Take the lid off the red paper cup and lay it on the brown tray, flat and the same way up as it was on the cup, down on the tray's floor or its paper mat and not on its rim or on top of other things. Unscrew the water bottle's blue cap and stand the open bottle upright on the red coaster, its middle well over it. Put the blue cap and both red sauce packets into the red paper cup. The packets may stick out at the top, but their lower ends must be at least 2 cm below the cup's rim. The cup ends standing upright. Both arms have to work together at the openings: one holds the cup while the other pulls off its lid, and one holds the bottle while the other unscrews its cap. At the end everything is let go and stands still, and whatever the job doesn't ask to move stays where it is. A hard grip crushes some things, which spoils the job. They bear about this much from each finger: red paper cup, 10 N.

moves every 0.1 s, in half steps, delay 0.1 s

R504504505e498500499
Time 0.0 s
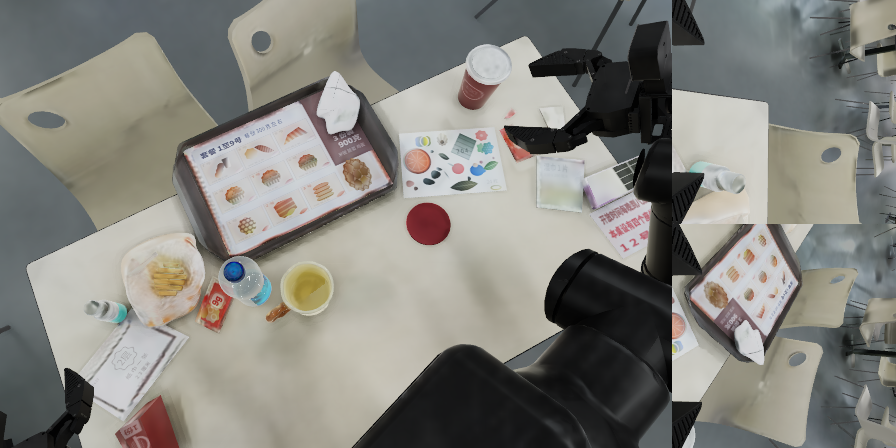C573 R564659347427559535541497591108e621673266 L383692243457556571586503551108e477691168

R510514520500502500500e496504495
R519530541500504503500e492508491
R527546557501506506500e486512485
R531564565500510507500e484514481
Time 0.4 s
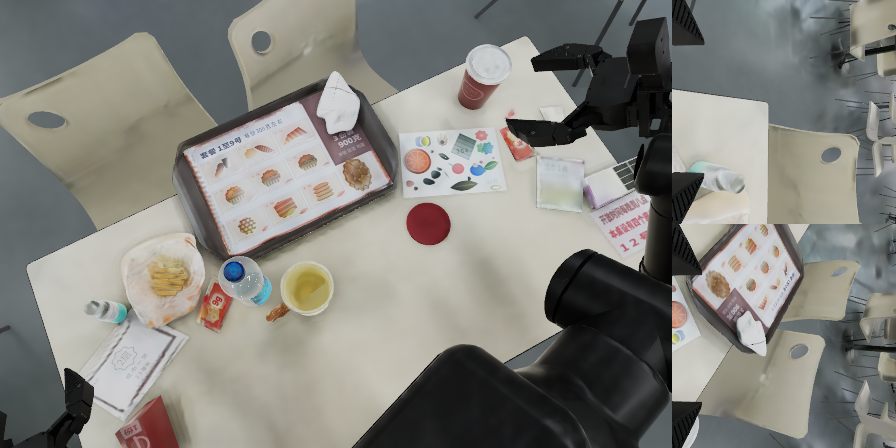C573 R567663353428558537543496590108e620674265 L383692243457556571586503551108e477691168

R535578571501512508500e483514480
R536592572501512508500e478516479
R537602567502514511500e478516479
R535608561502516514500e477516478
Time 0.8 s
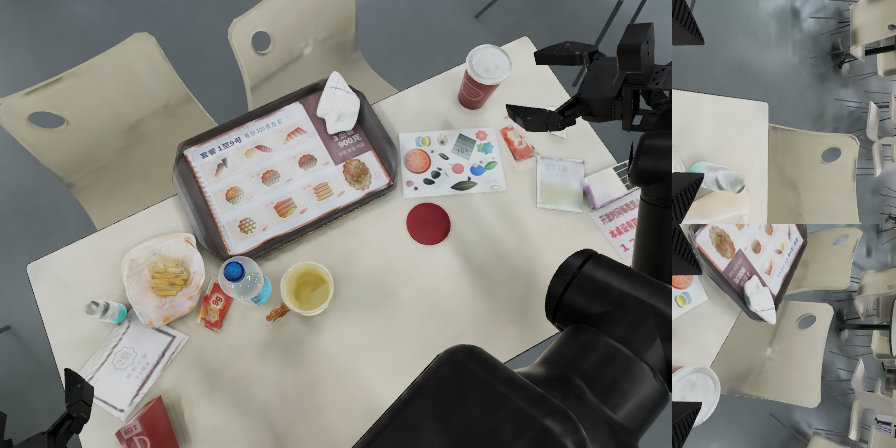C573 R575678368428553545551496586108e616676261 L383692243457556571586503551108e477691168

R533612549502516514500e477514478
R530608537502518514500e477512481
R525598526502518511500e479512482
R521582515500516510500e484510485
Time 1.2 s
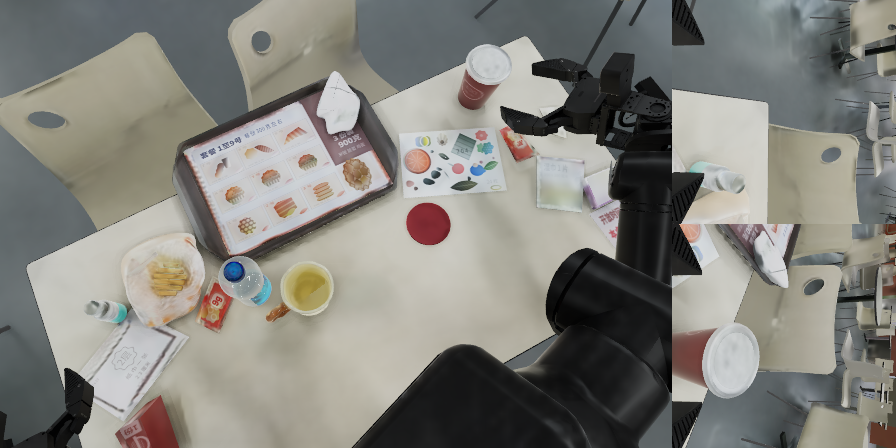C573 R582699378431546556562498579108e612679256 L383692243457556571586503551108e477691168

R514562511501512508500e487506490
R509538504501506506500e492504494
R502516501e497502498
hold
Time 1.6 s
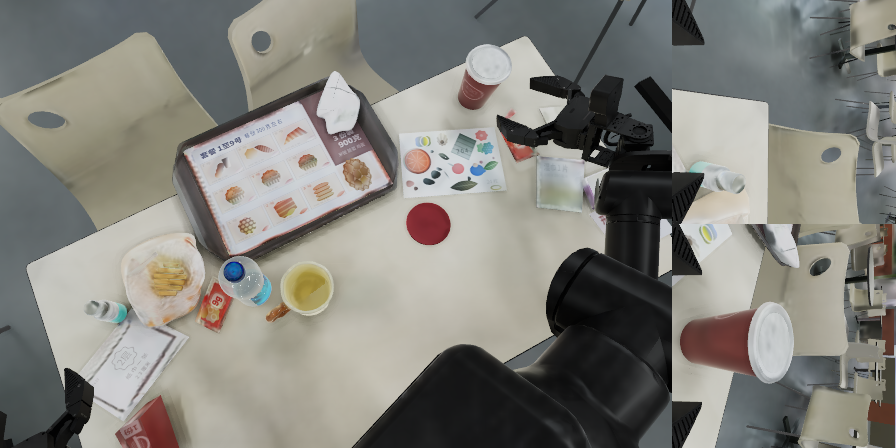C573 R585710380433542561567500574108e610680254 L383692243457556571586503551108e477691168

hold
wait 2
R491504508500500500495
R484510515500500500495
R481514519500500500495
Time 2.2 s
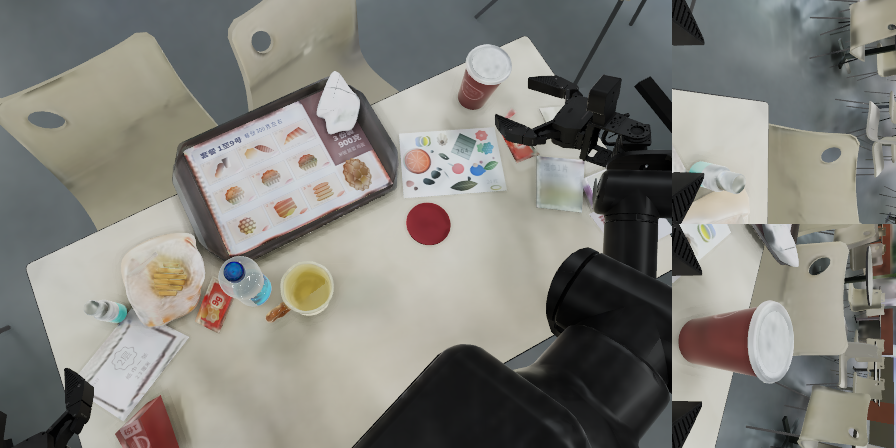C573 R583711382433542561567500574106e610680256 L383692243457556571586503551108e477691168

R481516519500500500493e518492513
R483516520501500498493e522488514
R485520514500498497493
R482518514498500499493
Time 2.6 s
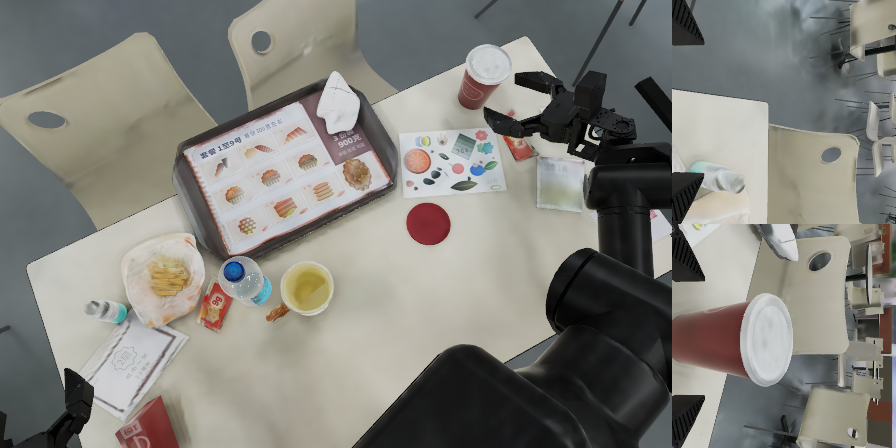C573 R580713385433542561567500574099e611679258 L383692243457556571586503551108e477691168

R481514519498500499493
R480514520500500500493e512492521
R483516520500500500493e515490521
R483520513498498499493
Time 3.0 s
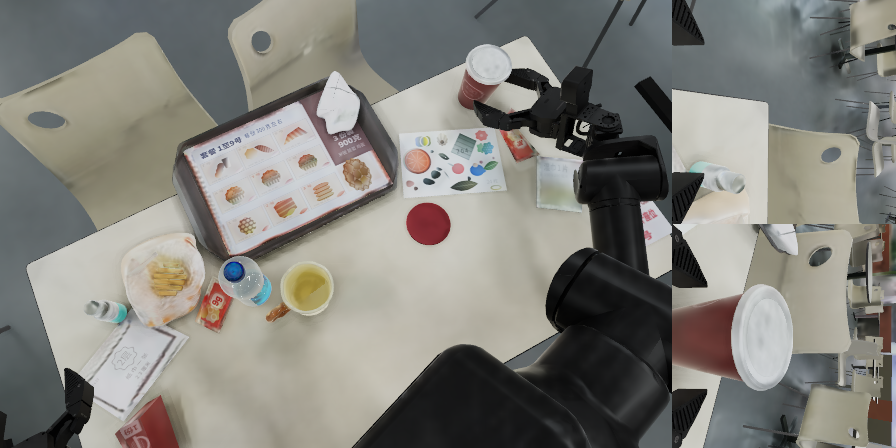C573 R576716390433541562568500574091e611679262 L383692243457556571586503551108e477691168

R482518514498498499493
R480514517500500500494
R480514517
R486510512e509494514
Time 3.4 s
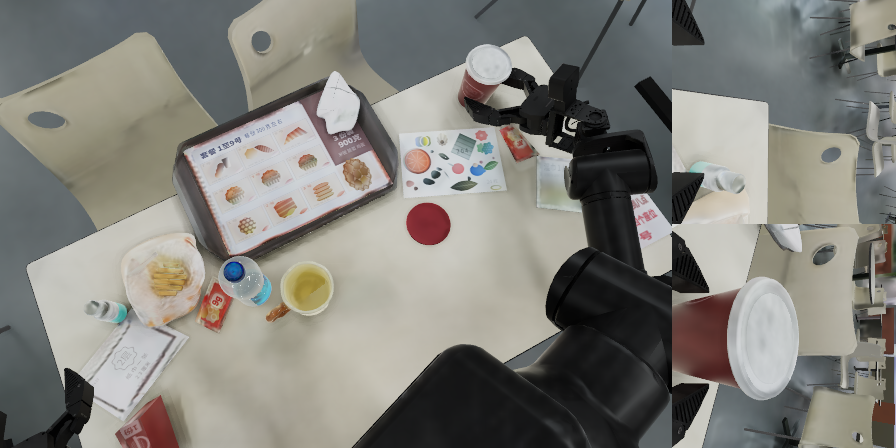C573 R572719393433542561567500574083e611679266 L383692243457556571586503551108e477691168

R487508510e514492515
R488512509
R489512504
R495502504500500500495
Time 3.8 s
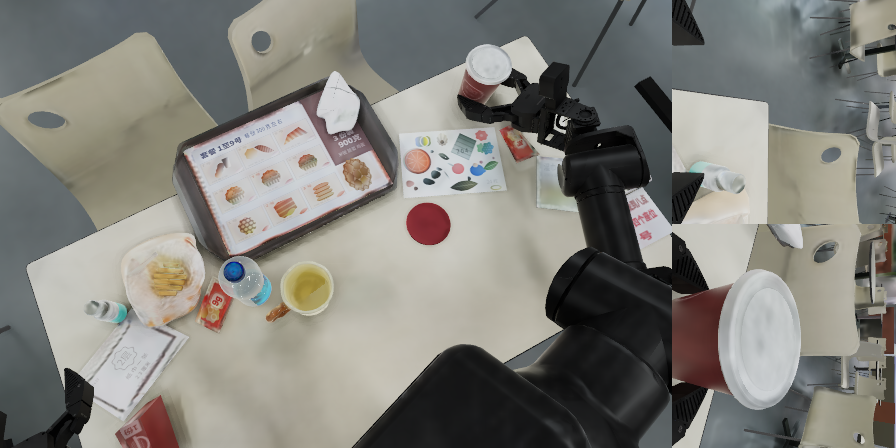C573 R570721395433542561567500574082e612679268 L383692243457556571586503551108e477691168

R500502500500500500495
R502502501500500500493
R502500501498500499493
R500500500498498499493
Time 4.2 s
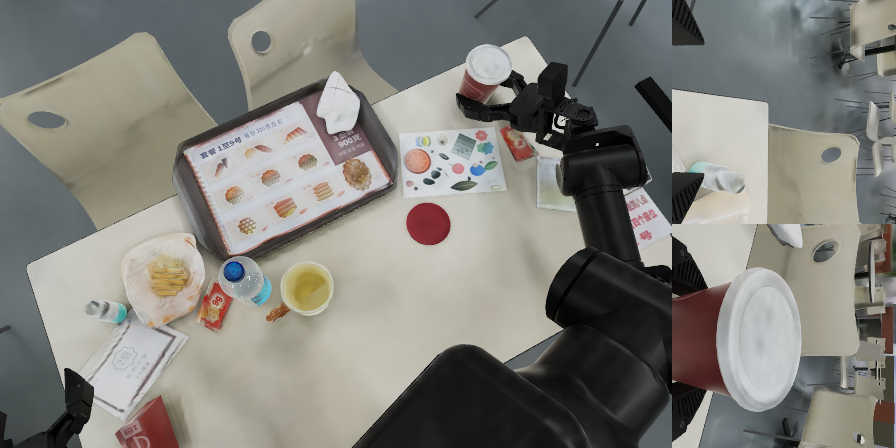C573 R570721395433542561568500574077e612679268 L383692243457556571586503551108e477691168

R500500500500498500493
R501502498500500500493
R500500500500500500495
hold
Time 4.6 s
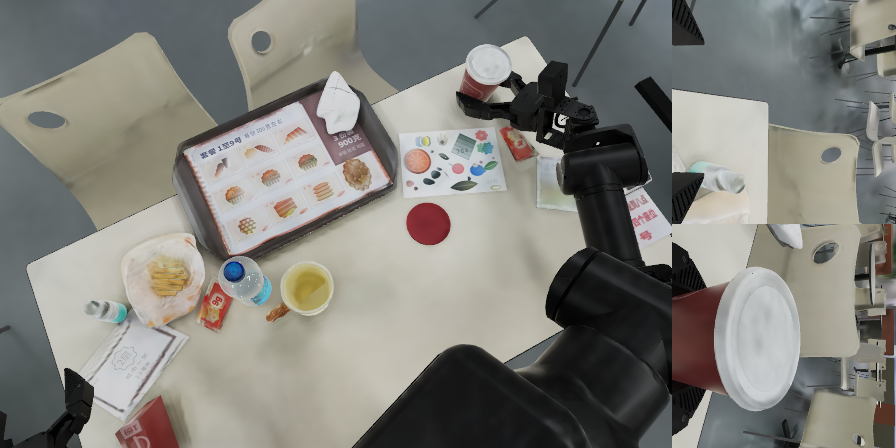C573 R570721395433542561567500574071e612678268 L383692243457556571586503551108e477691168

hold
R500500500500500500507
R500498500
R500488500
R500476500
R503452500e526484495
R502436501e531480495
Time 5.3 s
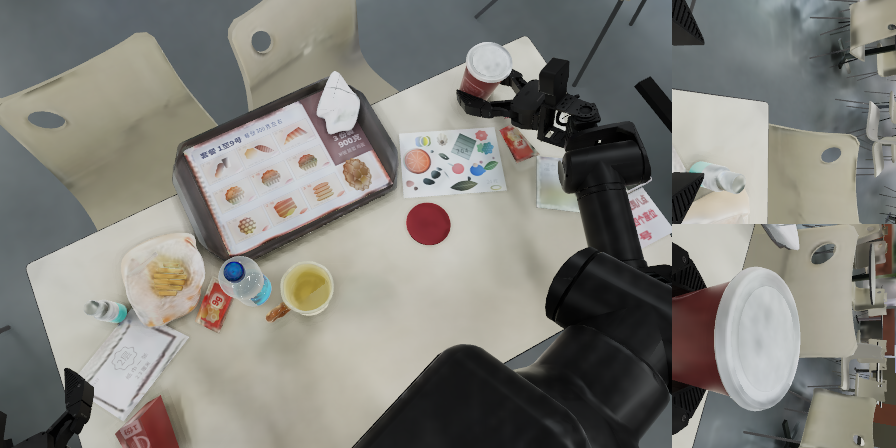C573 R570718395433542561567501574071e613678268 L383692243457556571586503551108e477691168

R503456500
R501484498
hold
hold
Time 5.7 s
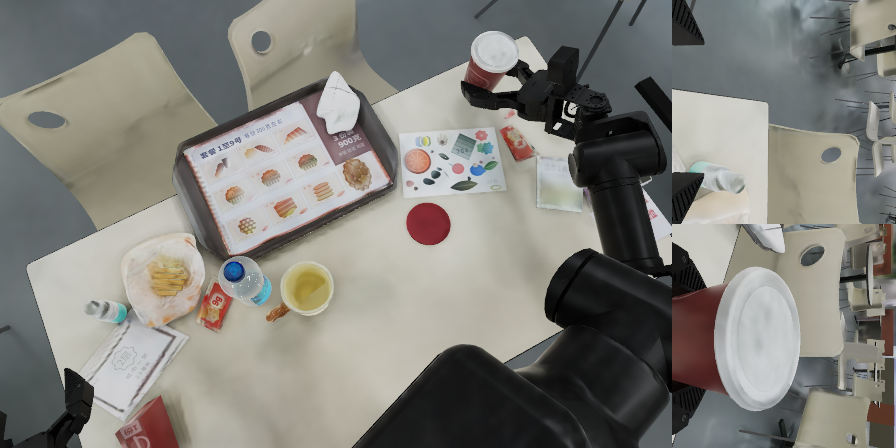C573 R570711395433542561567500574071e616676267 L383692243457556571586503551108e477691168

hold
R476500485501494498500e502498497
R417502441501472496500e508496486
R341504372502446491500e515492476
R295504303502426491500e521488465
R284502241498414496500e525484459
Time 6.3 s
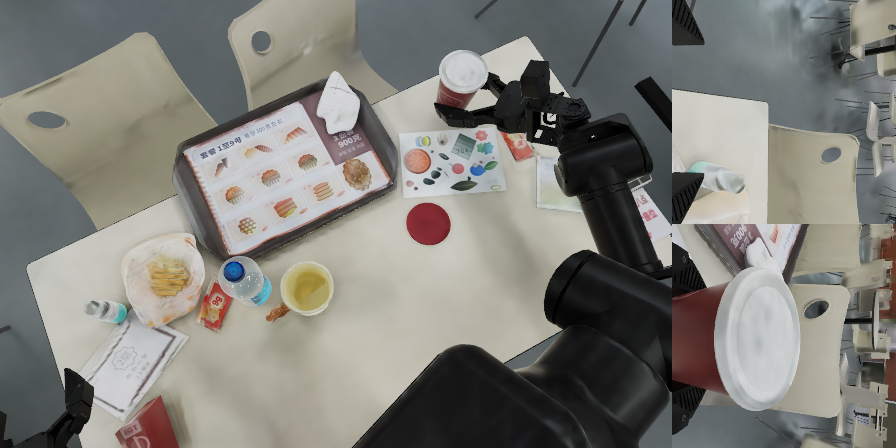C573 R543711372418545536539496592071e619674264 L383692243457556571586503551108e477691168

R374502330497448498500e516488475
R396494318497450500500e516488472
R391480268496438505500e519484467
R398468255494438508500e518482466
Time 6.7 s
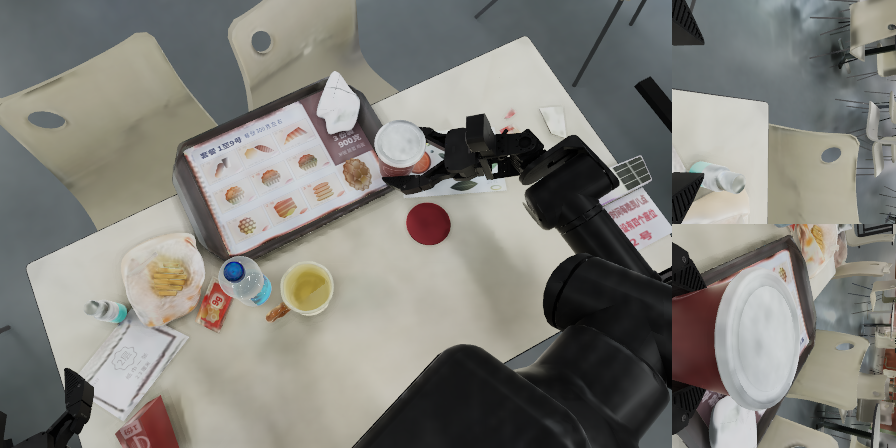C573 R519709336411545503503498600071e622672259 L383692243457556571586503551108e477691168

R447476344496462505500e513488480
R480488433498484503500e504496491
R496498482
hold
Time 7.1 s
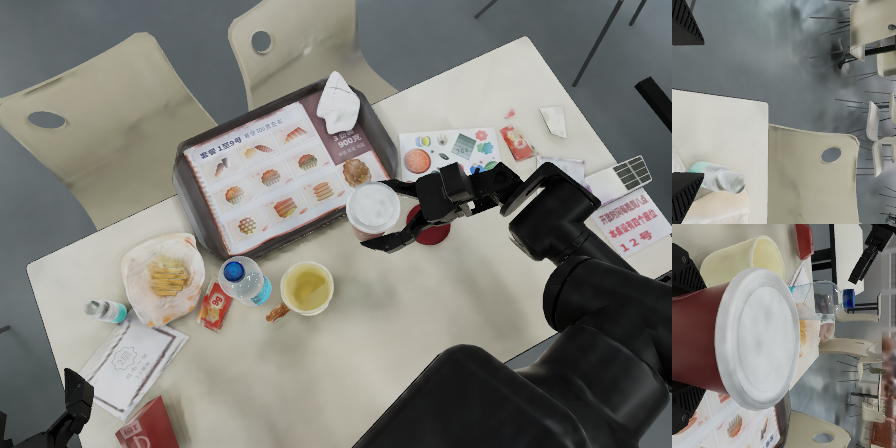C573 R509705310411542482480500598071e624670254 L383692243457556571586503551108e477691169

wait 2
L506498512501504498500e498500503
L523492547504512498500e493500512
L547484594510524497500e485500526
L578474637512536497500e480498540
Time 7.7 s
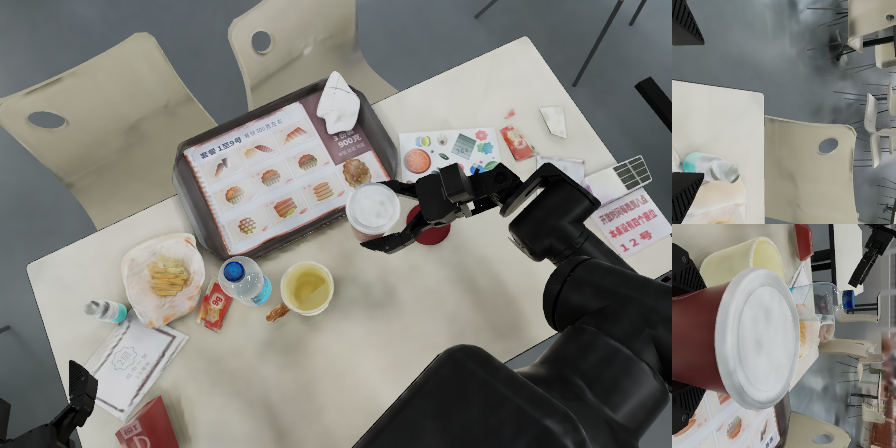C573 R509705309411542481480500598071e624670254 L386691249461554574589501546108e476691171

L607462664514548495500e474496553
L640448683515558496500e468492563
L668440684514564498500e466486569
L698436673513570500500e464482573
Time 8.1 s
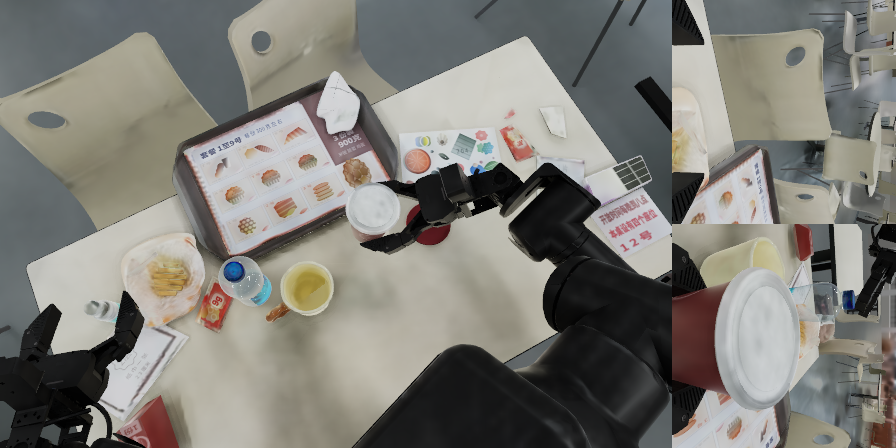C573 R509705309411542481480500598071e624670254 L410683282492547588599495512108e471689181

L717436651509572502500e465476574
L728444622504574505500e465472574
L734456591501574508500e466466572
L726472558499572512500e470464567
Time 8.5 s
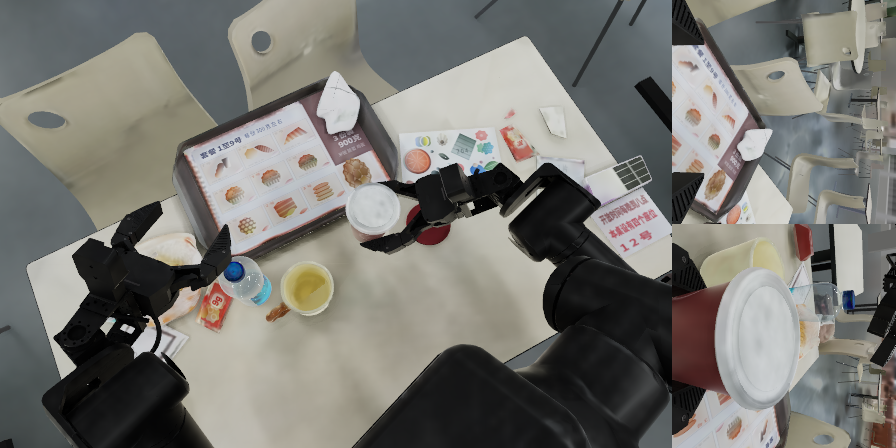C573 R509705309411542481480500598071e624670254 L454671310536543583592497461108e464685195

L709490527493566512500e474462563
L684506504489560514500e476462557
L657518487488554516500e479464549
L624526477488546516500e482468541
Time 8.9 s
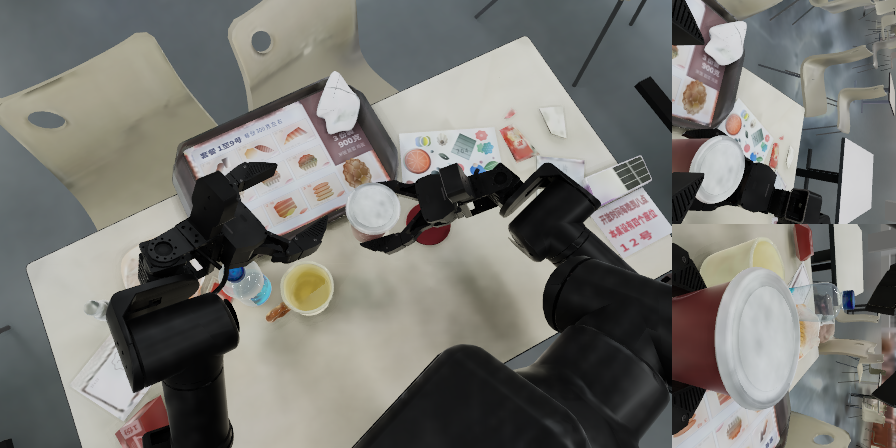C573 R509705309411542481480500598071e624670254 L494670315565551557566500425108e459677207

L593528475489536514500e486472532
L564524478492526511500e489480522
L536516485495514506500e493488512
L515508494498506503500e498496503
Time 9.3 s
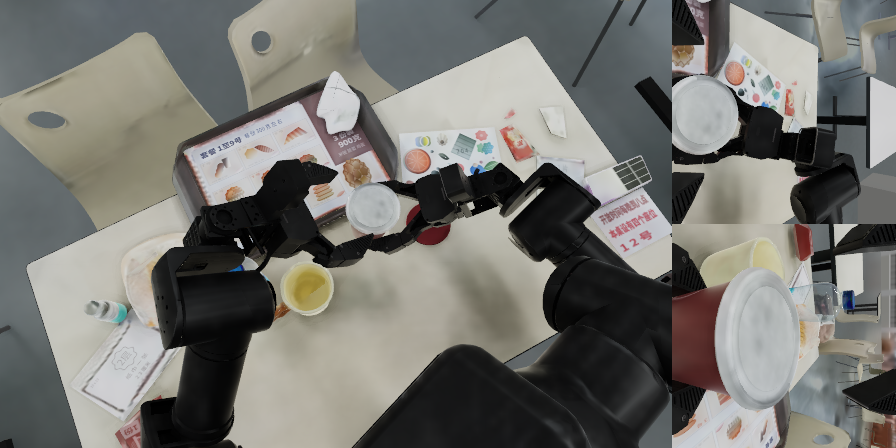C573 R509705309411542481480500598071e624670254 L512675310571560537546500411108e456672213

L503504500
hold
hold
hold
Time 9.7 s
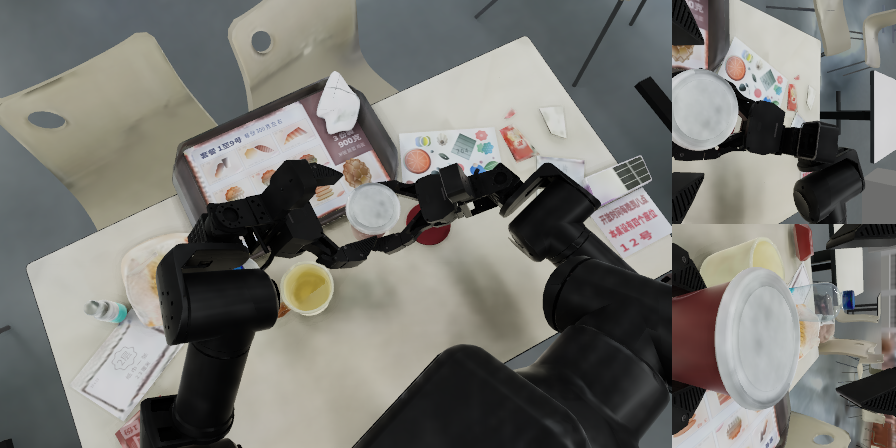C573 R509705309411542481480500598071e624670254 L513675310571561536545500411108e457672214

L518520509
L534540518
L538546516498500499495
L530540513498500499495e501502498
L518526509500500500495e487494498
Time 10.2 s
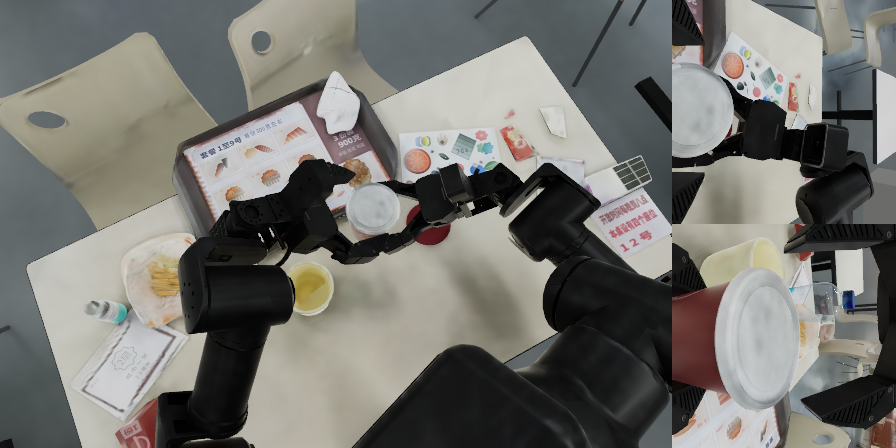C573 R509705309411542481480500598071e624670254 L519682313571560536545500411106e459674215

L506518505500500503495
L503506502500500500490
L502504501500500500490
L500500500500498500490
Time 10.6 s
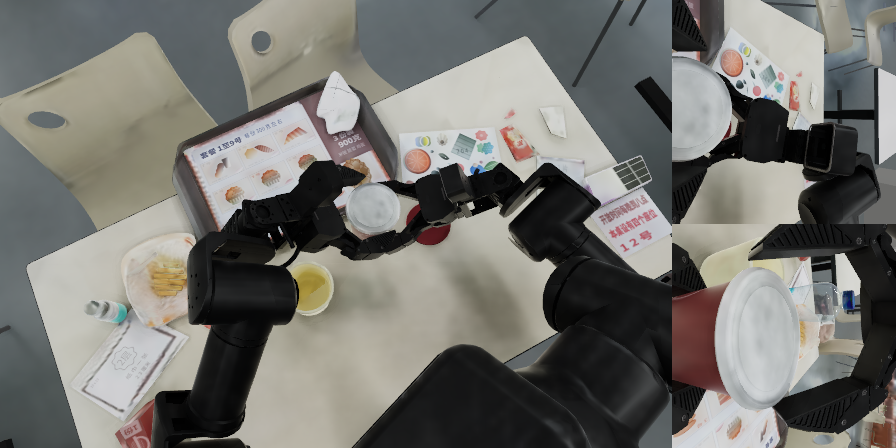C573 R509705309411542481480500598071e624670254 L520685313571560536545500411096e458673215

L500500500500498500490
L500500500500500500490
L499502502500500500490
L500502500500500500491
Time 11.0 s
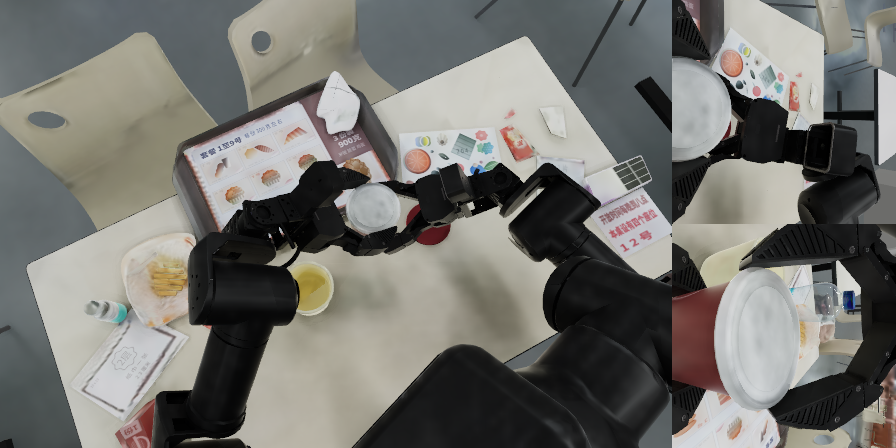C573 R509705309411542481480500598071e624670254 L521685313571560536545500411089e458673215

L500500500500500500495
L500500500500500500495
L499498502506500502495
L499494502512500507505
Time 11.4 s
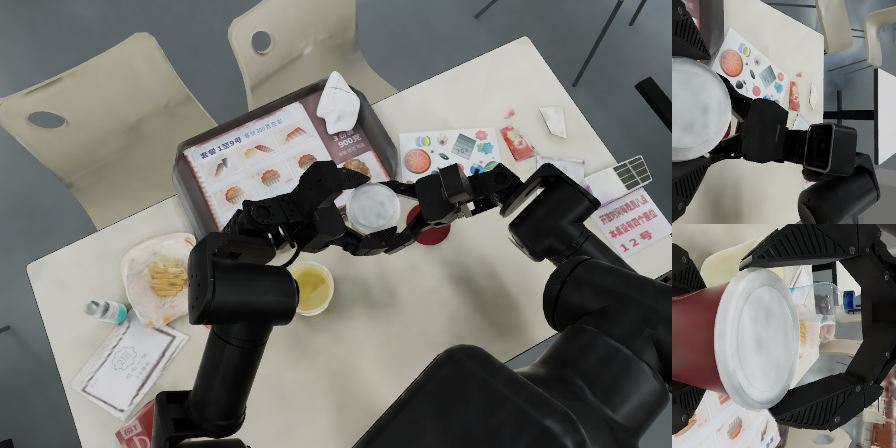C573 R509705309411542482480500598071e624670254 L521684314571560537545501411089e457673214

L499492502516500509500e474492485
L499492502518500509500e467490483
L497490500517500510500
L497490500516500509500
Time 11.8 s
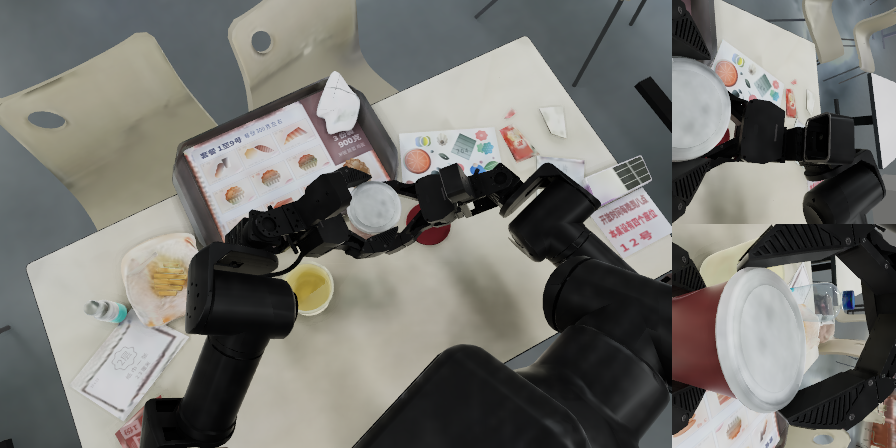C573 R509705309411542481480500598071e624670254 L520683314567559544545514412089e454673211

L498488499509500504500
L501484498
L500478500494500498500e483476517
L501470498488500493500e480466527
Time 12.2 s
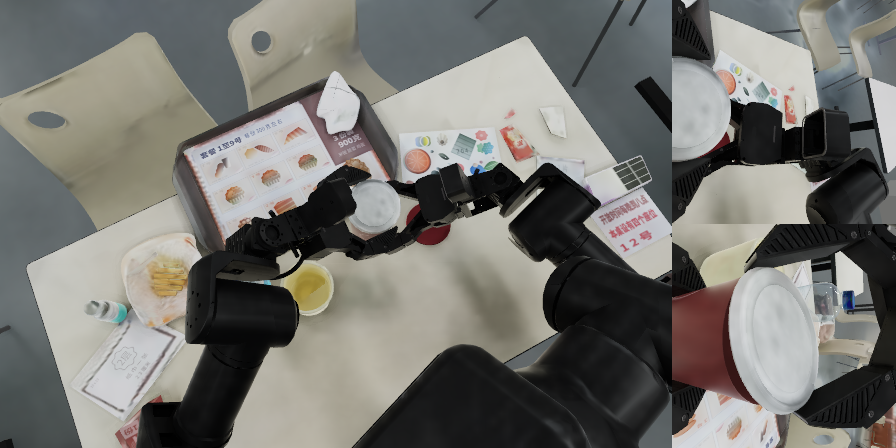C573 R509705309411542481480500598071e624670254 L521680313567559545545516412089e453671212

L495444504488500496500
L498420503489500494500
L499400504494500495500
L499404502494500495500
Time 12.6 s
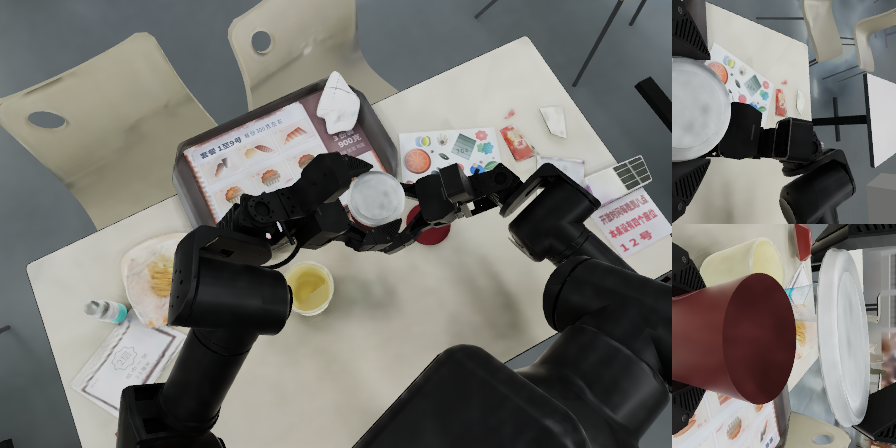C573 R509705309411542481480500598071e624670254 L520669313569561540546506411089e450664219

L500402503494502495500e484434545
L499404502491500496500e482426544
L492440507
L498476503
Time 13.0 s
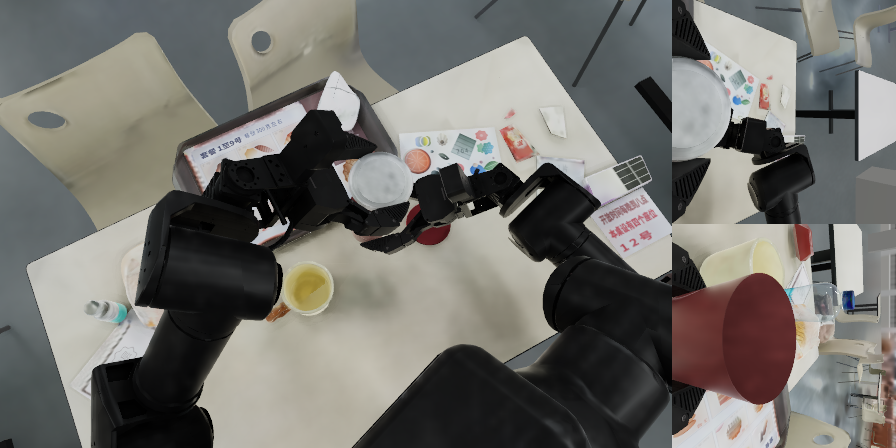C573 R509705309411542481480500598071e624670254 L521652313571561536545499411089e448653227

hold
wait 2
L493506510501498498500e500504497
L471524539502490497500e499512492
L439556572501478496500e499522484
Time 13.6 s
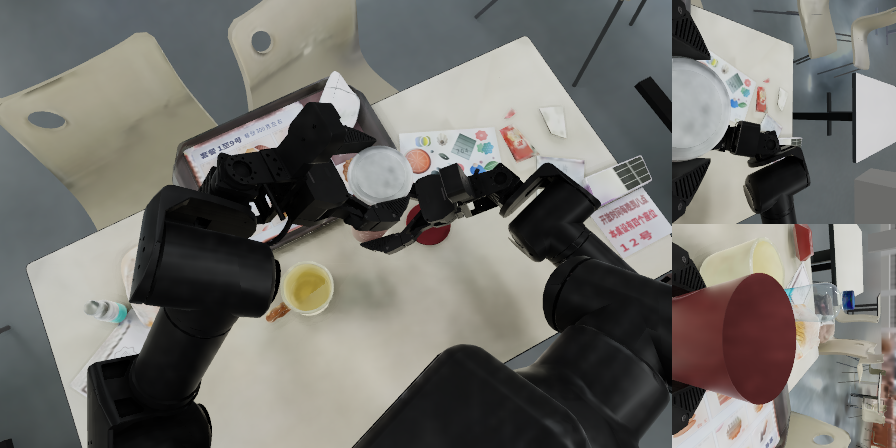C573 R509705309411542481480500598071e624670254 L518652317570559539548500412089e448653227

L409592592499470494500e499530477
L383626600498462493500e500538470
L360656595496456495500e502542464
L346678573495454496500e503542462
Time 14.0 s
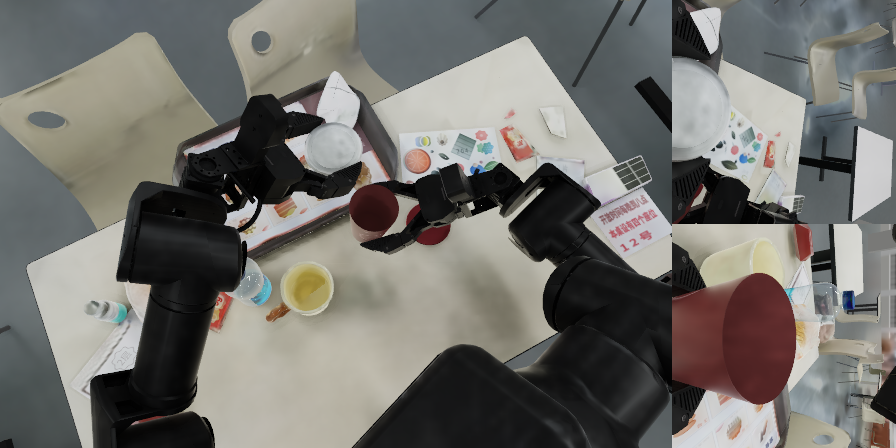C573 R509705309411542481480500598071e624670254 L496674337560556557569499428089e448659222

L343688548494454501500e504542461
L350684521493458502500e505536464
L371664499495464504500e504530468
L399632485495472504500e505524474
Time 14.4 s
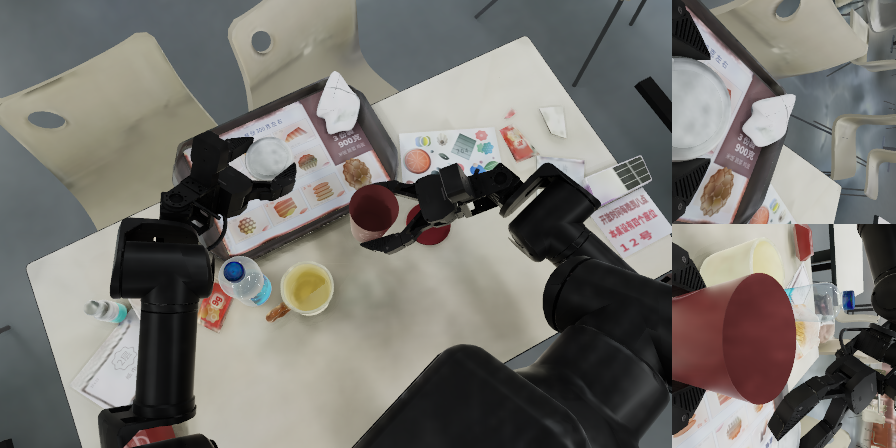C573 R509705309411542481480500598071e624670254 L469704344542558570586499449089e449665216

L440582483495484504500e504514485
L478532493497494500500e501504496
L496506499
hold
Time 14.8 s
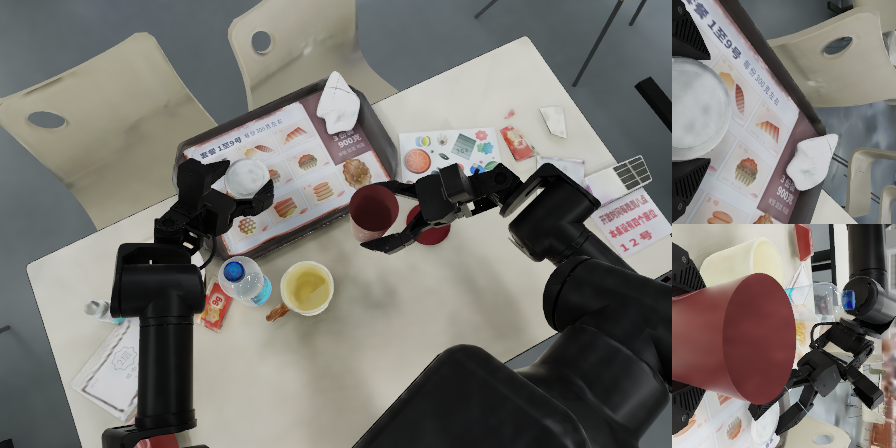C573 R509705309411542481480500598071e624670254 L458719342534560572591499458089e449668212

hold
hold
L500518500
L500536500
L501536498
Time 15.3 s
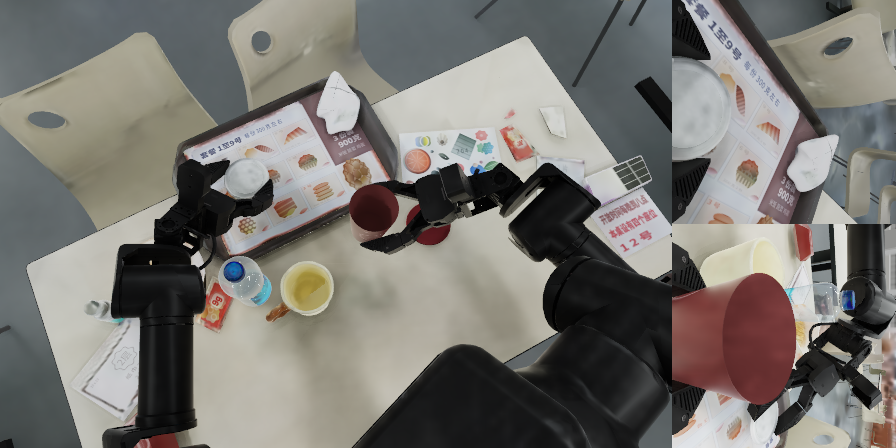C573 R509705309411542481480500598071e624670254 L458720342534560573591500458089e449668213

L504524498
L503510500500500500519
L506506499500500500519e494494501
L503502500500500500516e493494500
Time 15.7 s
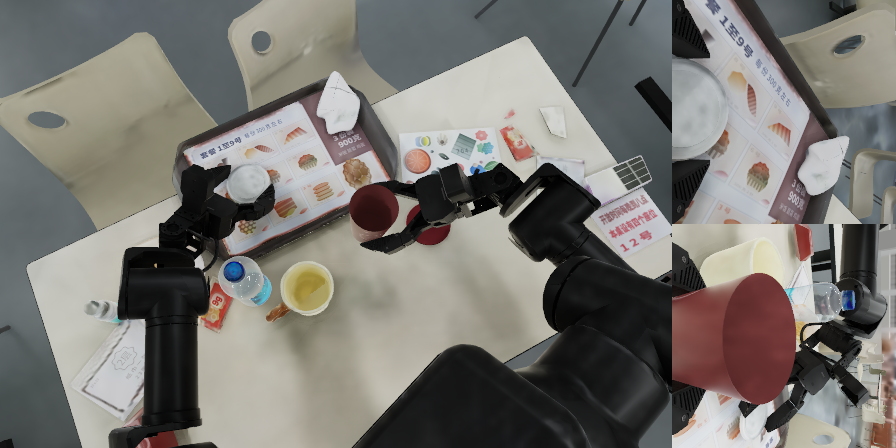C573 R509705309411542481480500598071e624670254 L458725342534560572591499458096e451668213

L497502500500502503508
L497500500
hold
hold
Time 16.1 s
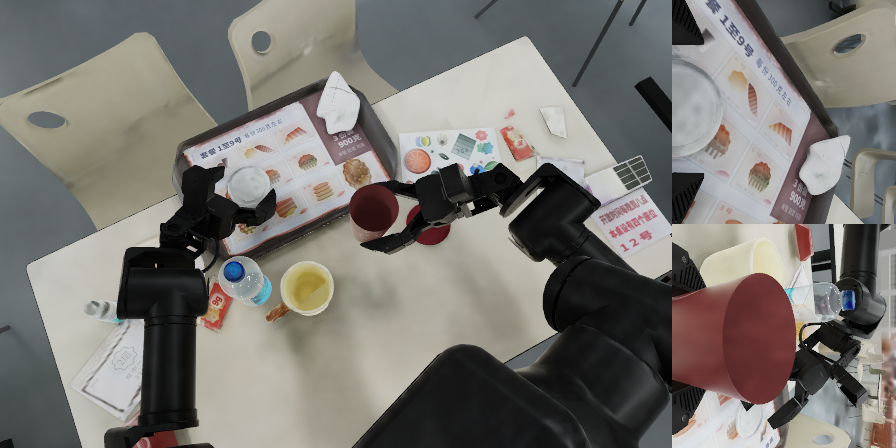C573 R509705309411542481480500598071e624670254 L458725342534560572591500458108e450668213

hold
L498482496
L497464490
L489428482
L485402474
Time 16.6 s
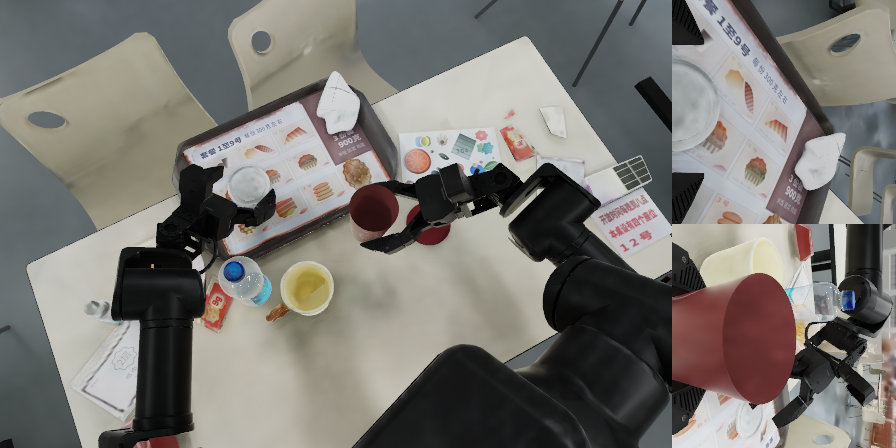C573 R509705309411542481480500598071e624670254 L458720340534561572591499458108e448667211

L486428485
L496470499
hold
hold
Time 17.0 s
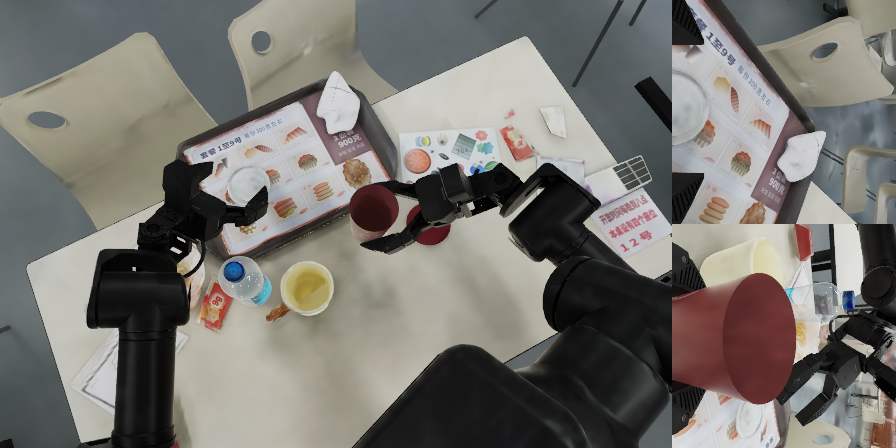C573 R509705309411542481480500598071e624670254 L456710338534560572591500458108e443666207

hold
R501508478500492500500e501498498
R502522417501474498500e507492490
R511542344500454497500e514486478
R527548289498438499500e517480470
R547546276496434499500e517478467
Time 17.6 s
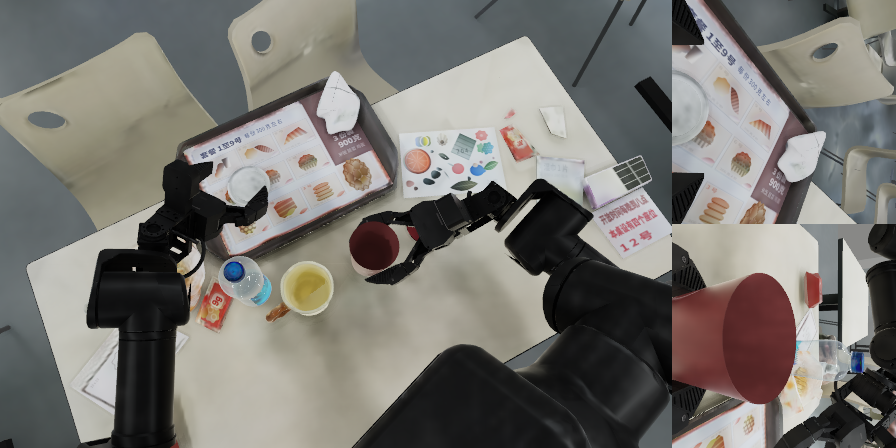C573 R511710288418543461457498590071e626668252 L456710338534560572591500458108e443666207

R553534300496442499500e515478469
R542518369496464499500e511484478
R519506444497486500500e506492489
R505502486
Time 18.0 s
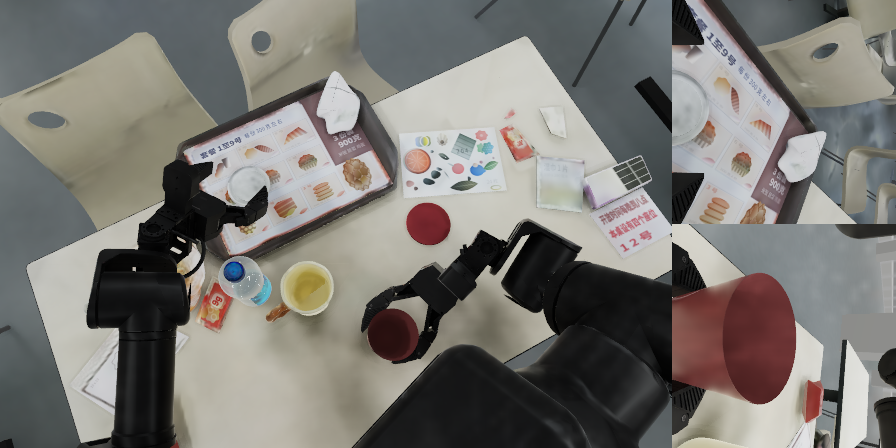C573 R519716255436542436429500570071e628665247 L456710338534560572591500458108e443666207

hold
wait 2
R500514497
R500524497
R498526499
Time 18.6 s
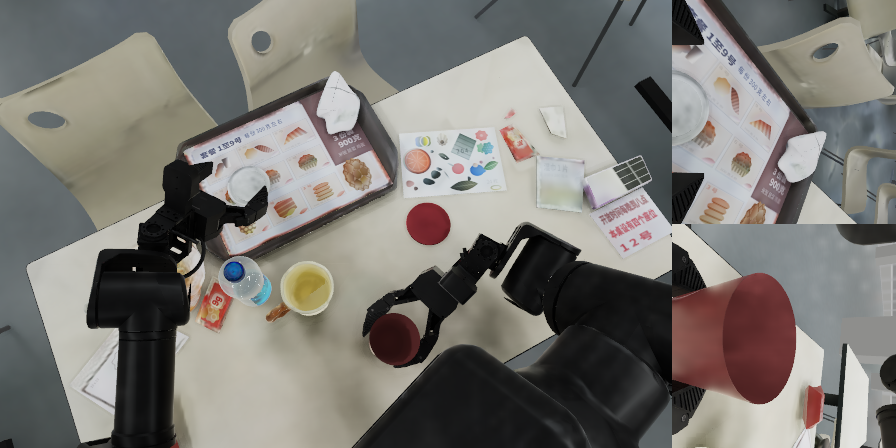C573 R519718254436542435429500570071e628665247 L456710338534560572591500458108e443666207

R498518499e505500521
R497516500e507498525
R501508498500498500537
R502504501498500499537
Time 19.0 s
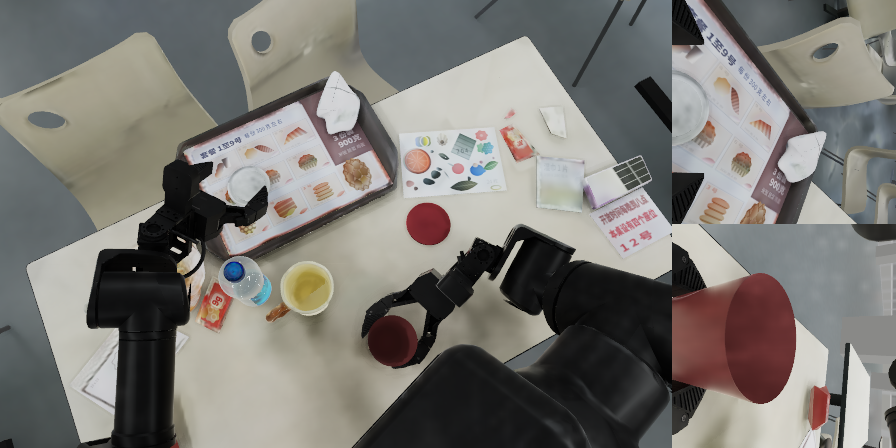C573 R519721254436542435429500570077e628665249 L456710338534560572591500458108e443666207

R500500503500500500530
R500500503500500500513
hold
hold
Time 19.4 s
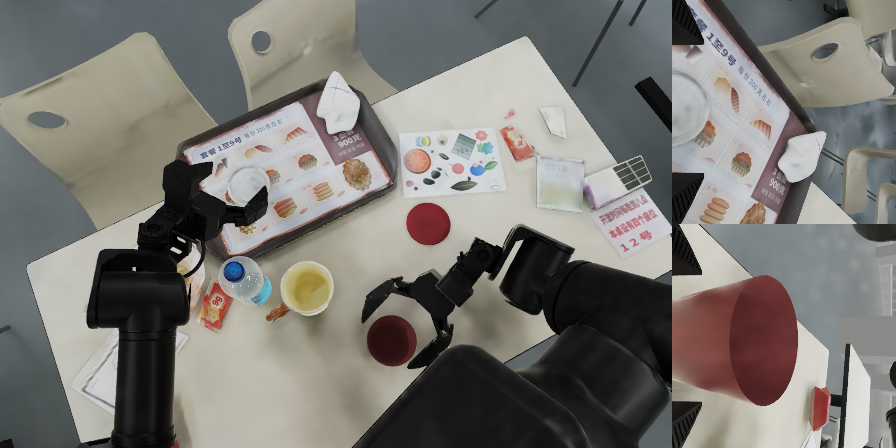C573 R519721254436542435429500570108e629665250 L456710338534560572591500458108e443666207

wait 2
R517480520
R539460539
R542450541
R535446533
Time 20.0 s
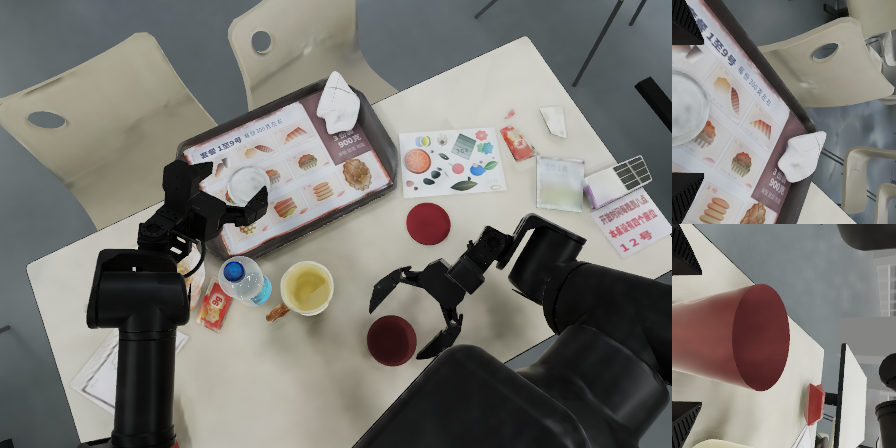C573 R525714260436541435429500570108e632662251 L456710338534560572591500458108e443666207

R532444531
R532444531
R520468517
R508492506
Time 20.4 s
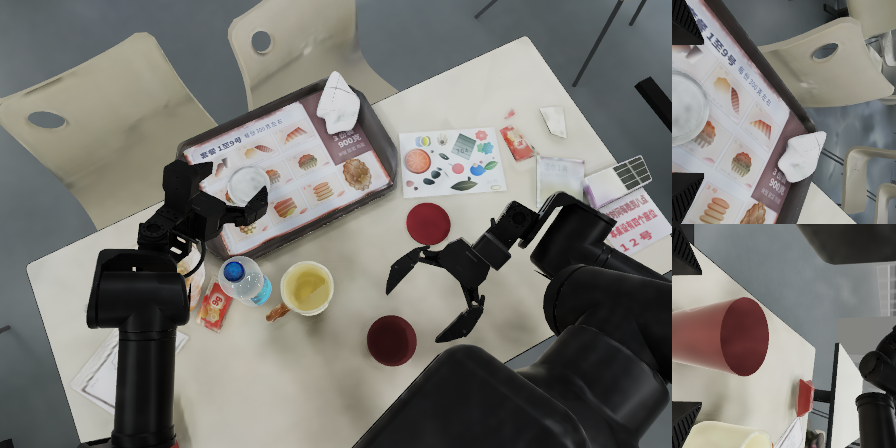C573 R529705265436542435429500570108e635657252 L456710338534560572591500458108e443666207

hold
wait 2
L500500497498502499500e497498500
L497500488499508494500e490490497
L491496476502518491500e479480495
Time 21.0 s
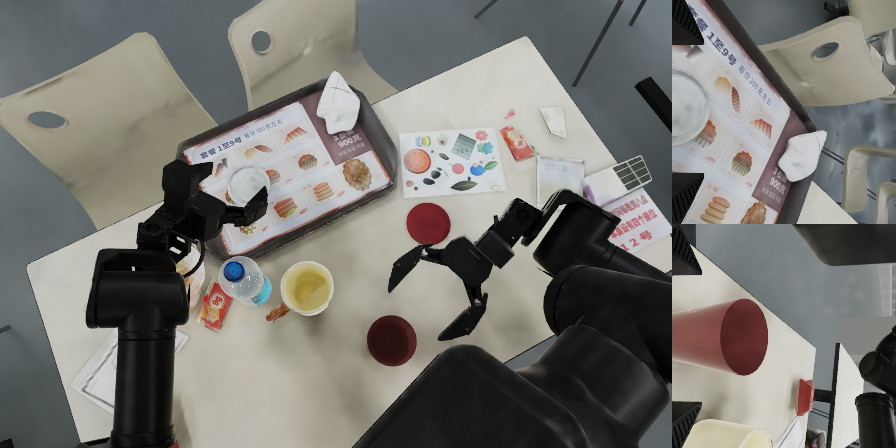C573 R530704265436542435429500570108e636657252 L456709337536560572590499456108e442665207

L473496460502524491500e469472492
L458488446503528490500e463464490
L443480433503528490500e461458489
L424474421503526492500e462456484
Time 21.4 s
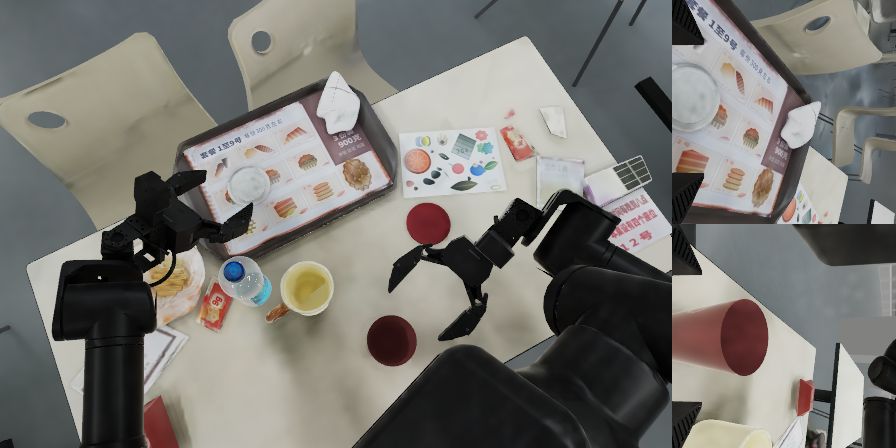C573 R530704265436542435429500570108e636657252 L451706326556553563578492438108e436659205

L417468414505526496500e465456484
L414466411506524499500e467458483
L419468418503518502500e474464485
L434474434502512504500e481472486
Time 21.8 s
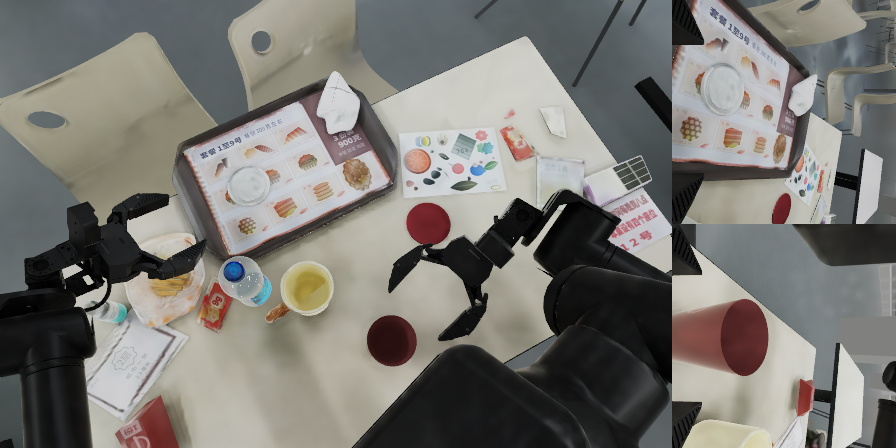C573 R530704265436542435429500570108e636657252 L437699311567549555566493426108e430652202

L461482459502508501500e489482492
L486496482e496492499
L496502495
hold
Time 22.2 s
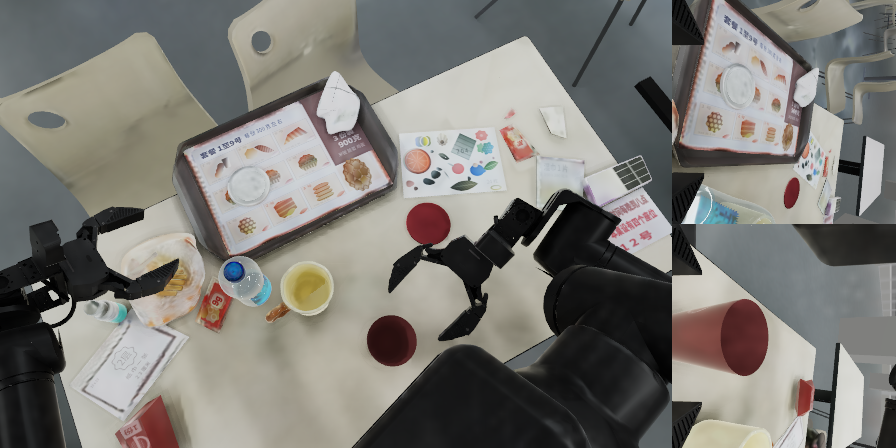C573 R530704265436542435429500570108e636657252 L430696304569549553563495423108e428648201

hold
hold
hold
hold
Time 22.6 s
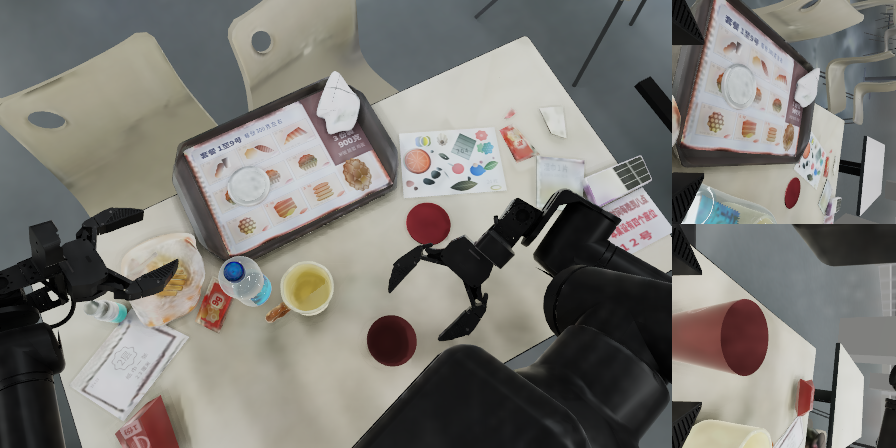C573 R530704265436542435429500570108e636657252 L430696304569549553563495423108e428648201

L520500490502510501500e502502501
L566502464504534501500e506508505
L612508433504560501500e513516512
L624516410505572504500e518520516
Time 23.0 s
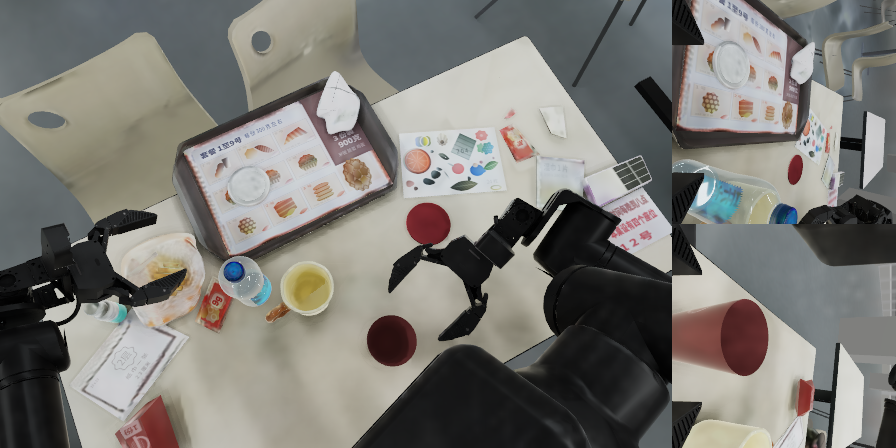C573 R530704265436542435429500570108e636657252 L442696296579549536543497410108e429650202

L601516408505566504500e516520512
L560514432503546502500e511514508
L525508473502518501500e505506506
L504504495
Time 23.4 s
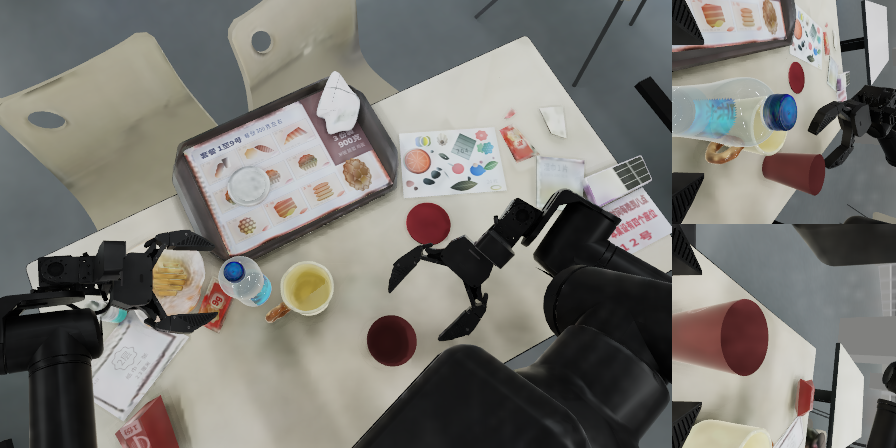C573 R530704265436542435429500570108e636657252 L456698283586550509511500401108e431652204

hold
hold
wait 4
L520518503
L541534505
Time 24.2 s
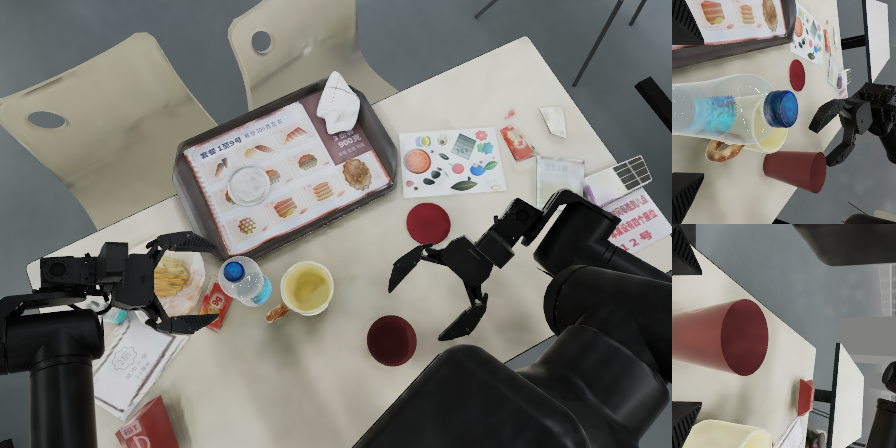C573 R530704265436542435429500570108e636657252 L457700283586550511512500401108e431653203

L553540502498502499486
L555534503498502499486
L542524504500502500480
L532516501500502500486
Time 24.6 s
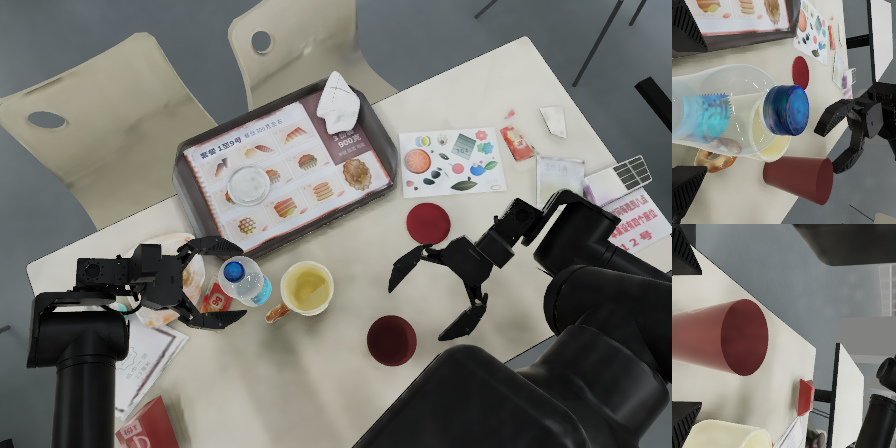C573 R530704265436542435429500570108e636657252 L465706284586550510512500401097e433656203

L516506502500500500460e498492503
L507502500500500500460e495490504
L497500498500502500460
L500498500500502500460
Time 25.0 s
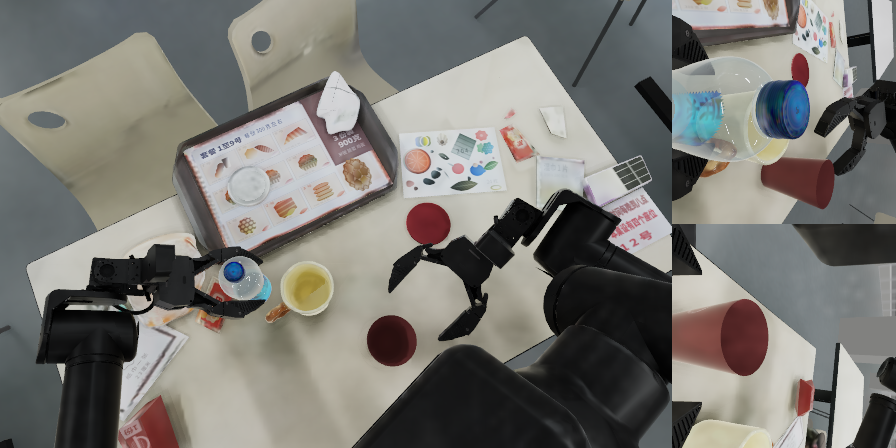C573 R530704265436542435429500570108e636657252 L468708284586550509511500401065e433656203

L499498502500500500460
L499498502500500500460
L499486502
L499474502
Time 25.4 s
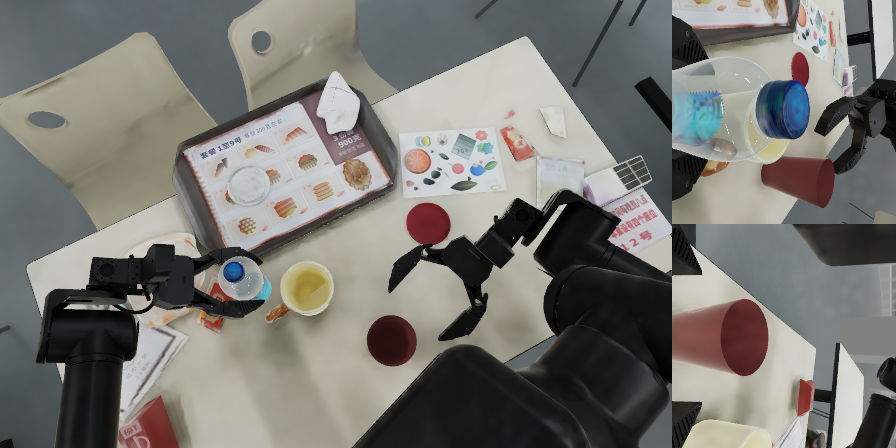C573 R530704265436542435429500570108e636657252 L468708284586550509511499401064e432655203

L499436502
L500406503
L500390503
L502390504
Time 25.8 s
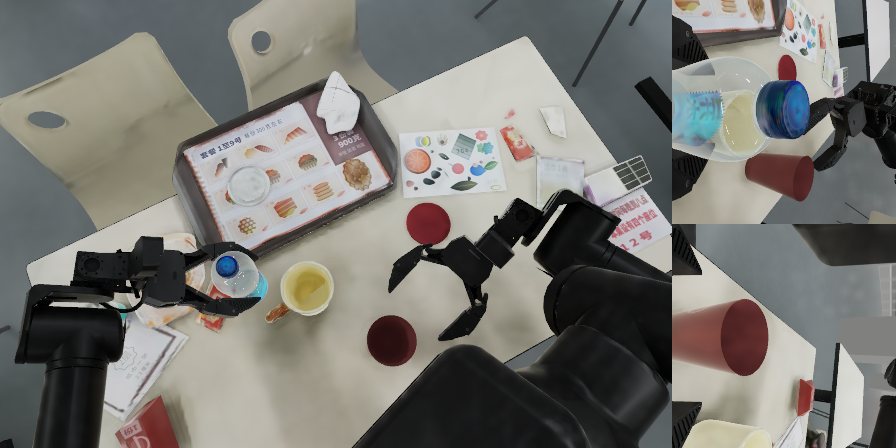C573 R530704265436542435429500570108e636657252 L468692284586550509511498401064e427649199

L500392503
L500390503e474442488
L500390500e477440491
L499394502
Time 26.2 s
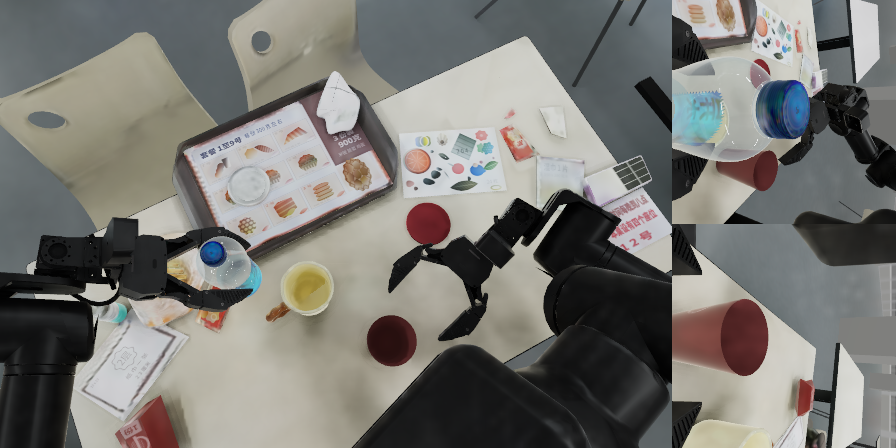C573 R530704265436542435429500570108e636657252 L469674284586550509511499401064e423641196

L500436500
L500474500
hold
hold
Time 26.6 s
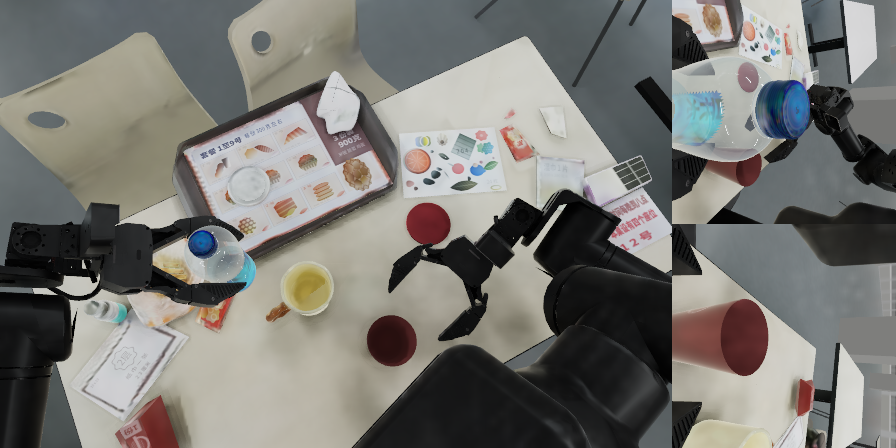C573 R530704265436542435429500570108e636656253 L468663284586550509511499401064e421635195

hold
R500500503501498498500e501500506
R503502512504496495500e503498522
R506500529507492490500e507496545
R508500546511490486500e507492568
R509496562517486483500e506486586
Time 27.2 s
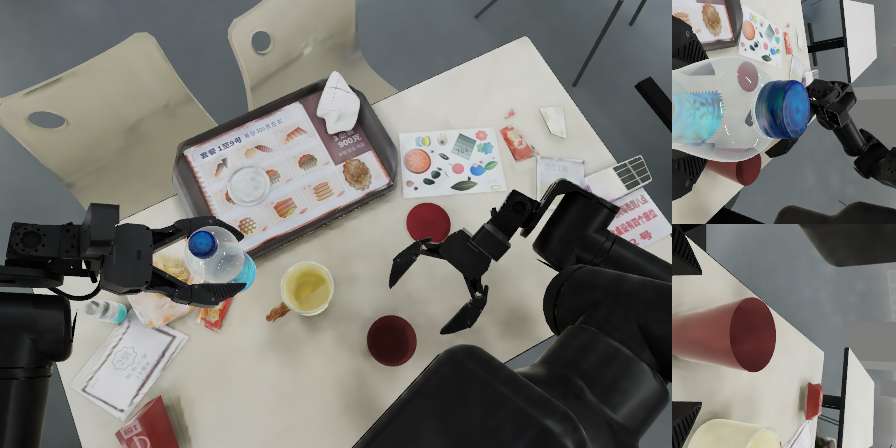C573 R531705269441547434426502568108e637656259 L469663284586550509511499401064e421635195

R508490573521484478500e503478604
R505482584525484476500e496470616
R501472590529484474500e488458623
R497460595532484474500e479446629
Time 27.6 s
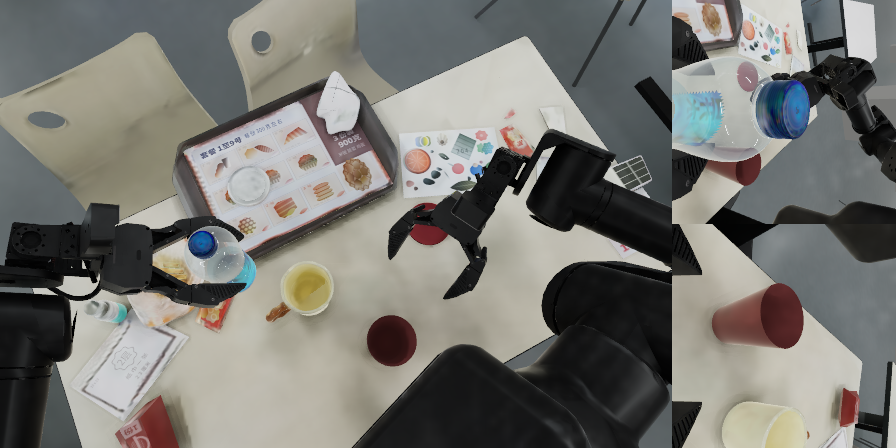C573 R533703284457565437421506561108e636650280 L469663284586550509511499401064e421635195

R490448597536486475500e470432627
R487438595539488474500e462420621
R483428587541488475500e452410612
R478422581541490478500e446404600
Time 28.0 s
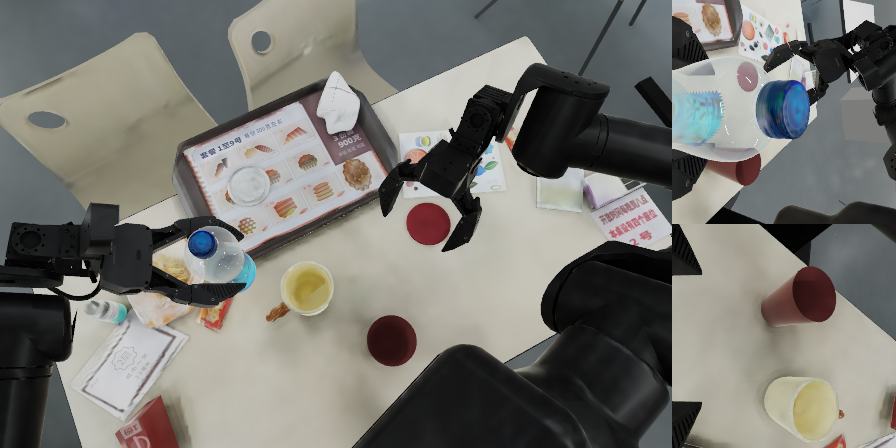C573 R532693302477585452417508555108e630636304 L469663284586550509511499401064e421635195

R476418569543492479500e443398584
R476416559541494481500e440398568
R477418548538494486500e442402552
R480424537536496489500e448410536
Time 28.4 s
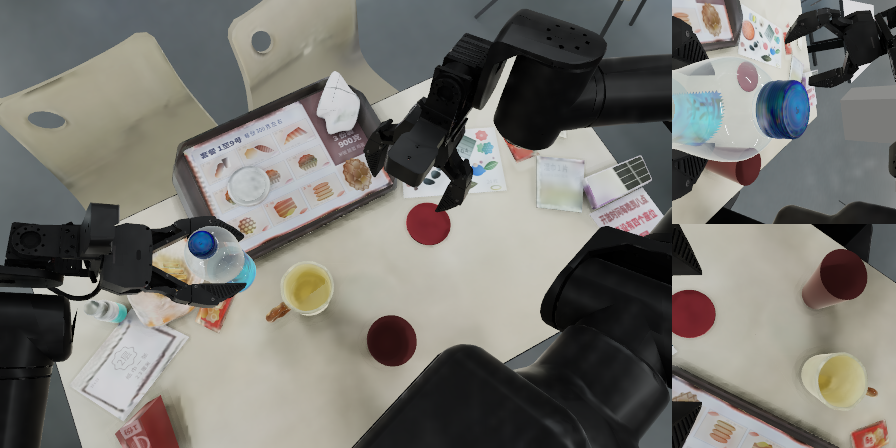C573 R528678316492597477416506554108e619617320 L469663284586550509511499401064e421635195

R482436524530498490500e451420526
R486446519526498492500e458430516
R489460512519498494500e468450509
R494476505511500498500e482472504
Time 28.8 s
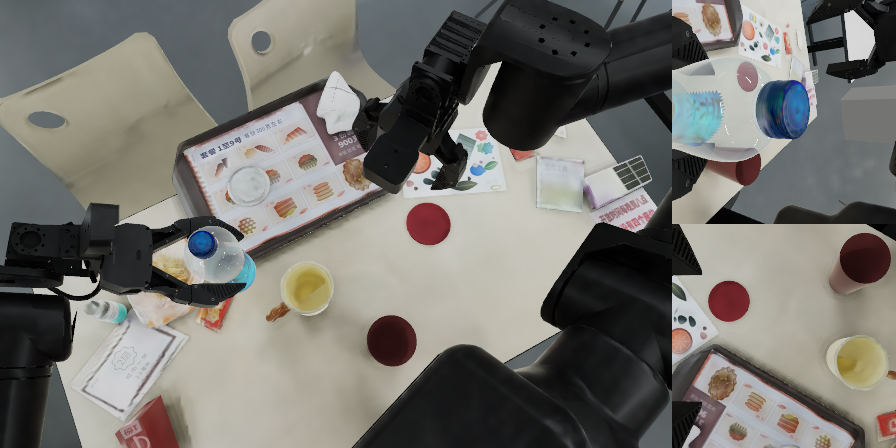C573 R525666321499600497416501554108e611602325 L469663284586550509511499401064e421635195

R496488502e494488501
R499496502
hold
hold
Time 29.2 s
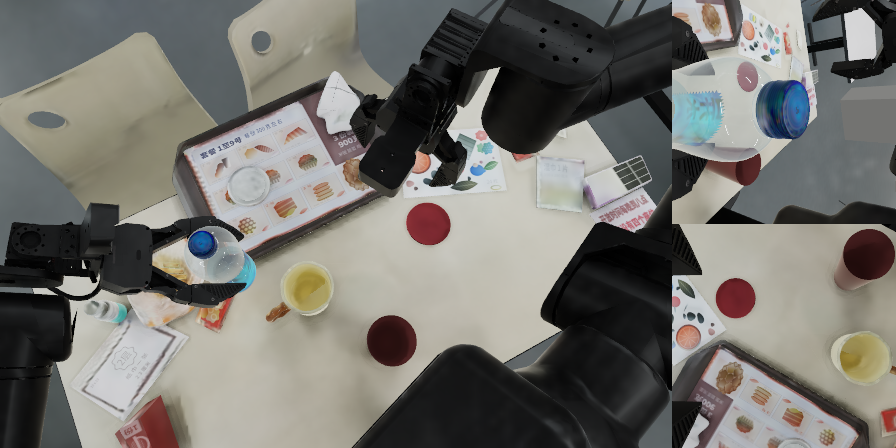C573 R524664321499600500416499554108e609599325 L469663284586550509511499401064e421635195

hold
L500502503e500502500
L509504512501496498490e502504501
L521510523502492497490e504508505
L532514531502490494490e506514509
L542520541502488494490e508518513
L549524548502486494490e511520516
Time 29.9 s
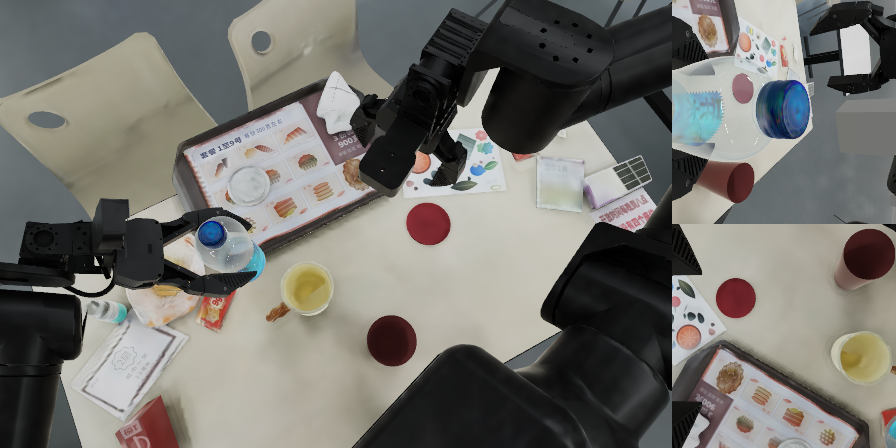C573 R524664321499600500416499554108e609599325 L473665291586547517519501402064e422637197

L557526554500482493490e513524517
L560530560502480491490e514526515
L565532560502478491490e517530517
L566536562499476492490e517532517
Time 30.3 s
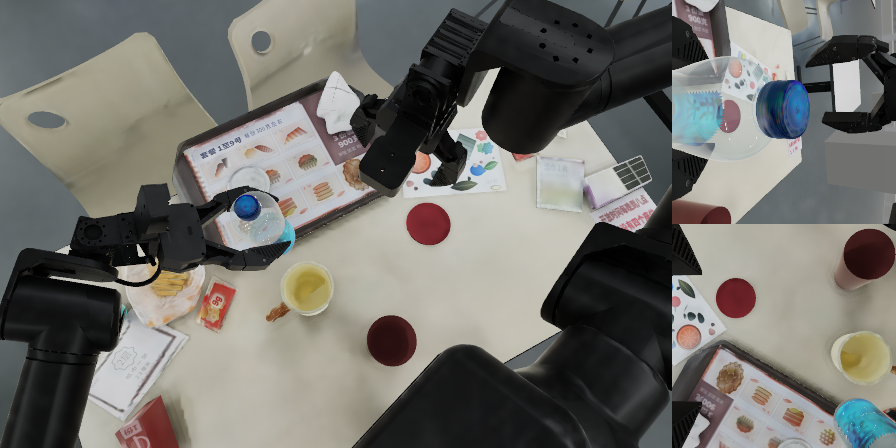C573 R524664321499600500416499554108e609599325 L484670304585542532535501406064e425642200

L571538562499474492490e521534518
L572540561499472492490e521534518
L571542555498472493490e524536518
L569544551496472495490e527538517
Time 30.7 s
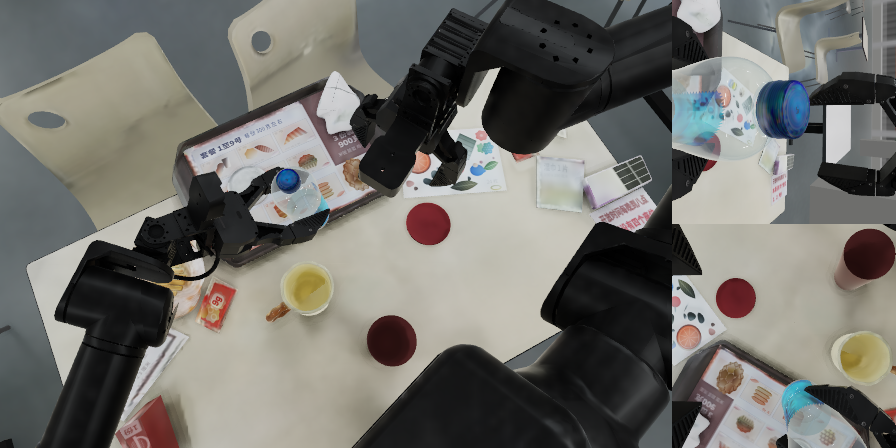C573 R524664321499600500416499554108e609599325 L495677316579539547552499414064e428648203

L568544546496472495490e530538517
L566544539495472496490e531538515
L563544532494472498490e531538515
L561542528496474499490e532536514
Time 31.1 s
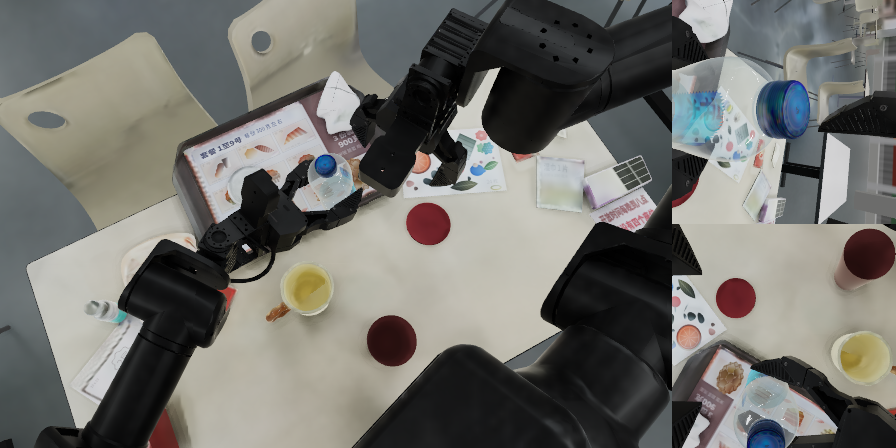C573 R524664321499600500416499554108e609599325 L508686328565539565572495431064e434656206

L557542520494474501490e533536512
L553540512493474502490e534536511
L551532505495476504490e533534509
L547528500495478504490e533530509
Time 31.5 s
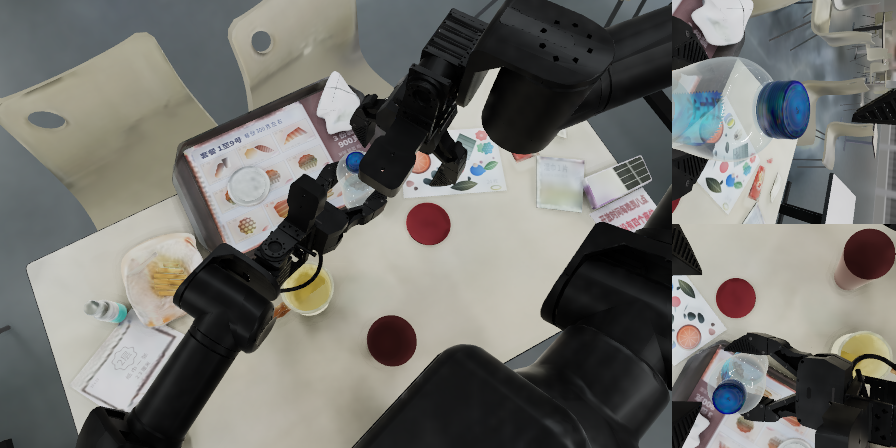C573 R524664321499600500416499554108e609599325 L517694332550543575585495447064e441662209

L542526497495480504490e532528507
L538522493496482505490e531526505
L534518491496482505490e529524504
L531514488496484505490e528522503
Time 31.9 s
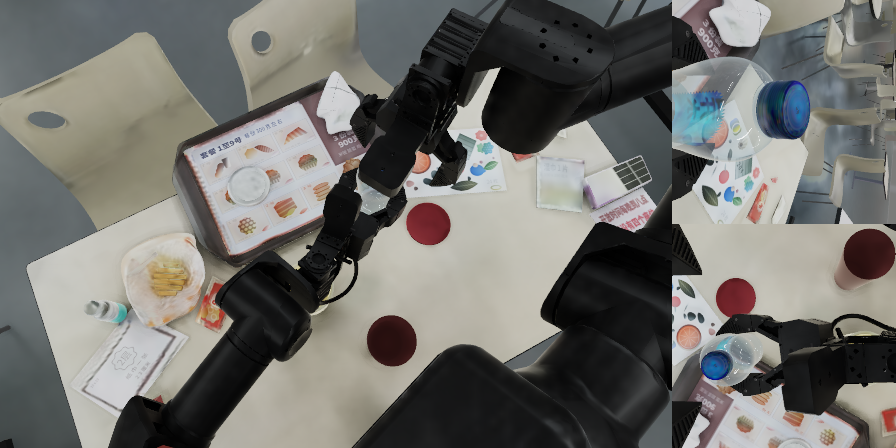C573 R524664321499600500416499554108e609599325 L522699331536548580592497461064e446667210

L527510487498488503490e525518503
L521508488498490503490e520516503
L517506490499492504490e518512503
L518500493500494503490e513510502
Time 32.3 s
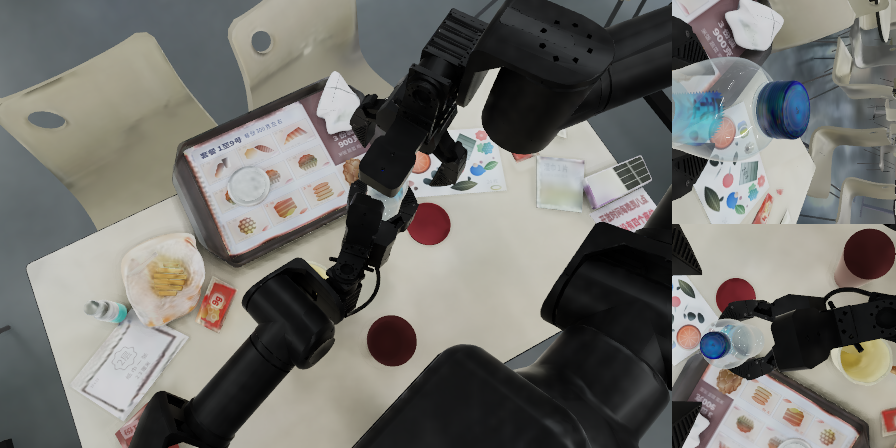C573 R524664321499600500416499554108e609599325 L525701329527550582595499469064e450670210

L512500494e509506502
L508500496e504502501
L504500498
hold
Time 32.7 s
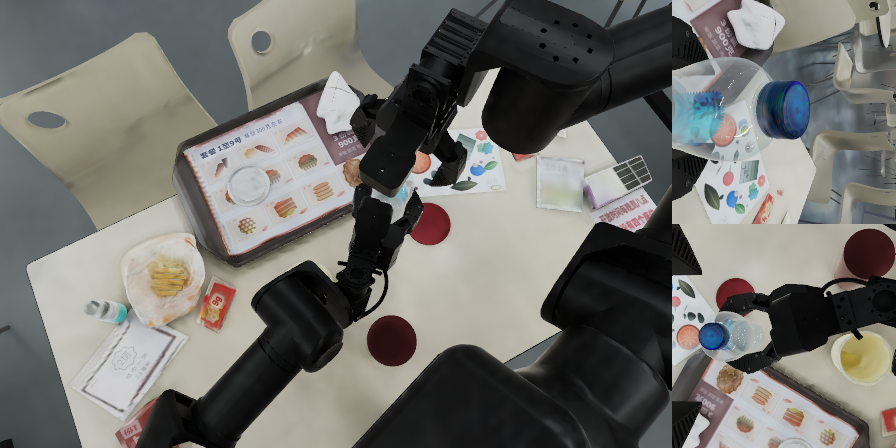C573 R524664321499600500416499554108e609599325 L526701329526550582595500470064e451671211

hold
hold
R502512501500500500460
R504524501500500500460
R507532498498500499460
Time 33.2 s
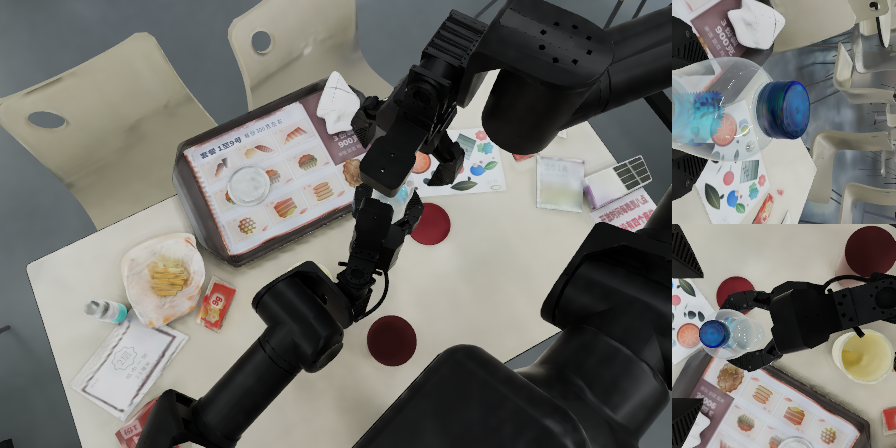C573 R524665322499600501416498554088e609600325 L526701328526550583595500470064e451671211

R507530498498500499472
R504528498500500497477
R501530498500498497485
R504528498498498499490
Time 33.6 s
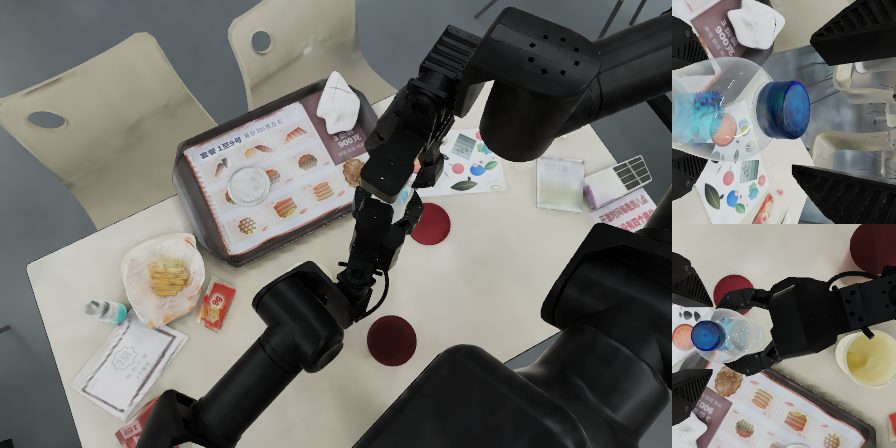C573 R525671322499600501416499554053e610602325 L527701328526550583595500470064e452671211

R504522498
R502516497
R500508497498500499460
R500504497500500500460e497492500
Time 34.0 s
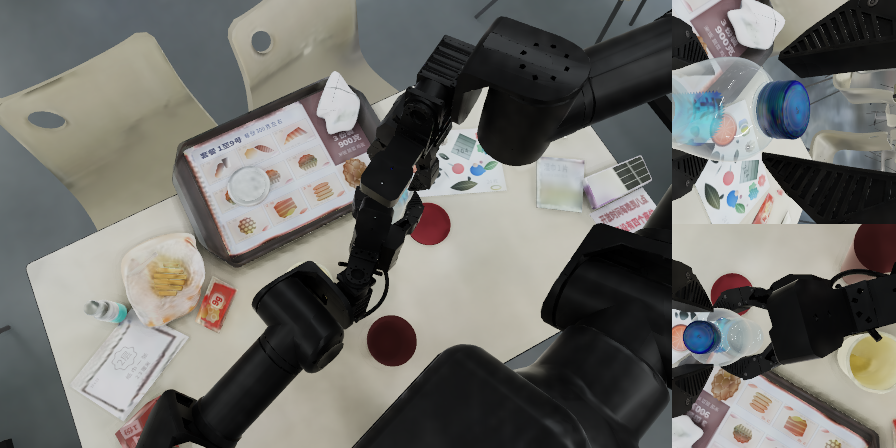C573 R525674322499600500416499554046e610603326 L527701328526550583595500470064e452671211

R500500500500500500460
R500500500500500500468
R500500500500500500468
R500500500500500500468
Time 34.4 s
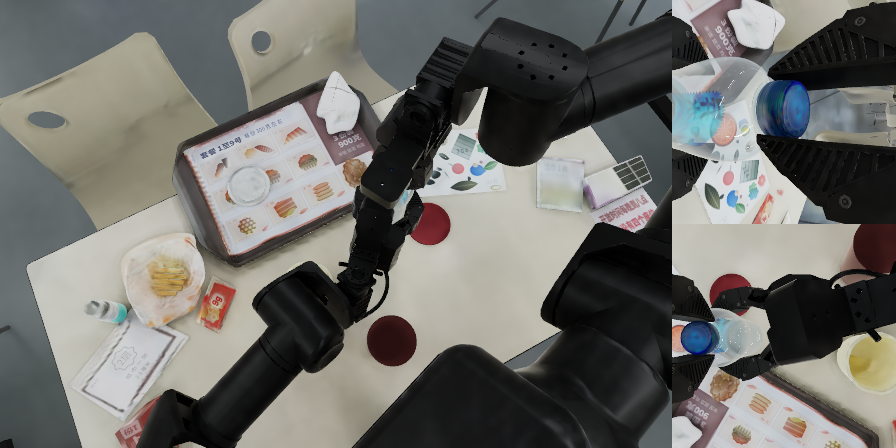C573 R525674322499600500416499554032e610603325 L527701328526550583595500470064e452671211

R500500500500458500490
R500500500500418500490
R502502501500402500490
R503502500498398499490
R504502501498394499490
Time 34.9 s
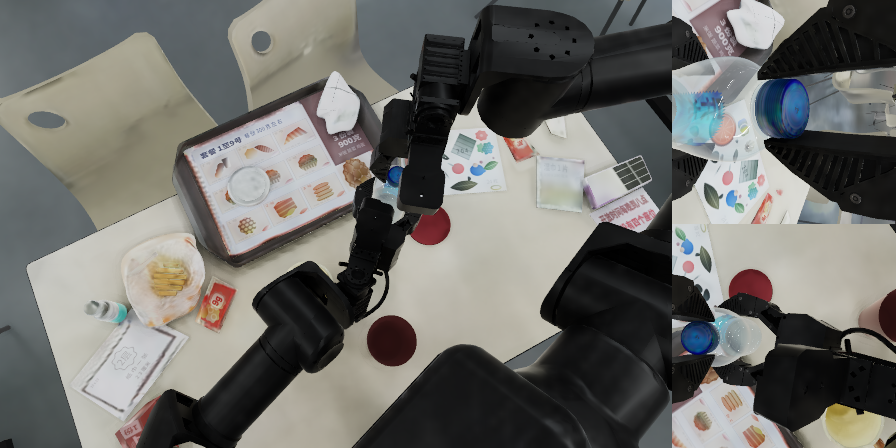C573 R525674321499600500400499506032e613607324 L527701328526550583595500470064e452671211

R503502502498390499490
R505502504501388498490
R505502504501386498490e421428523
R506500505501416496490e433444517
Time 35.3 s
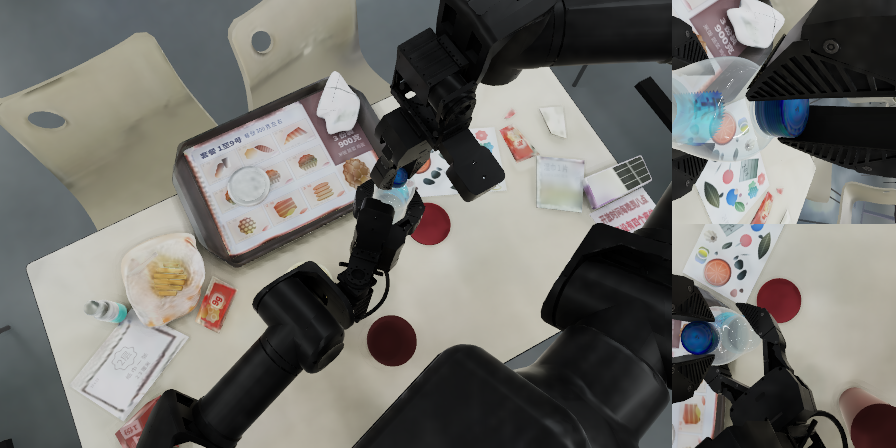C573 R524674321498600500420498440032e607601326 L527701328526550583595500470064e452671211

R508496506501448496490e453466510
R506490505501470498490 L496500502
R505484504501480498490 L496502502
R502458504501488498490 L493502502
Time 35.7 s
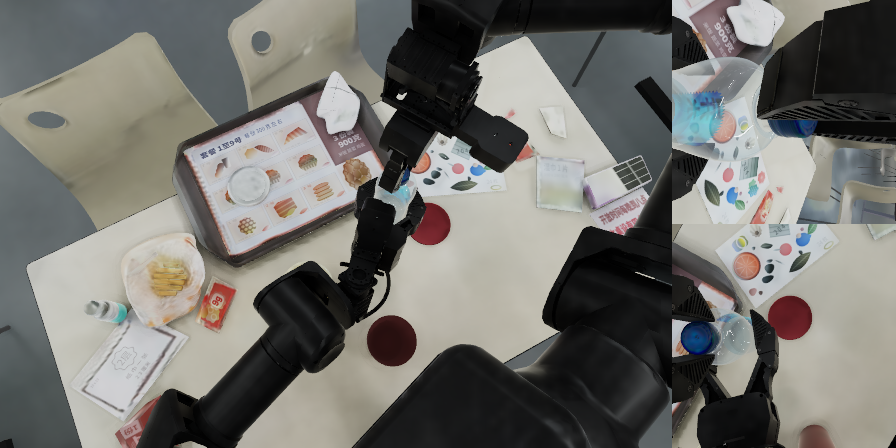C573 R525672321499600499446499416032e598593328 L528701328527550582595500469064e452671211

R502434504 L493502502
R498452503
R500484503
hold
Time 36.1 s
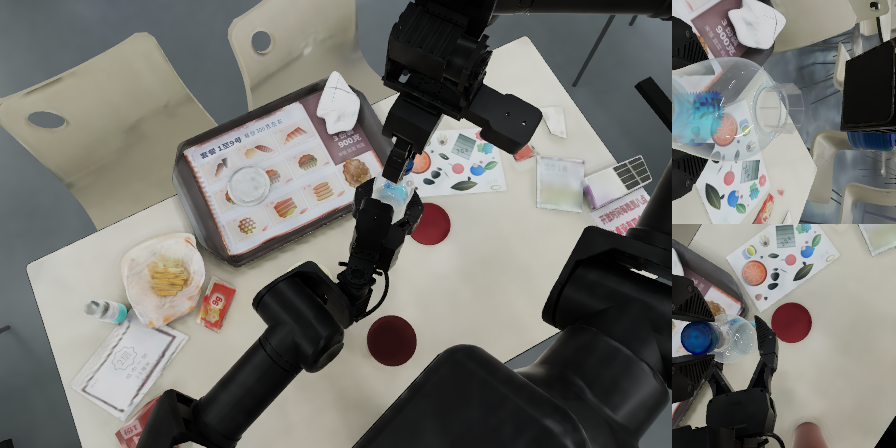C573 R525663322500600500449500414032e597590328 L527702328526550582595500470064e452671211

hold
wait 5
L514498501500506500490e500496507
L550496500501522498490e498484523
L589498494501540498490e496468542
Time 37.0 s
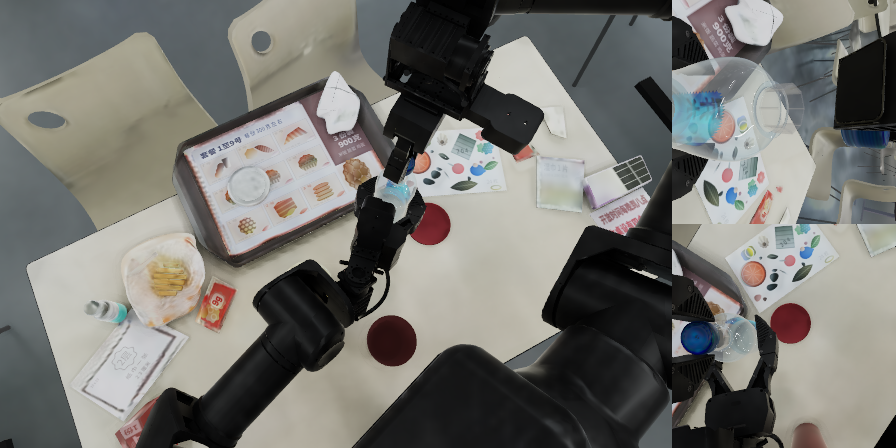C573 R526663322500600500450499414032e598590328 L529701329530550582594499466064e452670212

L603504485500550500490e498456553
L595510476500550503490e498452553
L570518472498542506490e499456544
L541518478498528506490e500470530
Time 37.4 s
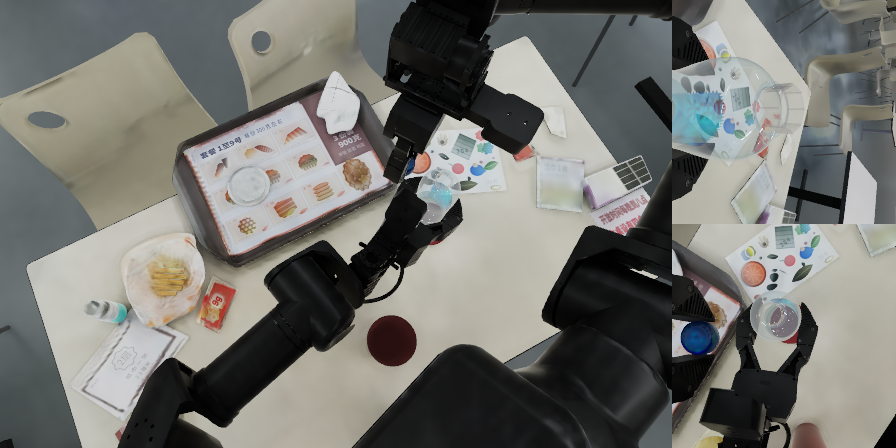C573 R526663322500600500450499414032e598590328 L550700325556549567578499437064e451663221

L513510492499512504490e499486512
L498508499
L498506499
L498504499
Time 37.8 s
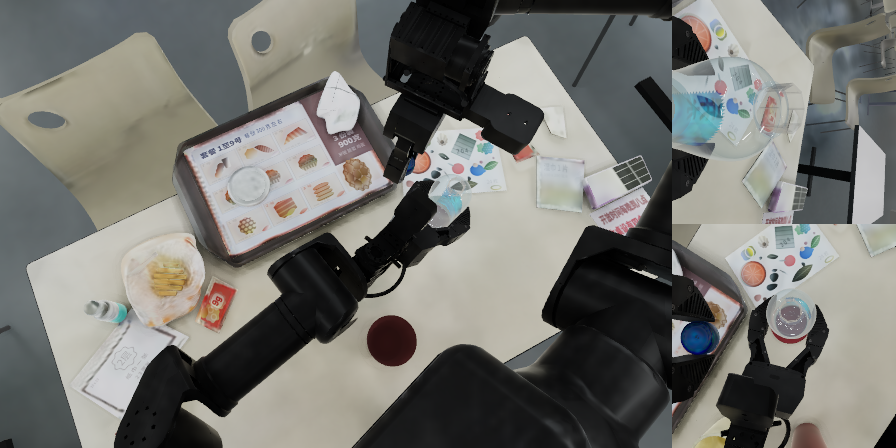C573 R526663322500600500450499414032e598590328 L553702323560550562572500430064e452660224

L500504497
L500504497
hold
L497518500
L494532501
L496532499
L500522497
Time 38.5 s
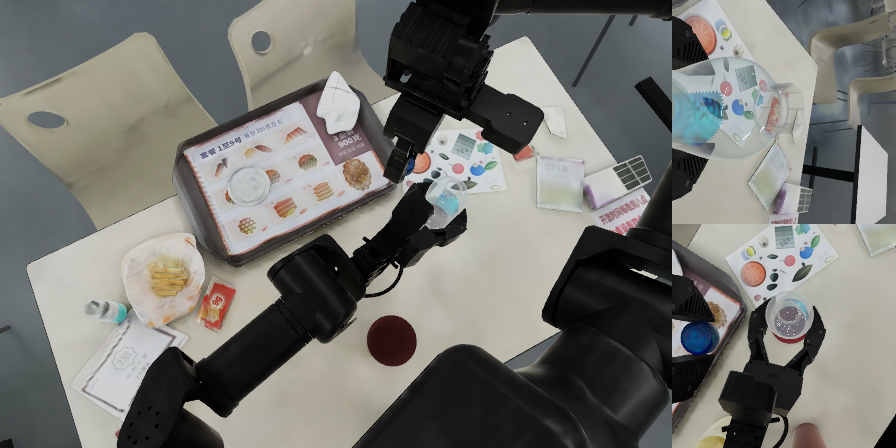C573 R526663322500600500450499414032e598590328 L552705323560550562572501430064e452660224

L500510500500500497540
L500504500500500497540
L498502499500498500540
L498504499499498502524
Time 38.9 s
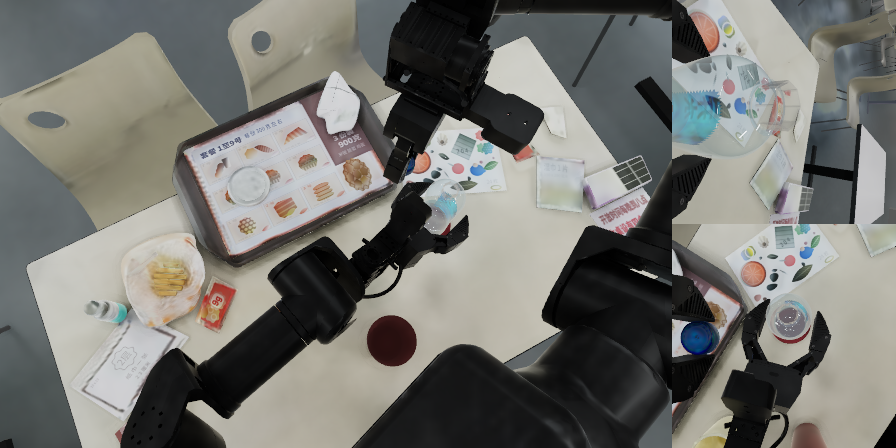C573 R526663322500600500450499414032e598590328 L553707323561550562572500430092e453661223

L498504499499500502509
hold
hold
hold
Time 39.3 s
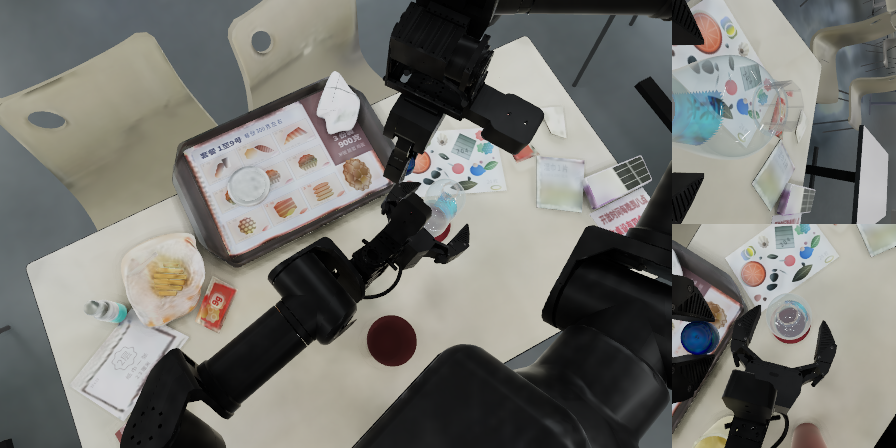C573 R526663322500600500450499414032e598590328 L552707323560550562572500430108e452661223

hold
L481478481
L463456463
L460438463
L471434469
L474432471
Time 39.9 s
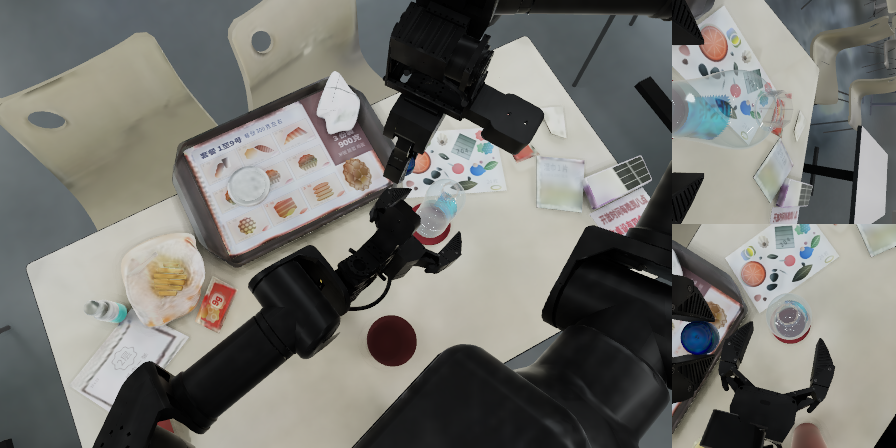C573 R526663322500600500450499414032e598590328 L546697316560551562572500430108e444657219

L471434471
L483458483
L495484496
hold
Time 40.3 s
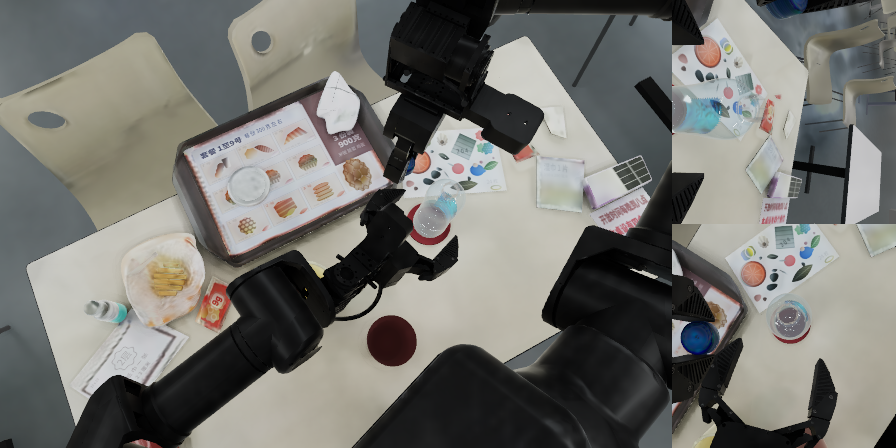C573 R526663322500600500450499414032e598590328 L542689313560550562572500430108e439654216

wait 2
L497498498500500497500e497506490
L488488489501500488500e494522468
L474478478504498481500e489540437
L461472466506498475500e488554409
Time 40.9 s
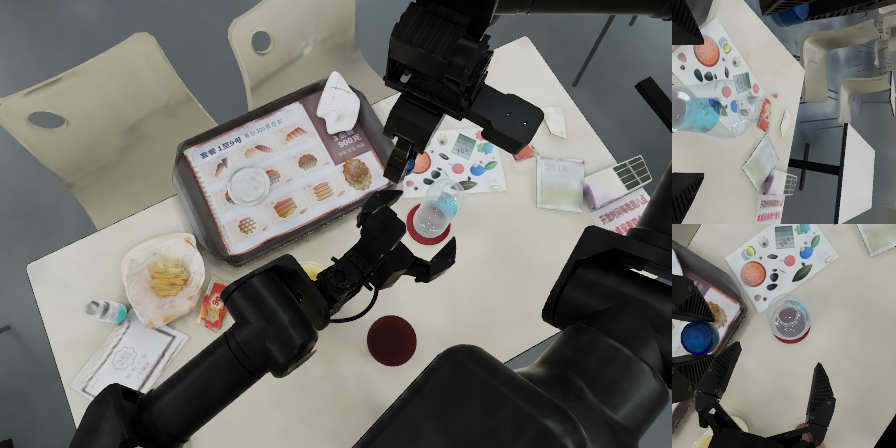C573 R526663322500600499450499414032e598590328 L539687311563545563572497430108e438658208

L445470450507498473500e491558381
L428478432509496477500e496554358
L421490415510498483500e502542342
L424504394509502492500e507522336
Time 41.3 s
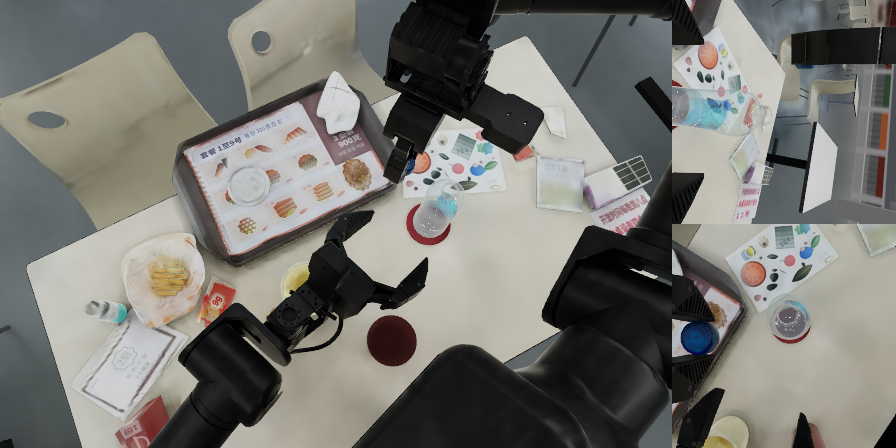C573 R526663322500600499450499414032e598590328 L528683300568533566571491430108e436666187

L432516377504504501500e511500337
L450524366501510508500e513478348
L468528362500514513500e513460365
L483530368496518515500e509450387
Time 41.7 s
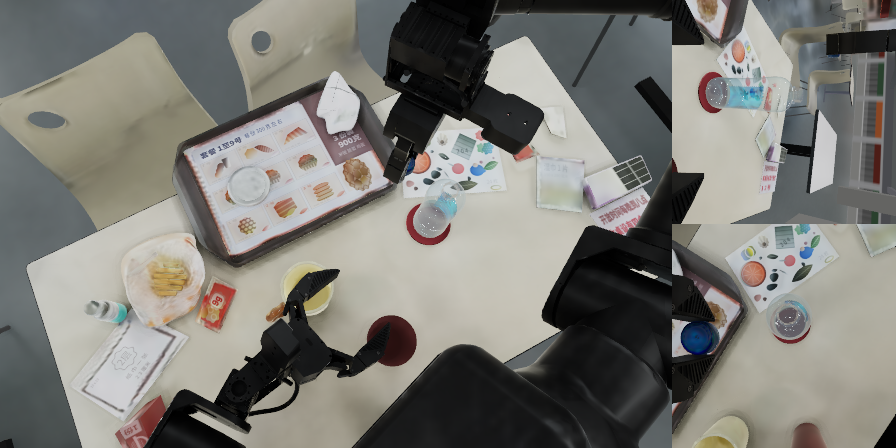C573 R526663322500600499450499414032e598590328 L514688272571534562566497425108e438664154

L496526380494520515500e506450415
L502516410495518514500e503458442
L504508444497512508500e502472467
L502502477e501488486
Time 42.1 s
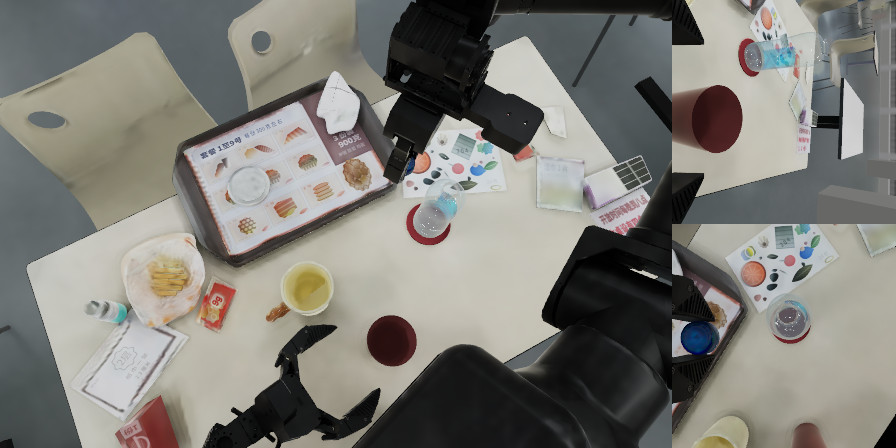C573 R526663322500600499450499414032e598590328 L514692253574542552557500418108e439657140

L502500494
hold
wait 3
L514524508500500500495
L529550519500500500495
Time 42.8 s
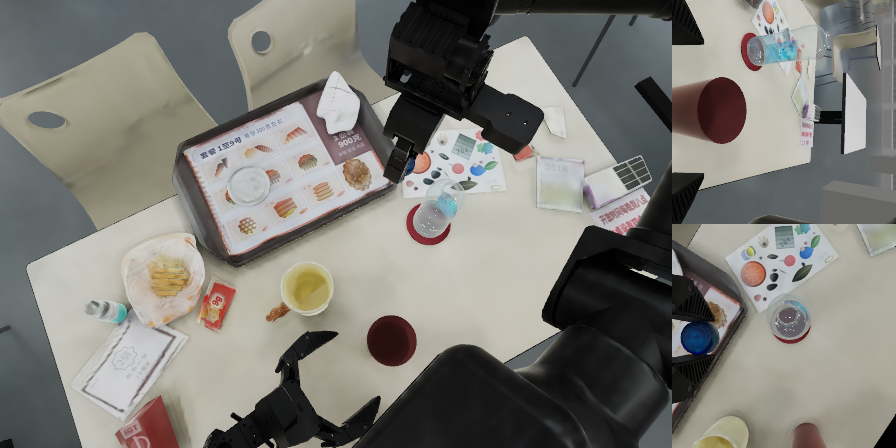C573 R526663322500600499450499414032e598590328 L514693253574543551557500418108e439657140

L534556518498500499495
L533556517498500499493
L534560518498500499493
L534558518498500496493
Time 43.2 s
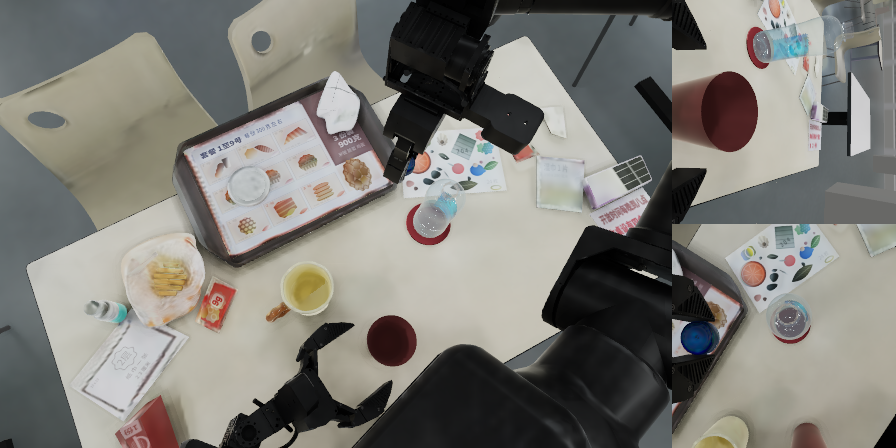C573 R526663322500600499450499414032e598590328 L521705257574543552557501418100e445667145

L536554522500500497493
L539556524498500499493
L528536516498500499493
L517518510498500499493
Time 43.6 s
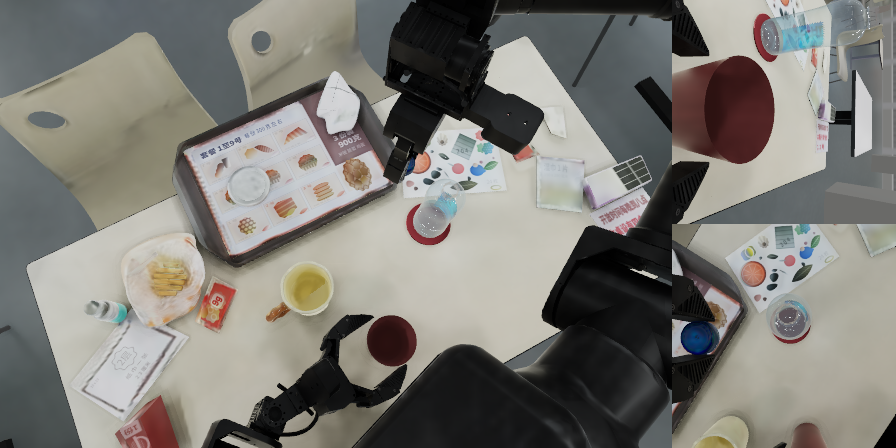C573 R526663322500600499450499414032e598590328 L527714261575542551557500418093e450674149

L515512514500498500495
L511508508500500500493
L504504501500500500493
L500502500499500502493
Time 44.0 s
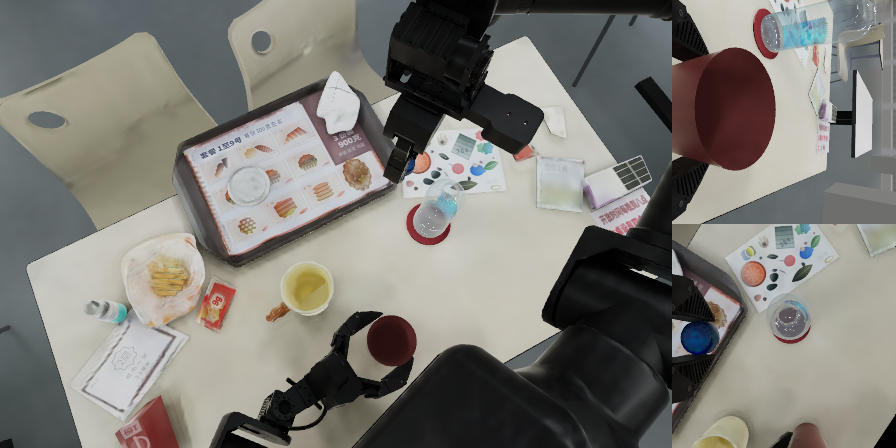C573 R526663322500600499450499414032e598590328 L530716263575542551557500418086e452676151

L500502500500500500493
L500500500500500500493
L500502500500500500493
L501500498500500500493
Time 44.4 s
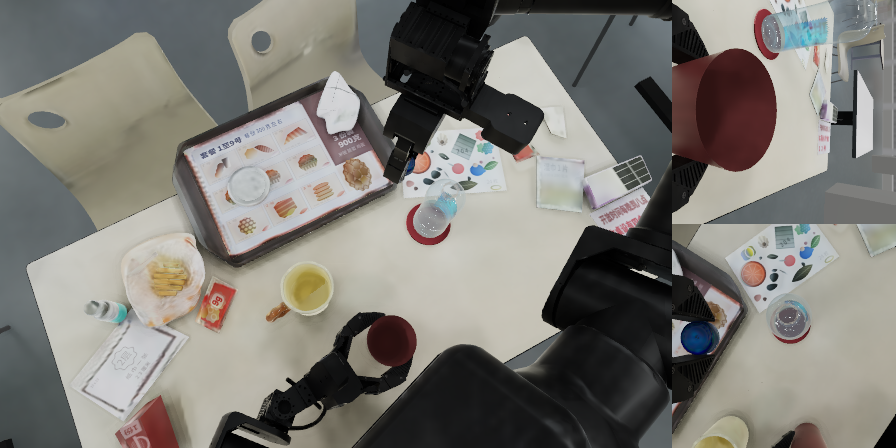C573 R526663322500600499450499414032e598590328 L529716263575542551557500418076e452676151

hold
hold
hold
hold
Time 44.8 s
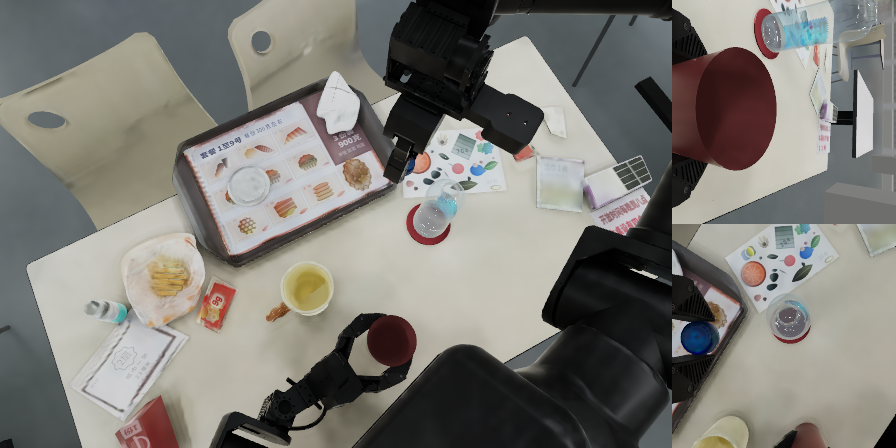C573 R526663322500600499450499414032e598590328 L530716263575542551557500418073e452676151

hold
L500498500500500500495
L500498500500500500495
L500488500500500500495
L500478500500500500507
L498444503
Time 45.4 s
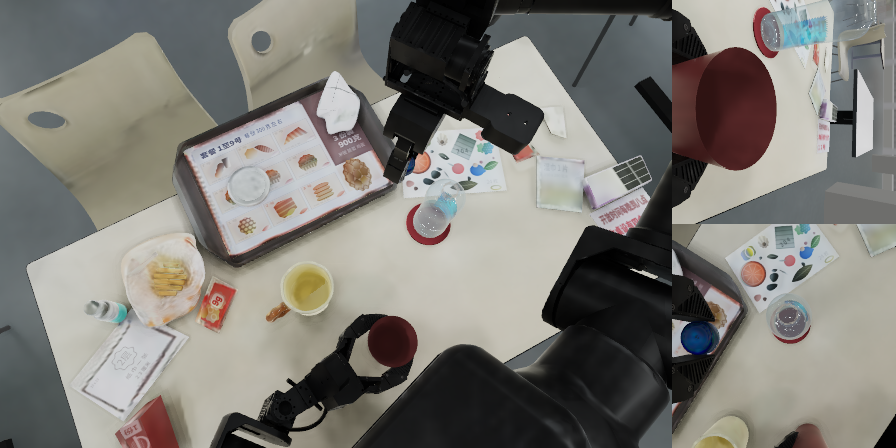C573 R526663322500600499450499414032e598590328 L530715263575542551557500418072e451675151

L498420503
L498404506
L498404503
L498440503
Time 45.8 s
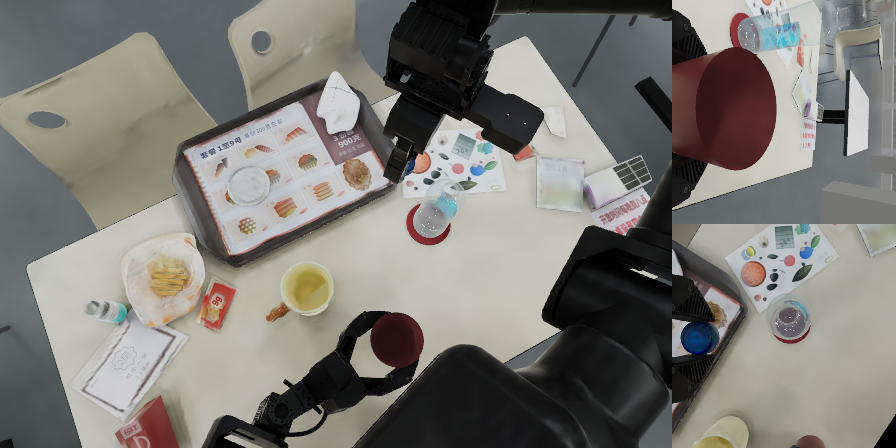C573 R526663322500600499450499414032e598590328 L530700263575542551557499418072e449674151

L498478503
hold
hold
L498502503497502500500e497502508
L499510504492506501500e494504525
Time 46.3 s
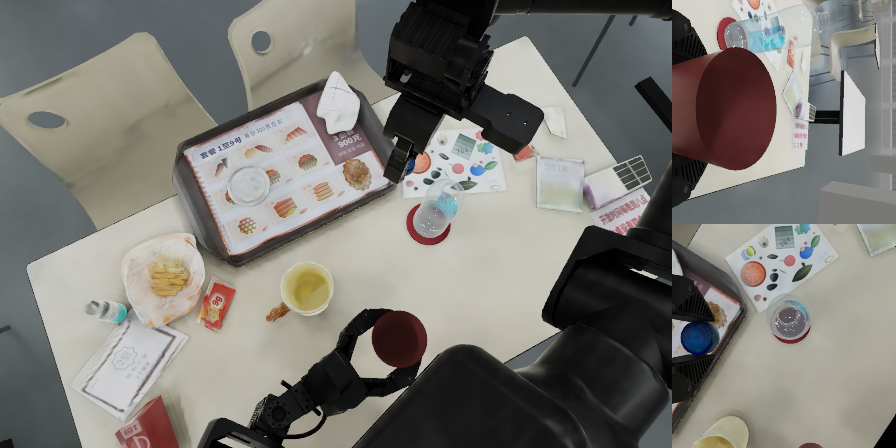C573 R526663322500600499450499414032e598590328 L530695263575543551556499417072e447673154

L501520506486514502500e487506548
L499526504479522505500e478506573
L494524505474528505500e471498596
L490516503468532506500e467488612
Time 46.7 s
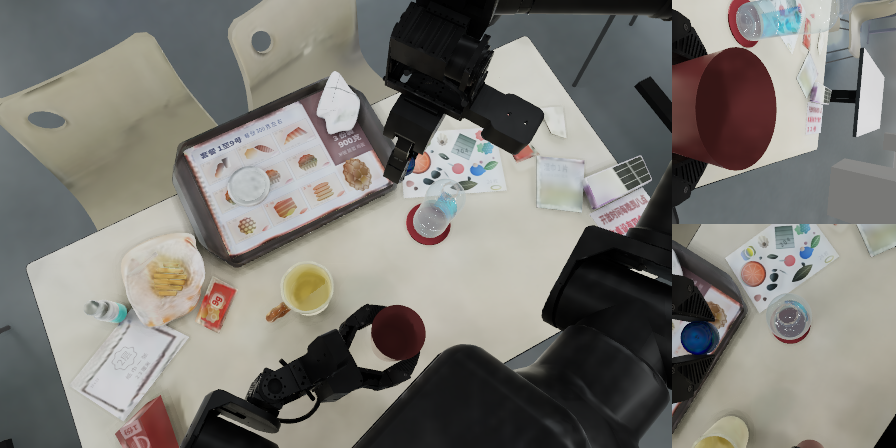C573 R526663322500600499450499414032e598590328 L530699263580550532544487411072e443673167

L484508498464534508500e464474625
L476492495462536511500e465456631
L469478492459534515500e467440632
L464464491458530516500e473428624
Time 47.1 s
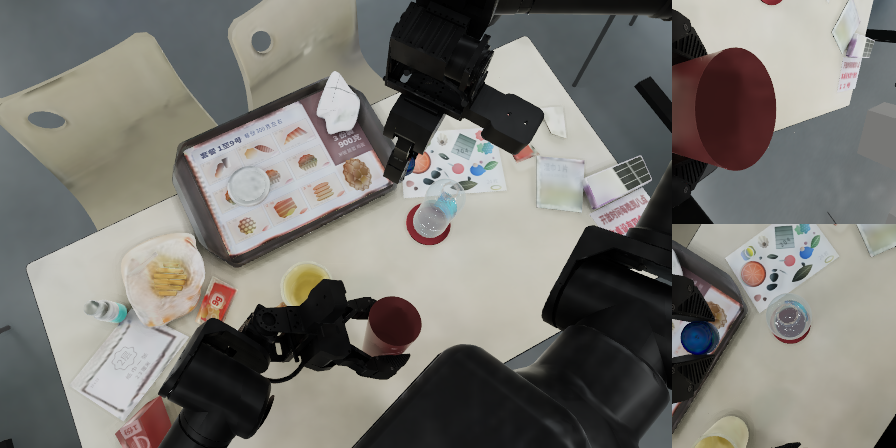C573 R526663322500600499450499414032e598590328 L527698260581559495522463410072e437666190

L461454489458526516500e480420612
L463448490463520517500e487418595
L468450493468512516500e491424576
L477458498476508512500e497440555
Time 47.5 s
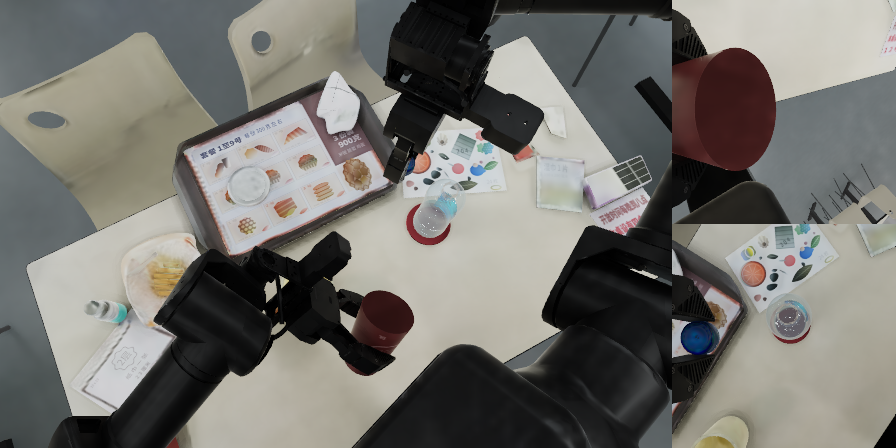C573 R526663322500600499450499414032e598590328 L520688257572562467514441420072e434653209

L486474499484504508500e501462533
L494488498492502504500e501484516
L498496499
hold
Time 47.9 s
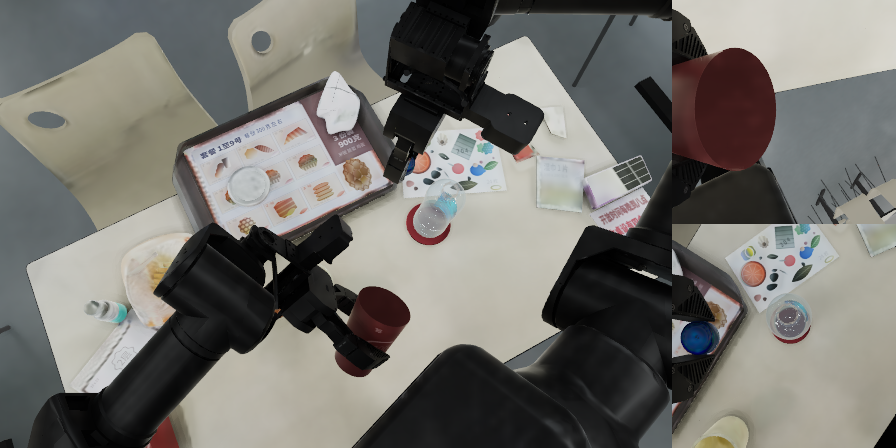C573 R526663322500600499450499414032e598590328 L518685257569562462515437424072e434647215

hold
hold
R497500498500502500490e500500500
R496502489496508502490e506506499
R491506478489514504490e514516501
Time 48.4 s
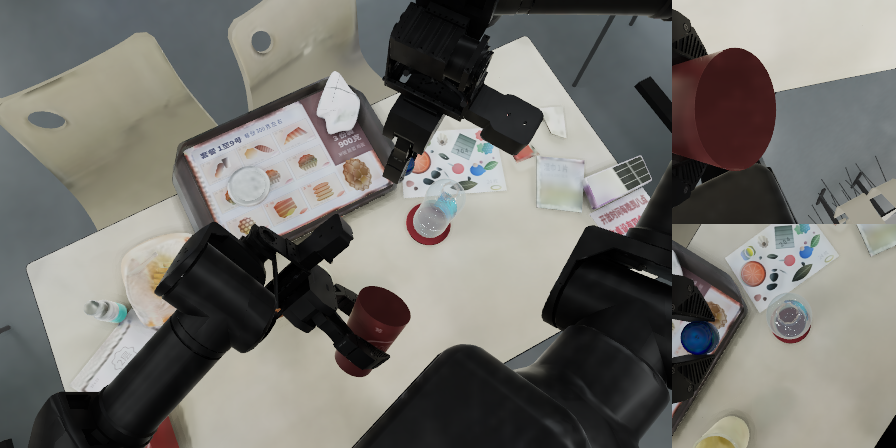C573 R525663321499600499448499414032e598590328 L518685257569562462515436424072e434647215

R488508469484522505490e523526499
R485510459480528507490e528536499
R483508453474534508490e537542497
R481506449470538507490e539548494
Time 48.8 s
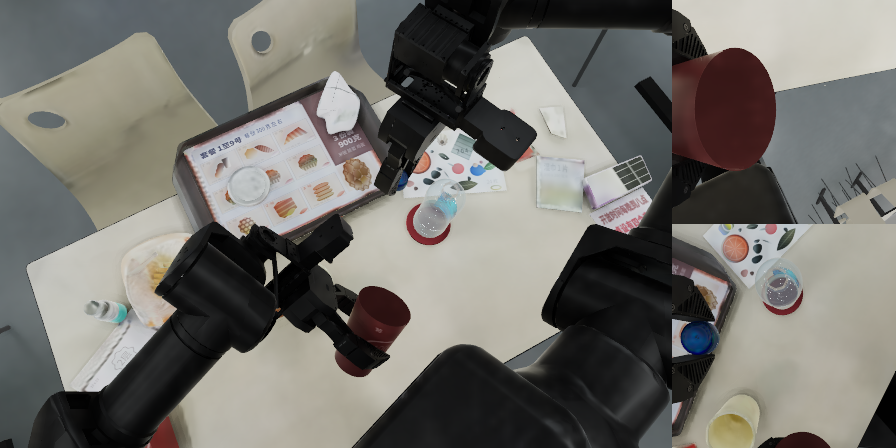C573 R522665315494599488435487426032e603596327 L518685257569562461515436424072e434647215

R482506447468542506490e543554489
R483504445465544504490e546560484
R486502445462546501490e547564480
R489502447461548499490e548564476
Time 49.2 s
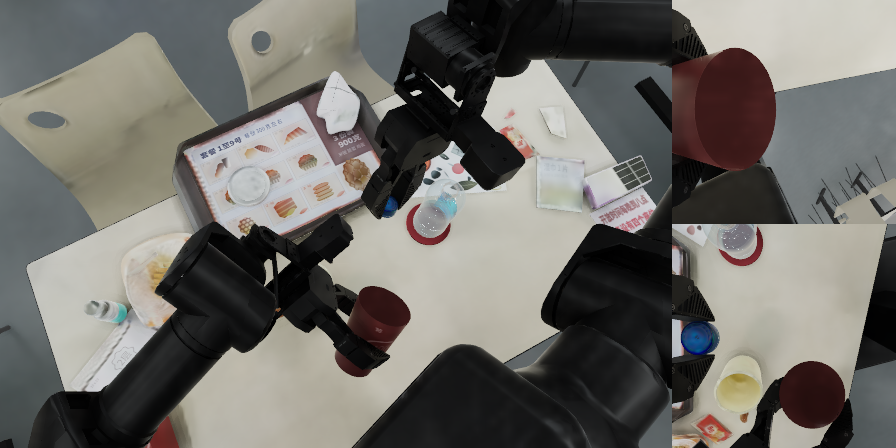C573 R518665303482592466414468459032e613608324 L518685257569562461515436424072e434647215

R492500447461548496490e547564470
R495500449458546493490e545564466
R500500450457544491490e543566462
R503500452458542489490e538564459
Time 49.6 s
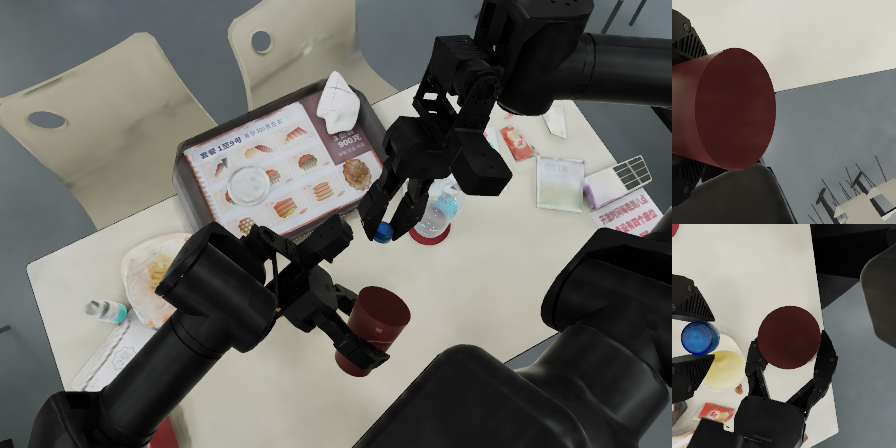C573 R517665294473582450406466496032e621619319 L518685257569562461515436424072e434647215

R506500452461538489490e536560455
R510502453464534485490e532556454
R512502454465530484490e526550455
R512502457466526485490e523544455
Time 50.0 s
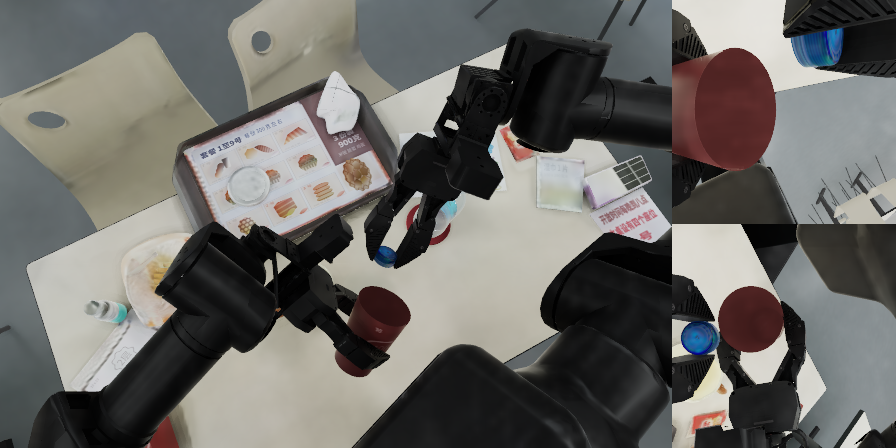C573 R518665285465570438407479529032e627631310 L518685257569562461515436424072e434647215

R513504460471522486490e521538458
R513504462477518488490e519532461
R513502470480514490490e514526468
R509502477485510494490e511518476
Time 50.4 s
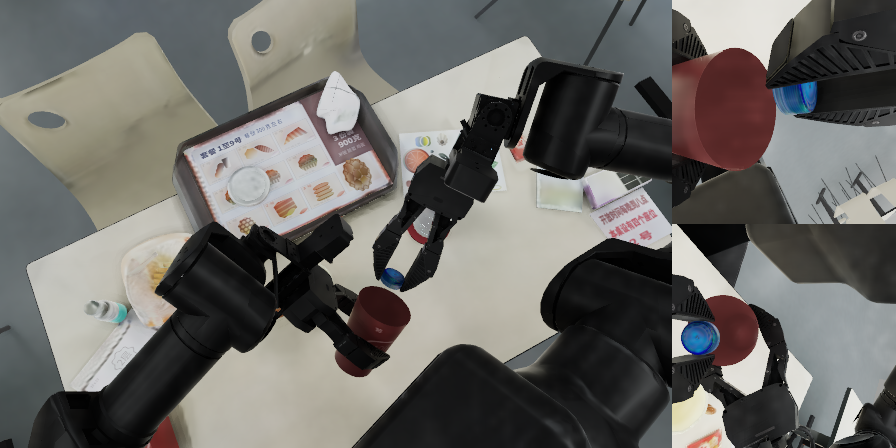C573 R521666277461560430411495545032e631638303 L518685257569562461515436424072e434647215

R505502486491506496490e505510486
R502500494e501504496
hold
hold
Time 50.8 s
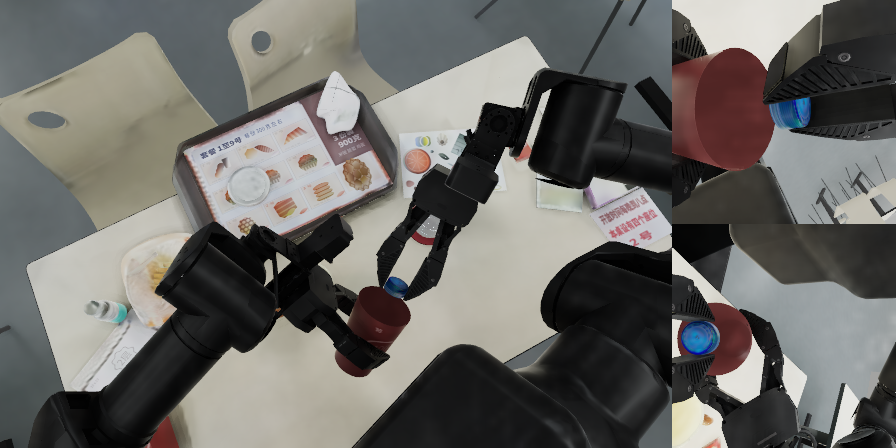C573 R522666275460557428413500549032e632641300 L518685257569562461515436424072e434647215

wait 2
R495508494
R491516486
R491520478
R491520476
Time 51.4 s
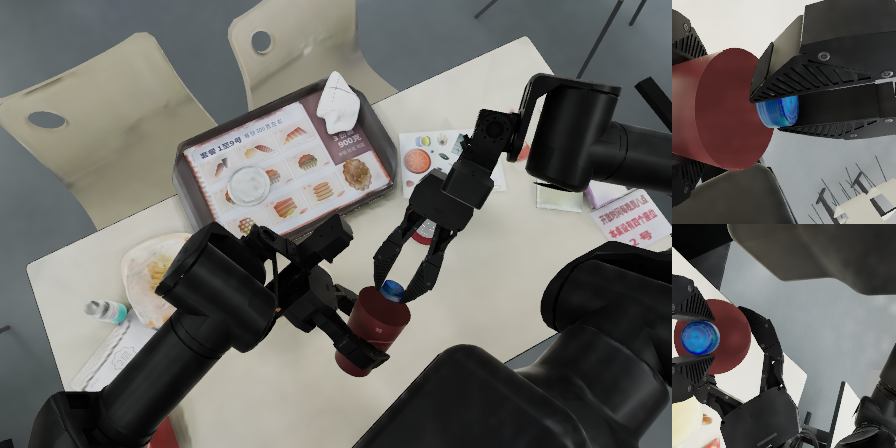C573 R520668273459557429413500549032e632641300 L518685257569562461515436424072e434647215

R491520478
R491518478
R491518478
R496512485501498498514
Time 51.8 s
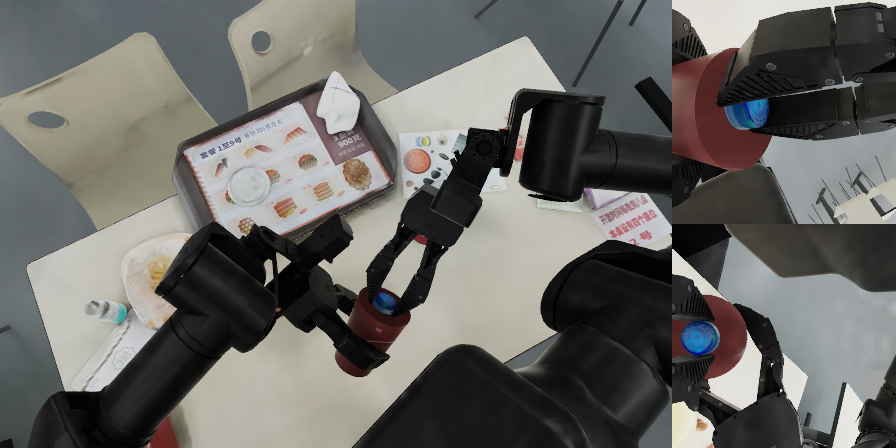C573 R518671269460557429413500549032e631640302 L518685257569562461515436424072e434647215

R500504493501498498510
R500502500500500500509
hold
hold
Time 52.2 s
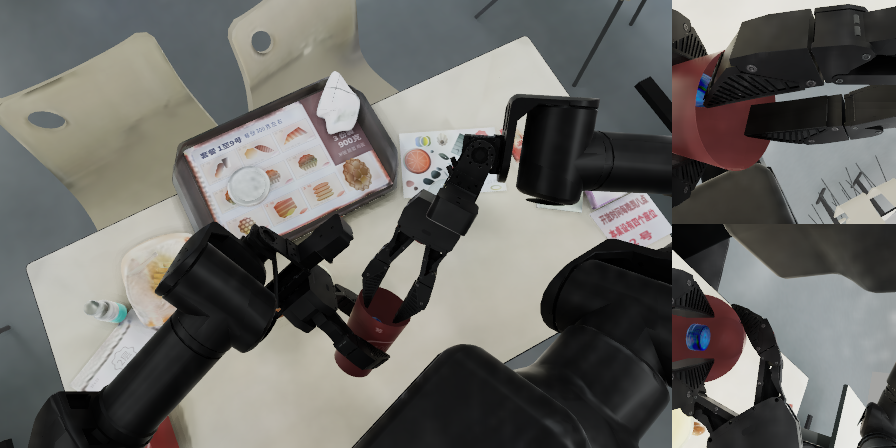C573 R517672268460557428413500549040e631639303 L518685257569562461515436424072e434647215

hold
hold
R508492513
R515482526
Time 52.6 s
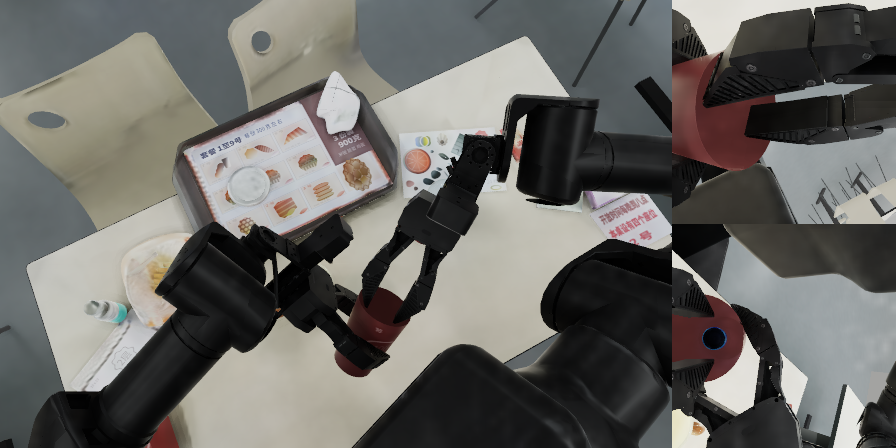C573 R518672268460557428413500549041e631639302 L518685257569562461515436424072e434647215

R515448536502502501540
R516422539502502501540
R516412542503500502540
R516412542503500502539
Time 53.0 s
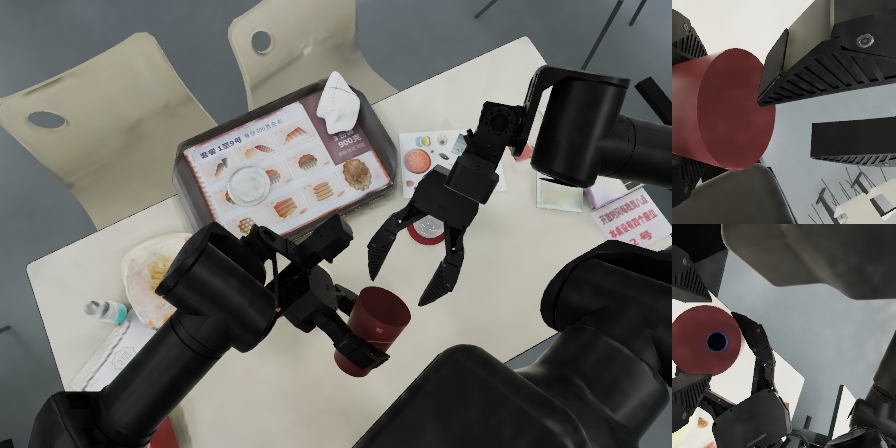C573 R522661274461557428412502548074e631640302 L518685257569562461515436424072e434647215

R507446528503502502528
R499480512503502502518
R499496502499500502507
hold
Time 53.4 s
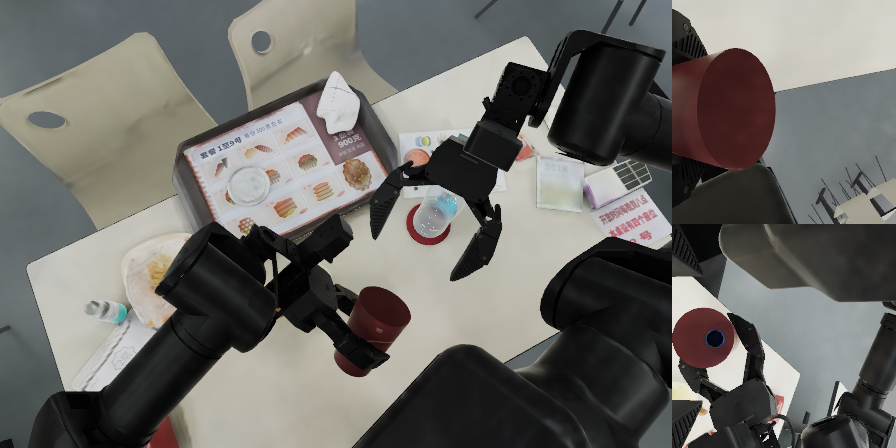C573 R523653279460558429413500549107e631639303 L518685257569562461515436424072e434647215

Re503492500
Re504492501
hold
hold
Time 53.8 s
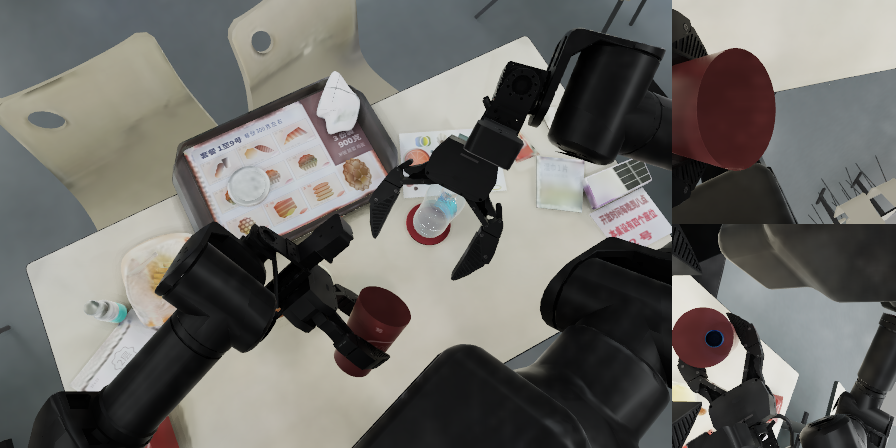C573 R523653279460558429413500549108e631638303 L518685257569562461515436424072e434647215

hold
R493500510500506503500e504502495
R478508543501524506500e507516480
R464518593500546507500e513536460
R463530644498568509500e514550441
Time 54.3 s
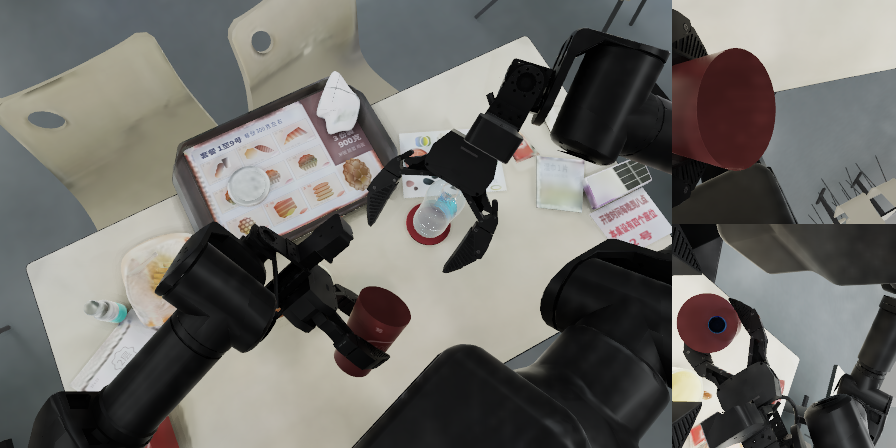C573 R519654288447556437422497563108e632642298 L518685257569562461515436424072e434647215

R478546688497586510500e515562419
R517568719495600506500e512566400
R570596736492610501500e506566385
R629624730489614494500e497562376
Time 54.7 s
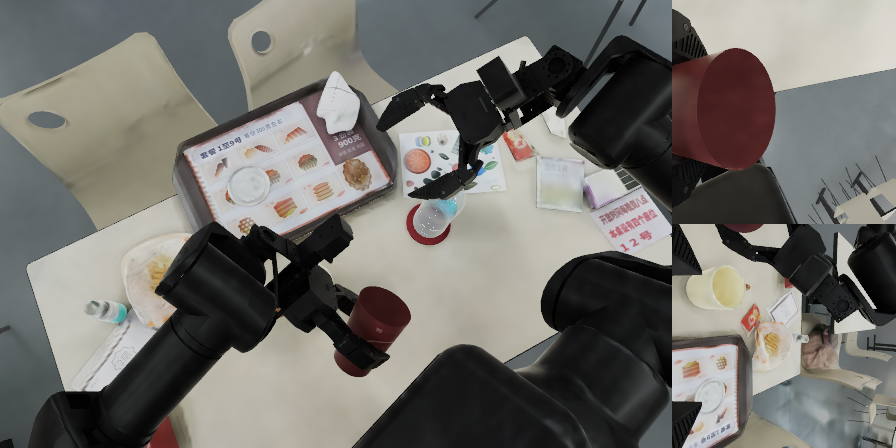C573 R521667332416552486481495598108e633654280 L518685257569562461515436424072e434647215

R685654697485614486500e488556372
R728672646481608481500e480546373
R747678586479600477500e472534380
R745670529479588475500e469524390
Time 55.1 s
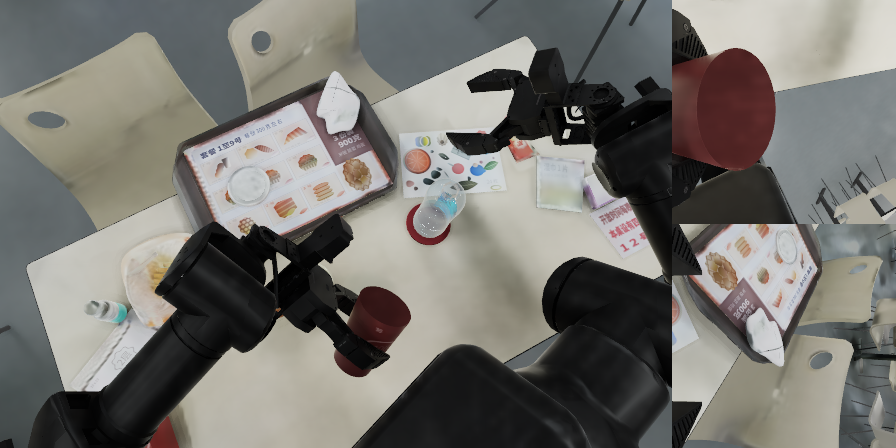C573 R564701365435564542556502583108e630664257 L518685257569562461515436424072e434647215

R713646484481570476500e469516407
R665610465484552481500e474508431
R600566469490530487500e484504458
R542526484495512494500e495500484
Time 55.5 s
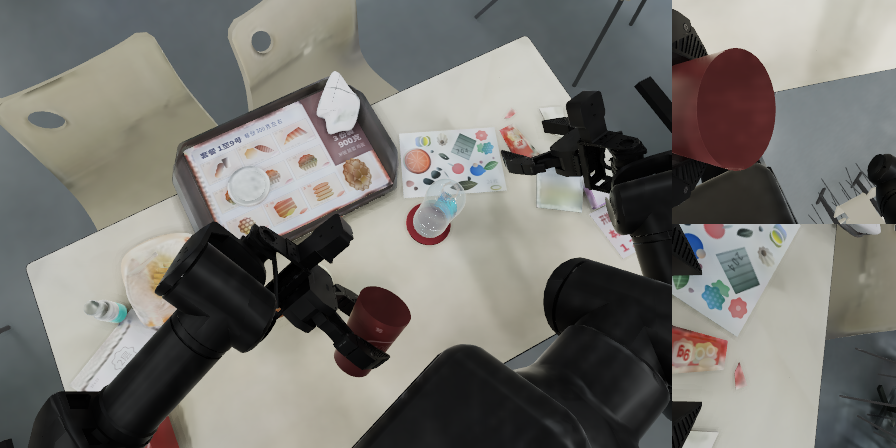C573 R597724361463576554583500556108e625667243 L518685257569562461515436424072e434647215

R512504497
R506500499
R506500499
R506500499
R506500499
R503498500
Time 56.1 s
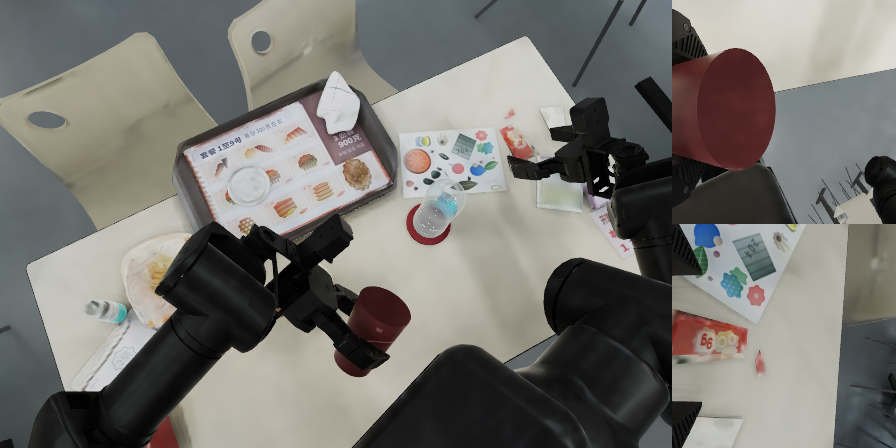C573 R598724360465577554584500555108e625667242 L518685257569562461515436424072e434647215

hold
hold
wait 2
R500502500500504500462
R501504498500506500462
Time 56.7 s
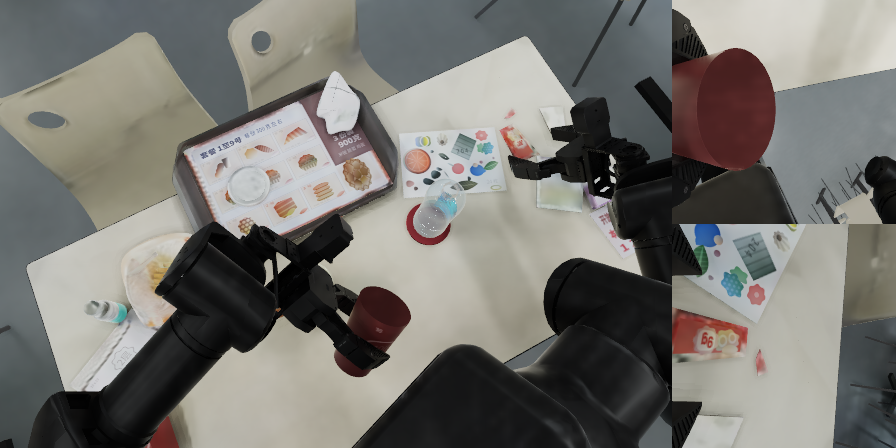C573 R599724360465577554584500554106e625667242 L518685257569562461515436424072e434647215

R498504496500506503466
R498504496500508500481e505494494
R500504497500508500495e510490497
R500506497
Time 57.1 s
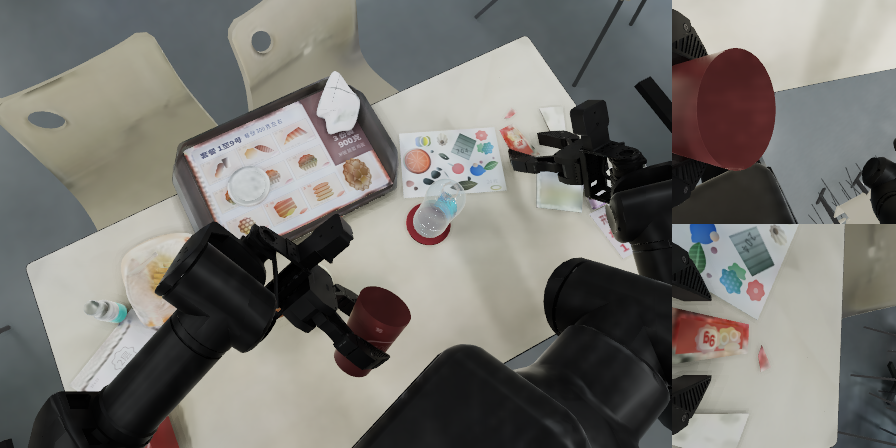C573 R599725360468576556587500550070e624667240 L518685257569562461515436424072e434647215

R500508497
R498508499
R500508500e516484502
R503508500e520480503
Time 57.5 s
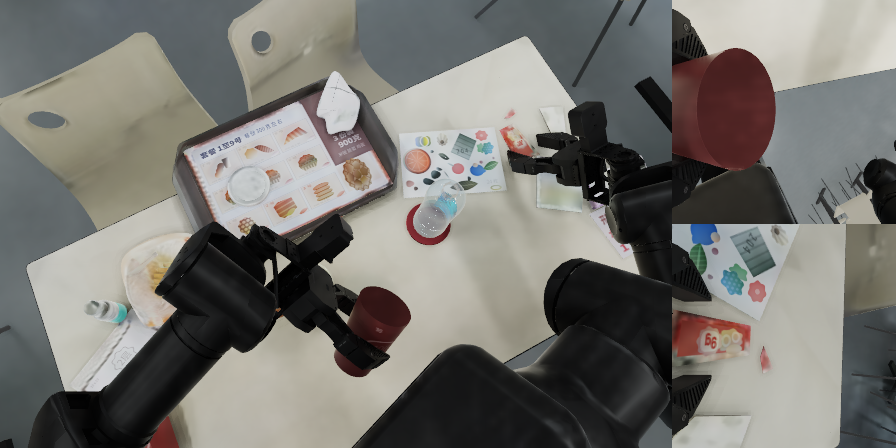C573 R598725360468576556587500549070e625666240 L518685257569562461515436424072e434647215

R502508497
R501508498
R500510497
R501512496e516484502
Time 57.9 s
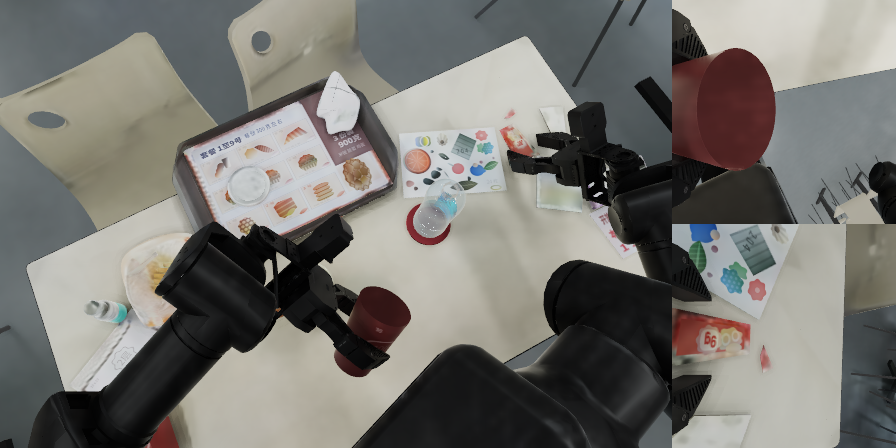C573 R599726360468576557587500550070e628663241 L518685257569562461515436424072e434647215

R501514496e519480504
R503516492
R500500500500500500500
hold
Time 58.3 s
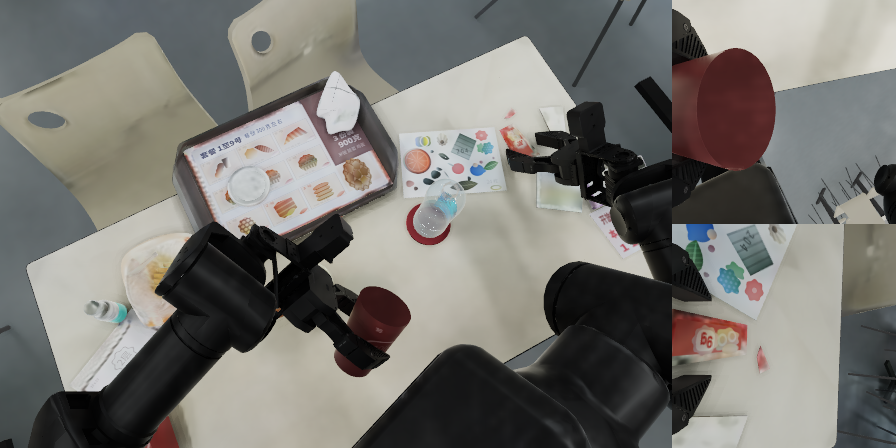C573 R598726361468575557587499550070e630661241 L518685257569562461515436424072e434647215

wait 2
R500498500
R500494500
R500494500500500500460
R502496501500500500460e509490502
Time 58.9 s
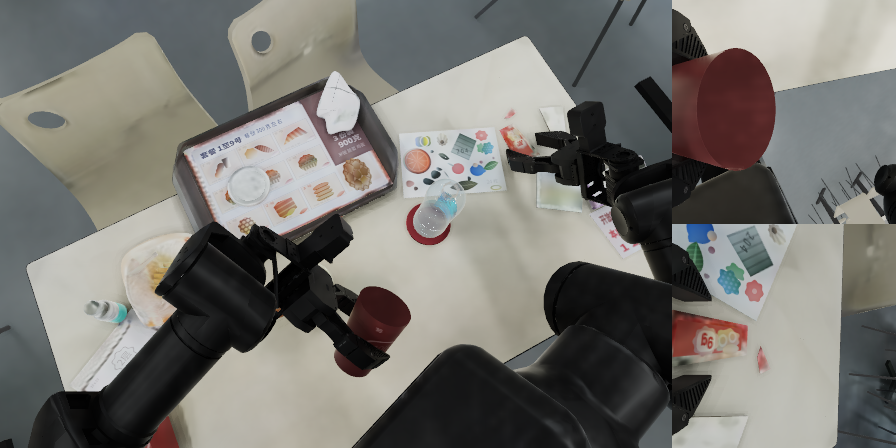C573 R598725361468575557587500550062e630661241 L518685257569562461515436424072e434647215

R502500501500500500460e509490502
R503502500501500498460
R498502499501500498460
R498502499500500500460
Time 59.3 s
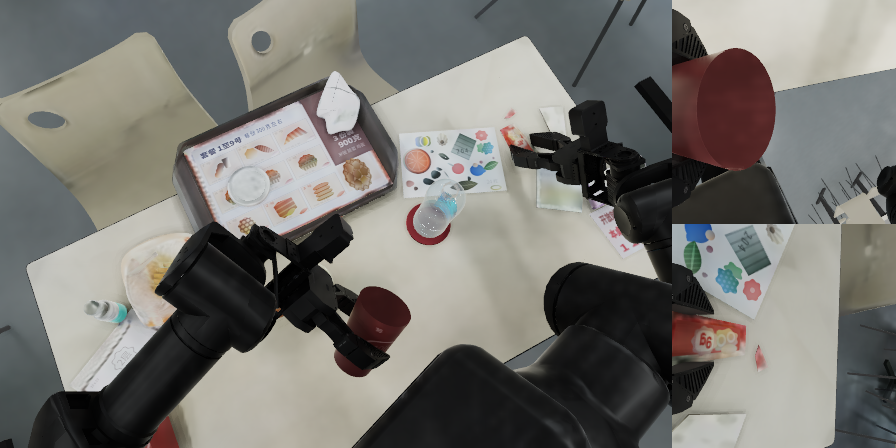C573 R598725361468575558587499550046e631660241 L518685257569562461515436424072e434647215

R500490500
R500478500
R500446503
R500422503e521474508
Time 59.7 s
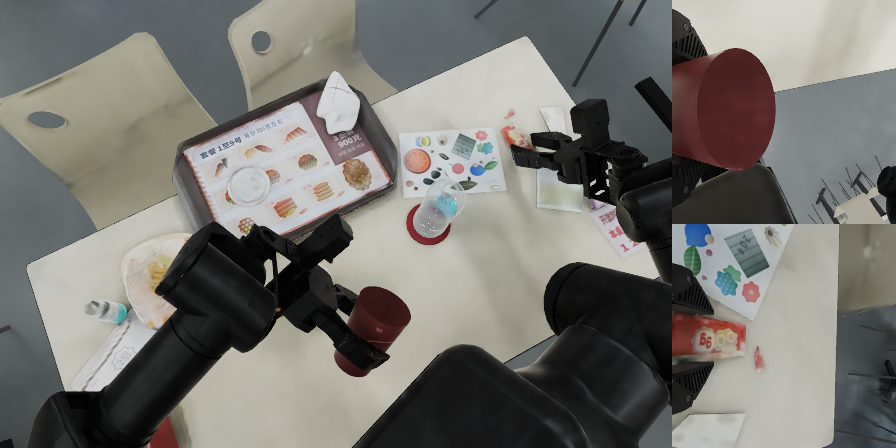C573 R598721360467576556587501549046e632659242 L518685257569562461515436424072e434647215

R502444507e520478507
R506480505
R502498501
hold
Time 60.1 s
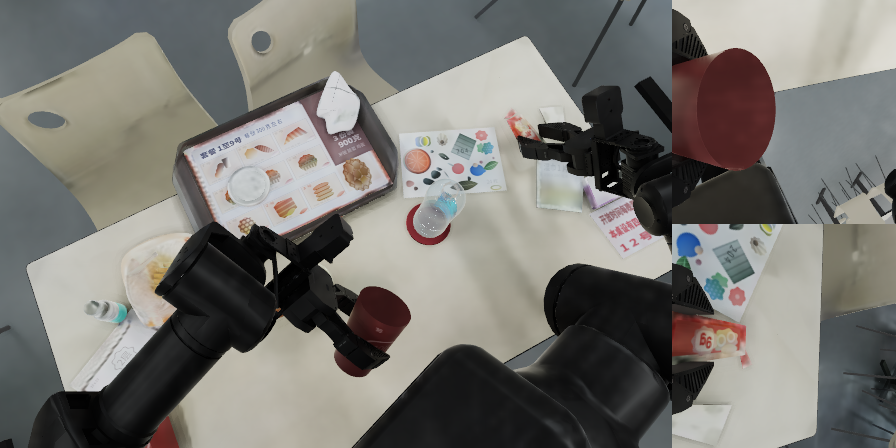C573 R598714361467575557587500550046e634657242 L518685257569562461515436424072e434645216

hold
L490496507512504511500e495480506
L465486524535516536500e489434524
L447470538551524555500e487394538
L457466531543522547500e492404531
L479482512521510523500e496452512
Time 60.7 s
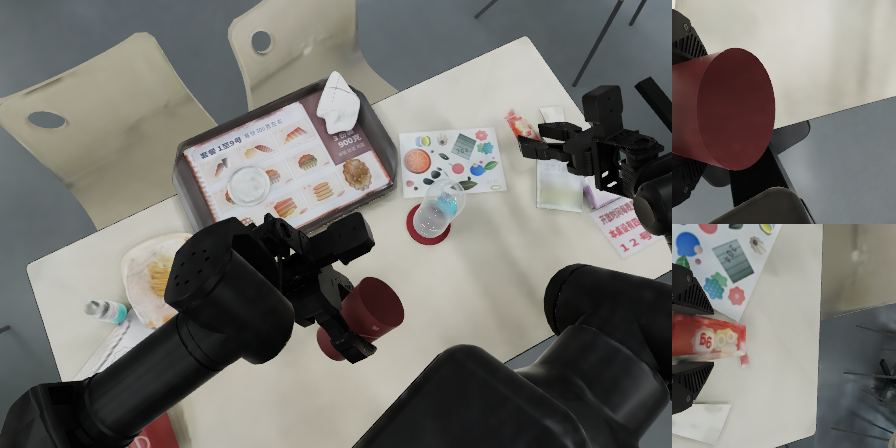C573 R598714361468575557587500550046e634657242 L511681262546585474519461410072e432635219

L493498500504502505500
hold
hold
hold
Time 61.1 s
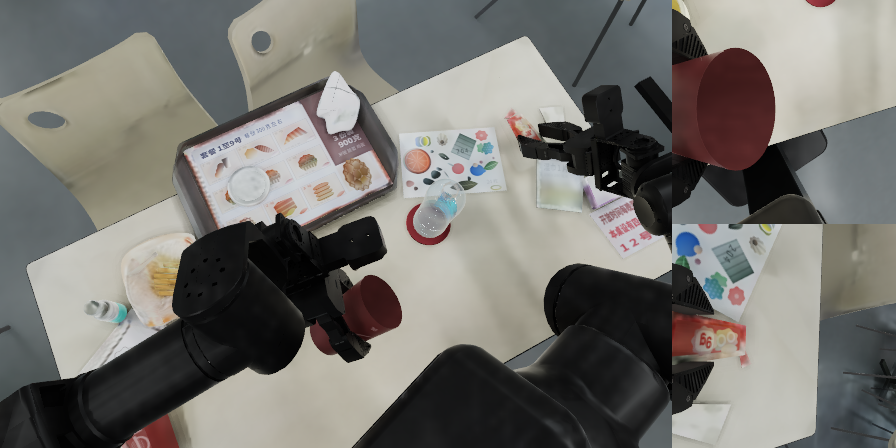C573 R598714361468575557587500550046e634657242 L510680263541588477518468407072e432629221

R503502500500500497490e502498501
R512504504503500492490e501496498
R524510505506500485490e502496497
R534514508508500479490e502494494
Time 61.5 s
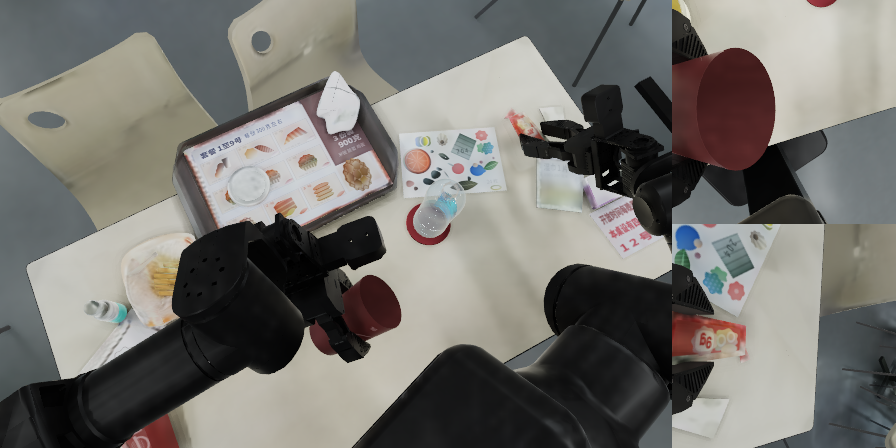C573 R601714362472575560587493549046e634656242 L509680263541588477518467407072e432629221

R540514510510498473490e505492494
R545510513514498468490e505490494
R542506514515496464490e504488491
R539500514517492460490e504488491
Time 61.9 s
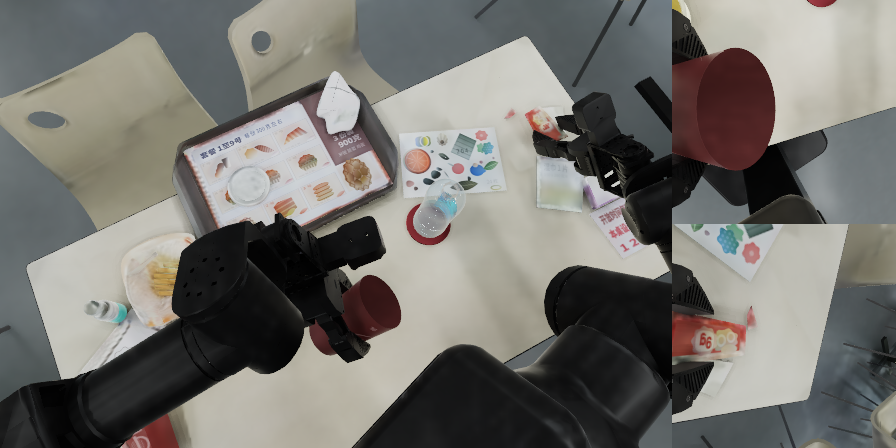C573 R609715366487574566583472548046e635654241 L509680263541588477518467407072e432629220

R531490515521488458490e507486488
R520484513524486458490e506484485
R507478508524484458490e506482485
R492474504525480459490e506482485
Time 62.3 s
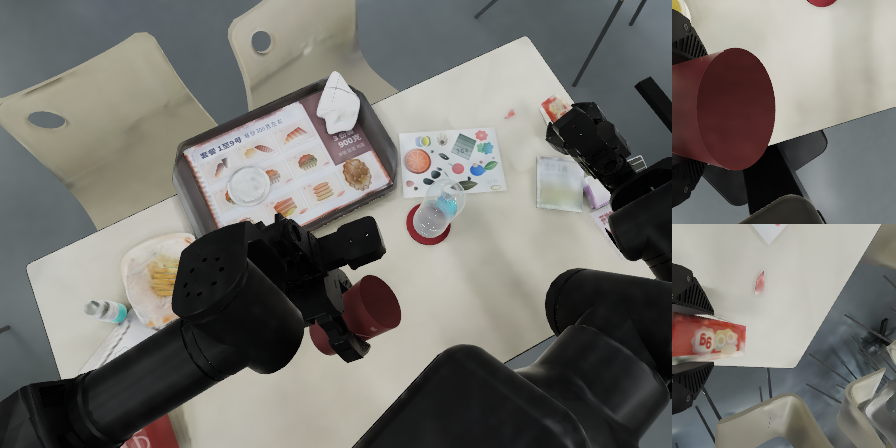C573 R616710370502562578565440546046e636651239 L509680263541588477518467407072e432629220

R473468500524476461490e506482485
R458470493523474462490e505482484
R443468490525470466490e504482485
R431472482523468469490e505480484
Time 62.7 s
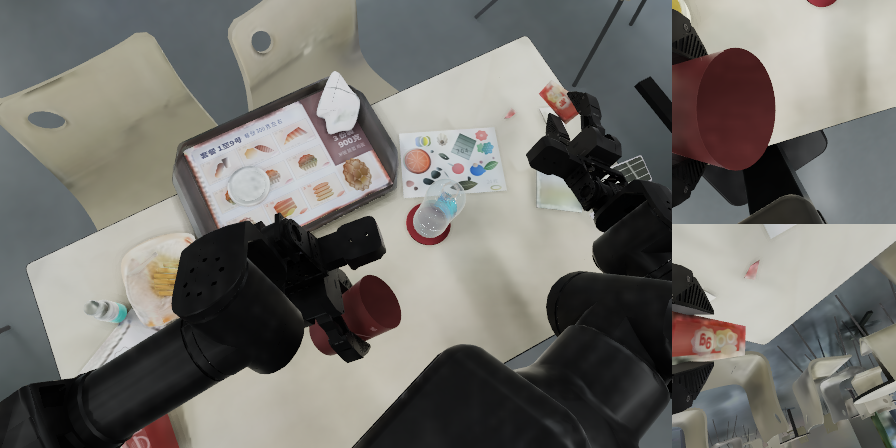C573 R610702371503544590536416540046e637648236 L509680263541588477518467407072e432629220

R429476472520470473490e504480485
R421478466521470475490e504482485
R421484462518470479490e504482488
R425490460513472482490e503484490
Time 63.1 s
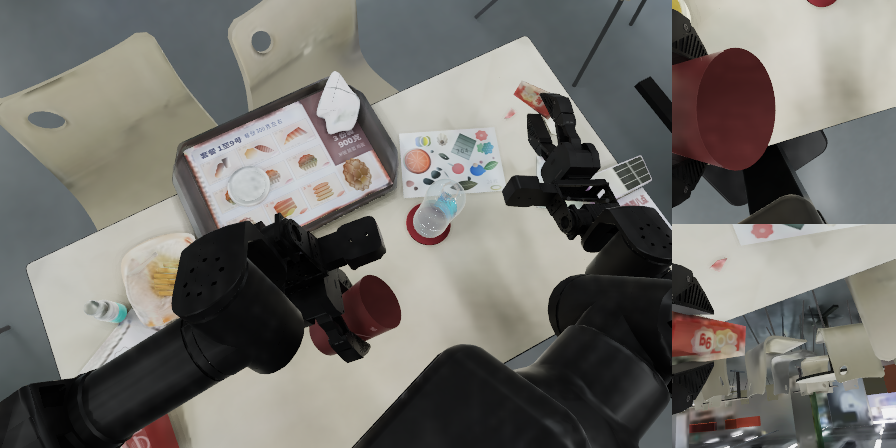C573 R592694366487527595508404528046e638644233 L509680263541588477518467407072e432629220

R436492462511476486490e503486490
R445494467508480489490e502490491
R460500473506486492490e500492493
R477500483502492497490e501496496
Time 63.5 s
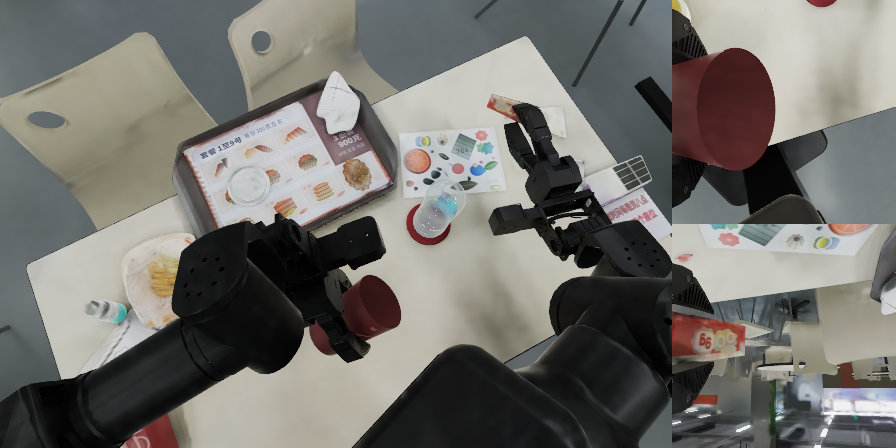C573 R581692360475522594496402521046e638642232 L509680263541588477518467407072e432629220

R492502491e500498497
R500502497
hold
hold
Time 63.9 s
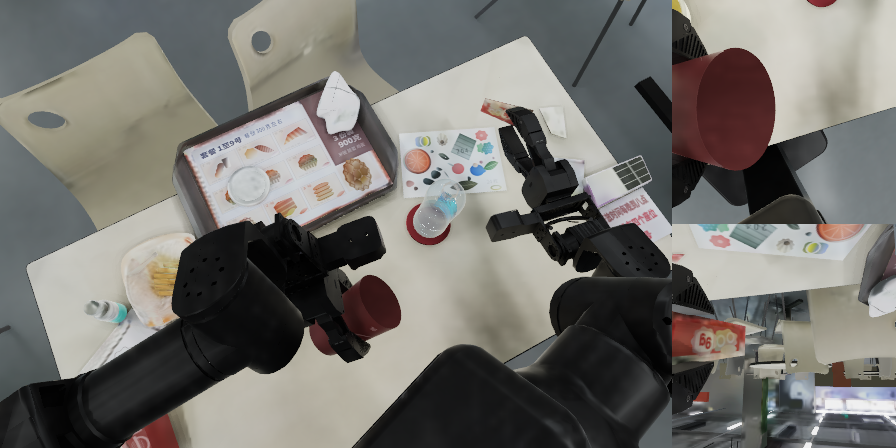C573 R580692359474522594495402521046e639641232 L509680263541588477518467407072e432629220

hold
R497494500504500498490e498502499
R489474504512496497490e500502503
R476444509522490494490e502502507
R457416511534484491490e505500514
R444388506547478487490e507502518
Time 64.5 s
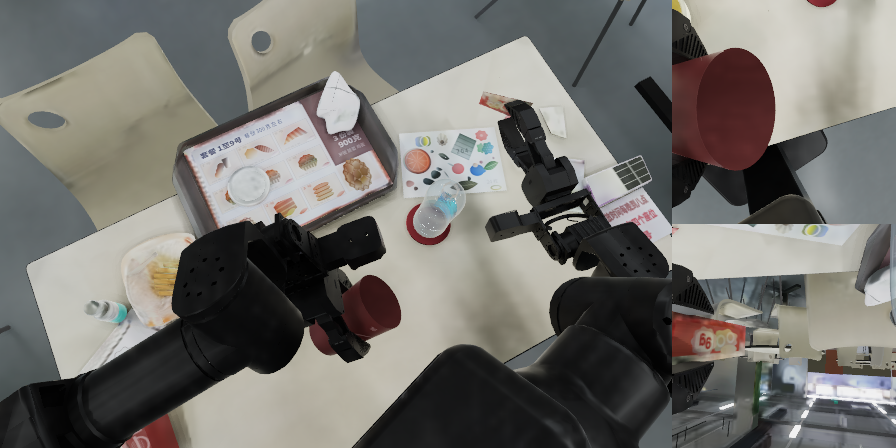C573 R575682360468508595489401505046e639641233 L509680263541588477518467407072e432629220

R429374492552472486490e507502520
R413364473558468486490e508500523
R401362449565462483490e510502527
R393370423567458483490e509502529
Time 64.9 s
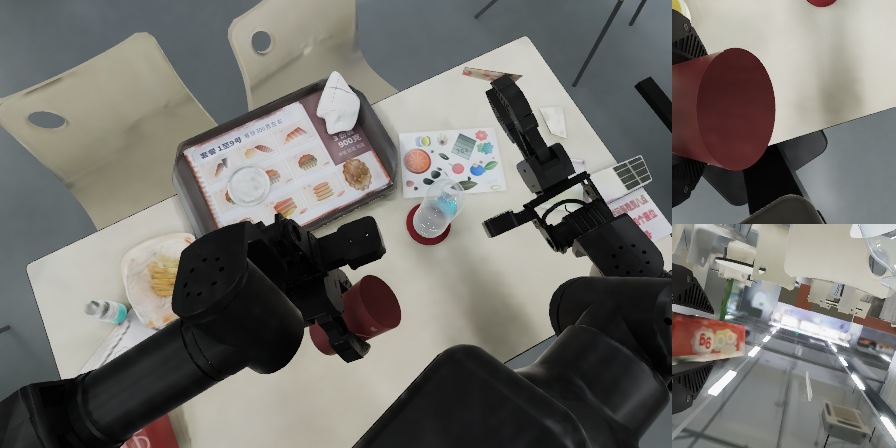C573 R561658356450479584483407467046e640641236 L509680263541588477518467407072e432629220

R393386399567454483490e509500529
R394406374569450481490e509500532
R403434359567448480490e509500532
R416462348564446478490e507500530
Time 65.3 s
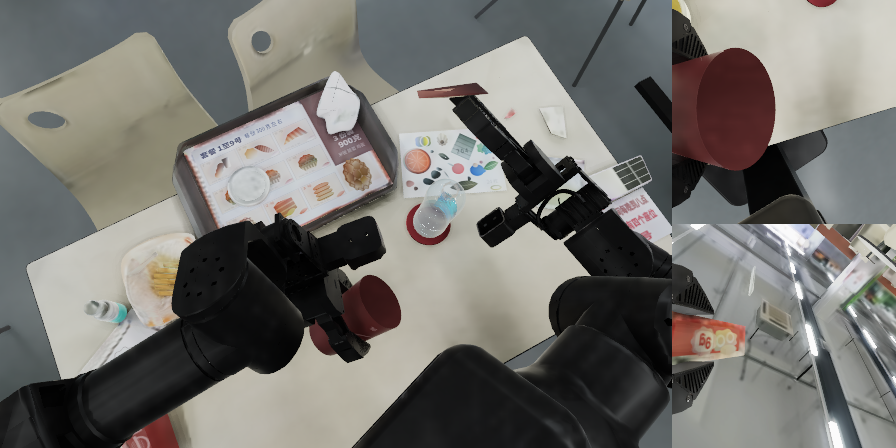C573 R539637332422455544492438422046e642641242 L509680263541588477518467407072e432629220

R433488346561446478490e507500530
R451512352557448477490e506500532
R469532363552450476490e506498529
R485546379547454477490e505498526
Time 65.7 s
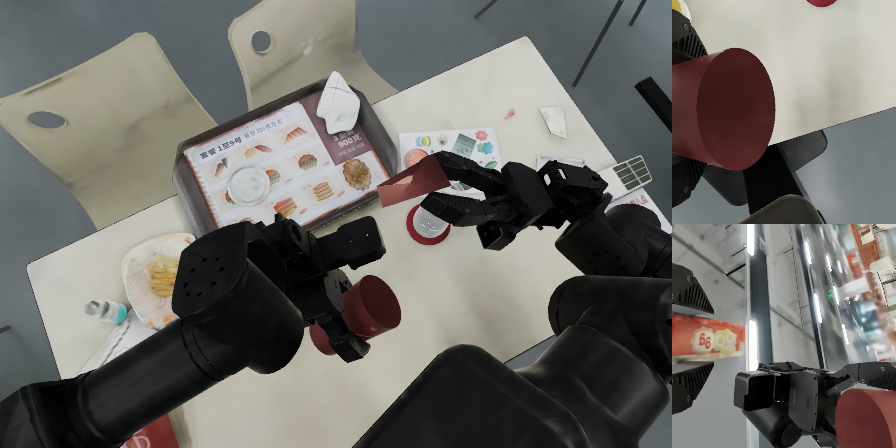C573 R525638297407465485523480405046e644641248 L509680263541588477518467407072e432629220

R497552400538460479490e503500522
R505550419531466481490e503500520
R510544440527472483490e503500517
R510534460520480487490e502500514
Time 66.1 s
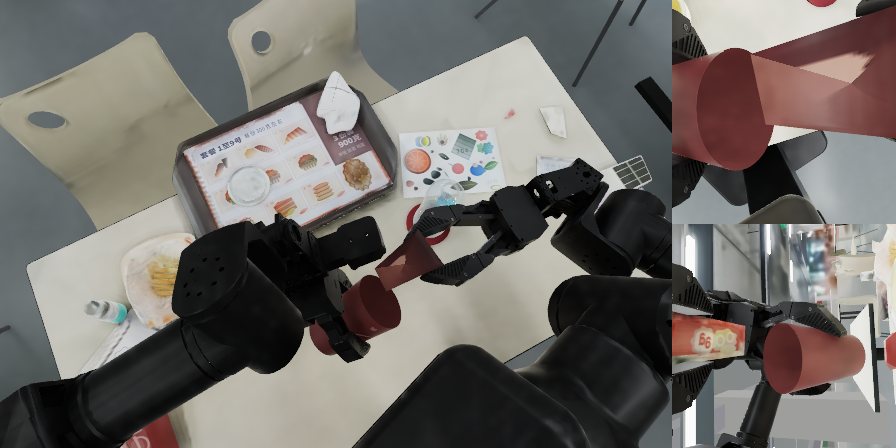C573 R526647281411483458543496410046e644640252 L509680263541588477518467407072e432629220

R507520478512488494490e501500508
R503508490504494498490e499500504
hold
hold
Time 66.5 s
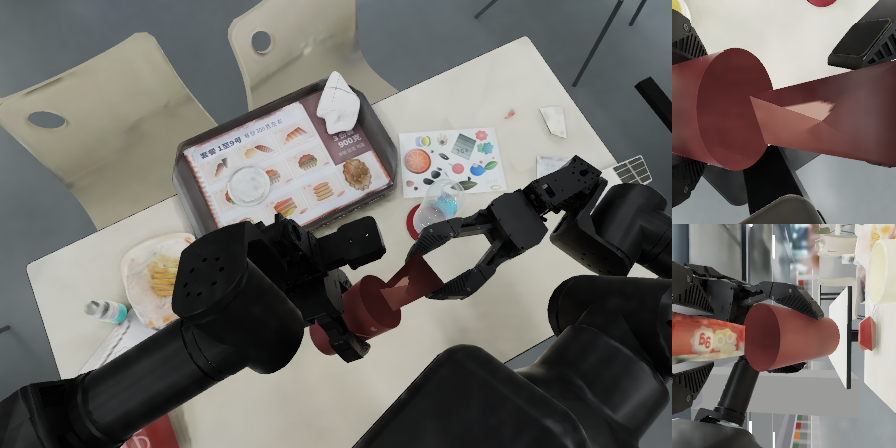C573 R527651276414491451550500413046e644641254 L509680263541588477518467407072e432629220

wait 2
R490502497
R479504495
R476512489
R480516487
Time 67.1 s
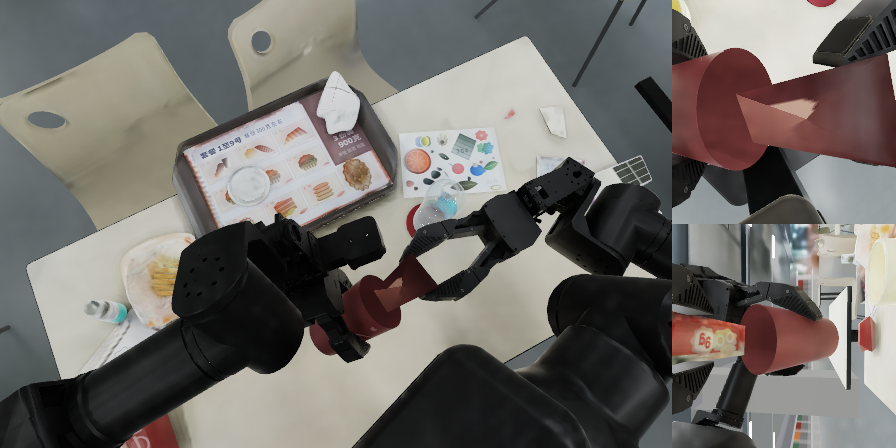C573 R525652276414491450550500413046e644642255 L509680263541588477518467407072e432629220

R481518489
R480518490
R481518489
R483518490
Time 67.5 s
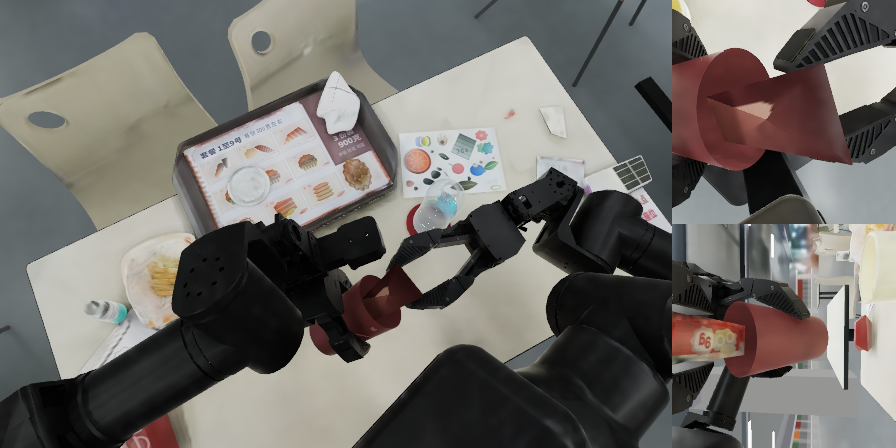C573 R521656273414491450550499413046e643645256 L509680263541588477518467407072e432629220

R489512494
R488512493
R483516493
R488510493
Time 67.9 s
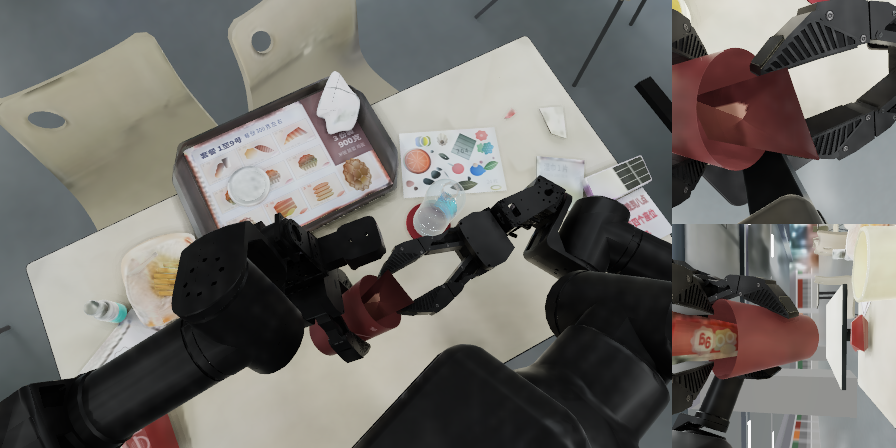C573 R518660272414491450550499413046e642647257 L509680263541588477518467407072e432629220

R496502499502500501522
R499500502502502501522
R500500500502502501520
R500500500500500500509
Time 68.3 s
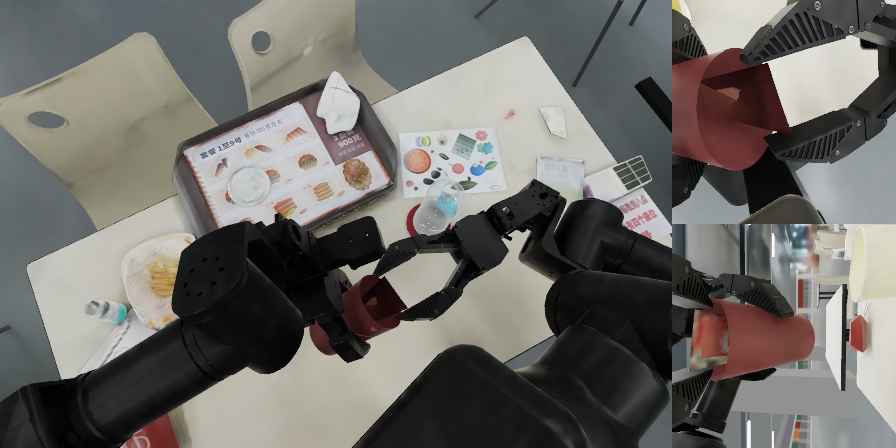C573 R517660271414491451550500413064e641649257 L509680263541588477518467407072e432629220

hold
hold
hold
hold
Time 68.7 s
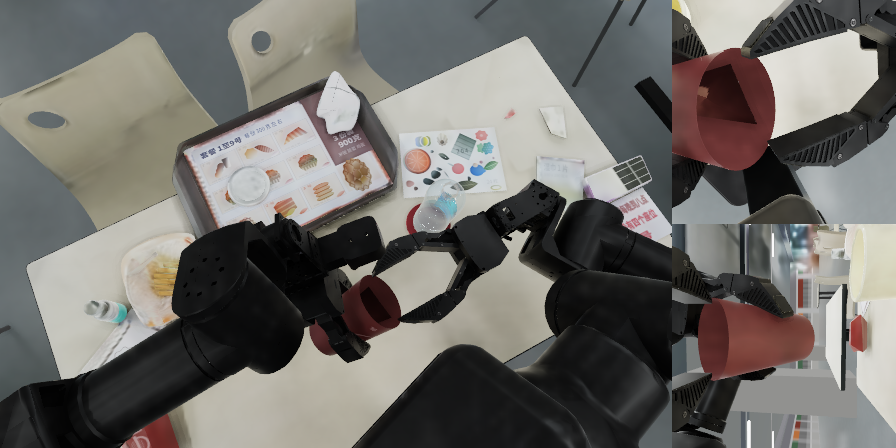C573 R517661271414491450550500413066e641648257 L509680263541588477518467407072e432629220

R510488507
R519478511
R537462520500500500540
R550450527500500500540
R531472518501502498533
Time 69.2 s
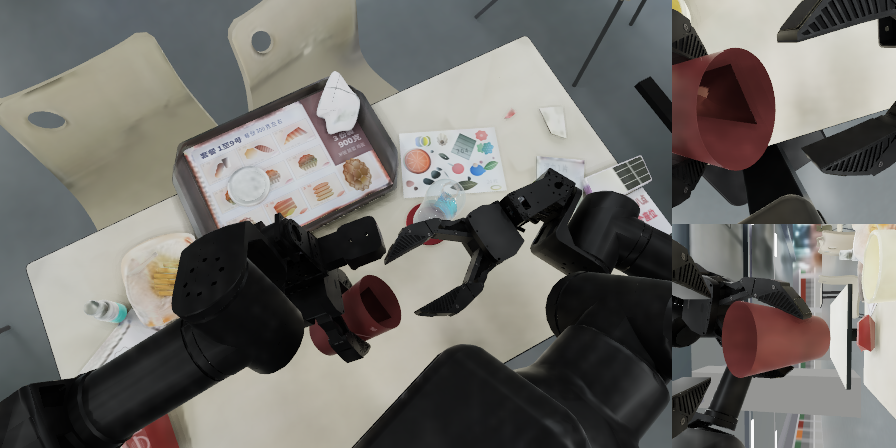C573 R524653275414489450550500413092e643644256 L509680263541588477518467407072e432629220

R511494506502502497515
hold
hold
hold
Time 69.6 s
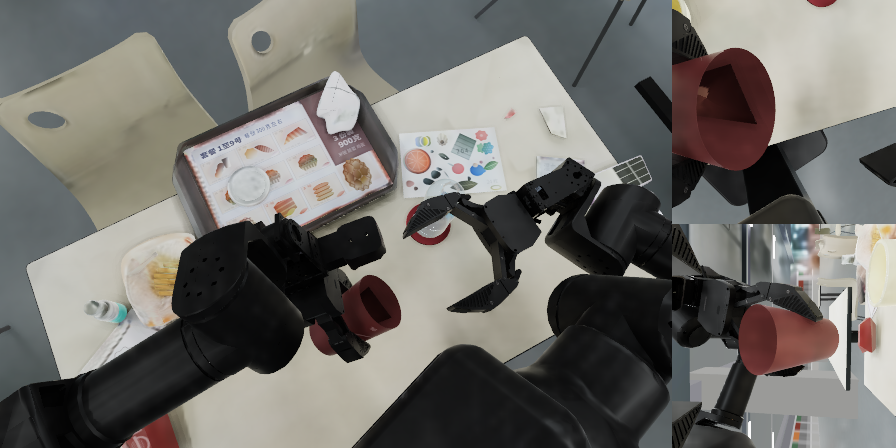C573 R525652276413491451549500413108e644641255 L509680263541588477518467407072e432630220

hold
L502500501e500504497
L509498502502500491500e497518490
L518494503505500479500e492538477
L519490504507500470500e489556462
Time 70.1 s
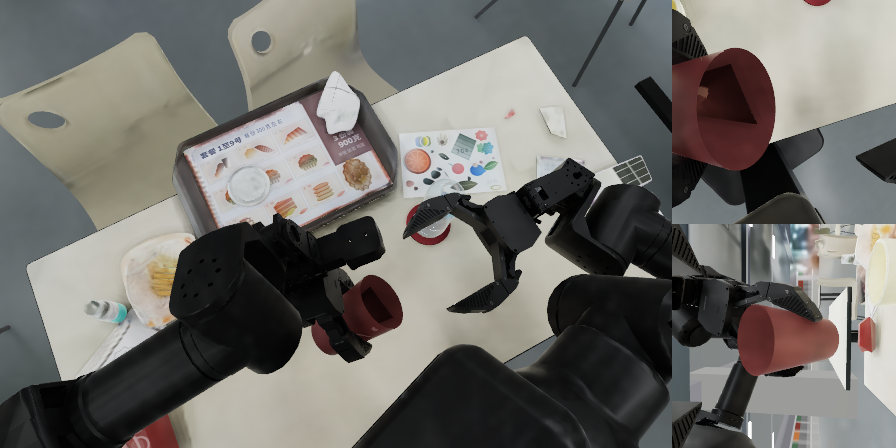C573 R525652276413491451549500413108e644641255 L511680264546586478516468407072e431634218

L521488505509500464500e491568451
L516486505513498460500e494578438
L505486506517494457500e497586420
L495490504518490459500e503588408
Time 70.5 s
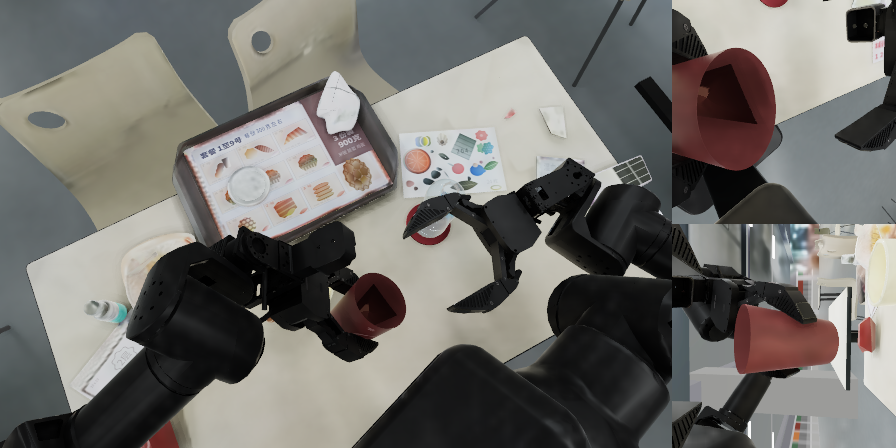C573 R525652276413491451549500413108e644641255 L514676265568572486509473404072e430647205

L482496497518488459500e509584397
L469504492519486461500e516576387
L457512483518482469500e521564381
L452520474516482475500e525550379
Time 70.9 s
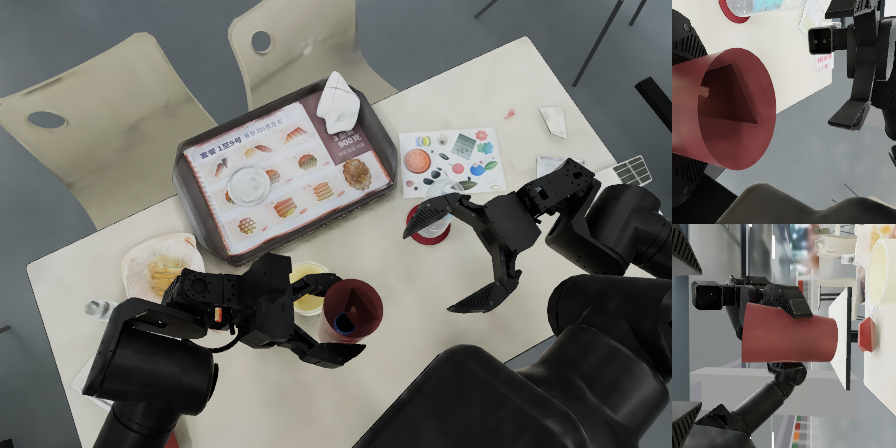C573 R525652276413491451549500413108e644641255 L509676264584554500511483402072e432660187

L450526463516482482500e529536380
L451532456514482488500e530522383
L454534448513486492500e528508391
L460534446511488496500e526496405
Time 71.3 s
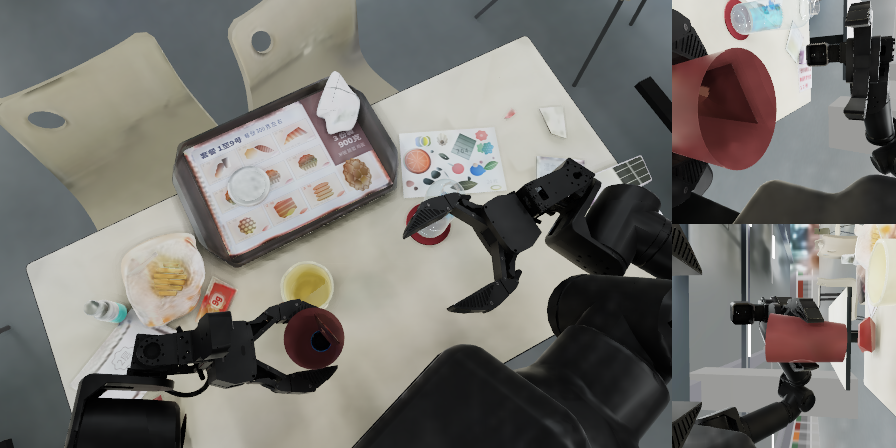C573 R525652276413491451549500413108e644641255 L498682255589543517522494403072e437667162

L466530445508492499500e522490417
L472526450506494502500e518486431
L481520456e515484446
L488516466503498502500e509486462
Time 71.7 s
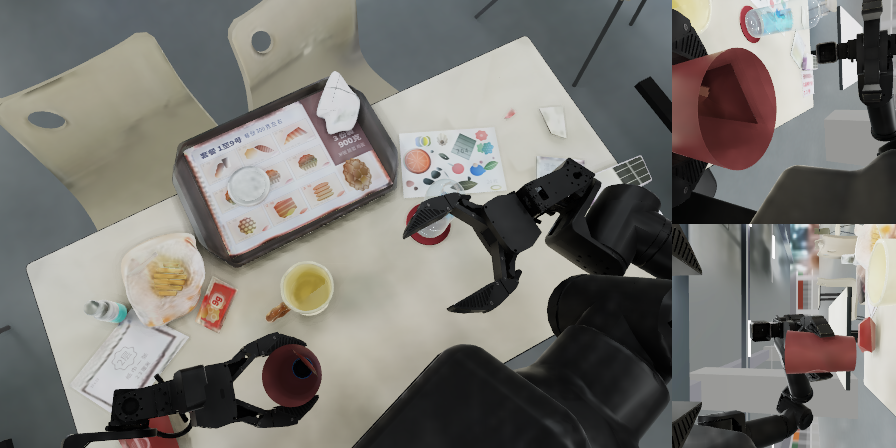C573 R525652276413491451549500413108e644641255 L492687246588542523526498403072e441665149

L494510478e505490476
L499504492e503496490
hold
hold
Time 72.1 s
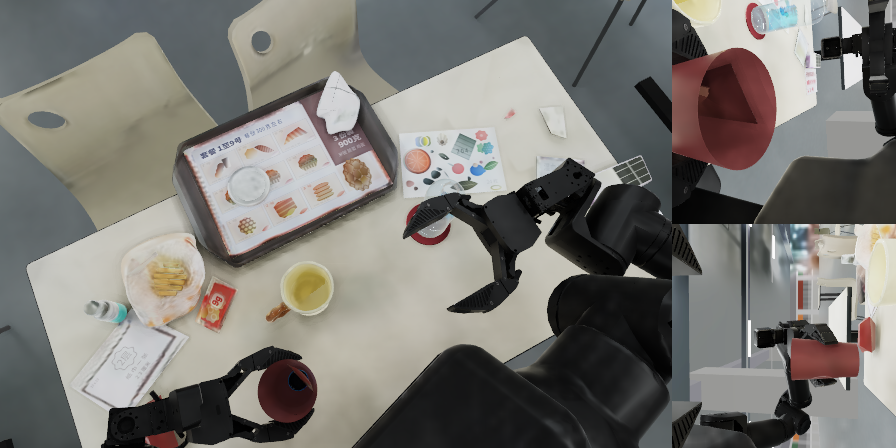C573 R525652276413491451549500413108e644641255 L491688243588542524526500404072e442663144

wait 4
L500530500
L500560500
L505576496
L504548495
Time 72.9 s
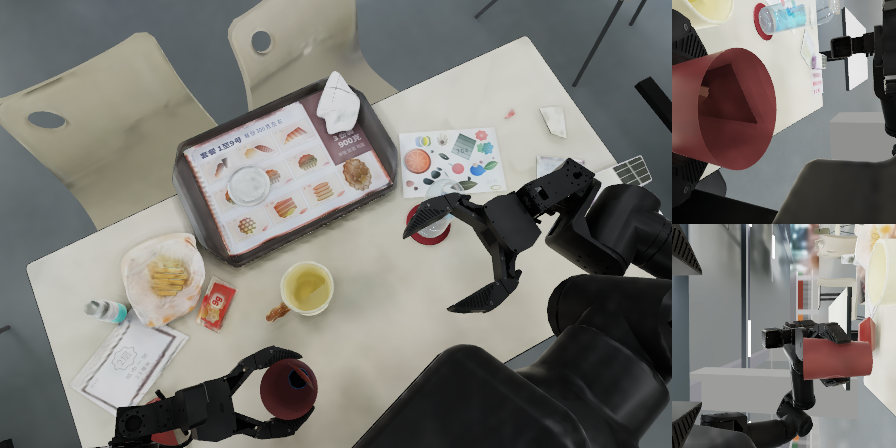C573 R525652276413491451549500413108e644641255 L491696243587543525527501404072e444666144

L502546497
L501562498
L505576496
L504548495
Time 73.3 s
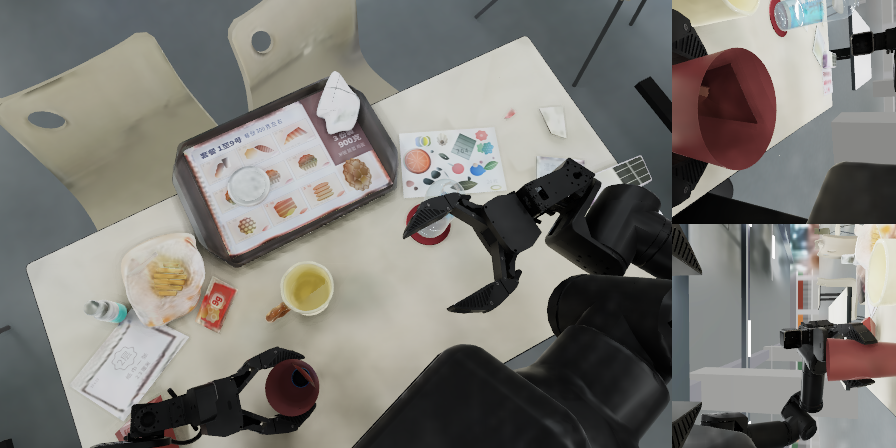C573 R525652276413491451549500413108e644641255 L491709243587543525527501404072e447670146

L502530497
L501530498
L501528498
L501520498
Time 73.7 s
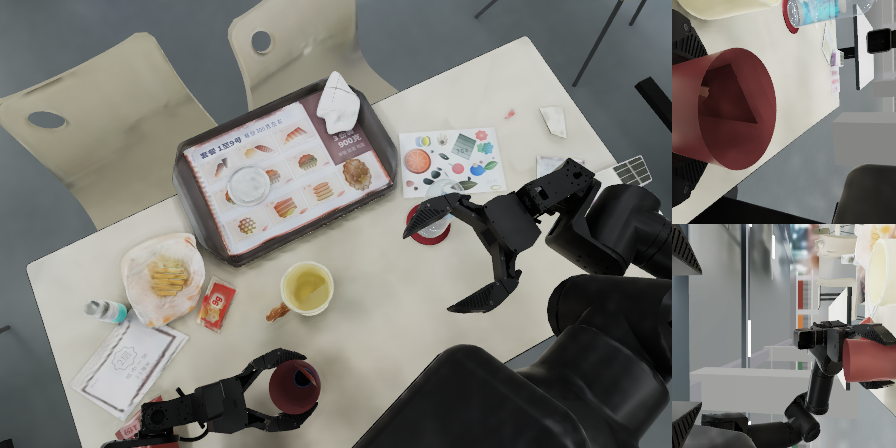C573 R525652276413491451549500413108e644641255 L491714243587542524527500404072e449672147

L501510498500502500536
L501504498500502500536
L501500498500500500529
L501500498500500500512
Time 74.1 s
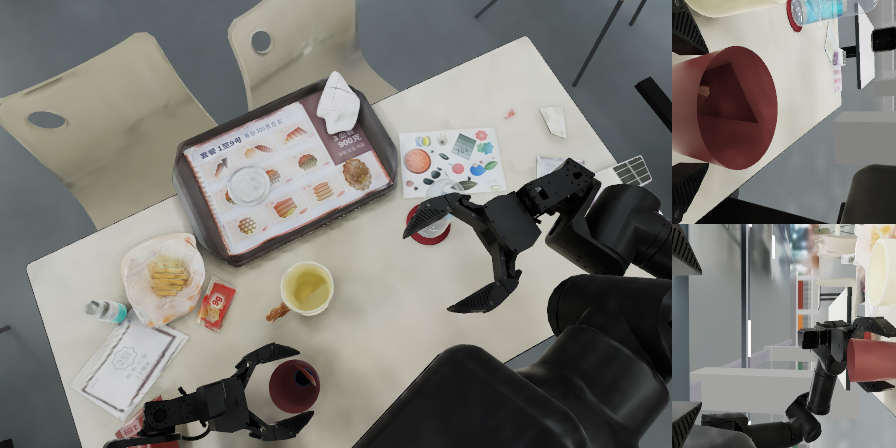C573 R525652276413491451549500413108e644641255 L491716243587542524527500404106e450673148

hold
hold
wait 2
L473480493
L446460485
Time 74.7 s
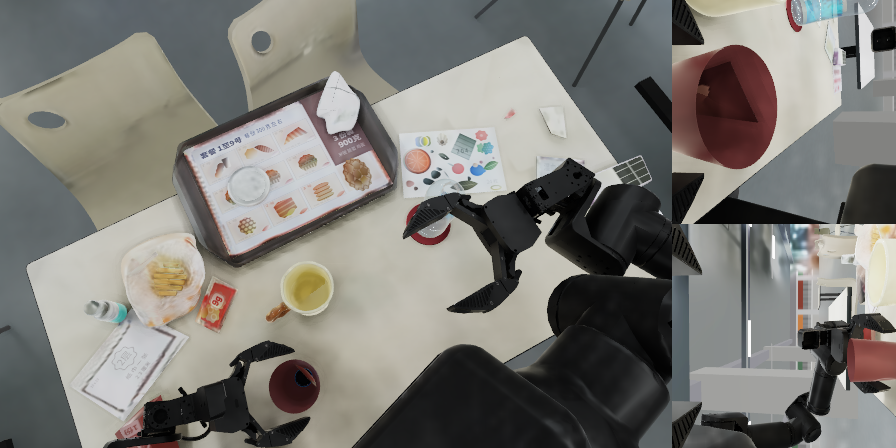C573 R525652276413491451549500413108e644641255 L491715242588542524526500404108e449672148

L440446488
L453442490
L459442492
L459442492
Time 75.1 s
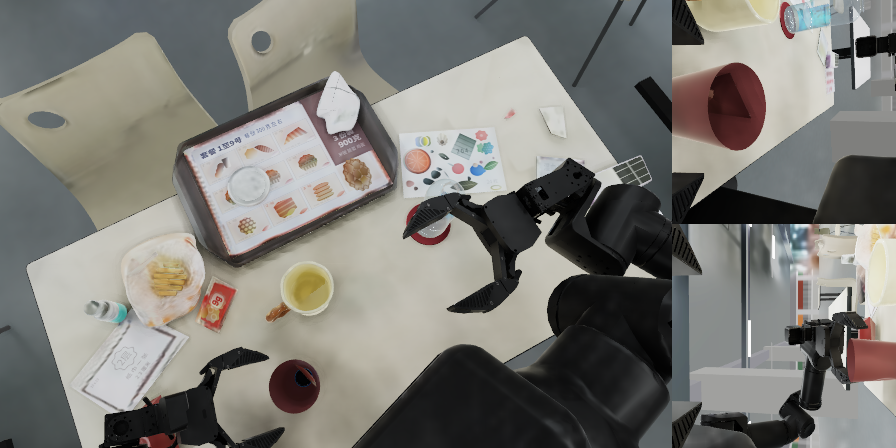C573 R525652276413491451549500413108e644641255 L481705239588542524527500404108e444666145

L474418495e465450484
L490396500e461440481
L500388500
L502388501
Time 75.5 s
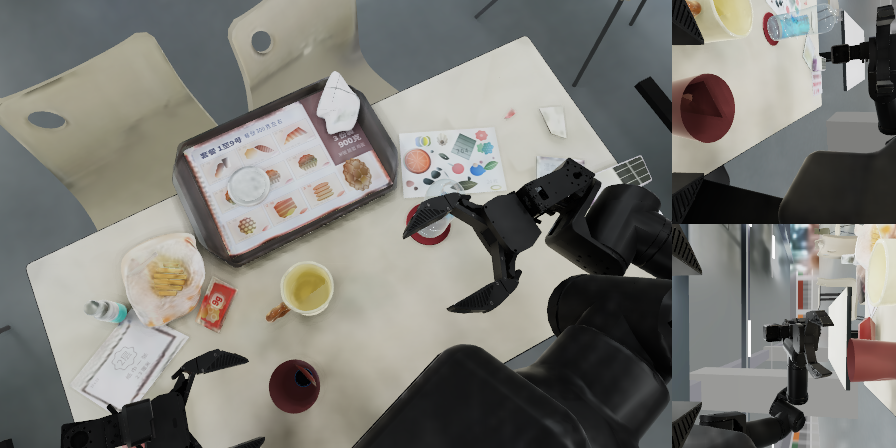C573 R525652276413491451549500413108e644641255 L477687238588542524527499404108e438657142

L499434502
L499480502
hold
hold
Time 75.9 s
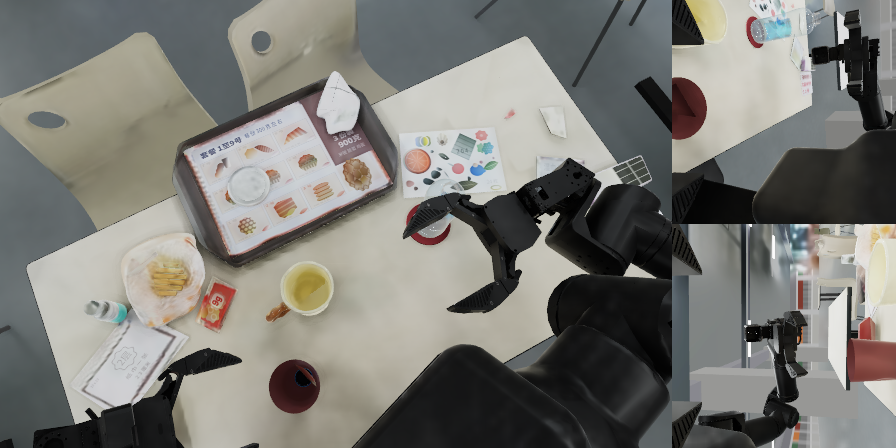C573 R525652276413491451549500413108e644641255 L476676238587542524526500404108e435652141

L498504509498496499500e502502501
L496516529497486500500e506510502
L488532556496472502500e512522504
L479548576494458501500e518530503
L467564588493450502500e523536502
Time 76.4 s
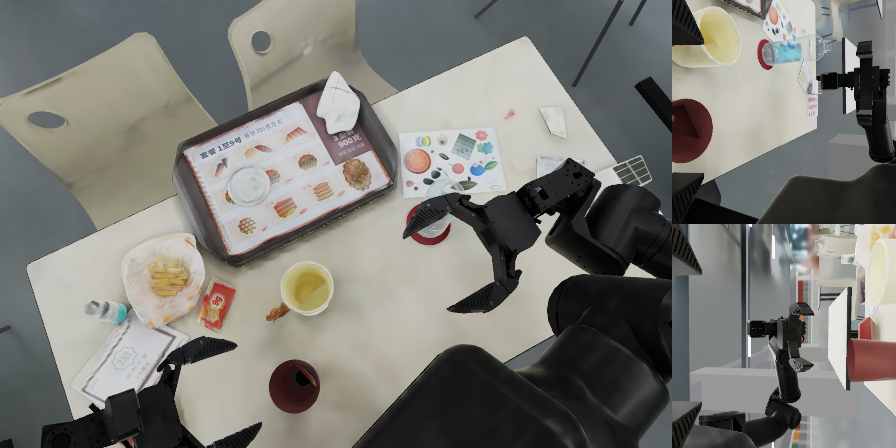C573 R525652276413491451549500413108e644641255 L473683249580544540545498411108e437656141

L452578589489444504500e528540506
L434588583487440508500e532542504
L422594569487438510500e535540503
L416594550486442512500e536538502
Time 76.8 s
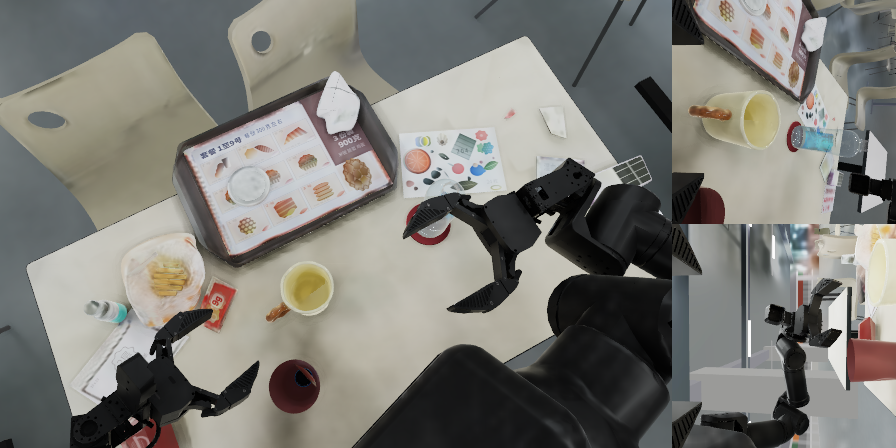C573 R525652276413491451549500413108e644641255 L459701267554553566579496439108e443663142

L419590529486448512500e534534501
L426578515487456510500e530528500
L444562501488466509500e524520501
L466536499494480505500e516512499
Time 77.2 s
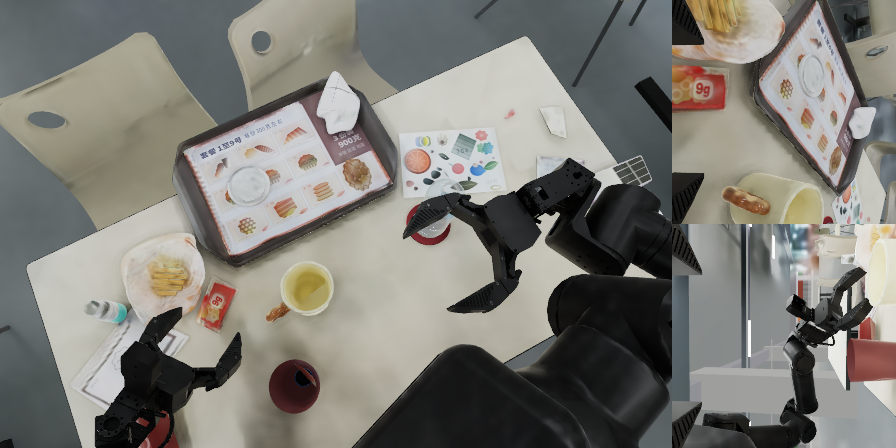C573 R525652276413491451549500413108e644641255 L445716271528562573594499465108e448668142

L488512499497492500500e507506500
L496502499
hold
hold
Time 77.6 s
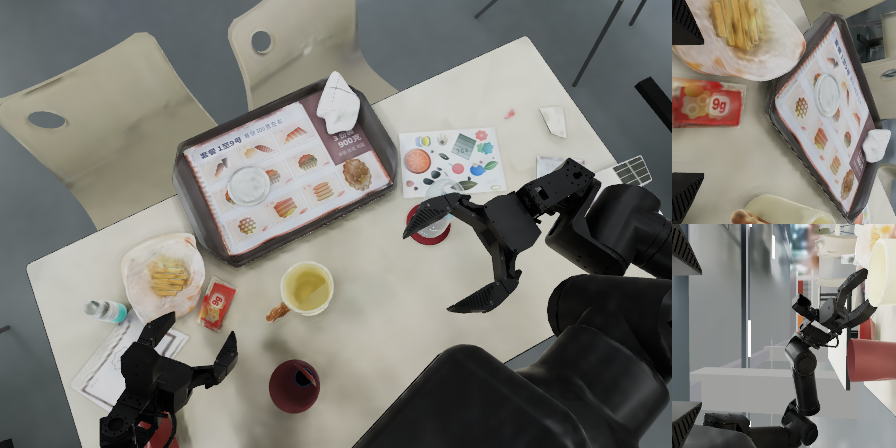C573 R525652276413491451549500413108e644641255 L442719270523565573596499471108e450670142

hold
hold
L499504502500500500460
L498510503500502500460
L496514502500502500461
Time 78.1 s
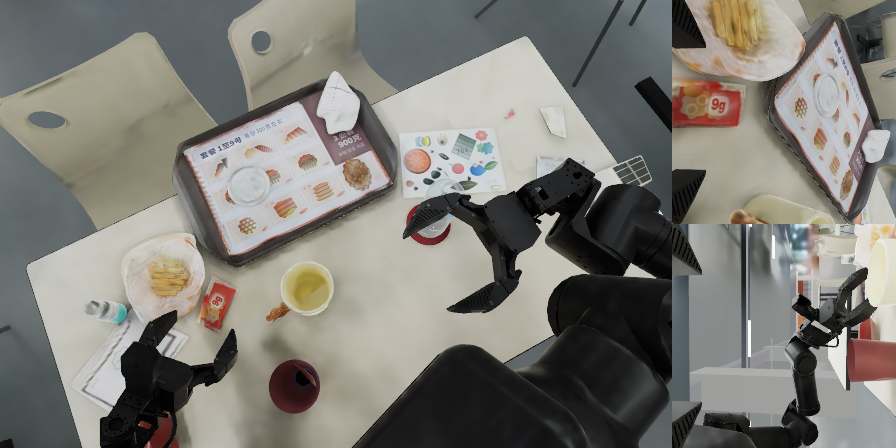C573 R525652276413491451549500413108e644641255 L442719271523564573595499470088e450670143

L497514500500502500476
L497514500500504500492
L497514500
L496514502
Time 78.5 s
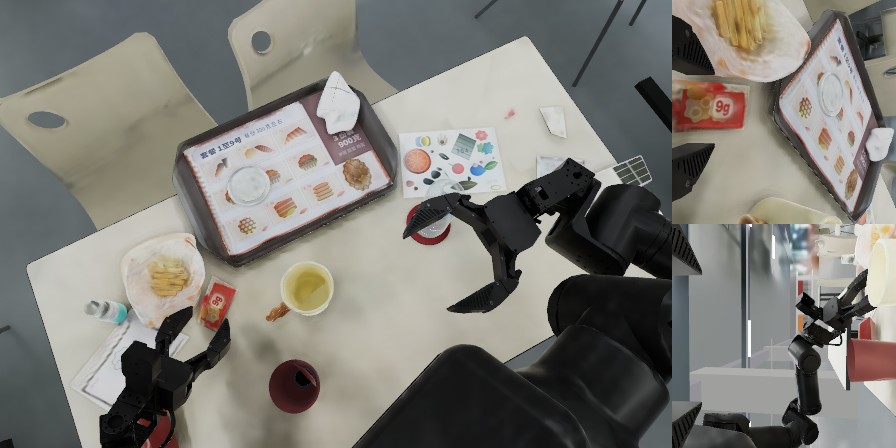C573 R525652276413491451549500413108e644641255 L441722271524564573595500469065e450670143

L499514502
L499514502500504500500
L500510500
L497510500
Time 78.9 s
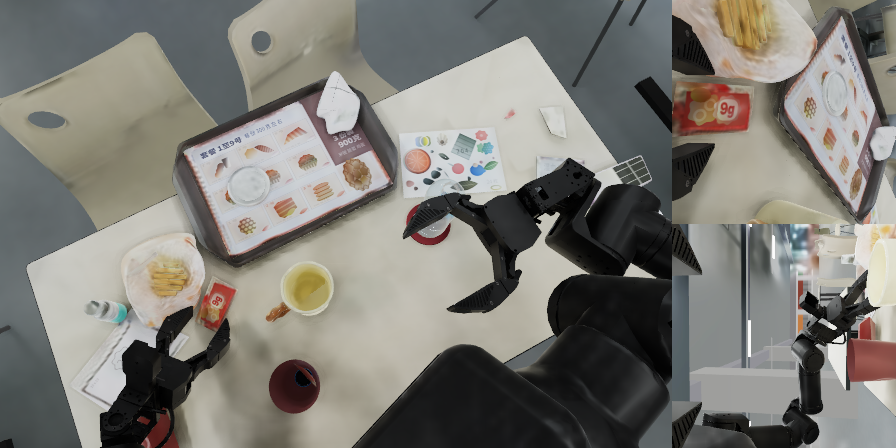C573 R525652276413491451549500413108e644641255 L441724271525564572595500468065e450671144

L500512500
L502514501
L503514500
L502518497
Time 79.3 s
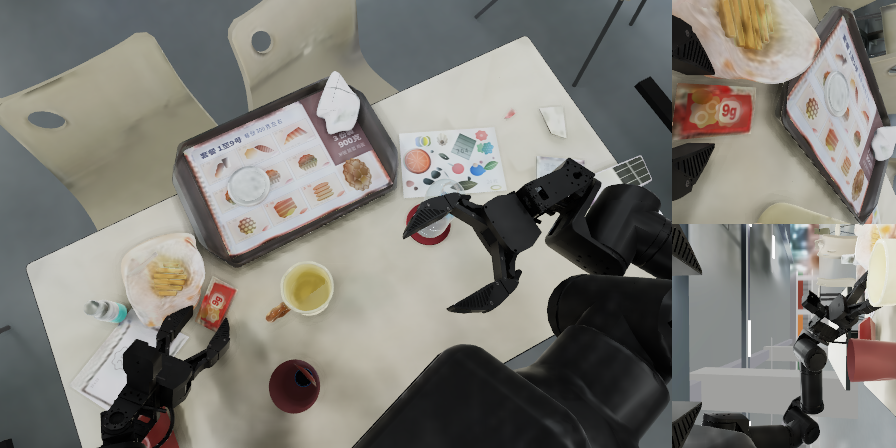C573 R525652276413491451549500413108e644641255 L441725272525564573594500467065e450671145

L501524496
L500500500500500500500
L500500500
hold
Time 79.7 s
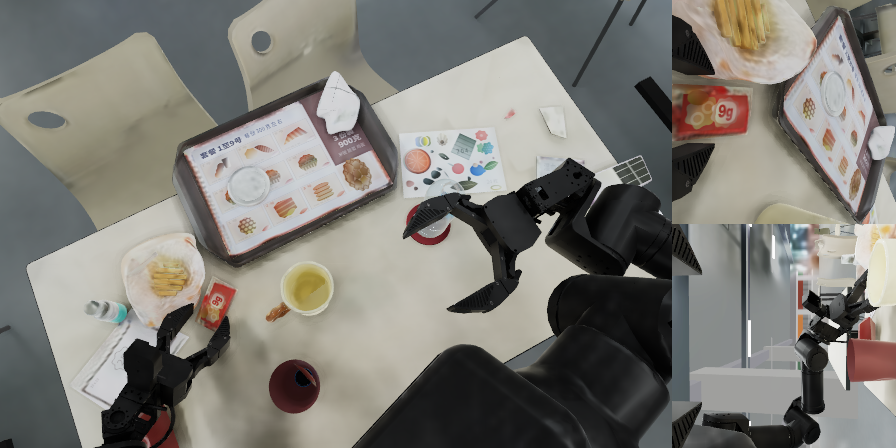C573 R525652276413491451549500413108e644641255 L441725272526563574594500467065e450672145

hold
L500500500
L500498500
L500498500502500501460
L500498500502500501460
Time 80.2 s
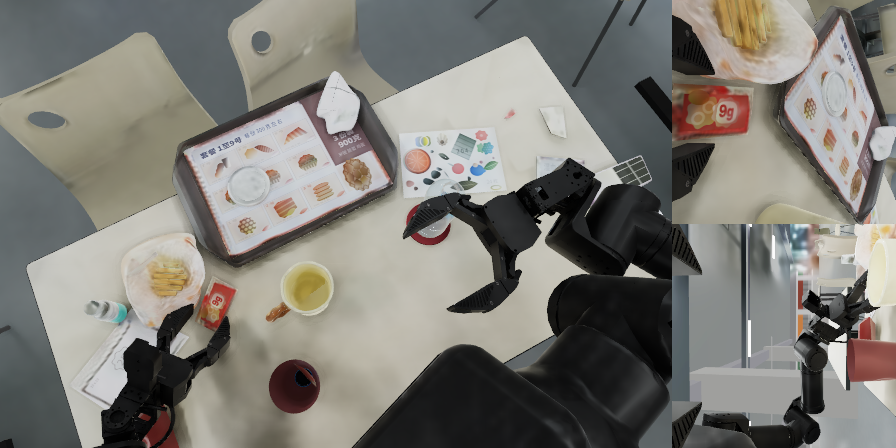C573 R525652276413491451549500413108e644641255 L441725272525563574594501467057e450672145

L498500499500500500460
L497504498498500499460
L498504496498500499460
L498504496500500500460
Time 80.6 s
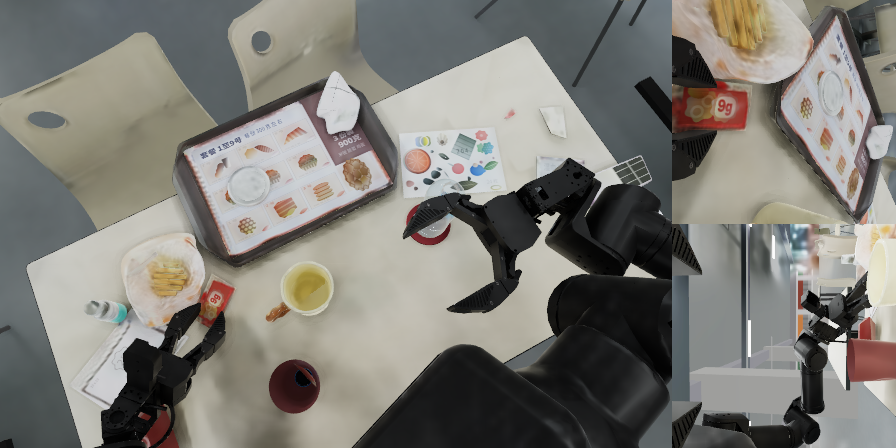C573 R525652276413491451549500413108e644641255 L441724273526562574594501467041e450672145

L500492497
L500480497
L500448500
L501420506
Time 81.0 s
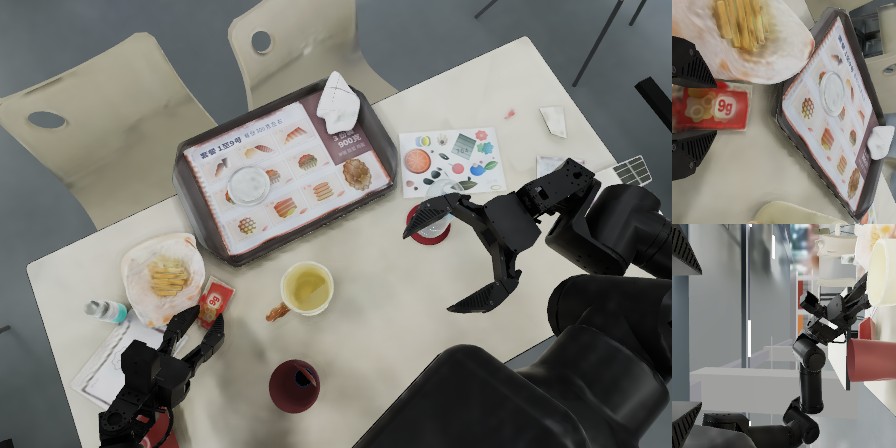C573 R525652276413491451549500413108e644641255 L441723271526563573594500467041e450671144

L500438507
L500472507
L502492504
L500494503
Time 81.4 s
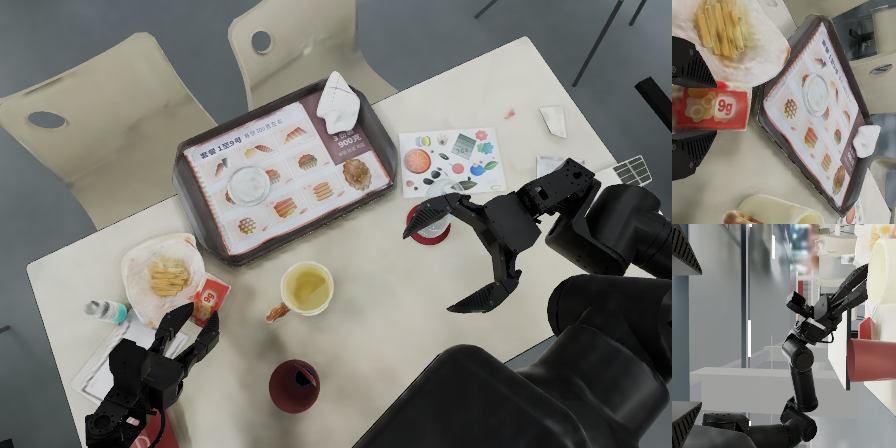C573 R525652276413491451549500413108e644641255 L441714272525563573594500467041e448669144

L502494504
L502492504
L500494503
L500496503
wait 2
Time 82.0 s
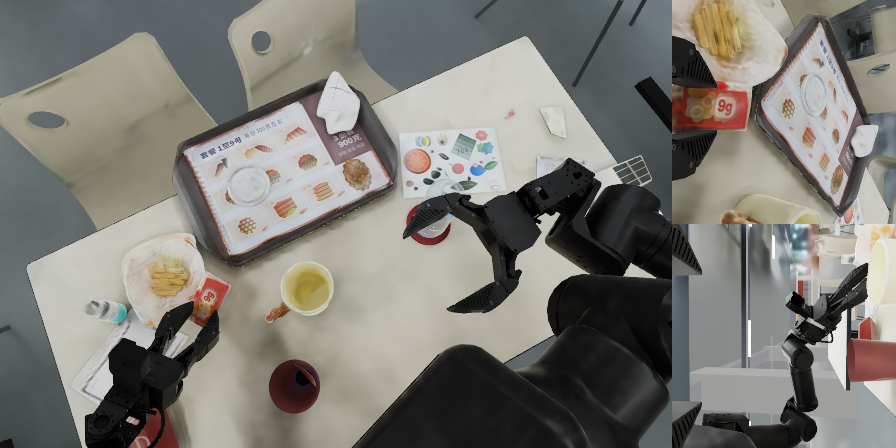C573 R525652276413491451549500413108e644641255 L441714272526562574594501467041e447669144

hold
L503494502e499500502
L511478516506506502490e495500506
L523452529514514508490e490500513
L538430543522522511490e489500519
L556410549529530514490e485500524
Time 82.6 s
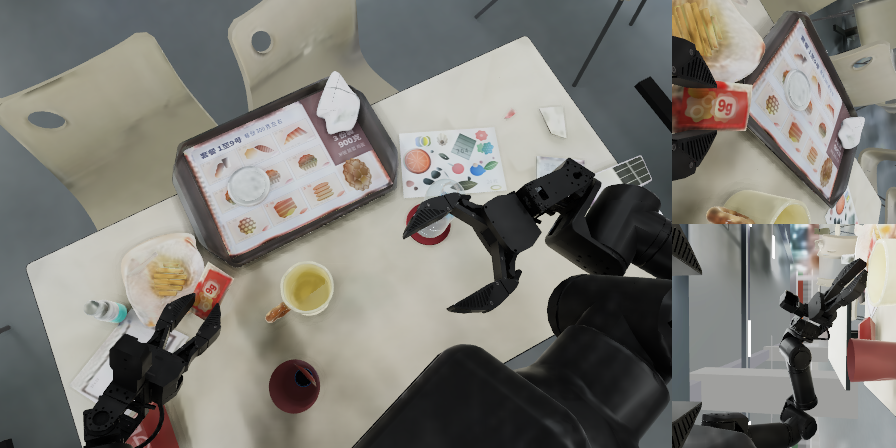C573 R525652276413491451549500413108e644641255 L445705277530557577591508459041e446669146

L569394548534538518490e480498530
L583382542536544522490e477496535
L598376533540548527490e474494538
L614374514542554531490e472492541
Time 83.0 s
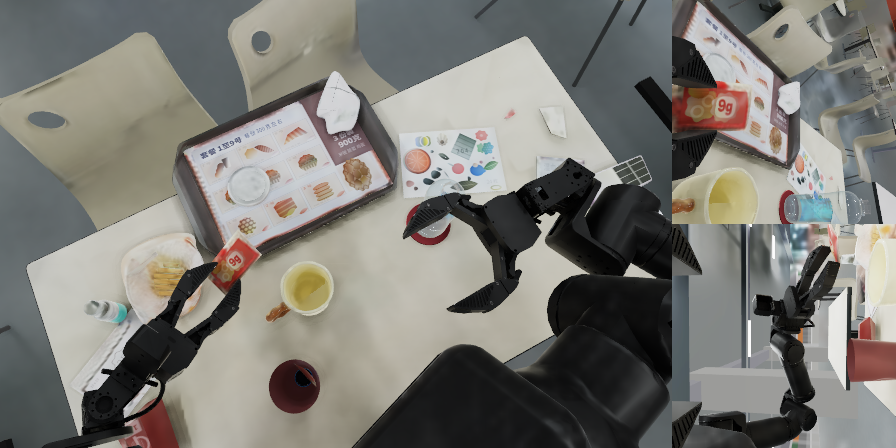C573 R525652276413491451549500413108e644641255 L461681286546542578572535440041e442668153

L625384493543558537490e469488545
L629396474543562542490e468484546
L630416452542566548490e466480549
L620440435541566553490e466474549
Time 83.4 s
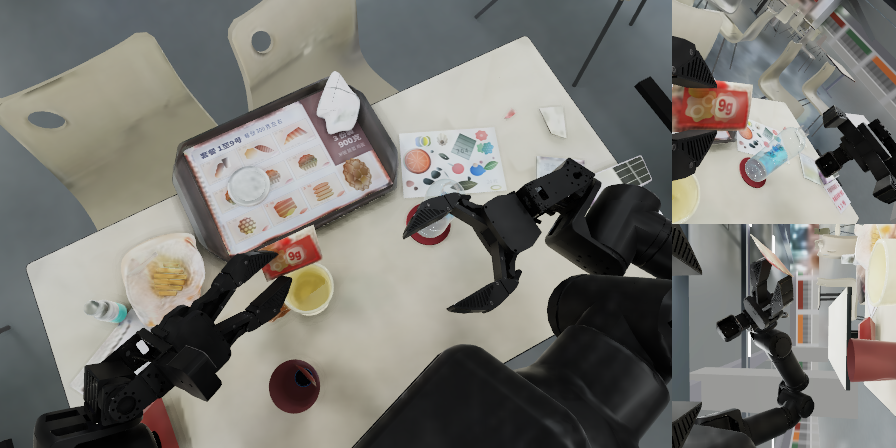C573 R525652276413491451549500413108e644641255 L484662282564537567533566433041e436665160

L607466420538566556490e467470548
L588492411538566560490e469466549
L567512410538566563490e469464549
L541530414536564566490e471460546
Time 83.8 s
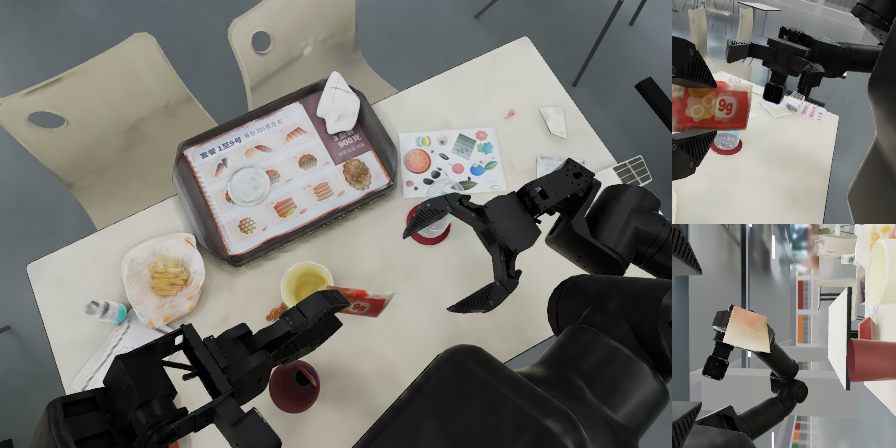C573 R525652276413491451549500413108e644641255 L504657265574550545471584453041e430659169

L515542422533558567490e473458543
L490548433533554567490e475456537
L472548444531552565490e478456533
L458544459529548561490e479456532
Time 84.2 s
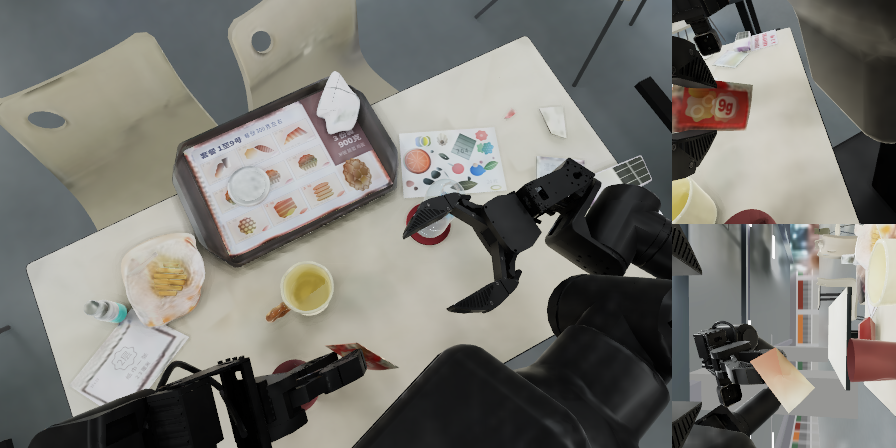C573 R525652276413491451549500413108e644641255 L504668248556577532419559500041e424650178

L450538473527542557490e483458527
L445530484525538553490e486460522
L447522491523534547490e487464520
L450514498517526540490e491468516
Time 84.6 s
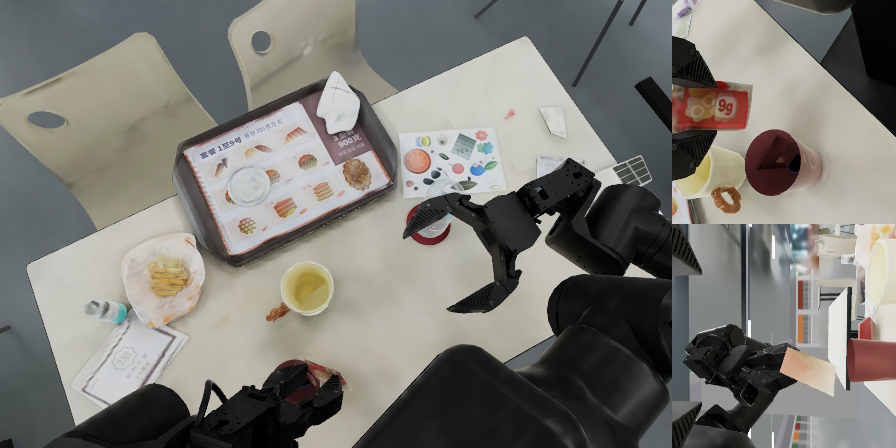C573 R525652276413491451549500413108e644641255 L493674245533588535408521532041e421642183

L459508502513520532490e493474512
L470504503511516523490e496482509
L483502500508510513490e498490503
L494502498504504505490e499496502
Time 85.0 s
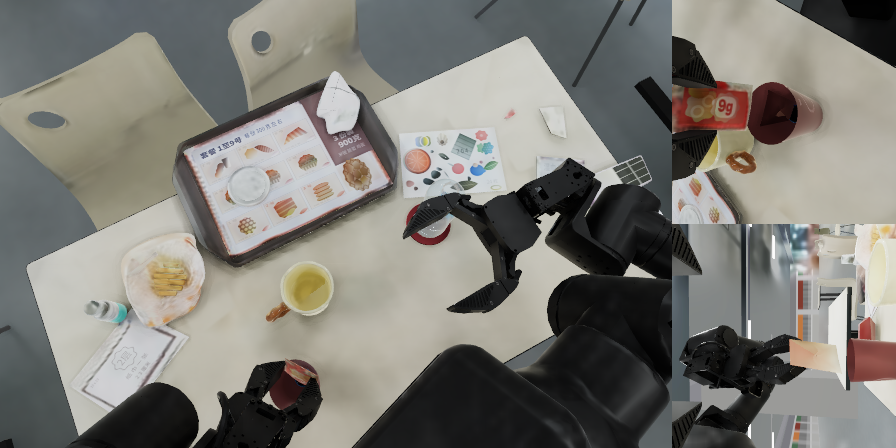C573 R525652276413491451549500413108e644641255 L486675245521590539410502544041e420638185

hold
hold
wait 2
L496530495
L494560488
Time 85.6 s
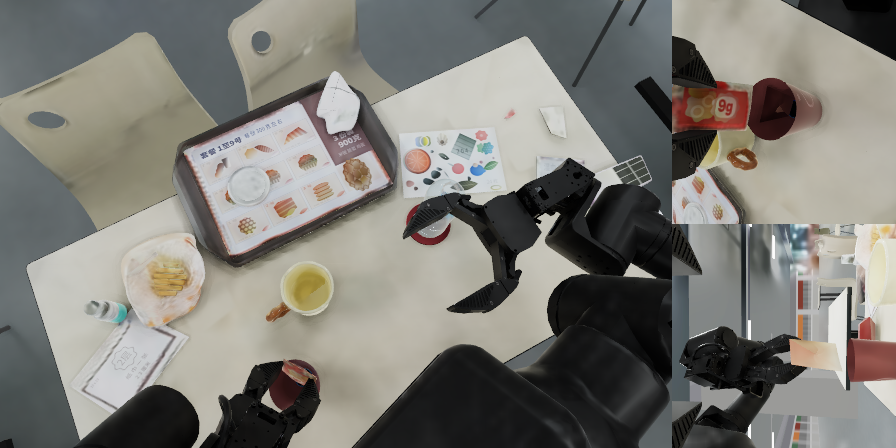C573 R525652276413491451549500413108e644641255 L485676245521589540410501544041e420639184

L499552484
L501552486e505520469
L494562488e510526463
L495550484
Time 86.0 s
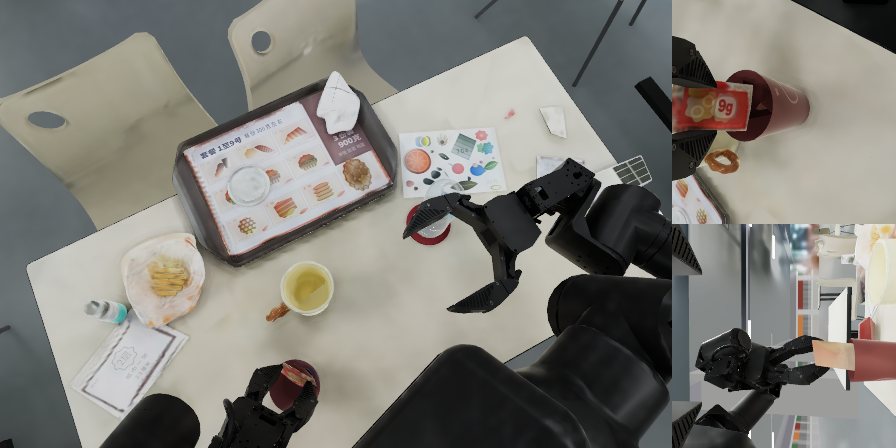C573 R525652276413491451549500413108e644641255 L484688243520589540410501544041e422645178

L502534487
L500526493
L501516496498500499522
L501506498498500499522
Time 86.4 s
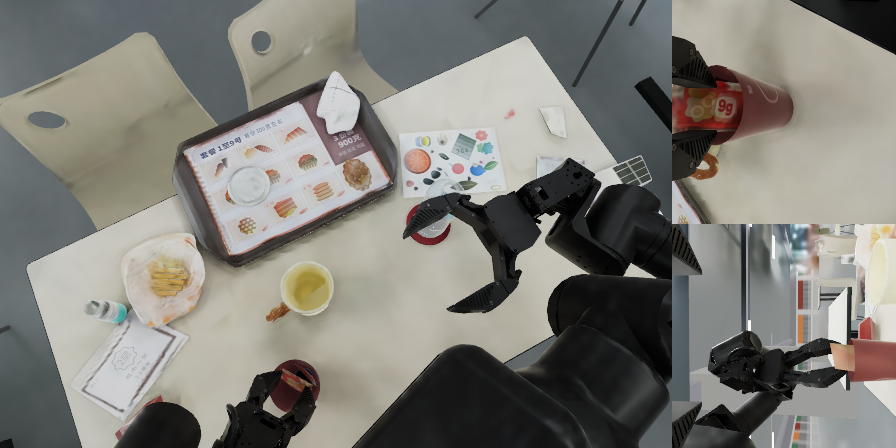C573 R525652276413491451549500413108e644641255 L484695241521590539410502544041e424650174

L500500500500500500520
L501500498500500500509
hold
hold
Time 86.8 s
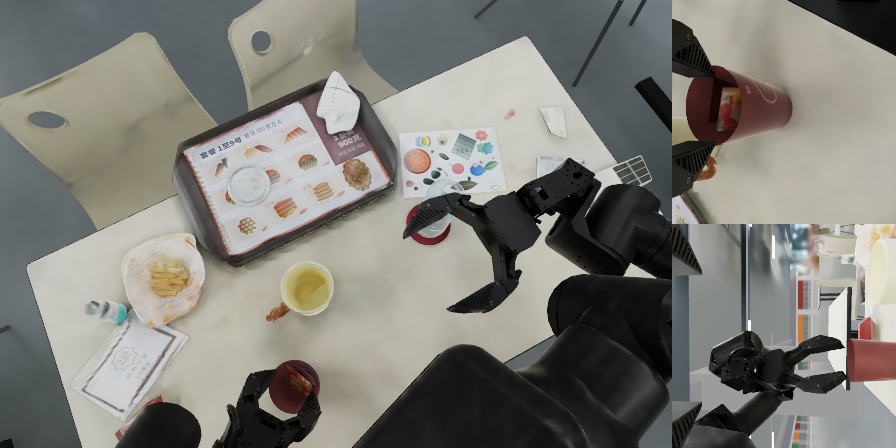C573 R525652276413491451549500413108e644641255 L484695241521590539410502544061e424650174

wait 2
L500486500
L500470500
L498442503502500501540e474438515
L498422503502500501540e470422520
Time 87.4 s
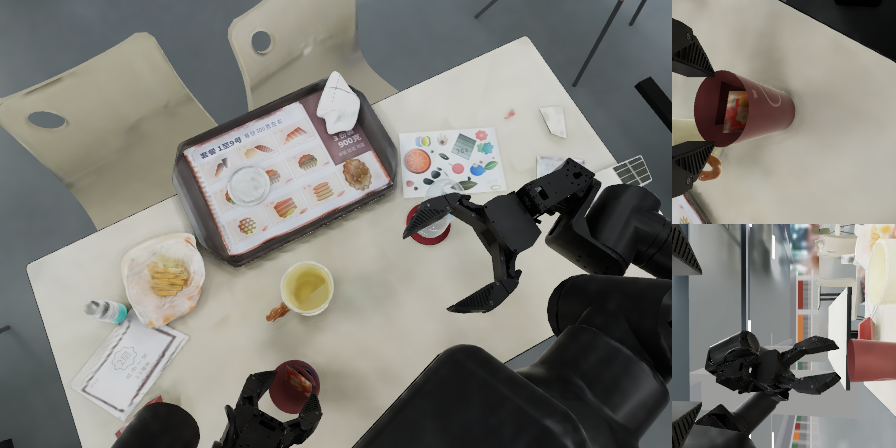C573 R525652276413491451549500413108e644641255 L484691240522590538410503544066e423647175

L494448505502500504538
L492484507502500504520
L500500500500500500508
hold
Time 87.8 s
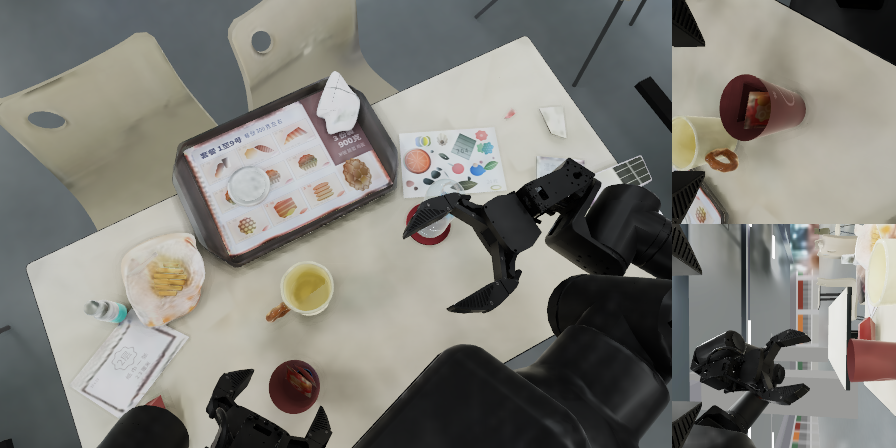C573 R525652276413491451549500413108e644641255 L484683241521590539410502544107e420639177

hold
hold
hold
hold
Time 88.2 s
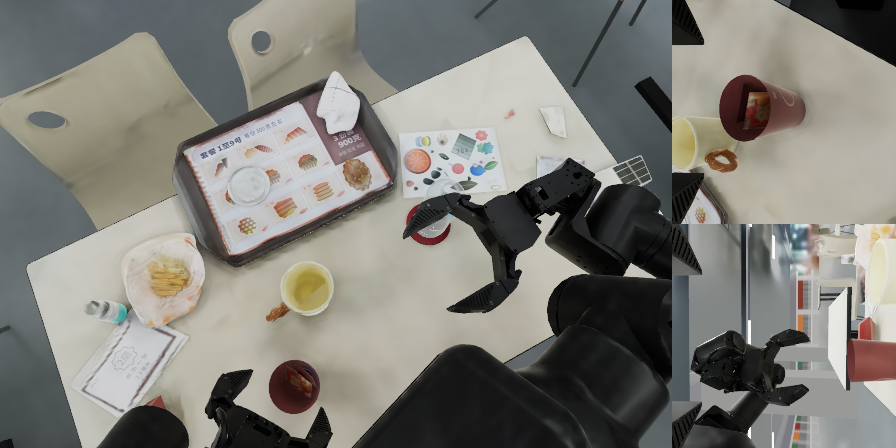C573 R525652276413491451549500413108e644641255 L484683241521590539410502544108e420639177

hold
hold
hold
hold
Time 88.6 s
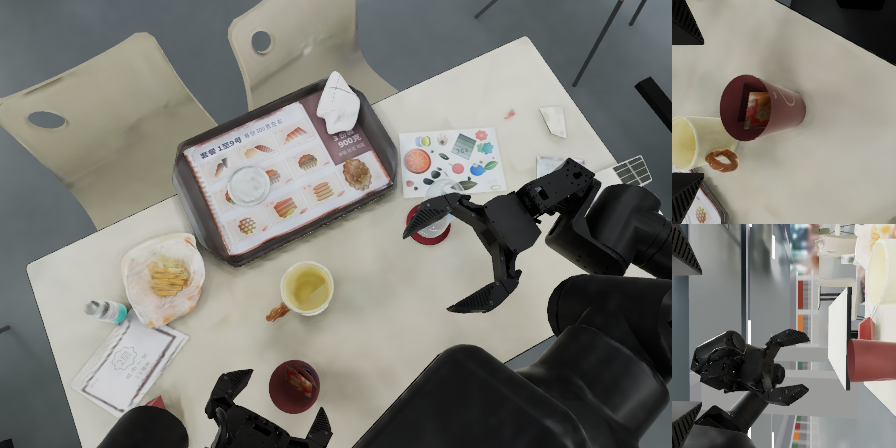C573 R525652276413491451549500413108e644641255 L484683241521590539410502544108e420639177

hold
hold
hold
hold
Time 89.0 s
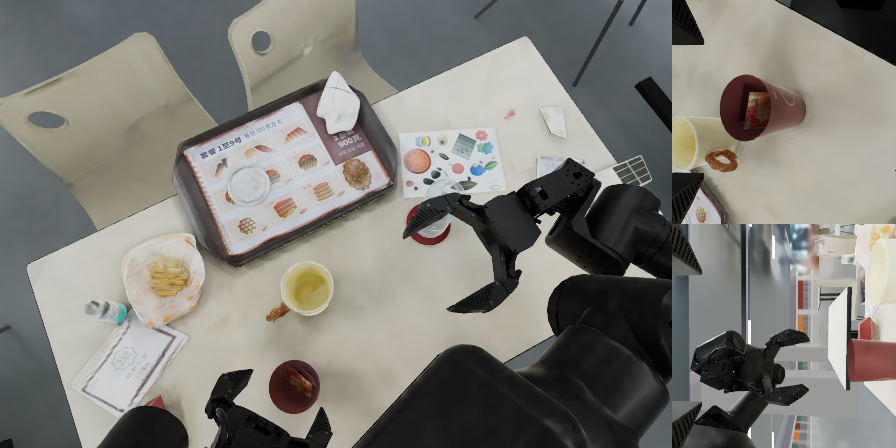C573 R525652276413491451549500413108e644641255 L484683241521590539410502544108e420639177

done
